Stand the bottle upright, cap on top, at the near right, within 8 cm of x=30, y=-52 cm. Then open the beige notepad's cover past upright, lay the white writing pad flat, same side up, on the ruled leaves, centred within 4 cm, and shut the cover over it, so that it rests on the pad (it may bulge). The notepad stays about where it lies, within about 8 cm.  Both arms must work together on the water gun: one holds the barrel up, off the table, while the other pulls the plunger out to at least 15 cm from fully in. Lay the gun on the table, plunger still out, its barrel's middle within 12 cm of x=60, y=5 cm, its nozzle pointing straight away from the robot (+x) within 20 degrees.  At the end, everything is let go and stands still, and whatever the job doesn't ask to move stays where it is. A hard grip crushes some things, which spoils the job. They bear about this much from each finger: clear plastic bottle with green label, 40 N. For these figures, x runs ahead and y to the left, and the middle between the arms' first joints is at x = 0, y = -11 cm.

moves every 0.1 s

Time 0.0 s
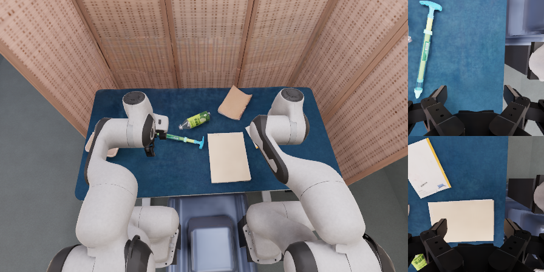C562 R566729367499600500502500400085e569644249 L441730363499600496503496400085e443643247

R489506508501498498500 L489500500
R478513516501496496500 L477500499
R467519522501495495500 L466500499
R471520518499496496500 L469500499
R469525520498496495500 L466500499
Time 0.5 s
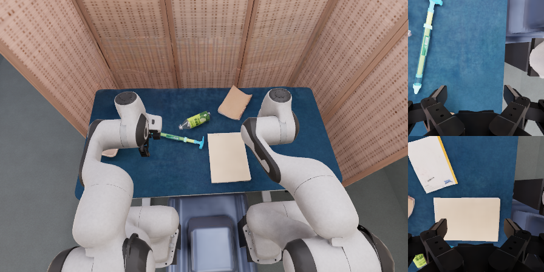C562 R559731371503600504507503400085e568642252 L435730363500600496504496400085e443643247

R469526523498496495500 L465500498
R465526528499496494500 L461500498
R473520523499497495500 L469500499
R472521524499497495500 L479501500
R471521526499496494500 L489501501
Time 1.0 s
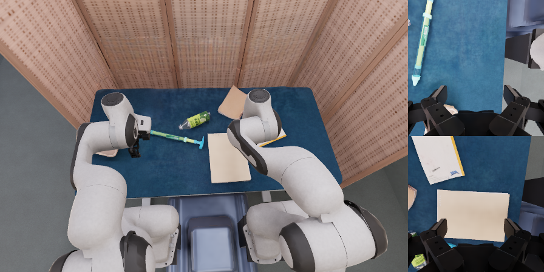C562 R549738378508600505512504401085e566638263 L426730362500600497505497400085e443643247

R467523529499495493500 L493501501
R473520523499496494500 L494502501
R471522525499496494500 L494502501
R470523527499496494500 L495502501
R466525530500496494500 L496502501
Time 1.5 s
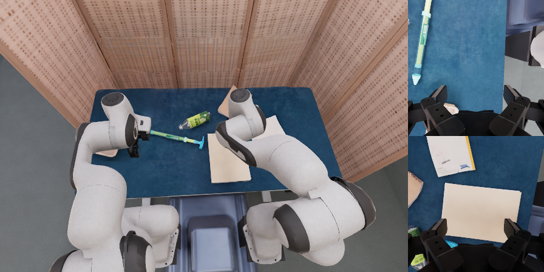C562 R539743385514599508519505402085e563636275 L425730362499600497503497400085e443643247

R472521524499497495500 L497502501
R470523525499496495500 L498502501
R469523527499496494500 L498502501
R465525530500495494500 L499502501
R471521524500497496500
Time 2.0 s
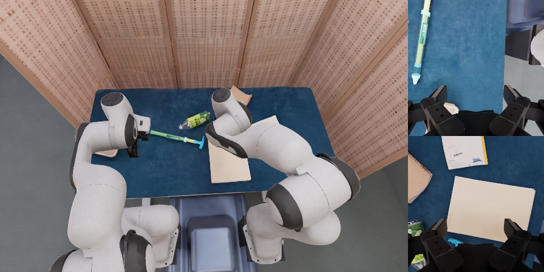C562 R528749392520597510525505403085e560636288 L424730362499600497503497400085e444643248

R468524525500496496500
R468525526500496495500
R464526529500495494500
R469522523500497496500
R467524524499497495500
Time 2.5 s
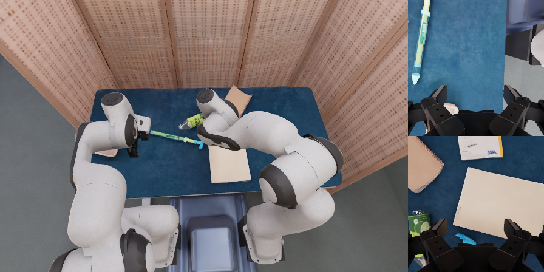C562 R518755400524596513531505405085e557638302 L424730362499600496503496400085e444642248

R468525526499496494500
R465526529500496493500
R471522522499497495500
R469524523499497495500
R469524525500497494500
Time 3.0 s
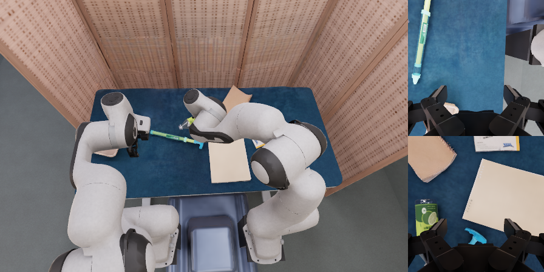C562 R507761407528595516537505407085e553643316 L424730362499600497503497400085e444642248

R465525528501496493500
R472521522500497494500
R470523524500497494500
R469525526500497494500
R466526530501496493500
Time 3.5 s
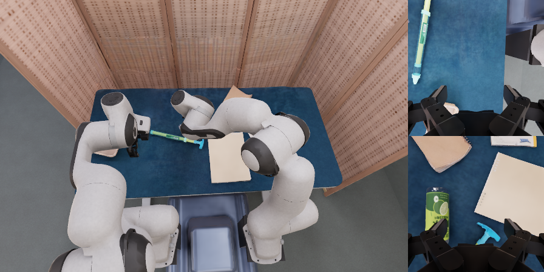C562 R497767414533593519543504410085e548649327 L424730362499600497503497400085e444642248

R473522525501497494500
R472524526501497494500
R471525528501497493500
R470525530502497492500
R474522526502498493500
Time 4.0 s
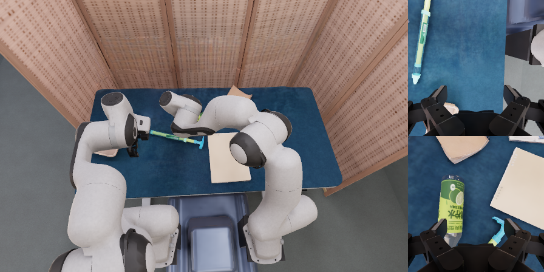C562 R486772421537590522548502412085e541659336 L424730362499600497503497400085e444642248

R475522523502498494500
R479520521502498495500
R483517520502498495500
R485514519502498495500
R488513516501499495500
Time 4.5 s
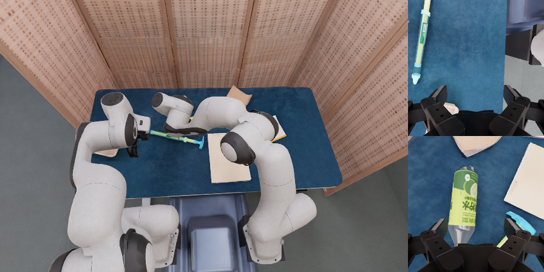C562 R479777426539589524550501414085e535667341 L424730362499600496503496400085e444642248

R489511514501499496500
R491511513501498496500
R492510513501498496500
R493510512501498496500
R493510512500498496500
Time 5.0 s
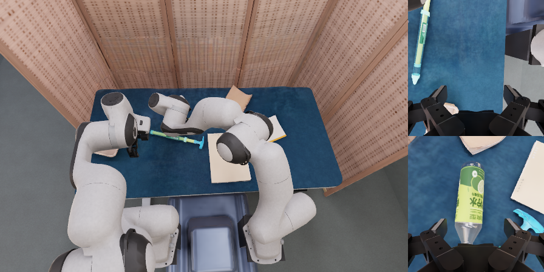C562 R475779429540588525551502414085e532671342 L424730362499600496503496400085e444642248

R495509510500498496500
R497508508500498496500
R498507507500498496500
R500506506500498497500
R500505506500498497500
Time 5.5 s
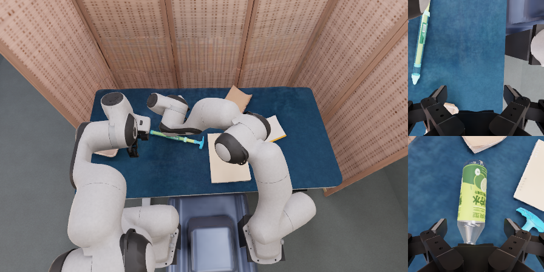C562 R474780429541588526551501414085e530673343 L424730362499600496503496400085e444642248

R500505506500498497500
R500505505500498497500
R499504503
R499503502
hold
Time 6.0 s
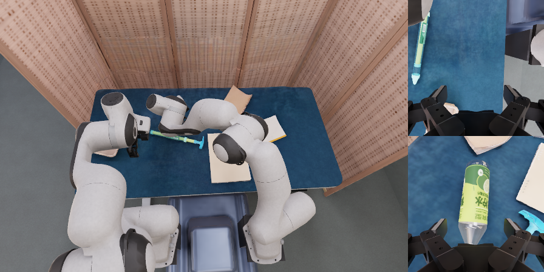C562 R474782431543586526553500415085e529675344 L424730362499600496503496400085e444642248

hold
R501497500
R501498499
R501498499
R501499498
R501499498
R501499498
R501499498
R508510505500505500500
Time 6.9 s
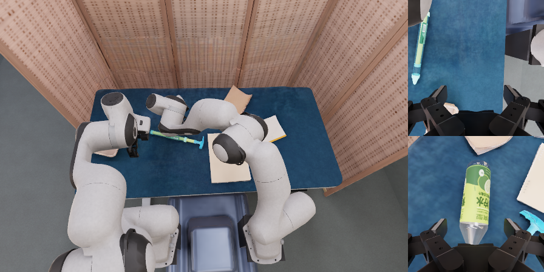C562 R474781431543586526553500415085e529675344 L424730362499600496503496400085e444642248

R514522512500510500500
R513522512500510501500
R513533513500508502500
R512540511499506503500
R510540509500505503500
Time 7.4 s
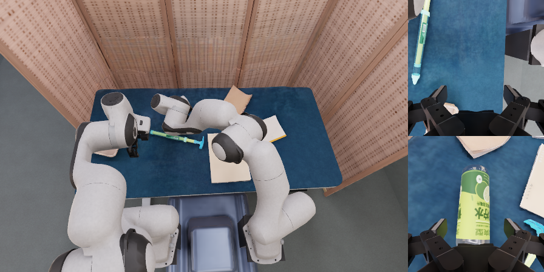C562 R481789435547585524548498412085e529679346 L424730362499600496503496400085e444642248

R509538509500504503500
R507531509501503503500
R505526509501503504500
R501517508502503504500
R499511507502503503500
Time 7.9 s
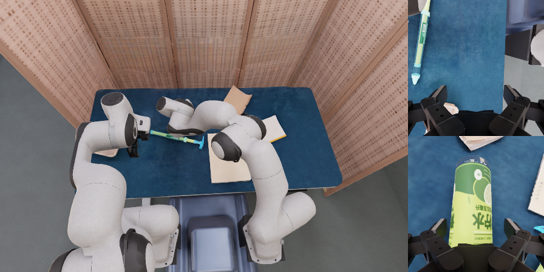C562 R485798436546586522547497412085e529683349 L424730362499600496503496400085e444642248

R497507506502502503468
R495505505502502503468
R495505505502502503469
R496506504502502502485
R497506504502502502500
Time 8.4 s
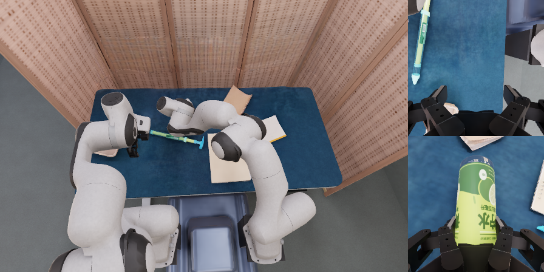C562 R484798437546586523546499411053e529684349 L424730362499600496503496400085e444642248

R498507502
R498506501
R498506501
R498505500
R499504500
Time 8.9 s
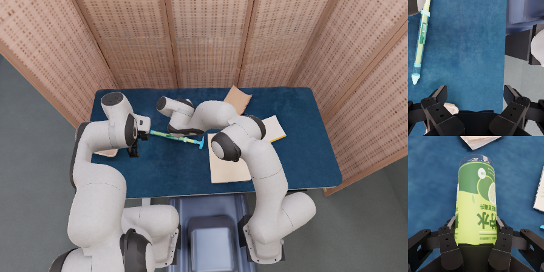C562 R484798438545586523545500411053e529684349 L424730362499600496503496400085e443642248

R499504499
R499492499
R499480499
R501463497498502508500
R504447494497505515500
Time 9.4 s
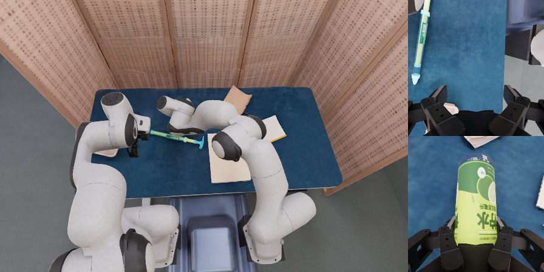C562 R482797439542588523544503410053e531683350 L424730362499600496503496400085e443642248

R518444484496506518500
R534446471496506517500
R543455460496504514500
R548465449495503512500
R549472444495502512500
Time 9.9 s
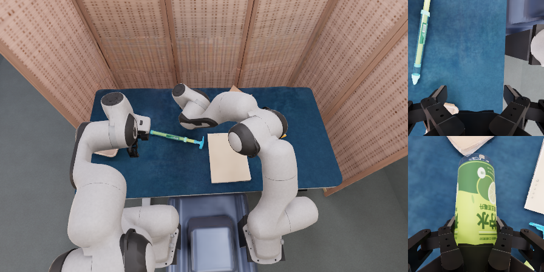C562 R490785437522596519535511407053e544669347 L424730362499600496503496400085e443642248

R550474442495502512500
R540478452496501508500
R542477453496502507500
R541477453496502508500
R544476451496502510500
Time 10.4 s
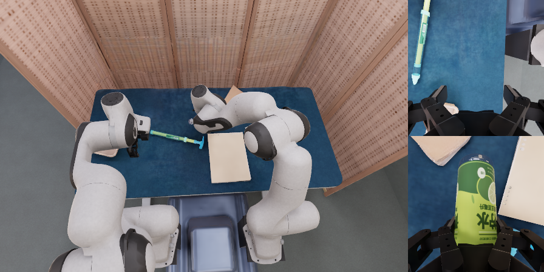C562 R501782427507599515529512405053e555656339 L424730362499600496503496400085e443642248

R538479458497501507500
R543478456498502507500
R543479454498502508500
R546479450497503510500
R540482457498502506500
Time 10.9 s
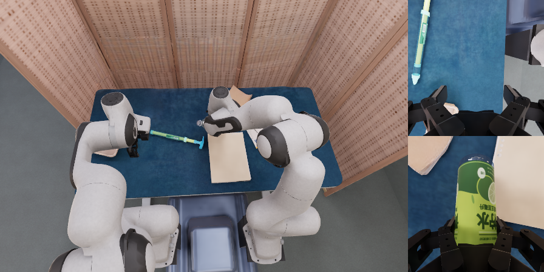C562 R511777419493599512522514403053e563648329 L424730362499600496503496400085e443642248

R544482456499502506500
R543482455499502507500
R546482451498503509500
R541486458499502505500
R544486457499502504500
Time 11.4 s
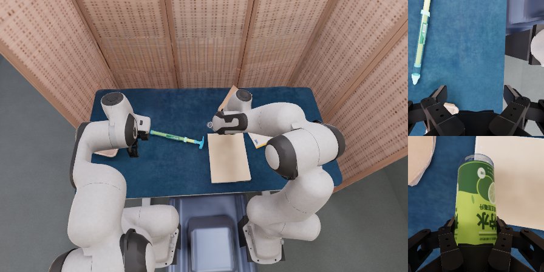C562 R523773411479597510516514402053e566642318 L424730362499600496503496400085e443642248

R543487455499503506500
R545486451499503509500
R539489457499502505500
R541489456499502505500
R540490454498502507500
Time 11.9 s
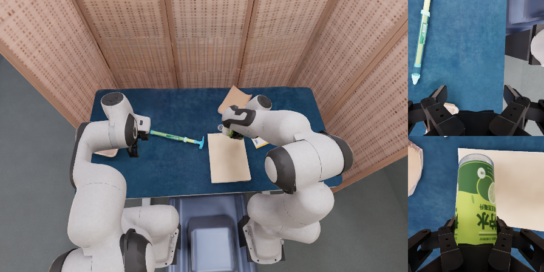C562 R534770402468594511510515402053e564638307 L424730362499600496503496400085e443642248

R543491451498503510500
R548493449498503511500
R549494449499504512500
R546495450499504513500
R531494459500503510500
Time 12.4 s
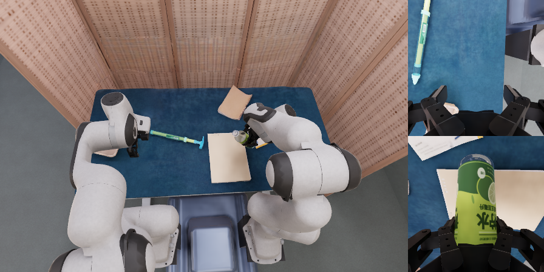C562 R550771391455589509503511401053e564637300 L424730362499600496503496400085e443642248

R527495460501503511500
R526495460501503512500
R529495457501504514500
R523494463501503511500
R524493463502504512500
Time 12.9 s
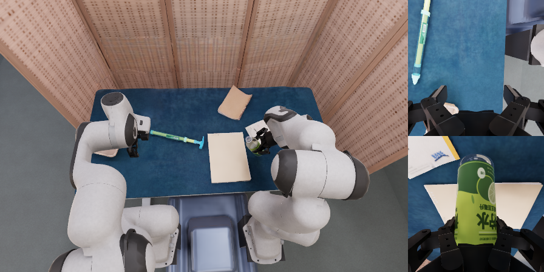C562 R563772382445583509497508400053e567636298 L424730362499600496503496400085e443642248

R523493463502504513500
R526494460502504515500
R519494466502503512500
R521496465502503512500
R522498464501502513500
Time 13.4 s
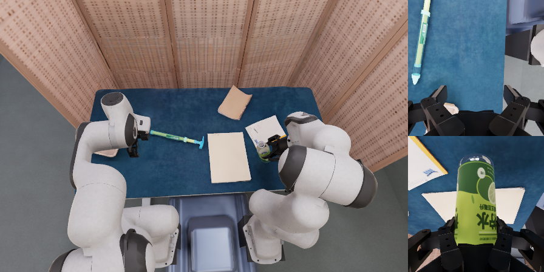C562 R574772373436576512489507401053e572636298 L424730362499600496503496400085e443642248

R525500461501502515500
R518500469501501513500
R520501470502502514500
R521500472501502515500
R523499472501502515500
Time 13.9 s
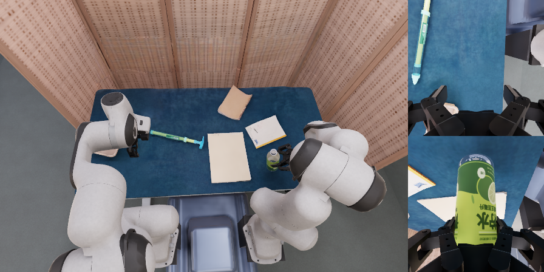C562 R585773363427567514484503401053e579637300 L424730362499600496503496400085e443642248

R519498478502502513500
R517498480503502513500
R512497483503501512500
R509496484503500511500
R507495486503500510500
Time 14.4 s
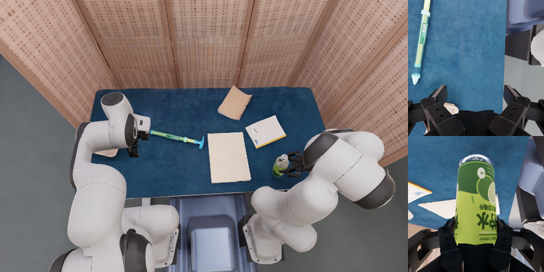C562 R593775356421559516480499402053e588640303 L424730362499600496503496400085e443642248

R505494488504500509500
R503493490504500508500
R502492491504499507500
R501491491504499506500
R501491491504499506500
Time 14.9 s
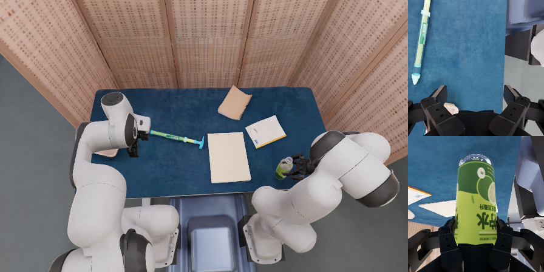C562 R597776354418555516479497402053e593642305 L424730362499600496503496400085e443642248

R500491491504500506500
R498491493504500506500
R496491494505500505500
R494490496505499505500
R493490496505499504500
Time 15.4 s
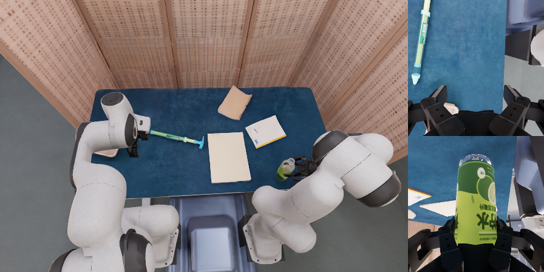C562 R599776352417554517478497403053e595643305 L424730362499600496503496400085e443642248

R493489497505499504500
R493489497505499504500
R494491497504499503500
R496493499
R497496500
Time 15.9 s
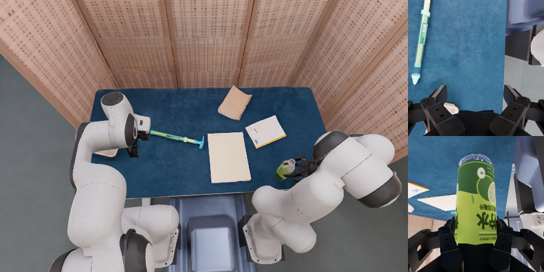C562 R598774351415550518479499402053e595643305 L424730362499600496503496400085e443642248

R498497501
R498498502
R498498502
R498498502
R498498502
R499498502
R499498501
hold
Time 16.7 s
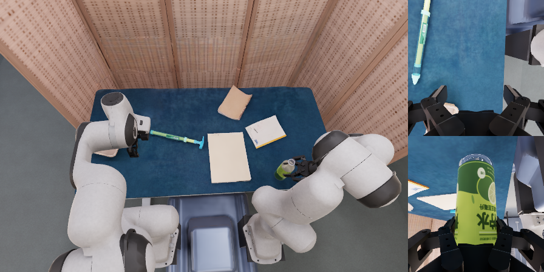C562 R597774351415550517480500402053e595643305 L424730362499600496503496400085e443642248

hold
hold
hold
R498501499
hold
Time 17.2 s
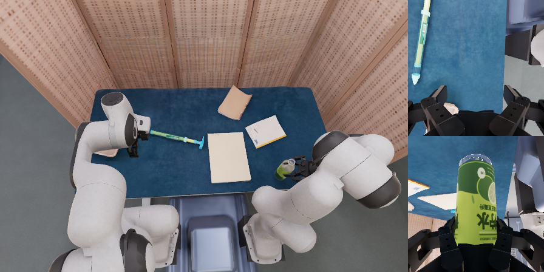C562 R597773351415550518479500402053e594642305 L424730362499600496503496400085e443642248

hold
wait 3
R501505501
R501510500
R500514500
R500517500
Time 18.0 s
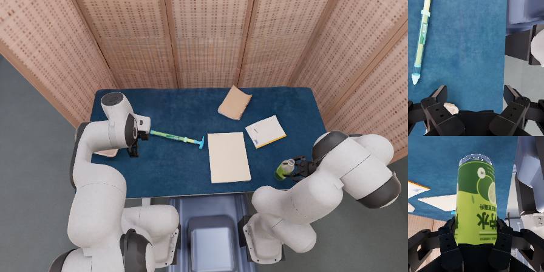C562 R597775351416551519479500402053e594642305 L424730362499600496503496400085e443642248

R500520500
R500522500
R501520500
R501517501
R501514501
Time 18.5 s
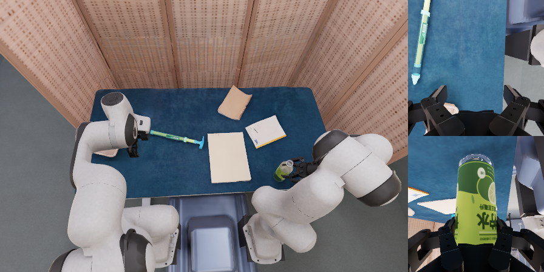C562 R597777351416551519478499403053e595643306 L424730362499600496503496400085e443642248

R502512502
R502511502501498501532
R502510502502498501532
R502510502501498501531
R502508502501499502518
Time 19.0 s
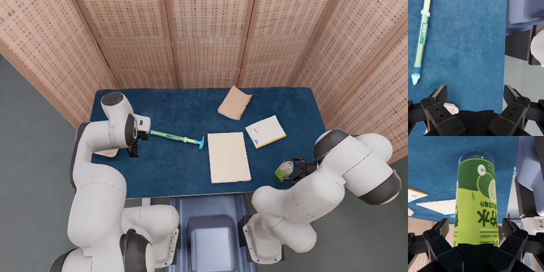C562 R596779351416551518479500402082e597644307 L424730362499600496503496400085e443642248

R503506502500499501505
R502503502
hold
R500497501
R499495500
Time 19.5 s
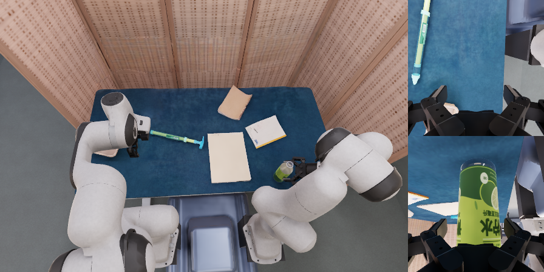C562 R598781352415550518479500402085e599646309 L424730362499600496503496400085e443642248

R498495500
R498495499
R498495499
R511488496
R524481493
R537474490
R535477487
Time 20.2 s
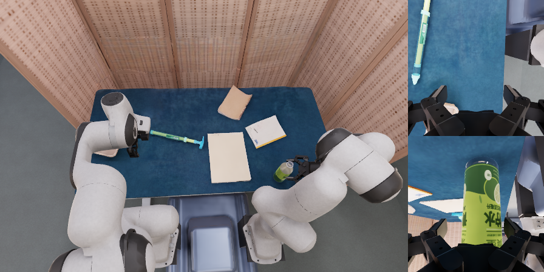C562 R602778352415549518480502402085e599645308 L424730362499600496503496400085e443642248

R536473486
R534470485498499499500
R530469485497498499500
R525462488498492496493
R520457490499487494493
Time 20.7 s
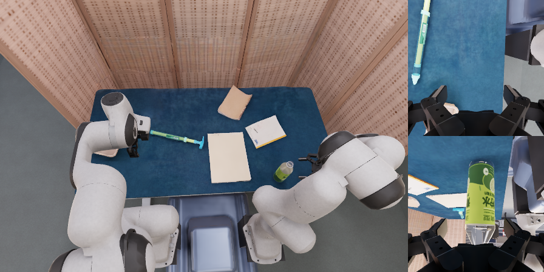C562 R613767350415550516484504401081e598644304 L424730362499600496503496400085e443642248

R513459491500486493494
R507456494500484491494
R502454495501482490495
R499462496500483491494
R494464497501482491494 L512508500497494497500
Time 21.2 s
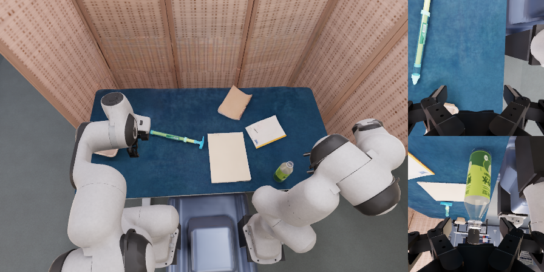C562 R615752350418557502504509400072e590640300 L424730362499600496503496400085e443642248

R491468497502481490494 L525517500494488494500
R491476495501483492494 L526519500494488494500
R486481496502482491494 L530525501491486493500
R482484497503480491494 L532528503490484492500
R484489496502483492495 L525526505490486493500
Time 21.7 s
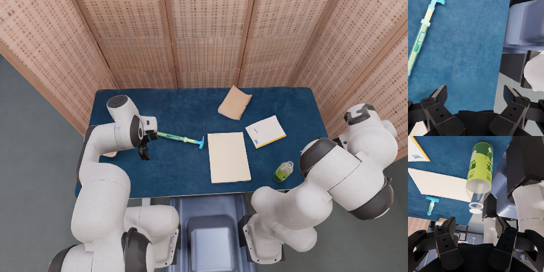C562 R610743352424564488525511404061e582637297 L436736360510599492519490402085e443642250

R478490496503482491494 L527529507490485493500
R474492496503480490494 L530531509489483492500
R477495493503483491494 L525527509491485493500
R475495494503482490494 L528530510490485493495
R474496495504481489494 L530532510490483493495
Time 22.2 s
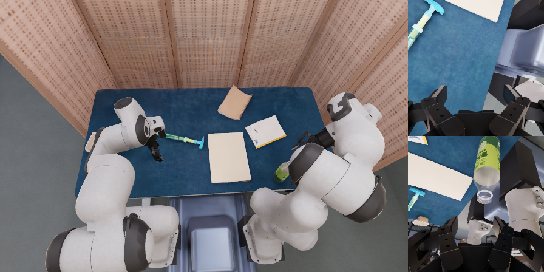C562 R601739355433570475546512412052e575636294 L447743360523596485536477410082e442639258

R480498494504484490494 L526528510492486494495
R477500494505482490494 L528531509491485494500
R476501494505481489494 L531532509490483492500
R481503492504483490495 L525528508492485494500
R478508491505482489494 L527531508491485493500
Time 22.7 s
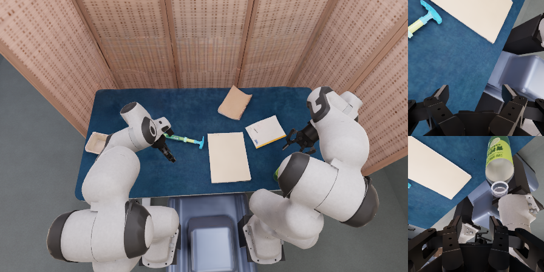C562 R591737357446576465565512425043e568635289 L459751360536591482550464421080e442637266

R476514489505481489495 L530533508491483493500
R481515488505484490494 L526529508492486494500
R479522484505483489494 L527532508491485494500
R478527482505481489494 L529533508490484494500
R482526482505483490494 L525530509491486495500
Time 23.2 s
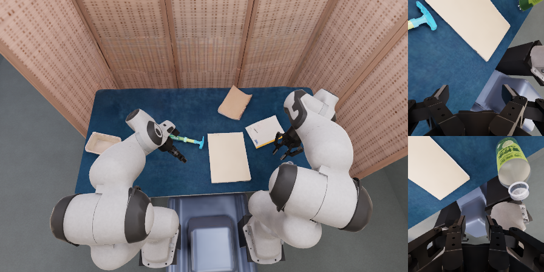C562 R581743355460582459580509441031e563635284 L470759361550585482559452436080e441636275

R480530480505483490494 L525532508491486495494
R480533479505483490494 L526532508491485495494
R481534479506483490494 L526532508492485495495
R480536479506482489494 L527534507491485495500
R479537479506481489494 L528535506491485494500
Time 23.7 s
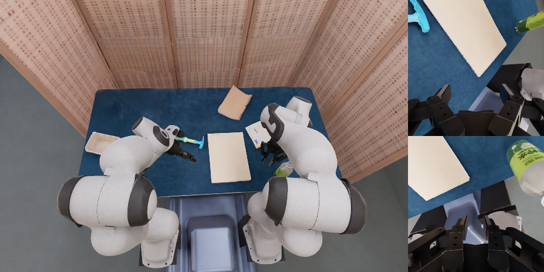C562 R570754351475587457591505458022e559636280 L482766361561578485564440452074e443635284

R481535480506482490494 L526534506491486495500
R481535480506481490494 L526535506491486495500
R481535480506481490494 L527536507492486495500
R482533482506482490495 L526535507493486495500
R481534482506482490494 L526537507493487494500
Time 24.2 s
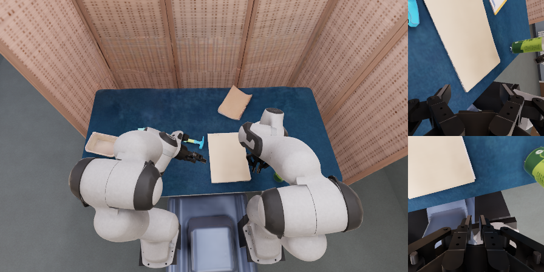C562 R559767346493591458598498480014e556636278 L493773361571569491566429473074e445636295

R481534483506482490494 L527538507493487494500
R481533485506483490494 L525537508493488495500
R480536485506484490494 L522533503493487495495
R478538486506483490495 L518527497493487495495
R480537488504485491495 L514522494494489495495
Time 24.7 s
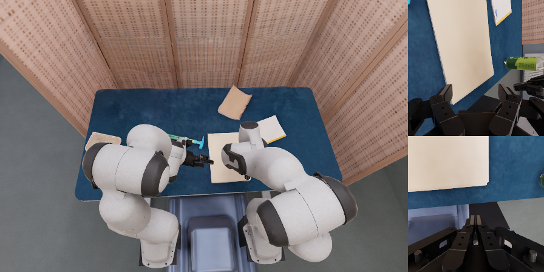C562 R550778341511593466599489503002e554637277 L503780360579562499562421493069e449638304

R484538490503489493500 L506515484495490496500
R488536493503493496500 L501509477496492496500
R492534496502496498500 L497505474497493496500
R495528496501498498490 L496502478499495497500
R497525497 L498504487501497498500
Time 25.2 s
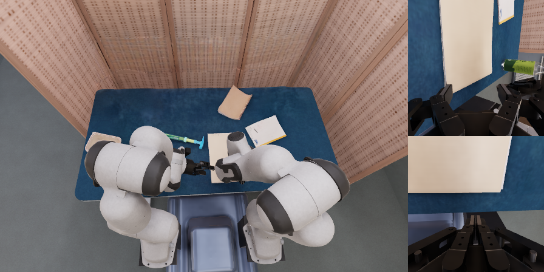C562 R546788339519594471598484512002e554636286 L504783352581558504558419505069e449639305

R499522498501500499498 L501506495
R501519500 L503509499
R502517500 L504511500
R503516500501502500500 L504514500
R502516499 L504517499
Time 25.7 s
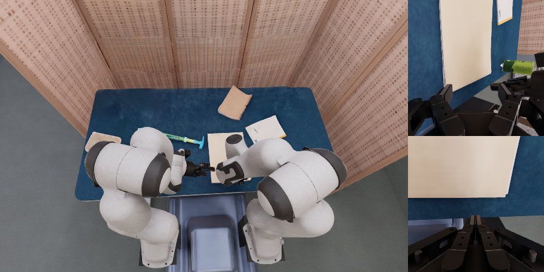C562 R545792339520594473598483513002e556636294 L505783351582557506557418505069e450639304

R502516499502502500499 L503520499
R501515498 L503521499
R501513497 L502519500
R501510497 L503517502
R501508497 L503514503
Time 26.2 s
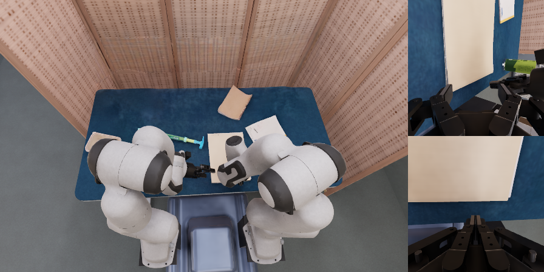C562 R545795339519595474598484513002e557637298 L505785350582557506557418505069e450639306

R502507498 L503513504
R502506498 L503512505
R502506498 L503512505
R502506498 L502512504
R501505498 L502512501
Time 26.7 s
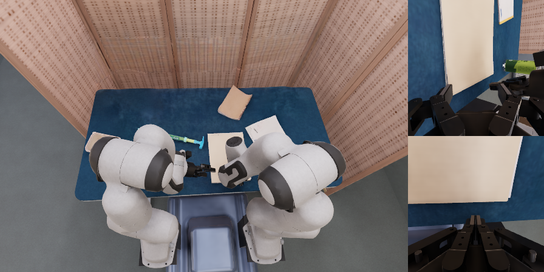C562 R545796339519595474598483512002e557637299 L505787351582557506557418503069e451640309

R500503498 L500510499
L500507498
L499502499
R500498501 L499498500
R500498502 L499496500
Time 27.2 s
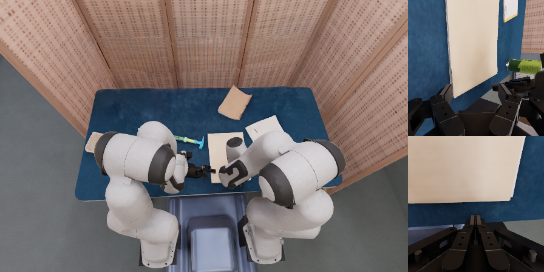C562 R545797339519595473598484511002e558637301 L506790351582557505557418504069e452642313

R501498502 L499495500
R501498502 L499495500
R501498502 L499495500
R501498502 L499495500
R501498502 L499495500
R501498502 L499495500
R501498502 L499495500
R501498502 L498496499
R501498501 L498498498
R501498501 L498499497
R501498500 L498500498
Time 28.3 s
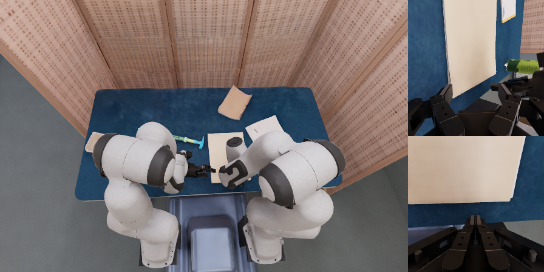C562 R545797339519595474598484511002e558637301 L506789351582557506557418503069e451641311

R501498500
hold
hold
hold
R500500498
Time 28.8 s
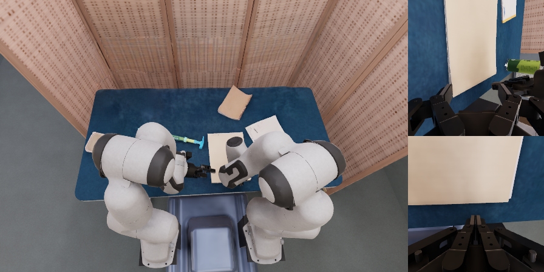C562 R545796339519595474598483511002e557637300 L505789351582557506557418504069e451641311

R500500498
hold
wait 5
R500505500 L502503501
R499510500 L503506501
R499510500 L503506501
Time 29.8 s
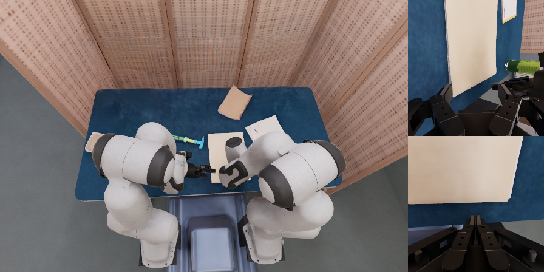C562 R546796339521595475598482512002e557637300 L505789351582557506557418504069e451641311

R498513500 L504508501
R497516500500501502499 L505511501
R496517500500501503499 L507514502
R495517500499502504499 L508517502
R494515498499502504499 L508517501
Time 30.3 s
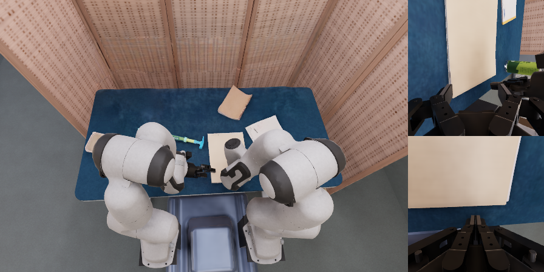C562 R546798340522595477597480512002e558637302 L506789352582557507557418505069e451641312

R495514499499502504499 L509520500
R495513500499502503499 L509522500
R495512500499502503499 L509521500
R495512499498502504499 L508519499
R494511499498502504499 L507517499
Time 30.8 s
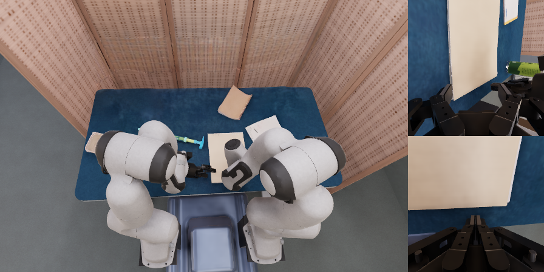C562 R546798340522595478597480512002e559638304 L506791352582557507557418506069e452643314

R494511499498501504499 L507515499
R494511499498501504499 L506514499
R495510499498502503499 L506514499
R496508498498502503499 L505513498
R496506498498501502499 L504512498
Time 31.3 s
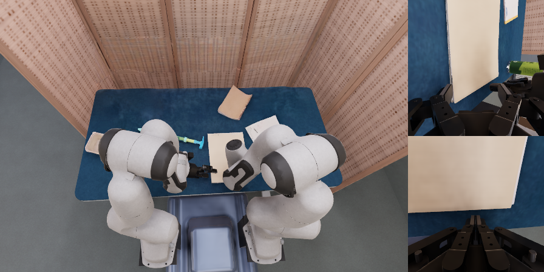C562 R546801340519595477598483511002e561639308 L508793352582557506557418504069e453644317

R497503499 L502509498
L500504499
hold
R500498501 L499497501
R500498501 L499495501
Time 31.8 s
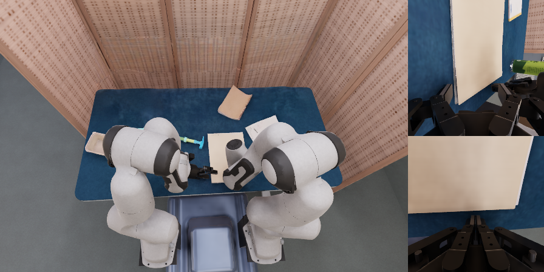C562 R545801340518595475598484511002e561639310 L508795352582557505557418504069e454646320

R500498501 L498495501
R500498501 L498496500
R500498501 L498496500
R500498501 L498496500
R500498501 L498496500
R500498501 L498496500
R500499503 L498496500
R500499505502499499499 L498496500
R500500507503499499499 L498497499
R499501509504500500499 L498498498
R499502510504501501499 L498499498
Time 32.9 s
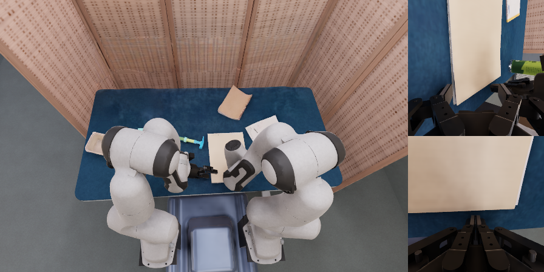C562 R545801340520595477598482512002e561639310 L508794352582557506557418503069e454645319

R499504511504501501499 L498500499
R499504511504501501499
R499504511504501502499
R499504511504500502499
R499504511504500502499
R499504511504500502499
R499504511504500502499
R499504511504500502499
R499504511504500502499
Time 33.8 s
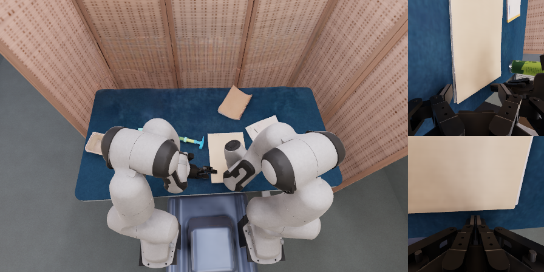C562 R545801340520595477598482512002e561639310 L508794352582557506557418504069e454645318

R499504511504501502499
R499504511504501502499
R499504511504501502499
R499504511504501502499
R499504511504501502499
R500501506501501502499
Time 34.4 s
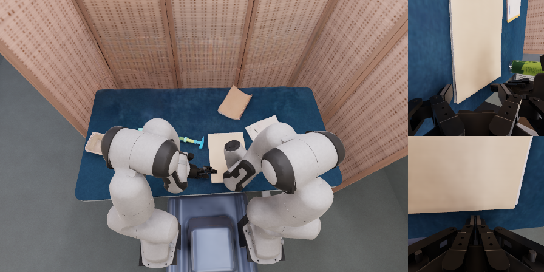C562 R545801340521595477598481511002e561639310 L508794352582557506557418504069e454645318

R500497500498501502499
R500498501
R500498501
R500498501
R500498501
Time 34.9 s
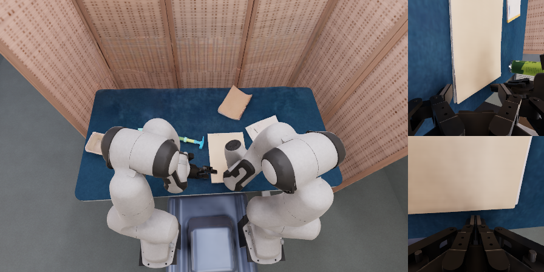C562 R545801340520595477598482510002e561639310 L508794352582557506557418504069e454645318

R500498501
R500498501
R500498501
R500498501
R500498501
R500498501
R500498501
R500498501
R500498501
R500498501
R500498501
R500499503500499501499
R500499505501499501499
R500500507
R500501509503499501499
R500502510503499502499
R499504511504500502499
R499504511504501502499
R499504511504501502499
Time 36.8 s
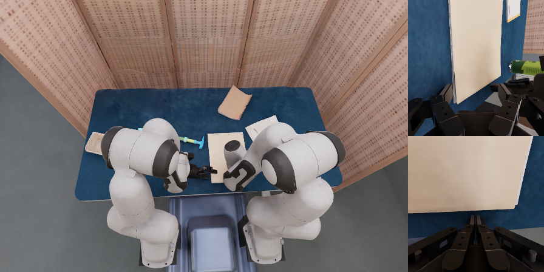C562 R545801340521595477598481512002e561639310 L508794352582557506557418504069e454645318

R499504511503501502499
R499504511503501502499
R499504511503501502499
R499504511503501502499
R499504511503501502499
R499504511503501502499
R499504511503501502499
R499504511503501502499
R499504511503501502499
R499504511503501502499
R499504511503501502499
R500501506501501502499
R500497500498501502499
R500498501
R500498501
R500498501
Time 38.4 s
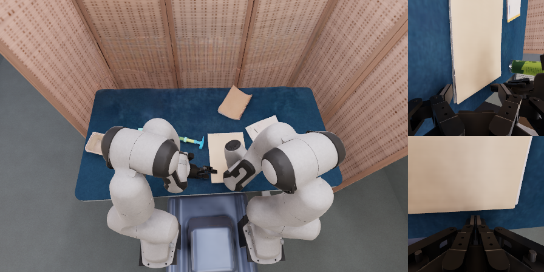C562 R545801340520595477598482511002e561639310 L508794352582557506557418504069e454645319

R500498501
R500498501
R500498501
R500498501
R500498501
R500498501
R500499501
R500498501
R500498501
R500498501
R500499501
R500498501
R500499503500500501499
R500500505501500501499
R500500507502500502499
R500501509503500502499
R500503510503500502499
R500504511504500502499
R500504511504501502499
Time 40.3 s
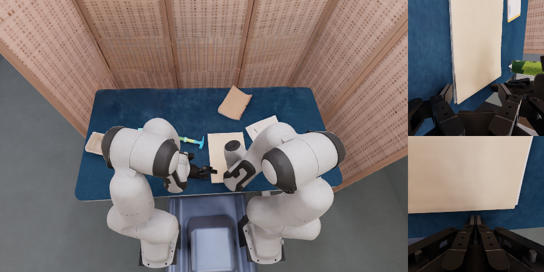C562 R545801340521595477598481512002e561639310 L508794352582557506557418504069e454645319

R499504511504501502499
R500504511503501502499
R500504511503501502499
R500504511503501502499
R500504511503501502499
R500504511503501502499
R500504511503501502499
R500504511503501502499
R500504511503501502499
R500504511503501502499
R500504511503501502499
R500504511503501502499
R500499506501501502499
R500494501499501502499
R500495502
R500496503
R500496503
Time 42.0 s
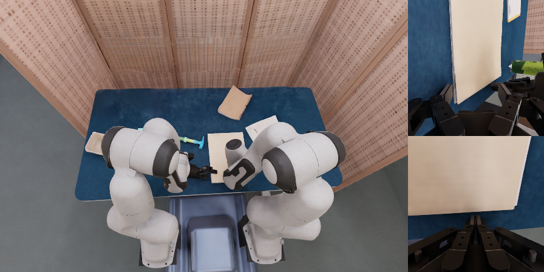C562 R545801341519595476598483509002e562639310 L508794352582557506557418504069e454645319

R500497501
R500497499
R500497498
R500497498
R500497498
R500497498
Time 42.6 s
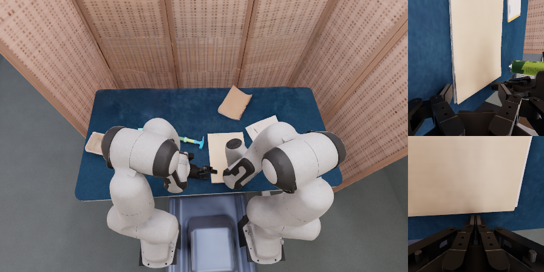C562 R545801341518595476598484510002e562639310 L508794352582557506557418504069e454645319

R501497498
R502497499
R503497499
R504497500
R504497501
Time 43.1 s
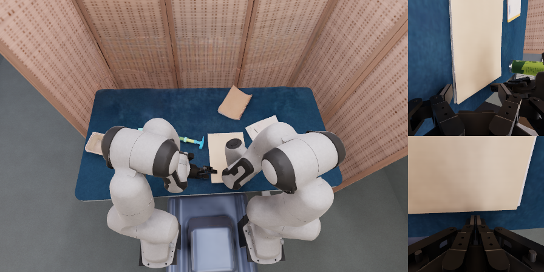C562 R544801340518595475598484511002e561639310 L508794352582557506557418504069e454645319

R504497501
R504497501
R503498503502499499499
R502500503503499499499
R502501504503500499499
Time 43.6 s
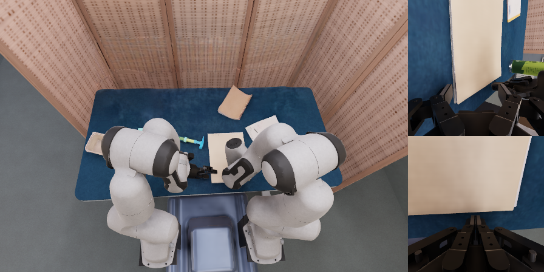C562 R545800341519595476598483511002e561639309 L508794352582557506557418504069e454645319

R501503504504500500499
R501505504504500500499
R501507504504500500499
R501507502503501500499
R500507500
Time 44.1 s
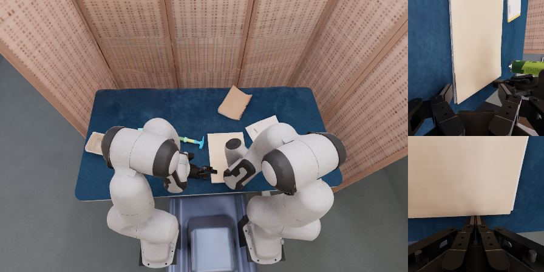C562 R546800343520596479598482512002e561639309 L508794352582557506557418504069e454645319

R498507499
R497507499
R497507498
R496507498
R495506497
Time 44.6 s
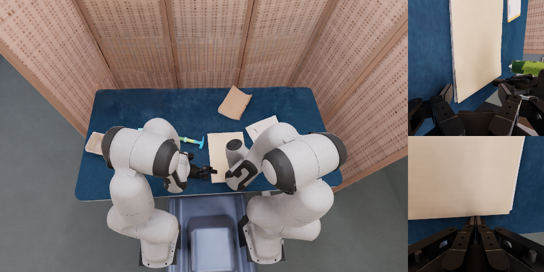C562 R546801343520596481598482511002e562639309 L508794352582557506557418504069e454645319

R494505497
R495504497
R496502499
R496502499
R496502499
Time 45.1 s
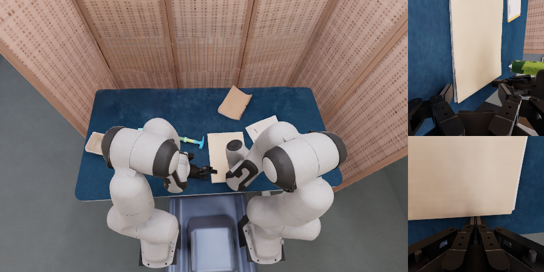C562 R546802343519596481598482510002e562639310 L508794352582557505557418504069e454645319

R496502499
R496502499
R496502499
R496502499
R496502499
R496502499
R496502499
R497501501 L501499500
R497501504500499501499 L501498501
R497498506501499501499 L501498501
R497494507 L501498502
R497488510503500501499 L501498502
R497482512504500501499 L501498502
R497476514505498500499 L501498501
R501470515506497499499 L501499501
R503467515508496497499 L503499502
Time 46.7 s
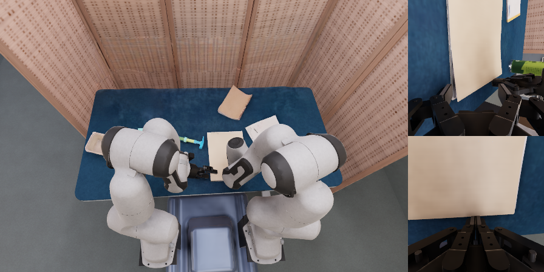C562 R543799345515597482599487507002e560638306 L508794352582557505557418504069e454645319

R506466514508496496499 L506500502
R508468511508496496499 L513500504
R509471509507497496499 L519501505
R509475507506497497499 L524501507
R509478507506497498499 L526501508498498501500
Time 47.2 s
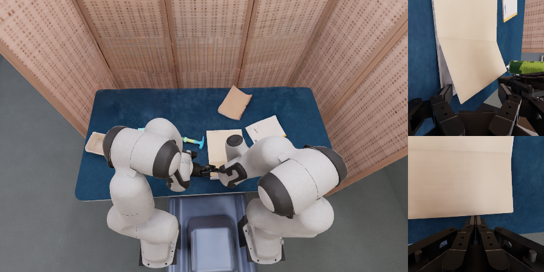C562 R542792349516598488599484507002e556636295 L512793354582557505557418501069e455645318

R509480503502497498499 L522498508497497501500
R509480500499498498499 L517494507497497501500
R509483498498498498499 L511495505498497501500
R506483497498498499499 L507493505498497500500
R504484497497498499499 L504490504498497500500
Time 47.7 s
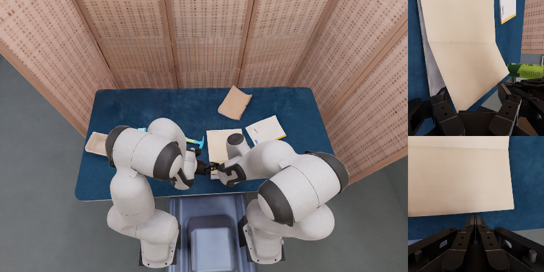C562 R544790349518598487598483508002e556636290 L517792356582557505557418502069e456645318

R503484497497498499499 L504488504
R502483498497498499499 L503486504
R502484498497498500499 L502485504
R502484498497498500499 L502484503
R502484498497498500499 L502486502
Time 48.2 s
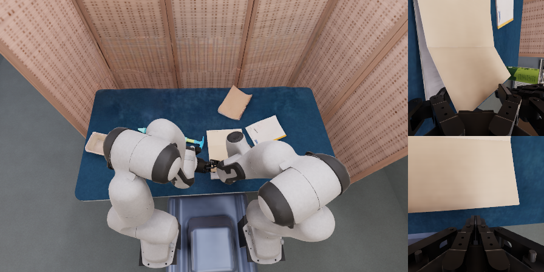C562 R545788347519597482598483508002e556636289 L517789358582557507557418504069e455644316

R501485499498498500499 L502489499
R500486500 L501492498
R500487501 L501494496
R500487501 L501495495
R501487501 L501495495
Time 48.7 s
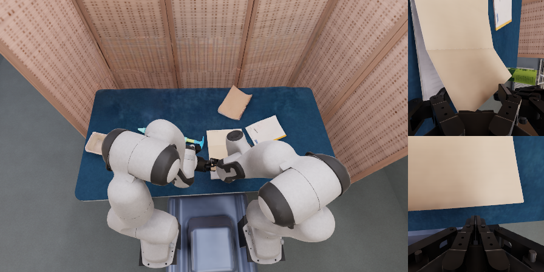C562 R545788346519596480598483509002e556636288 L517787359582557507557418504069e455643314

R501488502 L501495495
R501490503 L501495495
R501493502 L501496496
R501497500 L500498496
L498499498
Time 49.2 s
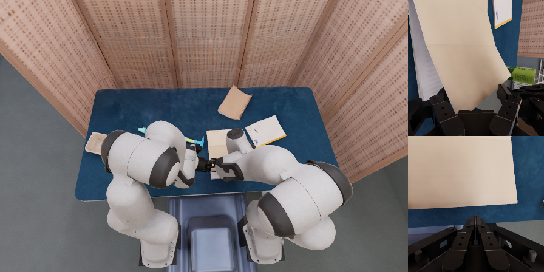C562 R545784348519596481598483510002e555636283 L518786358582557506557418505069e455642312

R501504497 L498500499
R501505497 L498501501
R501504497 L499501501
R500504499
R499503500
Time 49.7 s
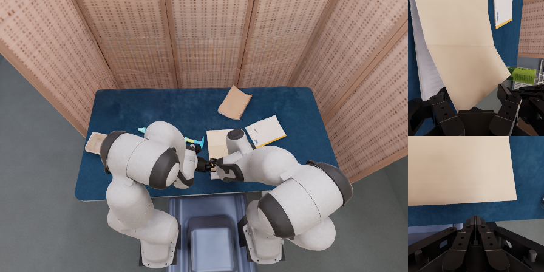C562 R545784347519596481598482510002e555636283 L517786358582558506557418505069e455642312

R498502501
R498502502
R499502502
R499502501
R500502500
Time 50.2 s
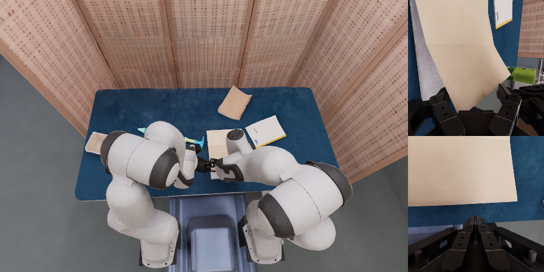C562 R545784347519596482598483511002e555636283 L517786358582558506557418505069e455642312

R500502500
R500502500
R515490499495501500499
R530479498490502500499
R533480513491507499514
R531482532495512499500
R525486545500515498500
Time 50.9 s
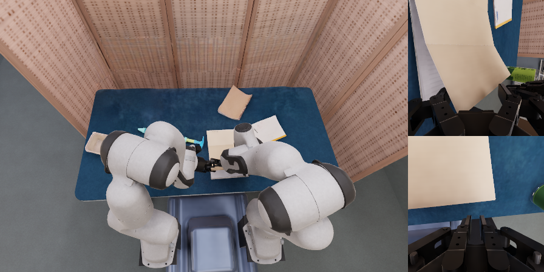C562 R553781350517595474598483504015e556636285 L517786358582557506557418505069e455642312

R519494549500516497494
R515500550499518497493
R513505551498518497493
R509505539497514498500
R510506540497514498500
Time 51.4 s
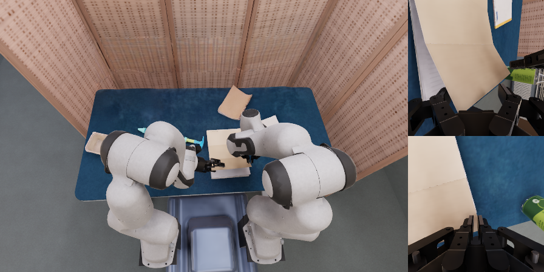C562 R557781365513596474597482484008e561637299 L517786358582557506557418505069e455642312

R512505542498515497500
R515503548499516496500
R514501539499512496500
R515502541499513496508
R516503543499514495508
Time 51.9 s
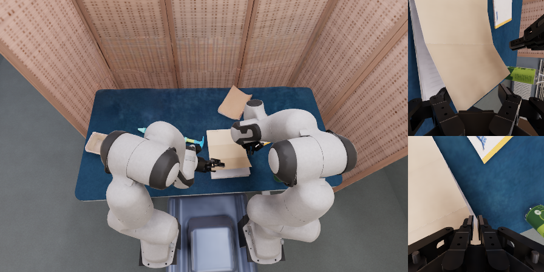C562 R560783379509596472593482467012e568640312 L517786358582557506557418505069e455642312

R518503548500516495507
R516501539499513495500
R517502541499513496500
R517503543499514495500
R519502549500516494500
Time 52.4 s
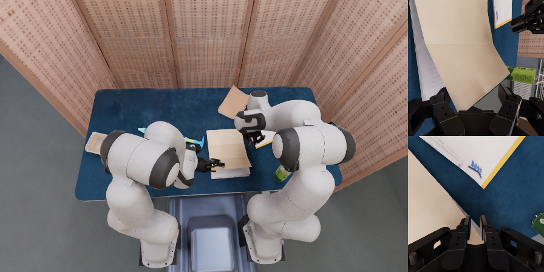C562 R563785393505596473585481451016e573644322 L517786358582557506557418505069e455642312

R516501539499512495500
R517502541499513495508
R517502543499514494508
R518502549500516493507
R519502554500519493500
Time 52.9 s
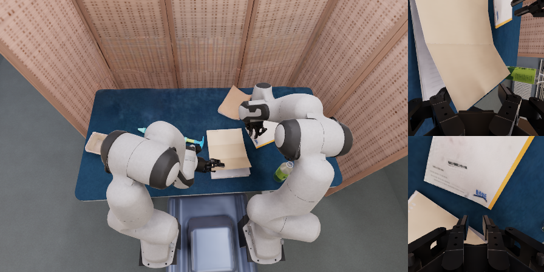C562 R567786407501596473574481435023e577650331 L517786358582557506557418505069e455642312

R519502556500521493500
R515501544500517493500
R513501539500519494508
R511500535500521493508
R509497530500524493511
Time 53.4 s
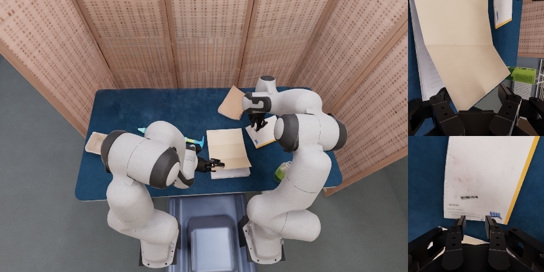C562 R572789421498597476554480418031e580657339 L517786358582557506557418505069e455642312

R507495527501526494500
R506494524501527494507
R506493522501528494500
R505493522502528494508
R505494523502528494500
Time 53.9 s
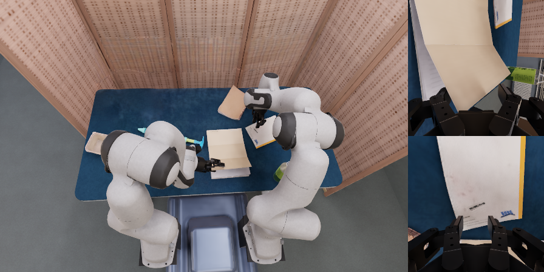C562 R573790427495597478522480405040e580660342 L517786358582557506557418505069e455642312

R505495524503527494508
R505495524503527494500
R505495524503527494507
R505495524503528495500
R504495524503528495507
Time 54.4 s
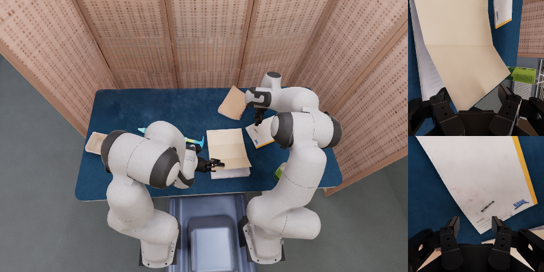C562 R575790432492598484488483402050e579661344 L517786358582557506557418505069e455642312

R505495524503528495500
R505494524503527494507
R504494524503527494500
R504494524503527494507
R504494524503528495500
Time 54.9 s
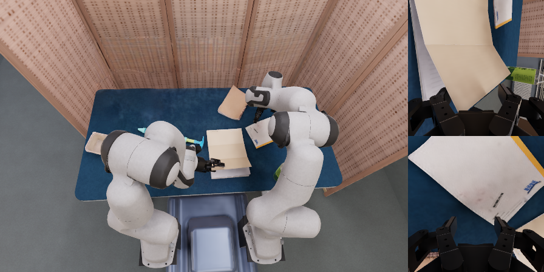C562 R576791438492599490454487412059e577663345 L517786358582557506557418505069e455642312

R504494525503528495508
R505493525503528495500
R505493525503527494508
R504493525504527494500
R503493525504527494507
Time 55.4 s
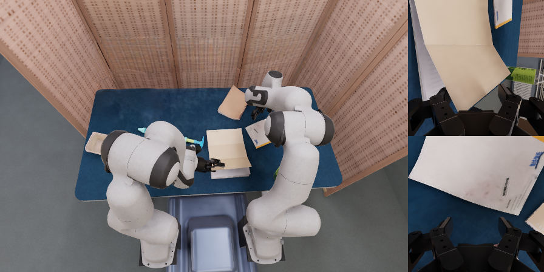C562 R578792443494600496426493433069e575665347 L517786358582557506557418505069e455642312

R503493525504527495500
R503494525504527495507
R504496525504528495500
R504503520503520496500
R503508515502512496500
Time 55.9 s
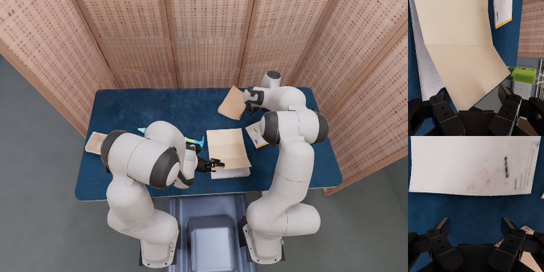C562 R579794448497600500409498459076e572667349 L517786358582557506557418505069e455642312

R502510511501506497500
R501508510501503498500
R501505510501502498500
R501501511501502498500
R501499511501502498500
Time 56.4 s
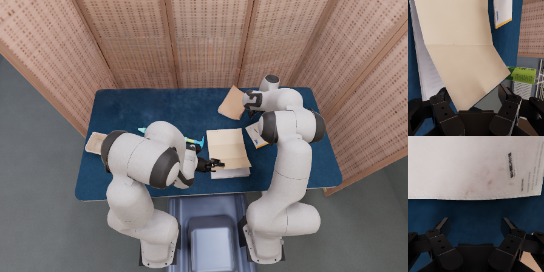C562 R579801448497600500408498462076e572670352 L517786358582557506557418505069e455642312

R501498511501501498500
R501499511501501498500
R501497511501501498500
R501495512502501498500
R501492512502501498500
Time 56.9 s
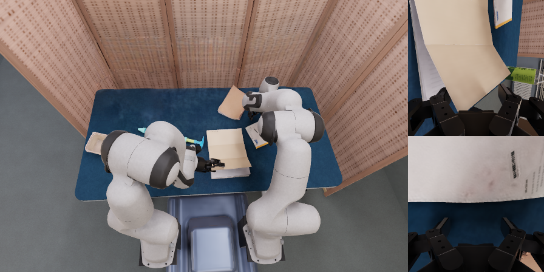C562 R580803447497600500408498462076e572671353 L517786358582557506557418505069e455642312

R500490512502501498500
R500489511
R500489511
R500490509
R499493506
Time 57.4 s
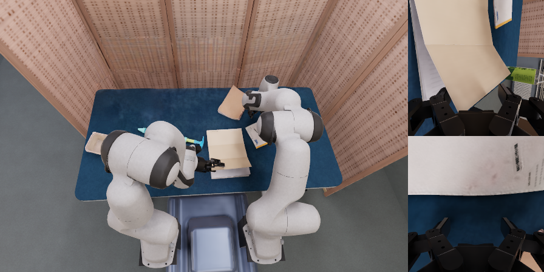C562 R580801450499600502407500462076e571672353 L517786358582557506557418505069e455642312

R499497501
R499499498
R501500497
R501500497
R501500498
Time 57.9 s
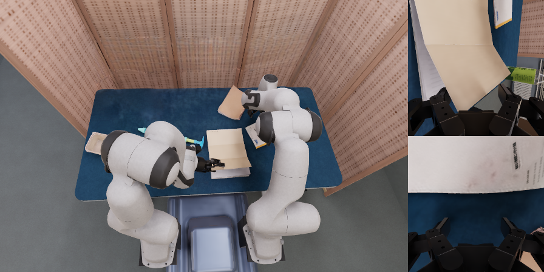C562 R579801451499600502407500463076e570672353 L517786358582557506557418505069e455642312

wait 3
R501502494
R503505489
R504507486
R505509483
R506506482
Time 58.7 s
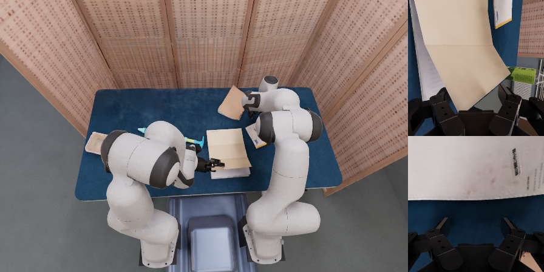C562 R580803448499600500407500463076e570671353 L517786358582557506557418505069e455642312

R507503482
R507500481
R507496479
R506494475501496500500
R505495471500493500500
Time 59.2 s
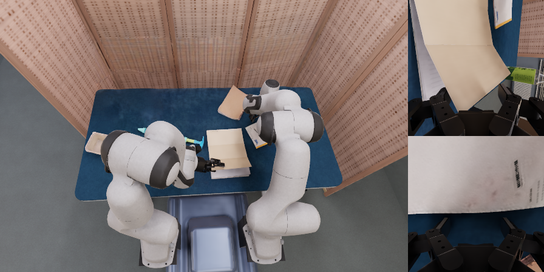C562 R582805444500600500407500464076e571670352 L517786358582557506557418505069e455642312

R504494470501490500500
R503494469501488500500
R504495469501488500500
R504494469501488500500
R504494469501488500500
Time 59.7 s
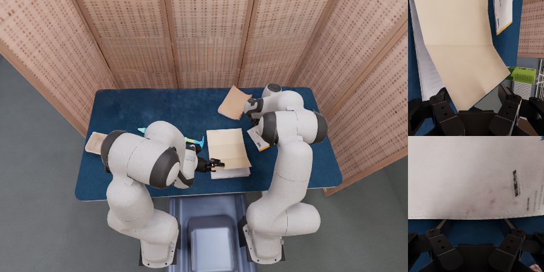C562 R584805437500600500411500455076e571666349 L517786358582557506557418505069e455642312

R504494469501488501500
R504494469501488501500
R503494469501488500500
R504495470501488500500
R504495470501488500500
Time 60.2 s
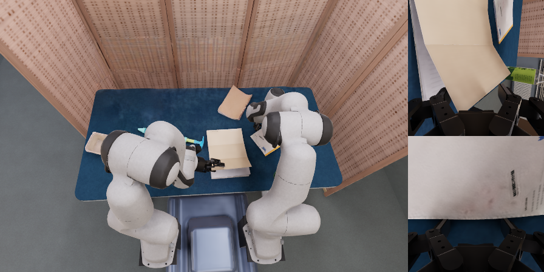C562 R586805430499600500416499446076e573663346 L517786358582557506557418505069e455642312

R505495470501489500500
R506495470501489500500
R507495470501489500500
R508495470501489499500
R508495470501489499500
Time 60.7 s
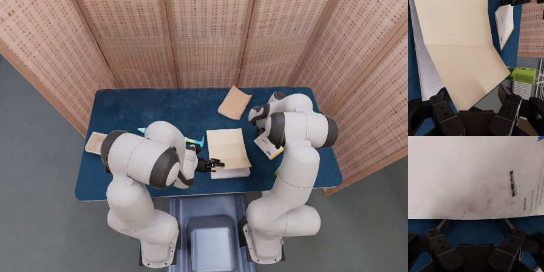C562 R588805423499600500420499440076e575660343 L517786358582557506557418505069e455642312

R508495470501489499500
R508495471501490500500
R508495471501490500500
R509495471501490500500
R510495471501490500500
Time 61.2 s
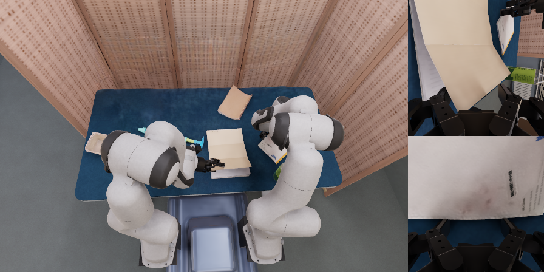C562 R592805417498600500425499434076e577658340 L517786358582557506557418505069e455642312

R510495472501491499500
R510495472501491499500
R510495473501492499500
R510495473502492500500
R511495473501492500500
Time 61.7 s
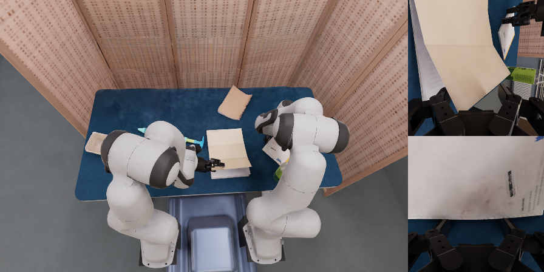C562 R596805411499600500428499430076e579656338 L517786358582557506557418505069e455642312

R511495473501492500500
R512495473501492499500
R512495474501492499500
R511495475502493499500
R511495475502493499500
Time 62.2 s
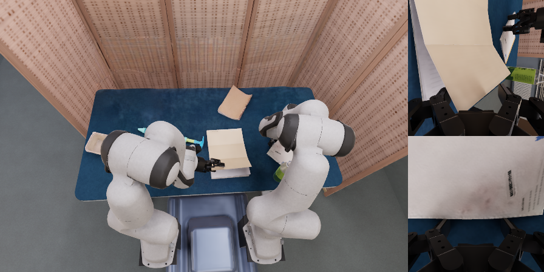C562 R601805405498600500431499427076e582654335 L517786358582557506557418505069e455642312

R512495475501493499500
R512495475501493500500
R513495476501494500500
R513495476501494499500
R513495476501494499500
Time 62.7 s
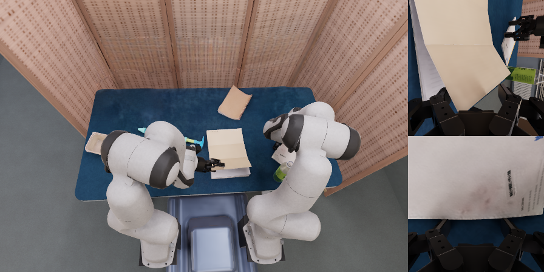C562 R607805400498600500433499426076e584653333 L517786358582557506557418505069e455642312

R512495476501494499500
R513495476501494499500
R513495476501495499500
R514495477502495499500
R514495477502495499500
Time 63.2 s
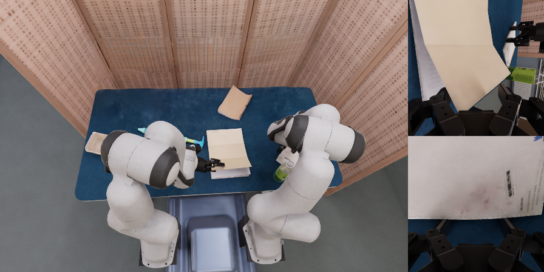C562 R612805395498600500434499425076e586652331 L517786358582557506557418505069e455642312

R513495478502495499500
R511495479501496499500
R508495482501496499500
R504495485501496499500
R504495486501496499500
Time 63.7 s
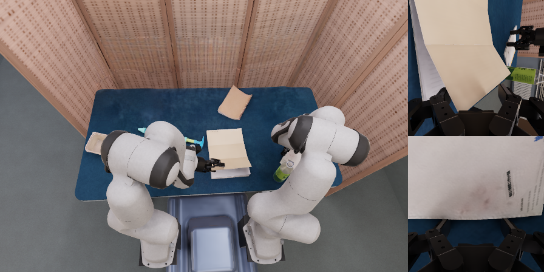C562 R616805391498600500434499425076e588652330 L517786358582557506557418505069e455642312

R504495486501496499500
R506495484501496499500
R507495483501496499500
R506495485501496499500
R503495486501496499500
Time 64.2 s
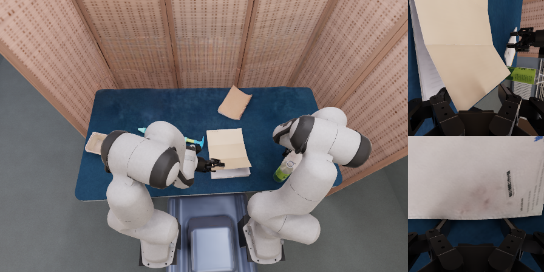C562 R618805390498600500434499425076e589651329 L517786358582557506557418505069e455642312

R501495488501495499500
R500495490501495499500
R499495490501495499500
R499495490501496499500
R499495491501497499500
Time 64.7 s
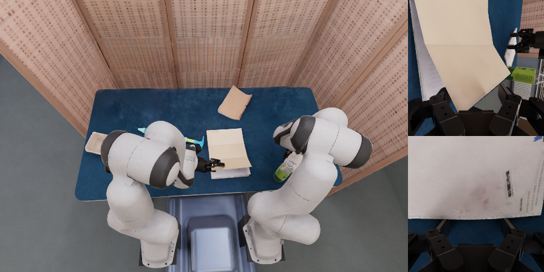C562 R619804388499600500436499424076e589651328 L517786358582557506557418505069e455642312

R499495494
R498496498
R498498501
R498499503
R499501504
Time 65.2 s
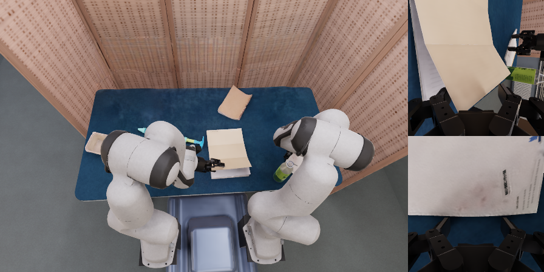C562 R618803386499600501437500422076e589649326 L517786358582557506557418505069e455642312

R500502503
R501502502
R501502502
R501502502
R501502502
R501502502
R501502502
R506502499500502500500
R510502496500505500500
R515502493500506500500
R517502492500507500500
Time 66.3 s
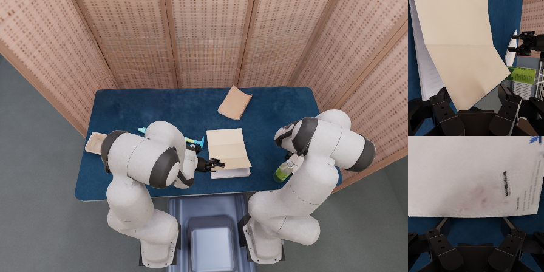C562 R621803385499600501435500424076e589649325 L517786358582557506557418505069e455642312

R517502490500507500500
R517502490500507501500
R516502489500507501500
R516502488500506501500
R515502488500506500500
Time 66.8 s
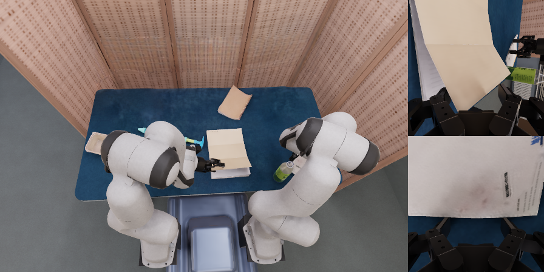C562 R627803382499600501430500428076e592649324 L517786358582557506557418505069e455642312

R515502487500505500500
R515502487500505500500
R514502486500504501500
R514502485500504501500
R514502484500504501500
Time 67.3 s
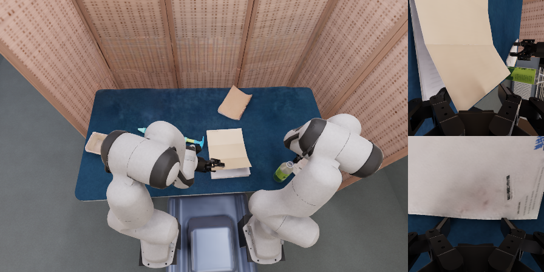C562 R632803378500600501427500432076e594649323 L517786358582557506557418505069e455642312

R514502484500503501500
R514502483500503501500
R513502483
R513502482500503501500
R512502482
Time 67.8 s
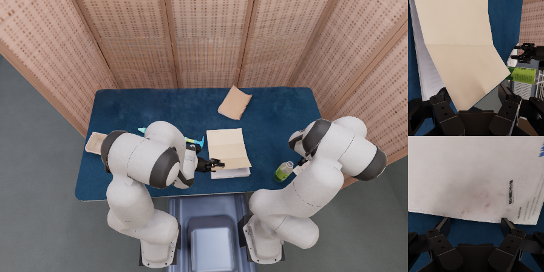C562 R638803374499600501424500435076e596649321 L517786358582557506557418505069e455642312

R511502481500503500500
R511502481
R511502481500503500500
R507502485
R506501485
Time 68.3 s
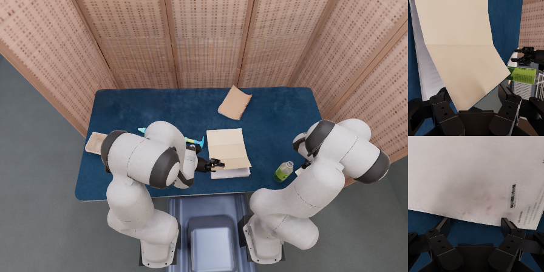C562 R642803370500600501422501437076e597649320 L517786358582557506557418505069e455642312

R506501485
R506501485
R505501486
R505501485500501501500
R505501485
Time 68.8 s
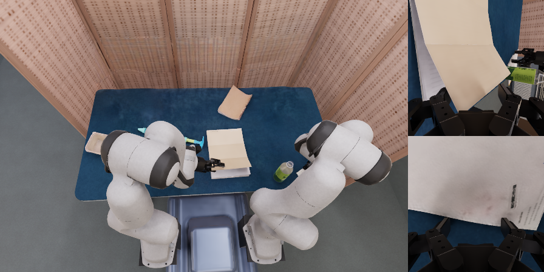C562 R644803368500600502422501438076e598649319 L517786358582557506557418505069e455642312

R506501484
R505501484
R503501486
R501501488
R499501490
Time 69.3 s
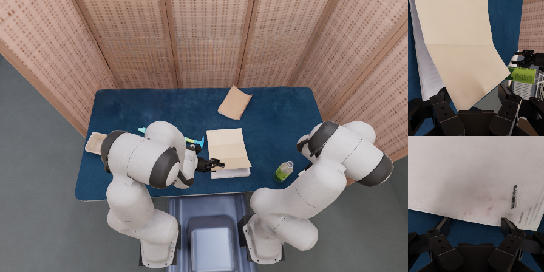C562 R646803366499600502422501438076e599649318 L517786358582557506557418505069e455642312

R499501491
R499501491
R498501492
R498501494
R497500498
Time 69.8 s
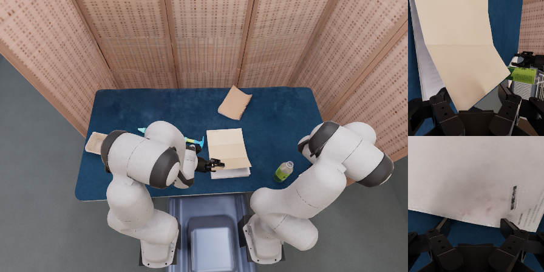C562 R647804363499600501422500438076e599649318 L517786358582557506557418505069e455642312

R497499501
R498498503
R498498504
R498498504
R498499503
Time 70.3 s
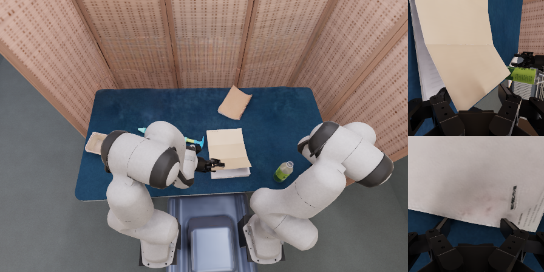C562 R647803363499600501422500438076e599649318 L517786358582557506557418505069e455642312

R498499503
R498500503
R498500502
R499501501
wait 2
R497486503
R495472506
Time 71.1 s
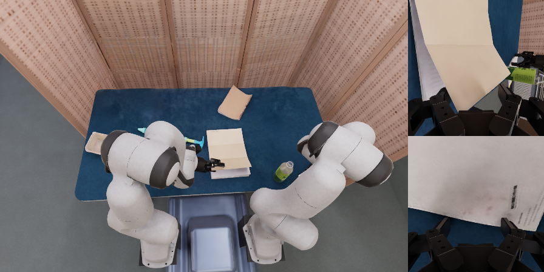C562 R646802364499600501422500437076e598648317 L517786358582557506557418505069e455642312

R494458508
R498458500501507505500
R503464490503512510500
R508477481503516514500 L492500513496497497480
R513488475504515515500 L484499525491494493480
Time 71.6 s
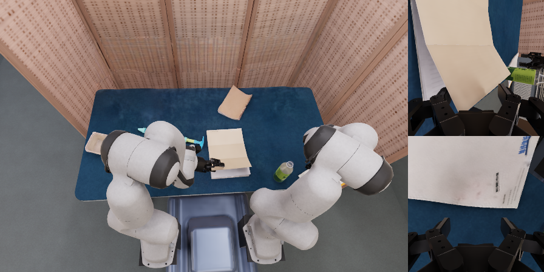C562 R643792364488599504416492447076e592644311 L517786359582557507557418507061e454642313

R515496478503512513500 L481499530489492492480
R517498480504513514494 L481494538485491489482
R518499483505515516494 L485491542481490488486
R519499482506516518492 L492485542478490488477
R522501480506517519500 L497480542476490488489
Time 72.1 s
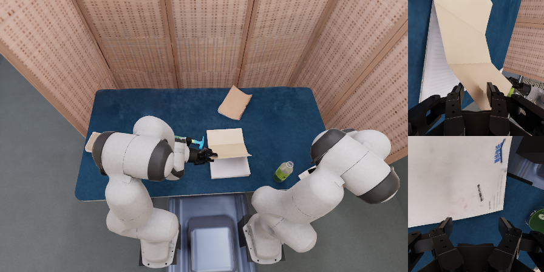C562 R643790355470594513410476464069e595643307 L510779371587548510543415529031e450642315

R522504485504512513500 L500487529482494491490
R523507484504512514500 L501484525481495491500
R521508484504513515500 L500480523479494491500
R521508482505515519500 L498474527476493489500
R524508478505516520500 L496470531475493489500
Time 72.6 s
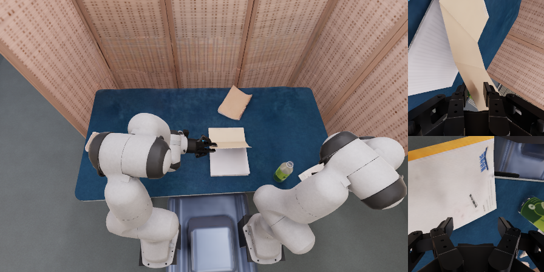C562 R646790349455586525411459479068e602646305 L511770381591540510528420554025e448642315

R526508475505517520493 L495468535474493491500
R526509474506518520493 L494468537473493493500
R525509475506518520492 L494469539473493495500
R524509475506518520500 L494470540473493496500
R521509481504512515500 L495479528480496497500
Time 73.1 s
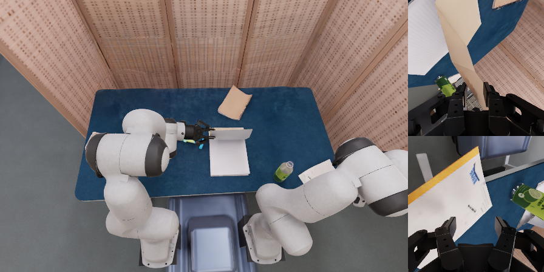C562 R650790341443571542421439495059e612651302 L510758396593535511513439578025e446642315

R521509481503512515500 L495482529480496497500
R520508481503513516500 L494485531478496498500
R518506485502511513500 L494490525482497498500
R519507481502513515495 L493492532481497498500
R520507478503515517495 L493495537479496498500
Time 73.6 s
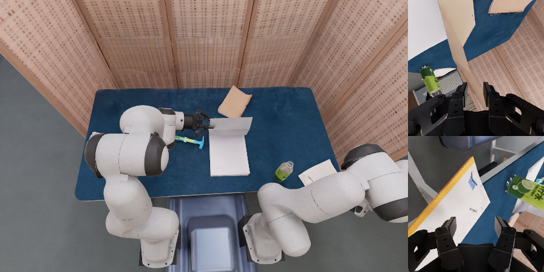C562 R652790336440559554432427503056e620656299 L509750406593534512504457590025e446643316

R518506481502512514495 L494501531481498498500
R519507477503513515500 L494505538480498498500
R519508476503515517500 L494508542478497498500
R517507480502512515500 L495511536481498498500
R518508477502513516500 L494513540480498498500
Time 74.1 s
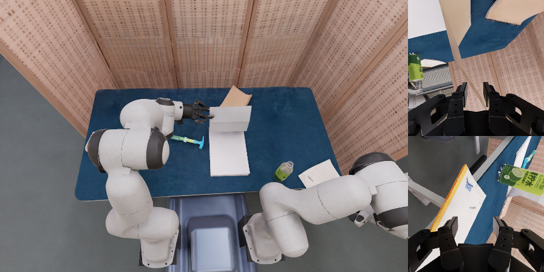C562 R655790330441546566446416510054e626661295 L507746418593534513495478597025e446646321

R519508475503514518500 L494515543478497498500
R517507479502511515500 L494515536481499499500
R517508476503513516494 L494518541479498498500
R517508475503513517494 L494520542479498498500
R515507478503511515494 L494521536481498499500
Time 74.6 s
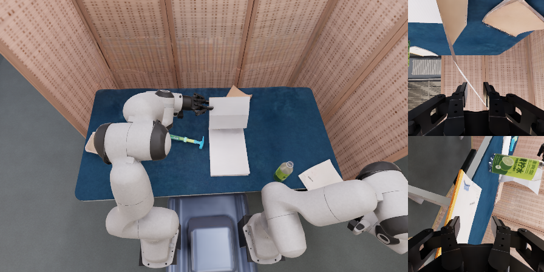C562 R658790325445533577464408514048e632667290 L506747431593533512487501599025e446651330

R515507478503511514500 L494523534482499499500
R515507479502510513500 L495523530483499499500
R514506481502509512500 L495522527484500499500
R513506482502507511500 L495521524486501500500
R512506483502506510500 L494520521488501500500
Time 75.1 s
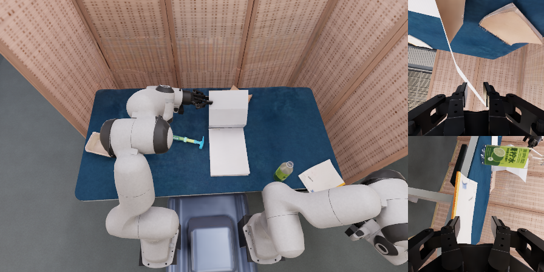C562 R660791321451524584477404514048e635672285 L506750441594533512481517597025e446657337

R511506483502506510495 L495518514492502500500
R511506482502507510495 L495516508494503501500
R511506481502507510500 L495515504496504501500
R511507480502507511500 L495514502496504501500
R511507480502507511500 L495513501497504501500
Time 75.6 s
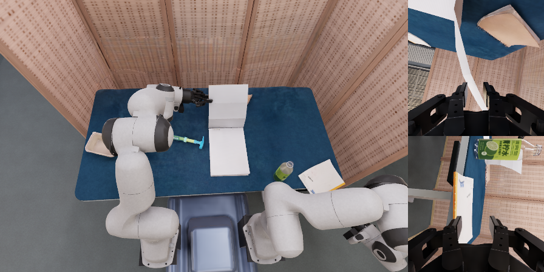C562 R662791318457518588487402514042e637675282 L506751443594533512481521596025e446659340

R510507483502506509500 L495514501496504501500
R509507486501503507500 L496513502497503501500
R507506488501501505500 L497509503
R507505490501500504500 L499505502
R507505491500500503500
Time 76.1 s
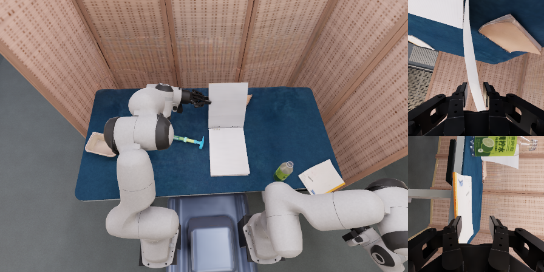C562 R662791316459515590492401513042e638677280 L504755444594534508483524596025e445662342

R507505490500500503500 L501497499
R505505491 L501496499
R503504492 L501497498
R500503495 L501497498
R498502497 L501498497
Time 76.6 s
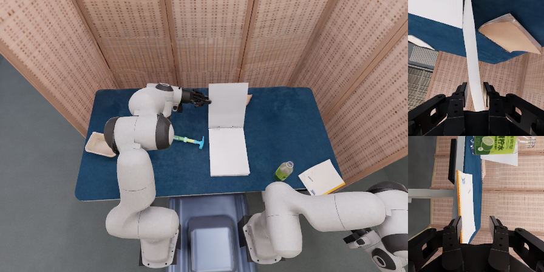C562 R665793314460513591495401512042e639679279 L504754444594534508484524596025e445663343

R498500500 L501498497
R498498501 L501498497
R498497501 L501498497
R498498501 L501498497
R498498501 L501498497
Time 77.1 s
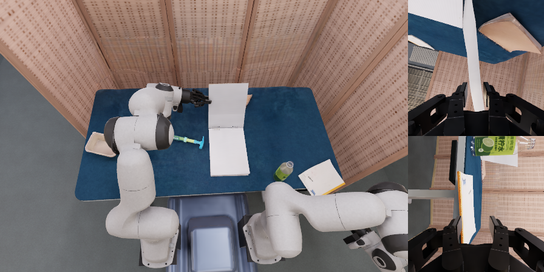C562 R664793314459513590495401512042e640680279 L505754444594534508484523596025e445662343

R498498502 L500499497
R499498502 L500500497
R499498502 L499500498
R499498502
R499498501
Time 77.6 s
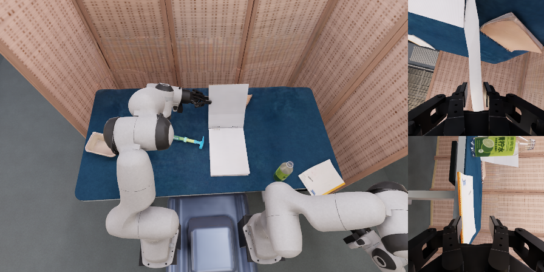C562 R664793314459513590495401512042e640680279 L505754443594534508484524596025e445662342

R499498500
R499498500
L500501502
L500501501
hold
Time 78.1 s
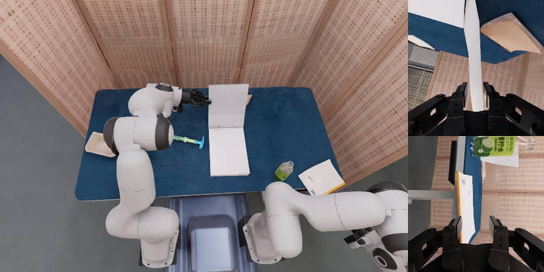C562 R664792314458514590494401512042e640679279 L504754444594534508483524596025e445662342

hold
hold
hold
hold
hold
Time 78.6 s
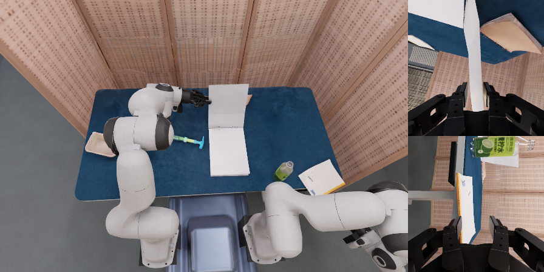C562 R664792314459514590495401513042e639679279 L505754444594534508483523596025e445662342

hold
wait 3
R500514503
R499527506
R496531513
R493532520
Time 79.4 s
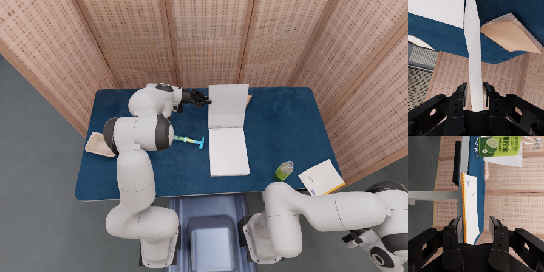C562 R663796315458516589495401515042e640680280 L505754444594534508483523596025e445662342

R490527527
R489520532503501499500
R489515533503501499500
R490511532502501498500
R492509527502502498500
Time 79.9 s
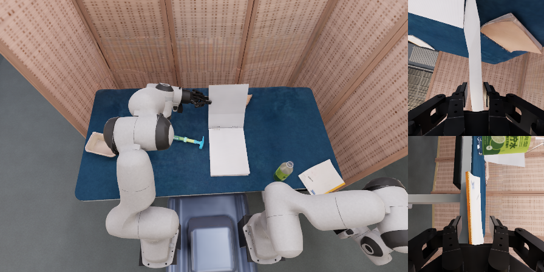C562 R658801326457514589497401514042e641682283 L505754444594534508483523596025e445662342

R494507521502502497500
R498505513502502497500
R501503507502502497500
R503502504501503497500
R504502503501503497500
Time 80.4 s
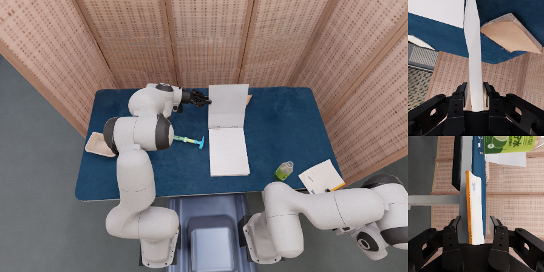C562 R656802329457514589497401514042e641682285 L505754444594534508483523596025e445662342

R504502503501503497460
R504501503502502497460
R502501502501502498460
R501501501501501499475
R500501500500500500490
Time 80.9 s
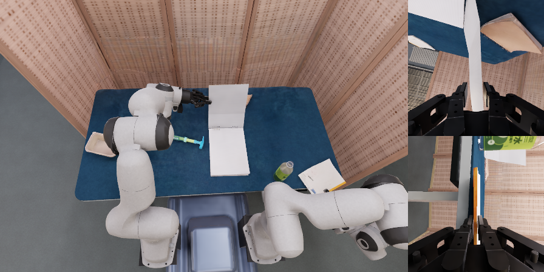C562 R657801330459513590495401512007e641682285 L505754444594534508483523596025e445662342

R500504499499500500493
R501505499499500500493
R501505499499500500493
R501505499
R501505499
R501504499
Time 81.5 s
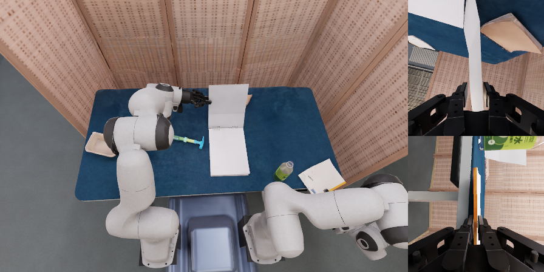C562 R657801330459513590495401512007e641681286 L505754444594534508483523596025e445662342

R501504499
R498491504
R496477509
R493466517
R489455523
R483454532499495500494
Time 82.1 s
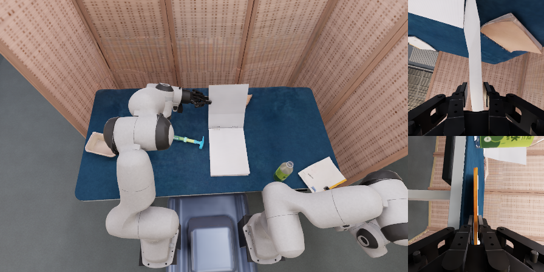C562 R656797334459514590493401513006e639677288 L505754444594534508483523596025e445662342

R478454538499490500494
R480461534499490500494
R478468536499488500494
R475473537499486500494
R473475539500484500494
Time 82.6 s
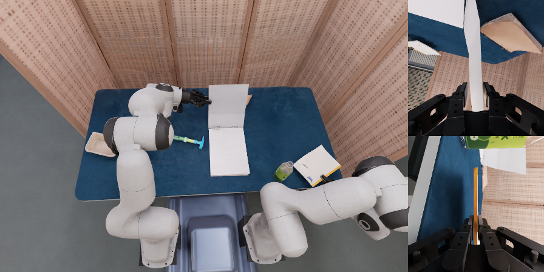C562 R650789347449518584488402514006e632669297 L505754444594534508483523596025e445662342

R471476541499482500494
R469476541499481500494
R470476540498480500494
R478479527499485500494
R481479526498485500494
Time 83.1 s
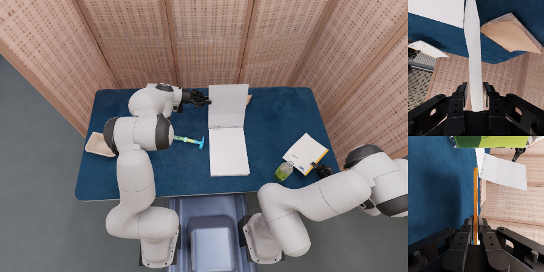C562 R640786363435520573483402512006e628666305 L505754444594534508483524596025e445662342

R482479526498484500494
R480478531498482500494
R485480525499485500494
R482481528498484500494
R480481528498483499494
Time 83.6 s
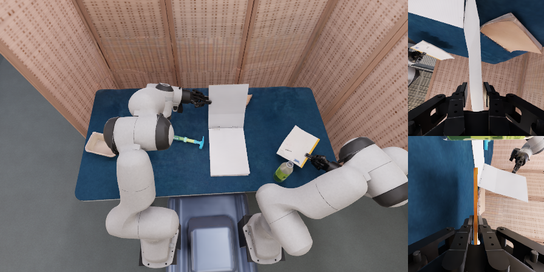C562 R633783375425523563479403510006e625666312 L505754444594534508483524596025e445662342

R478480531497481499494
R473480532497479498494
R470480533497478498494
R471482527497480498494
R468483521497480498494
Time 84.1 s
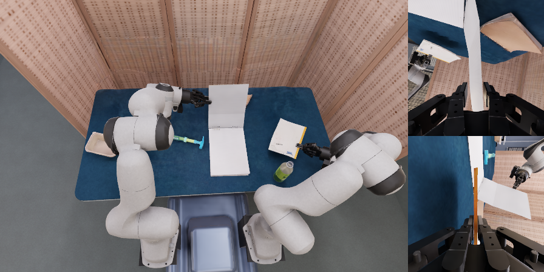C562 R622780388415527545473404506006e621666319 L505754444594534508483524596025e445662342

R465485516497480498494
R469485511497482499494
R465486507497483499494
R462486503496483498494
R464487500497484498494
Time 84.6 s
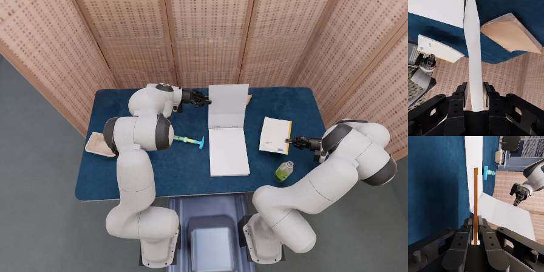C562 R608780394409529528470405502006e616665325 L505754444594534508483524596025e445662342

R460487495496485498494
R457487491496485498494
R453487486496485497494
R451487483496484497494
R449487481497484497494
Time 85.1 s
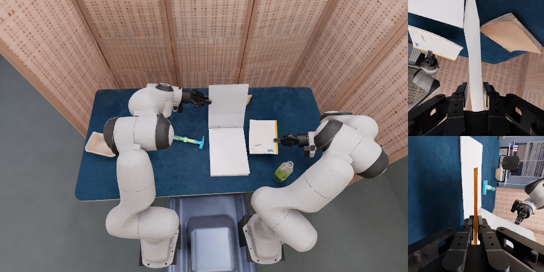C562 R592780394406532512468405499006e611663329 L505754444594534508483524596025e445662342

R449487480497484497494
R464487482497488497494
R465488482498488497494
R464488482498487497494
R459488481498486497494
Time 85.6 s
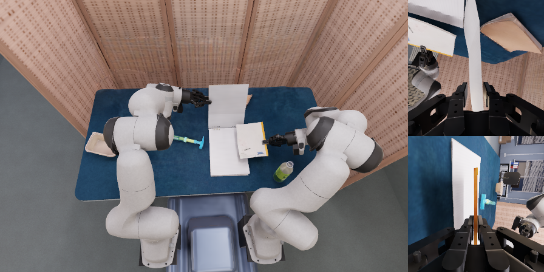C562 R577781391406534499466406496006e604660331 L505754444594534508483524596025e445662342

R467488483498488497494
R465489483498487497494
R463489482498486497494
R461489482497486497494
R468489483497488497494
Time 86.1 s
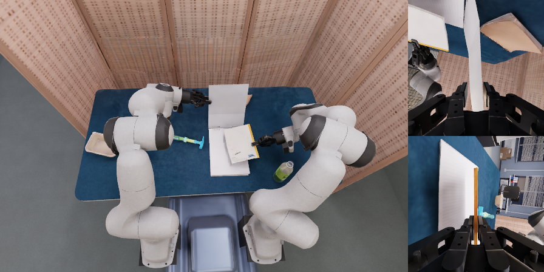C562 R562781389408536487465407492006e599659333 L505754444594534508483523596025e445662342

R472489484497489497494
R478488485498490497494
R482488486498491497494
R485488486498492497494
R487488487497492497494
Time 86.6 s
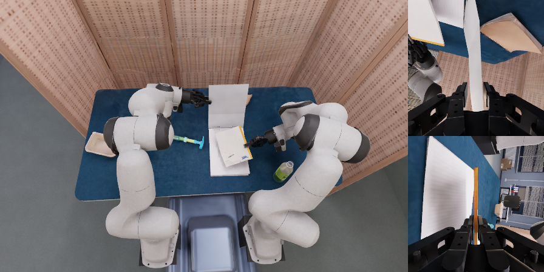C562 R553781387409537480464407489006e595658334 L505754444594534508483523596025e445662342

R490488488497493497494
R491488488497493497494
R492489489498494497494
R493489489498494497494
R493489489498494497494
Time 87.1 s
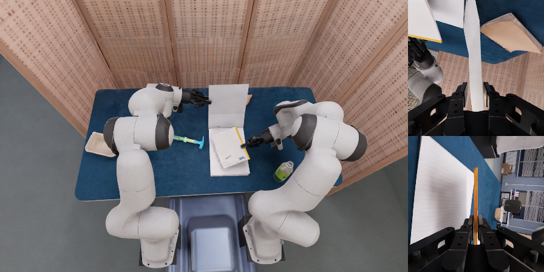C562 R549781386411538476464408488006e593658335 L505754444594534508483523596025e445662342

R496488489497495498494
R498488490497495498494
R501488490498496498494
R502488490498496498494
R503488491498496498494
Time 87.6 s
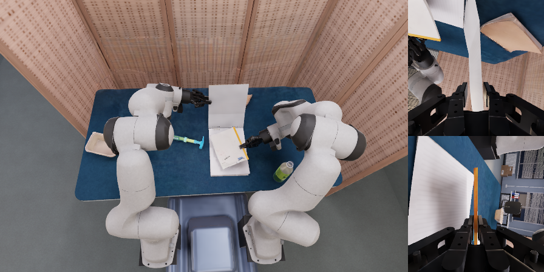C562 R547782385411539474464408488006e592657335 L505754444594534508483523596025e445662342

R503488491498496498494
R502487492498497499494
R501489494
R502492496
R502497497
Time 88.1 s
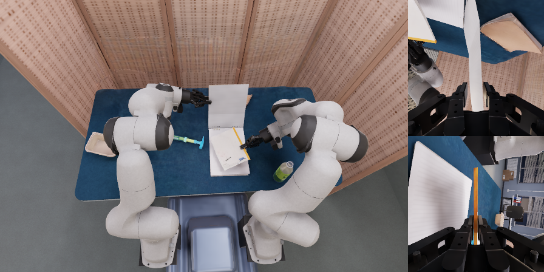C562 R548778383413540471462408488006e591655333 L505754444594534508483523596025e445662342

hold
R500502500
R499502501
R498502502
R499502502
R499502503
R500503503
R500503503
R500503503
R500503503
R499509503
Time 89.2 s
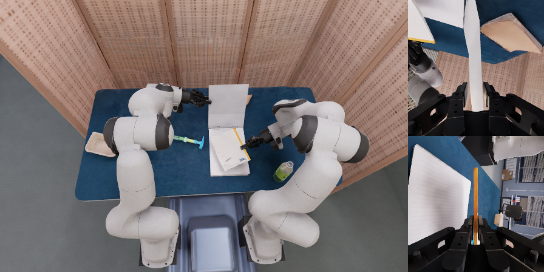C562 R548778382413539471462408489006e592655333 L505754444594534508483523596025e445662342

R499515503501501500494
R499520503
R498524503
R498525503
R497525504502501500494
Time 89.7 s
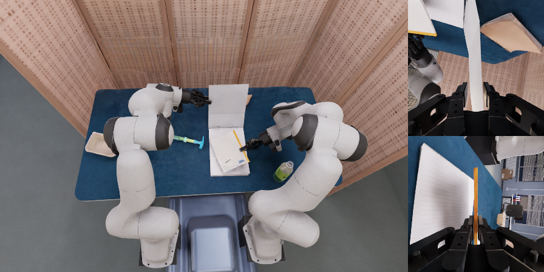C562 R547784382413539471462408490006e594658335 L505754444594534508483523596025e445662342

R498518504
R499512505
R500511505503501497514
R501513506504501494500
R501516505504501492514
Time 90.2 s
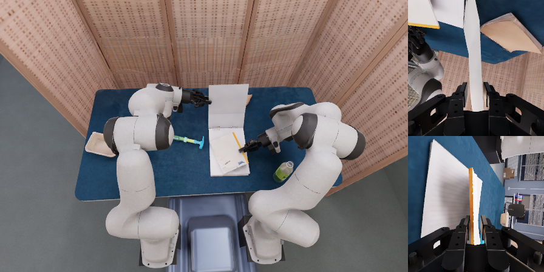C562 R547789383413541472460409489018e595661338 L505754444594534508483523596025e445662342

R500517503504500491500
R500518501504500491510
R500519498504500490510
R501515497503500492509
R502510496502501495500
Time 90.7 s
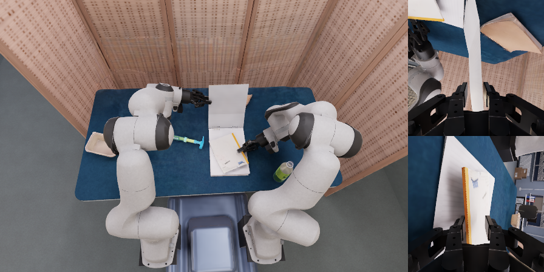C562 R547794384417549473453413486030e593661339 L505754444594534508483523596025e445662342

R508505497502501497500
R515503500
R520503501
R523502503
R524501505
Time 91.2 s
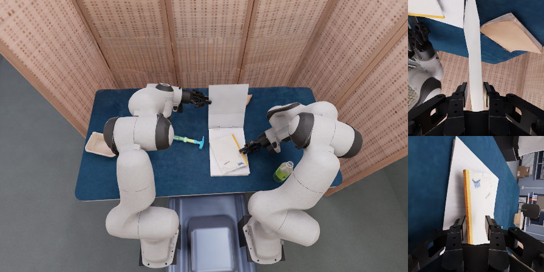C562 R551795384418551474451414486030e593661339 L505754444594534508483523596025e445662342

R525500506
R525499506
R525500506
R529488505501499500506
R533476504500499500506
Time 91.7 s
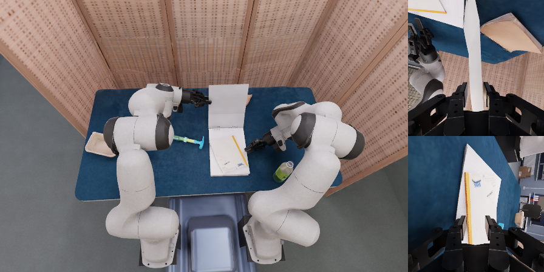C562 R558794386418551474451414485033e595661338 L505754444594534508483523596025e445662342

R538460503500500500513
R542448502500500499507
R532455500500501498507
R521467499
R509481497
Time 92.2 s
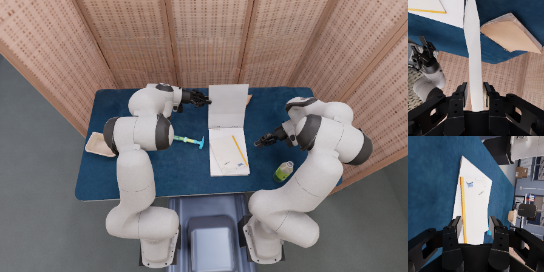C562 R569782389417550475452413485043e596657333 L505754444594534508483523596025e445662342

R502491496
R500496494
R500496494
R499496495
R499496496
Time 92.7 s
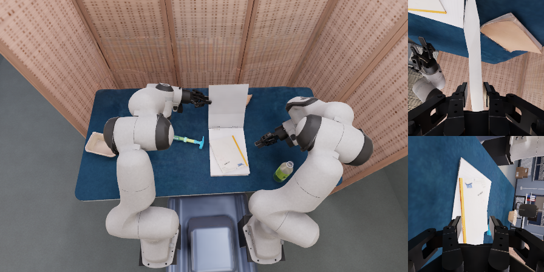C562 R569781388418550474452414486043e595657332 L505754444594534508483523596025e445662342

R500496497
R501497498
R501498499
hold
R501502500
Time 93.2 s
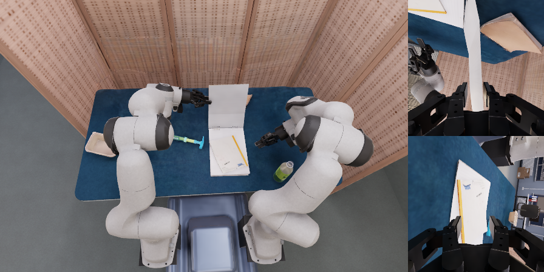C562 R569779387418552474450414485043e594655331 L505754444594534508483523596025e445662342

R500503501
R500503501
R500503502
R500503502
R500502502
R500502502
R500502501
R500502501 L506496492507504500500
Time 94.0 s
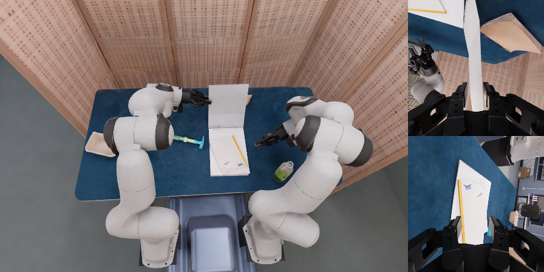C562 R570780387419552474450415485043e594655331 L505754444594534508484523596025e445661342

R500502501 L512492483514508500500
R500502501 L515489470519511501500
R500502501 L515485459522511501500
R500502501 L510484448523510502500
L505484442524509502500
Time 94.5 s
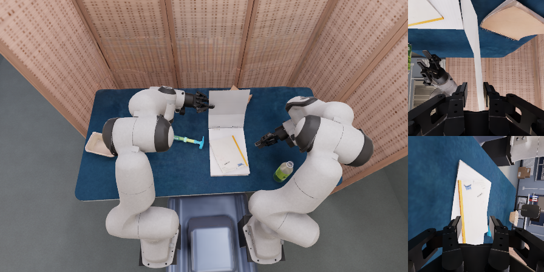C562 R570780387419552474450415486043e594655331 L509753435594533505496498600025e446658339

L502486453517506502500
L501490452517506503500
R500499502 L501494451519506503500
R500499502 L501496461515504502500
R500499502 L502499457517505502500
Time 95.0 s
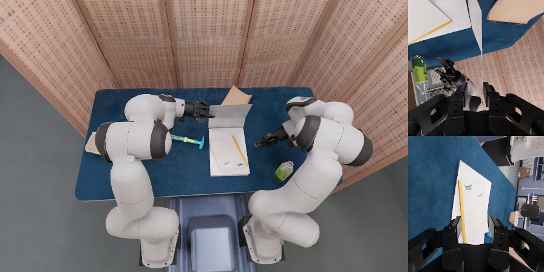C562 R569780387418552474450414486043e594655331 L510752420595532504505475597025e446651330

R500499502 L502502454519506503500
R500499502 L502500464515504503500
L502503460517505503500
L501505457519506503500
L501503465515504503500
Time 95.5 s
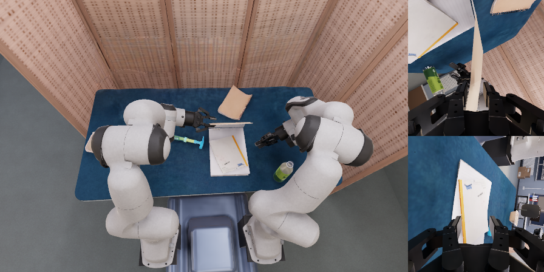C562 R570780387419552474450415486043e594655331 L510756408594532504512454588025e446648325

L501508462517505503500
L501511460519506503500
L501516457523507503500
L501521455524508503500
L500524456524509505500
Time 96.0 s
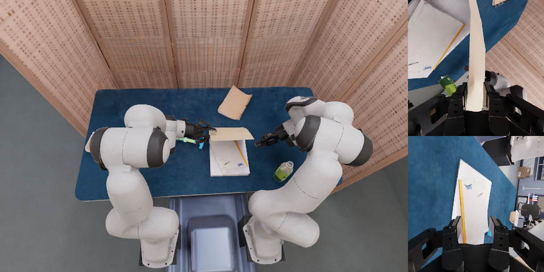C562 R570780387418552474450415486043e594655331 L510764395594533505520433572025e446646322

L500526458524509507500
L500527462524509509500
L501528465523510510500
L501530468523510510500
L501532472523511510500
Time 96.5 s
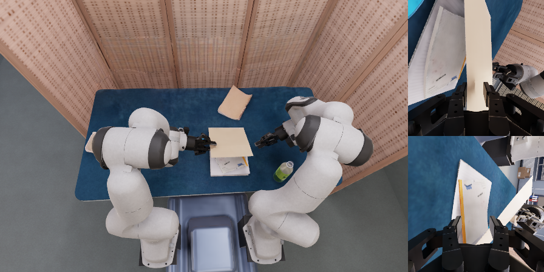C562 R570780387418552474450415485043e594655331 L510776383591541505534418545025e448646322

L501534476523511510500
L501537479522512510500
L501537483519512509500
L501537486517511508500
L502536490516510508500
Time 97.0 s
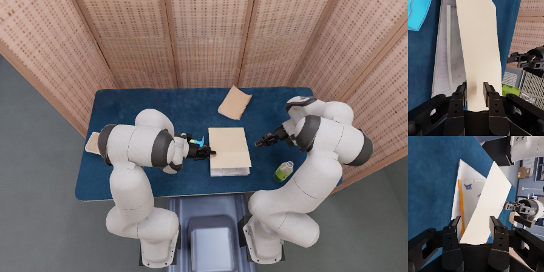C562 R569780387418552474450414485043e594655331 L509787376587549505548414516025e450648325

L502535492515510507500
L503525495510508506500
L504516499505505504500
L495508502502503502500
L485503503
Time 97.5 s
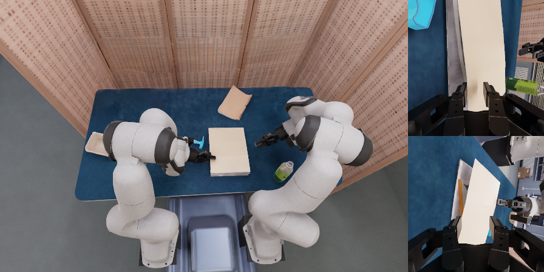C562 R569780387418552474450414485043e594655331 L508794374585553505553415504025e451650329

L476499502501501501508
L468496501501501501508
L463481499500501501517
L462464497499501500510
L463461503496495504510
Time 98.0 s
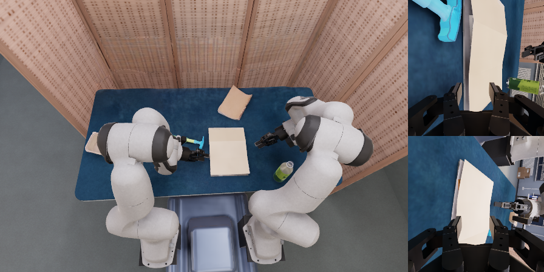C562 R569780387418552474450414485043e594655331 L497793376584555506554416504043e448649327

L465463509492489508500
L467471513489484512500
L468480514487482514500
L468486515487482515500
L469490516486482515500
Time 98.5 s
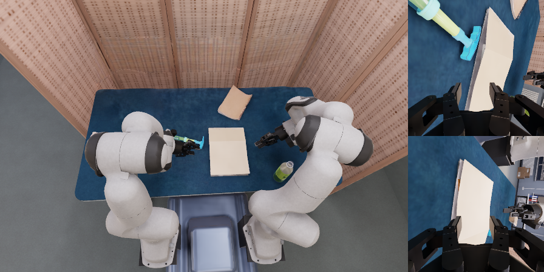C562 R569780387418552474450414485043e594655331 L484786384573567516562426526044e446643317

L470492517486481515505
L471492520487481515505
L472491523487481515506
L472490525487480515500
L472490527488480515500
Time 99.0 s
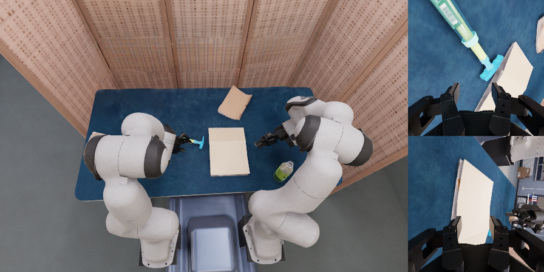C562 R569780387418552474450414485043e594655331 L472786391555582518565445553050e446642314

L471490527488479515500
L471491527489479515500
L470491527489479515500
L470492528489479515505
L470494529489479515505
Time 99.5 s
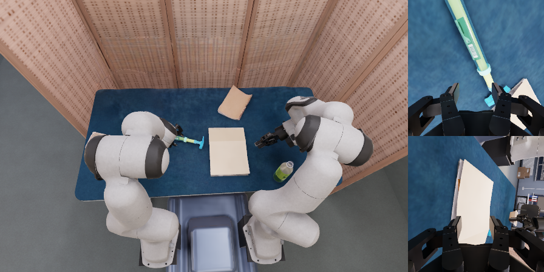C562 R569780387418552474450414485043e594655331 L460784399534593516557467575052e447642314

L471496530489479515507
L471498531489479516500
L480501524492484512500
L482503523493485510500
L484504520493487510500
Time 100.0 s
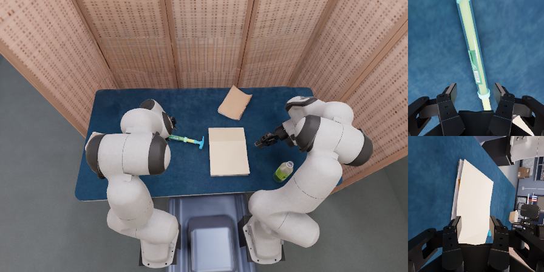C562 R569780387418552474450414485043e594655331 L451782406516598510543483589057e447643316

L483504520492487510500
L488502517494490508500
L490502516495491507500
L490502514495492507500
L490501513495493507500
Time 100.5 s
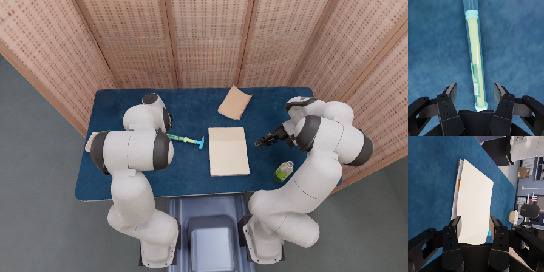C562 R570780387418552474450414485043e594655331 L446783410508600505534492594057e449645320

L490500513495493506500
L491500513496493506500
L491500513496493507500
L491500513496493507500
L494500511497495506500
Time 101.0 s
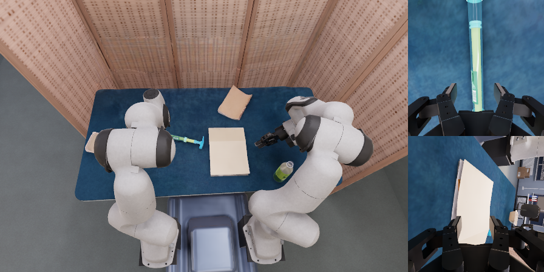C562 R570780387418552474450414485043e594655331 L443782413504600501527498596057e450646322

L496501509498497505500
L497501507499498504500
L497500505499498504500
L497500505499498504500
L498499505499498504500
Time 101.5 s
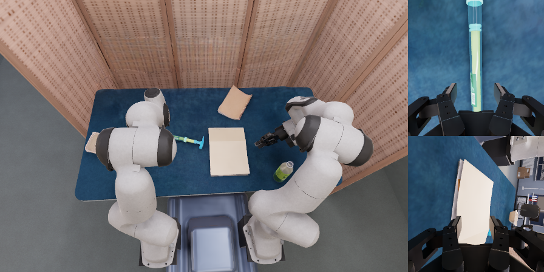C562 R570780387418552474450414485043e594655331 L442783414502600500526499597057e450647323

L499499505499498503500
L500500504
L499501502
hold
hold
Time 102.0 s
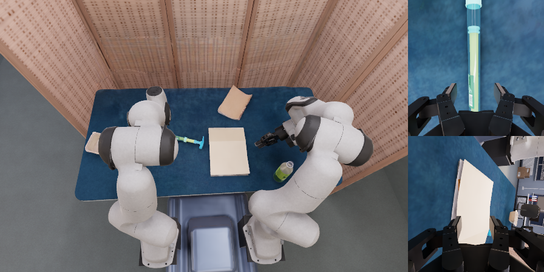C562 R570780387418552474450414485043e594655331 L442783415500600499525501597057e451648324

hold
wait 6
L501510499
L501521498
L501533497
L502542498
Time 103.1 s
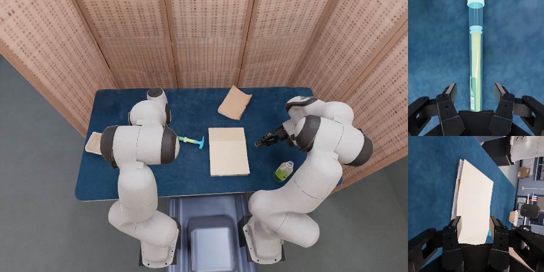C562 R570780387418552474450414485043e594655331 L442786414499600498525502597057e452649326

L502544499
L501543500
L500534502502501498500
L500525504502501497500
L500515505502501497500
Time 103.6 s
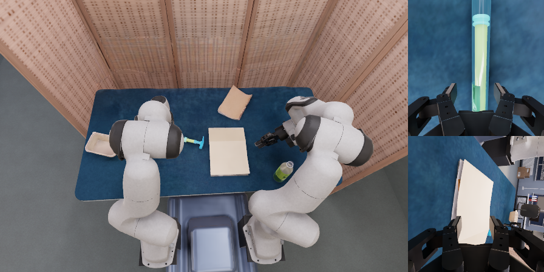C562 R570780387418552474450414485043e594655331 L442799412498600497524503597057e455654333

L500507506503501497500
L500503507503501498500
L501502506503501498500
L501503505502501498460
L501503505502501498460
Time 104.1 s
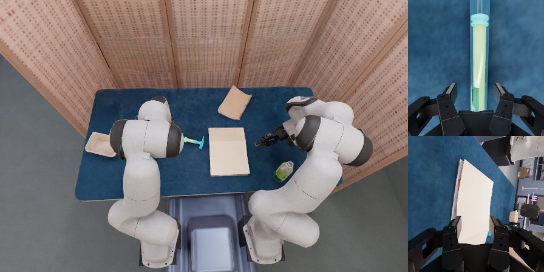C562 R570780387418552474450414485043e594655331 L442800413499600498524502597048e454655334

L501503504502501498460
L500503503501500498460
L499503501500500499473
L500503501500500500474
L500503501500500500474
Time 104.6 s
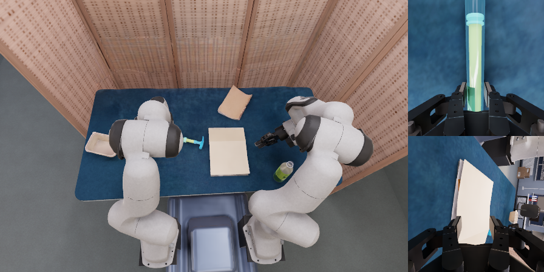C562 R570780387418552474450414485043e594655331 L443800414500600500524500597026e454655334

L500503500
L500503500
L500503500
L500503500
L500490500500502500490
L500477500500504500490
L500467501500505500490
L500457501500506500490
L501455500499512500490
L503455499499517500490
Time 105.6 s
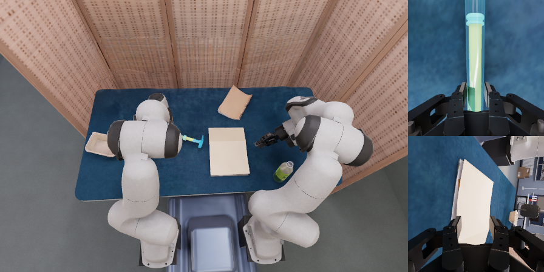C562 R569780387418552474450414485043e594655332 L443795417501600501532499595026e453654332

R485499500 L504463497499519501490
R470498501500502499500 L503471497499519501490
R457497500500503498500 L503477497498518501490
R463499498500502497500 L502481495498513501490
R462498495500503495500 L503482497498513501490
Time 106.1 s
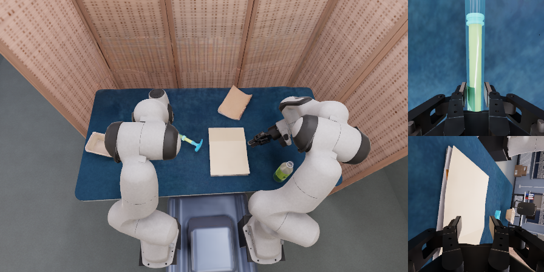C562 R559780389416549476453413485043e592655332 L444790419501600501552499586026e452652330

R461494494500504494500 L502483498499514501490
R457492494500505494500 L502483500499516501490
R467491493499504493500 L500483499498513501490
R466492492499504493500 L500484500498513501490
R464492493499504493500 L500484501498514501490
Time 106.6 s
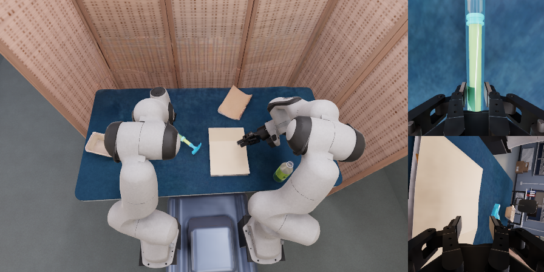C562 R544780389416550479452414486043e586652331 L446789421501600501565499576026e452652331

R459492494499505493500 L500485502499516501490
R468494493498504493500 L499486501499512501490
R466494492498504493506 L499487501498513502490
R464494493499504493506 L499488501498514502490
R460493494499505493505 L500488503498516502490
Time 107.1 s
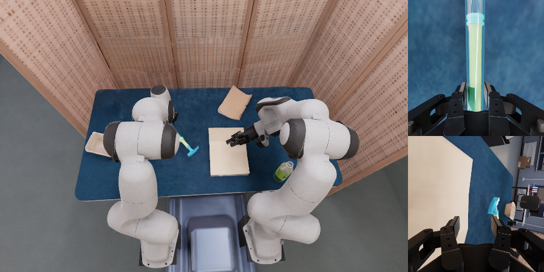C562 R529778389416552482450414488049e580650330 L447788423502600501577498563026e451652331

R469494493499504493500 L499489502499512502490
R468494493499504493500 L499489503499513502490
R466494493499505493500 L499489503498514502490
R461494494499505493500 L499489505498516502490
R471495493499504494500 L498489503498513502490
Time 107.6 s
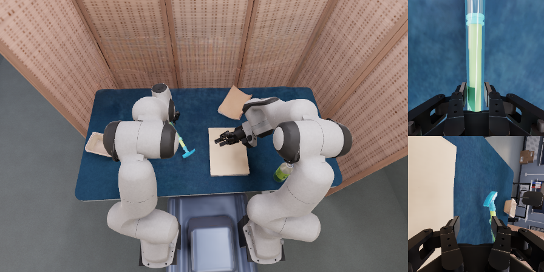C562 R514777389417553485448415489049e574648328 L449787425502600501587498549026e451653332

R469495493499504494500 L498489504499513503490
R467494494499505494500 L498489504499514503490
R462494495499505493500 L500489504499516503490
R471495493499504493500 L499489503498512502490
R469495493500504493500 L498488503498513502490
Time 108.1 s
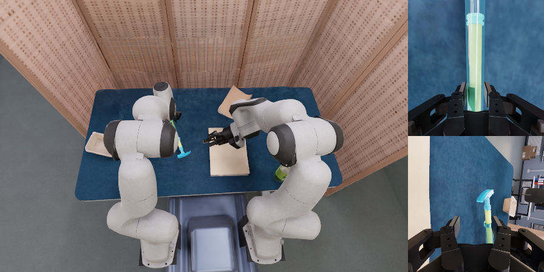C562 R500776389417555487446416491049e569647328 L450787427502600501594498534026e450654333

R467494495500505494500 L498488504498514503490
R463494496500505494500 L498488505499516503490
R472495495499504494500 L498488504499512503490
R470494497499504494505 L498488504499513503490
R467493500500505494505 L498488504499514503490
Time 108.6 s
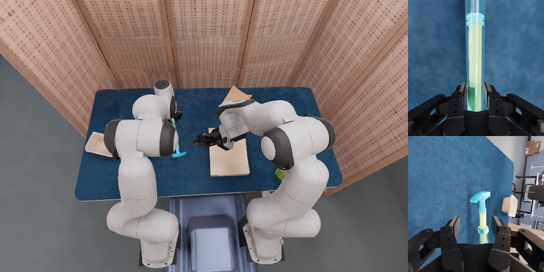C562 R486776387418557490444418493051e564647327 L451787430502600501598498518026e450655334

R463493502500505495505 L498488504499516503490
R469494502500504495500 L497488503498513502490
R471495501500504495500 L496488501498508502490
R476497503500504496500 L495489500498504503490
R479499504500504496500 L494489499499502503490
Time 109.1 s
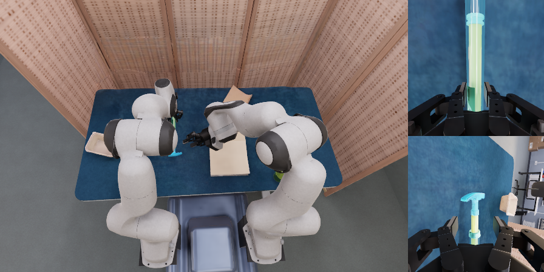C562 R474773387420559492441419494054e560647327 L452787431502600501600498506026e449655335

R482500504499504497500 L495489498499501503490
R484501504499504497500 L495488498499501503490
R486502503499504497500 L496488498
R488503503499503497500 L497489497
R488504503499503497500 L498491496
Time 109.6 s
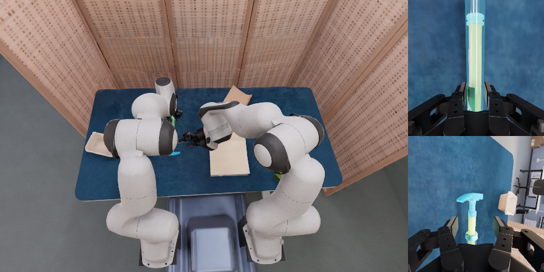C562 R469772387420560494440420495054e558647326 L451785432500600500600500504026e449655335

R488504504499503498500 L499493495
R488504504499503498500 L499495495
R491504504499503498500 L499497495
R494505504499503498500 L499500495
R497504503499503498500 L500501496
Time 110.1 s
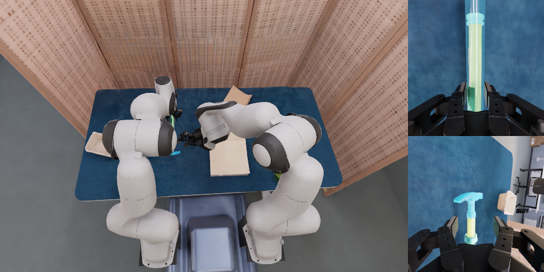C562 R466772387420560494440420495054e557648327 L450784431500600500600500506026e449654334

R498504503499502498500 L500502497
R498504503499502497500
R498504503499502497500
R498504502 L501500502
R498503501 L501500503
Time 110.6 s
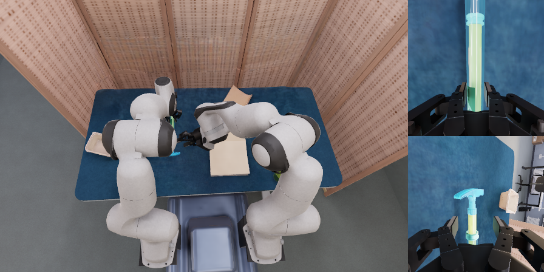C562 R466773388421561496439421497054e556648327 L450784430500600499600500506026e449654334

L501500502
L501500502
R502500501
R502500501
R502500501
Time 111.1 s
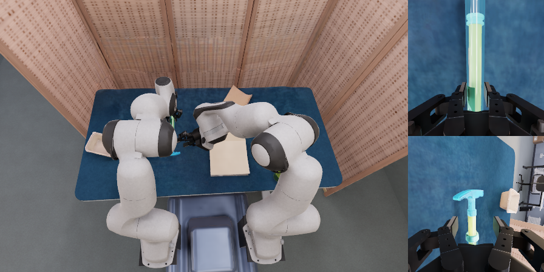C562 R465773388421562496438421498054e556648328 L450784431500600500600500505026e449654334

R502500500
hold
hold
hold
hold
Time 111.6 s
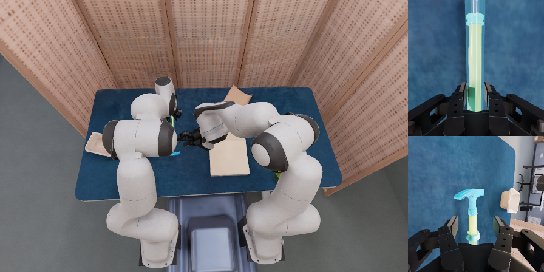C562 R466773388422562496438421497054e556649328 L450784431500600500600500505026e449654334

R490510499
R479521499
R474527500
R466533501
R462535503
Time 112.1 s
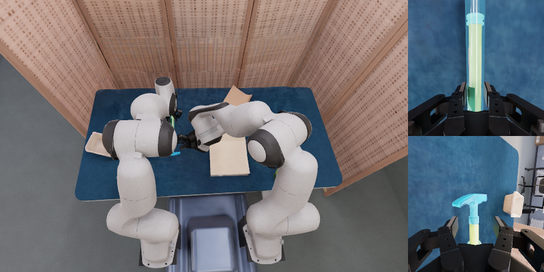C562 R459779386423563494437422498054e553652333 L450784431500600500600500505026e449654334

R466530505
R471524506502501502500
R482515507502501502500
R491506508503502502500
R497500508503502502460
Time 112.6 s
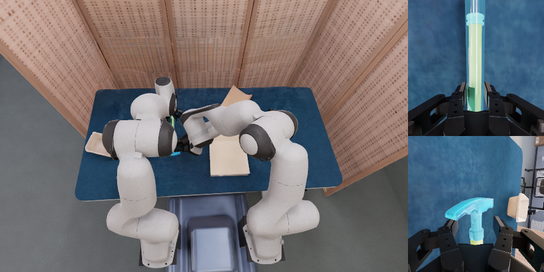C562 R451787386422563493437422498053e549660341 L450784431500600500600500505026e449654334

R499497507503502502460
R499497505503501501460
R498497504503501501464
R499497502502501501480
R499498502502501501483
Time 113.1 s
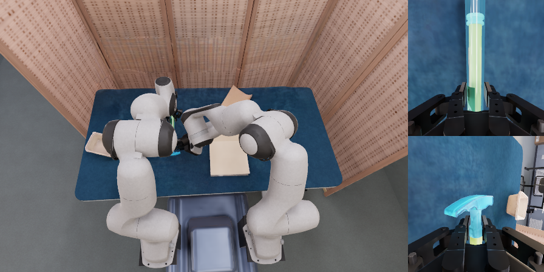C562 R451787387422562495438422497018e549660341 L450784431500600500600500505026e449654334

R499498501501501501483
R499498501500501501483
R499498501
R499498501
R499498501
R499498501
R500497487
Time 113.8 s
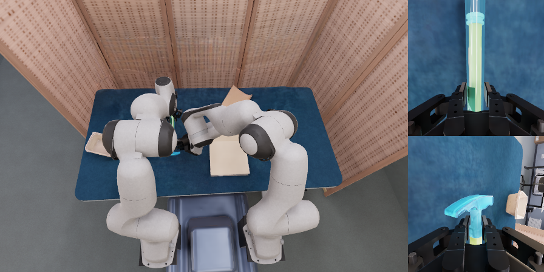C562 R451787387421562496438421497017e549660341 L450784431500600500600500505026e449654334

R500497474
R502497460
R504496449
R506495442499497499490 L502498503
R508493439500497498490 L504497505
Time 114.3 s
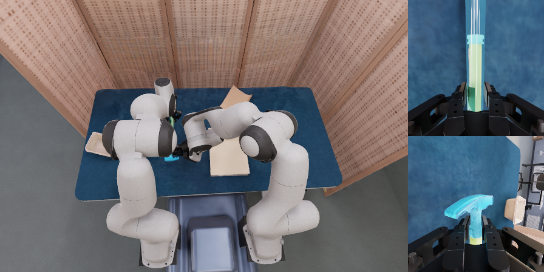C562 R450787378420561498440420499017e549658339 L449785429499600499600501505026e449654334

R509493441500497498490 L504497505
R509493445500497498490 L504497505
R509493453500497499490 L504498504
R508494464500497499490 L503498503
R507495468500496499490 L502499502
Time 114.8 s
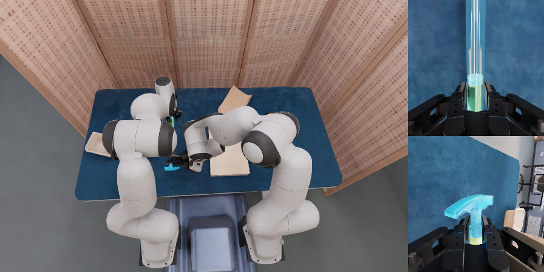C562 R451786365421561498439421499017e548654334 L450784430499600500600501505026e449654334

R506496471500496499490
R505497471500497500490
R505497471500497500490
R505497471500497500490
R505496472500497500490
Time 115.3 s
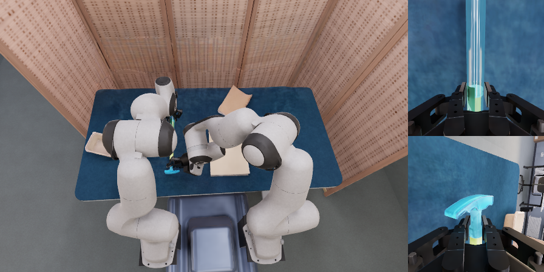C562 R451786360421561498439421499017e548653332 L450784431499600500600501505026e449654334

R505496473500497500490
R505496475500497500490
R505496478500497500490
R504496481500497500490
R504496483500497500490
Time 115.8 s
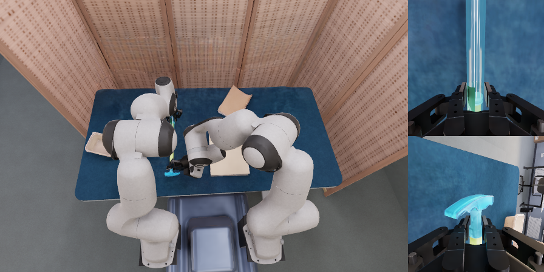C562 R451786358421562497438421499017e548652330 L450784431500600500600500505026e449654334

R504496484500497500490
R504496484500497500490
R504496484500497500490
R503496486
R502497489
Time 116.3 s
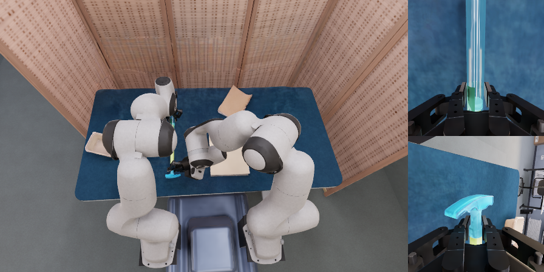C562 R453786354421562496438421498017e547651329 L451784431500600500600500507026e449654334

R500497494
R498497499
R497498502
R497498504
R497499504
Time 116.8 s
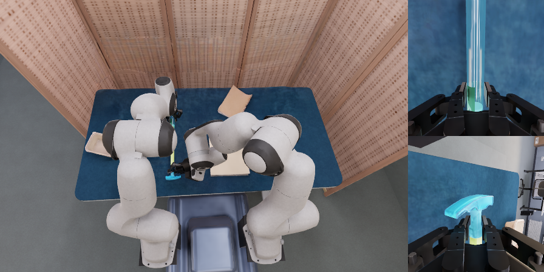C562 R453786353422562495438422498017e547650327 L451784431500600500600500507026e449654334

R497499504
R497499504
R498499504
R498499504
R498499504
R499500503 L499502499
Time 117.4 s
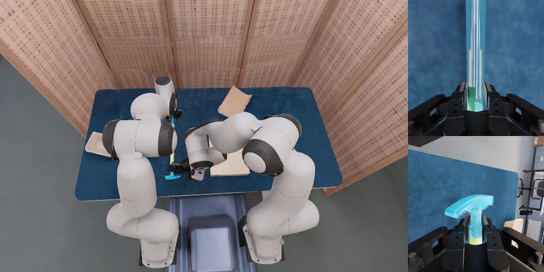C562 R453785353421562495439421498017e547650327 L451783431500600500600500506026e449654334

R499500503 L499502498
R500501502 L499503498
R500501502 L499503498
R500501502 L499503498
R500501502 L499502498
R501501502 L499502498
R501501502 L500502498
R501501502 L500502498
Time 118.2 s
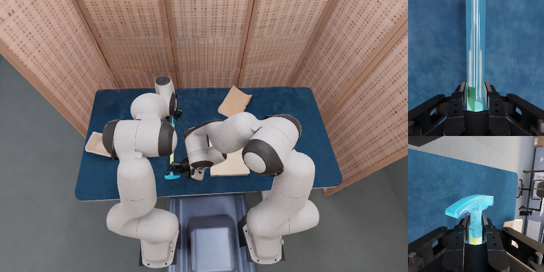C562 R452785353421561495439421497018e547650327 L451784431500600500600500506026e449654334

R501501502 L500502498
R501501501 L499501499
R500501501
hold
hold
R500501501500500500538
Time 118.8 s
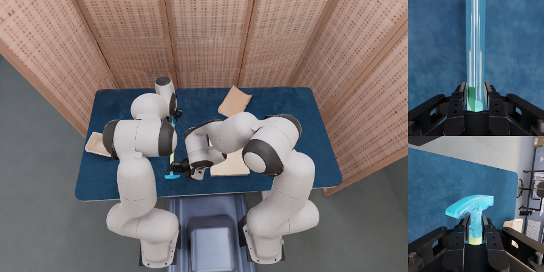C562 R452785353421561495439421497018e547650327 L451784431500600500600500506026e449654334

R500501501500500500538
R501501500500500500538
R502503499499501499528
R506506494498501499515 L498495503
R507507493 L498493504
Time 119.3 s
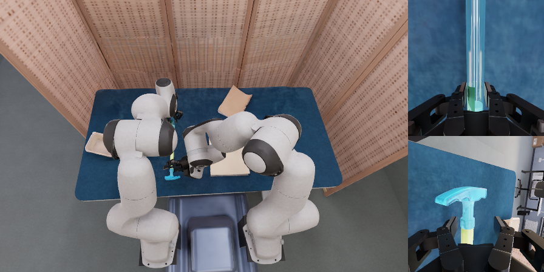C562 R451784355421561496440420495056e547650327 L451786430500600499600500505026e449655334

R507507493 L498493503
R506507494 L499493502
R504505497 L499494501
R502502500 L500495500
R500501501 L500496499
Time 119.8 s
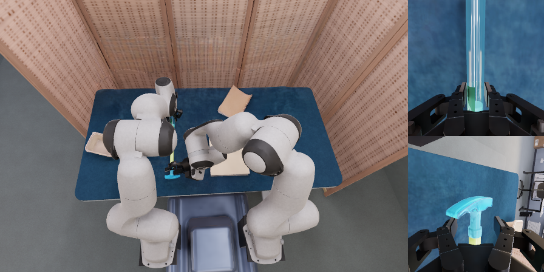C562 R453785353421562495438421496056e547650327 L451785431500600500600500505026e449655334

R499500502 L500497498
R498499502 L499497497
R510490502 L499498497
R522481503 L499499497
R532473502 L499500497
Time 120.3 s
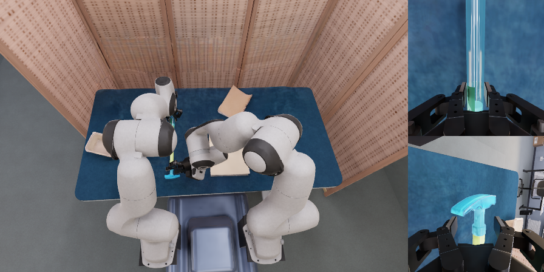C562 R454785354421561496439421498056e548649326 L450784431500600500600500505026e449654334

R541464500 L500501498
R546457497
R547456494502498498500
R548456492502498497500 L500508499
R549458491502498496500 L500515499
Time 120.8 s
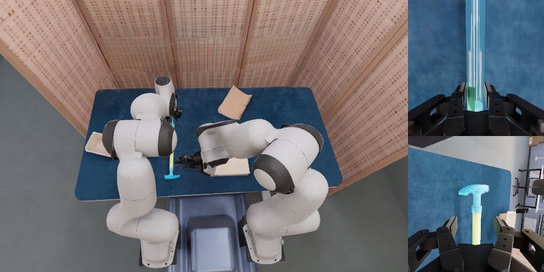C562 R467774357419559495441419498056e553641311 L450784431500600500600500505026e449654334

R549460491501499496500 L500521499
R538471491501499497500 L501530501
R527481492501499497500 L501538504
R516490491501499497500 L502540507
R510495492500499497500 L502539508
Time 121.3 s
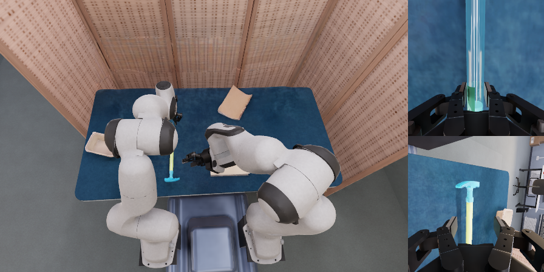C562 R476766357420560497440420497056e554637293 L449791428499600498600501505026e450656336

R507497493 L503534508
R506497494 L504528509
R506496495 L505520510
R505496497 L505514511
R503496498 L505511511502500498529
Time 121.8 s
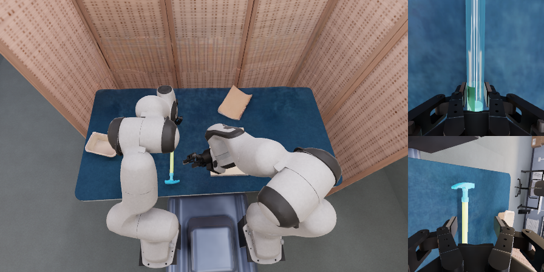C562 R478766355421561496439421497056e554636291 L449797428498600498600502505026e450659339

R502498499 L505509512502500498529
L505509510501500498529
L503509508501500498522
R498502499 L501507505500500499510
R498502500 L500504502
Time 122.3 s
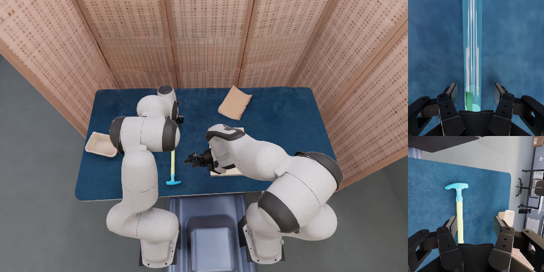C562 R478765355422562496438421497056e554636288 L450800431500600500600500505055e450662341

R498502500
R498502500 L500498499
R498502500 L500496498
R498502501 L500497498
R498502501 L500497497
R499502501 L500497497
R499502501 L500482497
R499502501 L500467497
R499502501 L500458497
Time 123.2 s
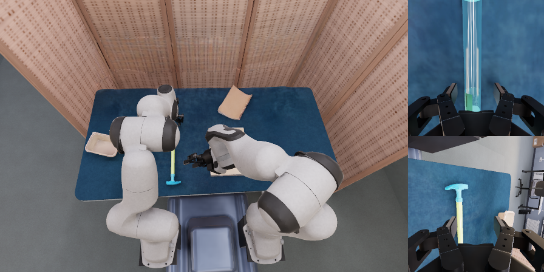C562 R478765355422562496438422497056e554636288 L451797432500600500600500505055e450661341

R499501502 L500448495
R499501502 L498446494
R499500502 L497450492
R499500503 L496464491
R499499503 L496471490
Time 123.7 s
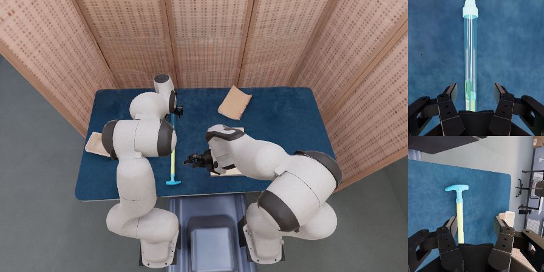C562 R478765354422562495438421497056e554636289 L451780433502600501600498506055e449654333

R499499503 L496477490
R500500503 L496480490499500503500
L495481490499501503500
L495482490499501503500
L495483490499501504500
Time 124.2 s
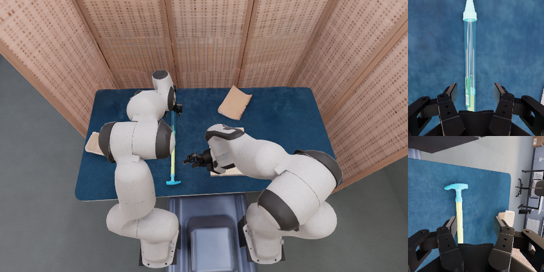C562 R478765355422562496438421497056e554636289 L452774433503600501600497506055e448652330

L495485490499501504500
L495486490498500504500
L495486490498500504500
L495488491498500504500
L495490492499500504500
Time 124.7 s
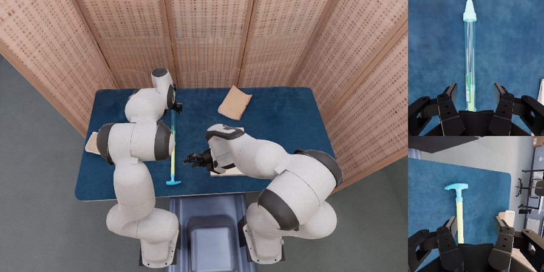C562 R478765355422562496438421497056e554636289 L452771432503600500600497505055e448650329

L495492493499500504500
L495495493499500504500
L495496492499500504500
L495496492499500504500
L495496492499500504500
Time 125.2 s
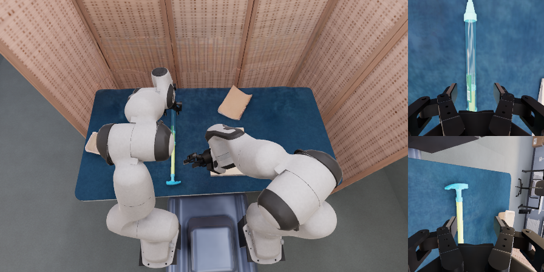C562 R478765355422562496438421497056e554636289 L451770432502600500600498504055e448650328

L497496493499499503500
L498496494
L499498495
L500499496
L500501498
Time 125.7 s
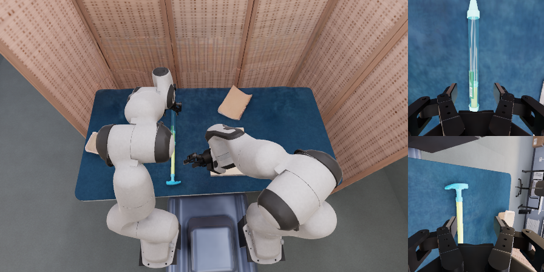C562 R478765355422562496438421497056e554636289 L450769430500600500600500505055e448649327

hold
hold
L500501502
L500501502
L500501502
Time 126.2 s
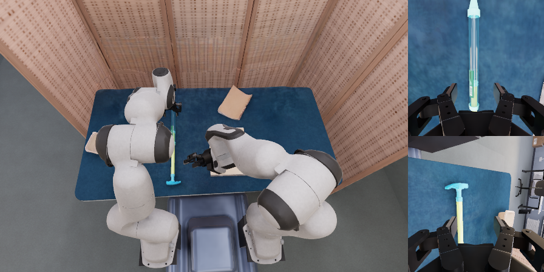C562 R478765355422562496438421497056e554636289 L450769430500600499600500506055e448649326

L500501502
L500501502
L500501502
L500501502
L500501502
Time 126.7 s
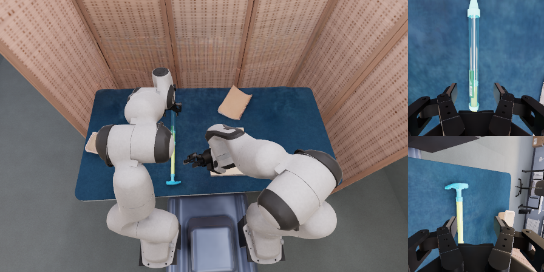C562 R478765355422562496438421497056e554636289 L450769430500600499600500506055e448649326

L500501502
L500501502
hold
hold
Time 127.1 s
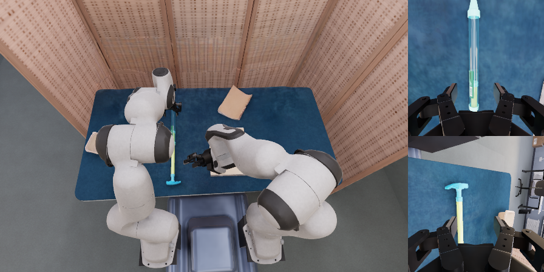C562 R478765355422562496438421497056e554636289 L450769430500600500600500506055e448649326

done
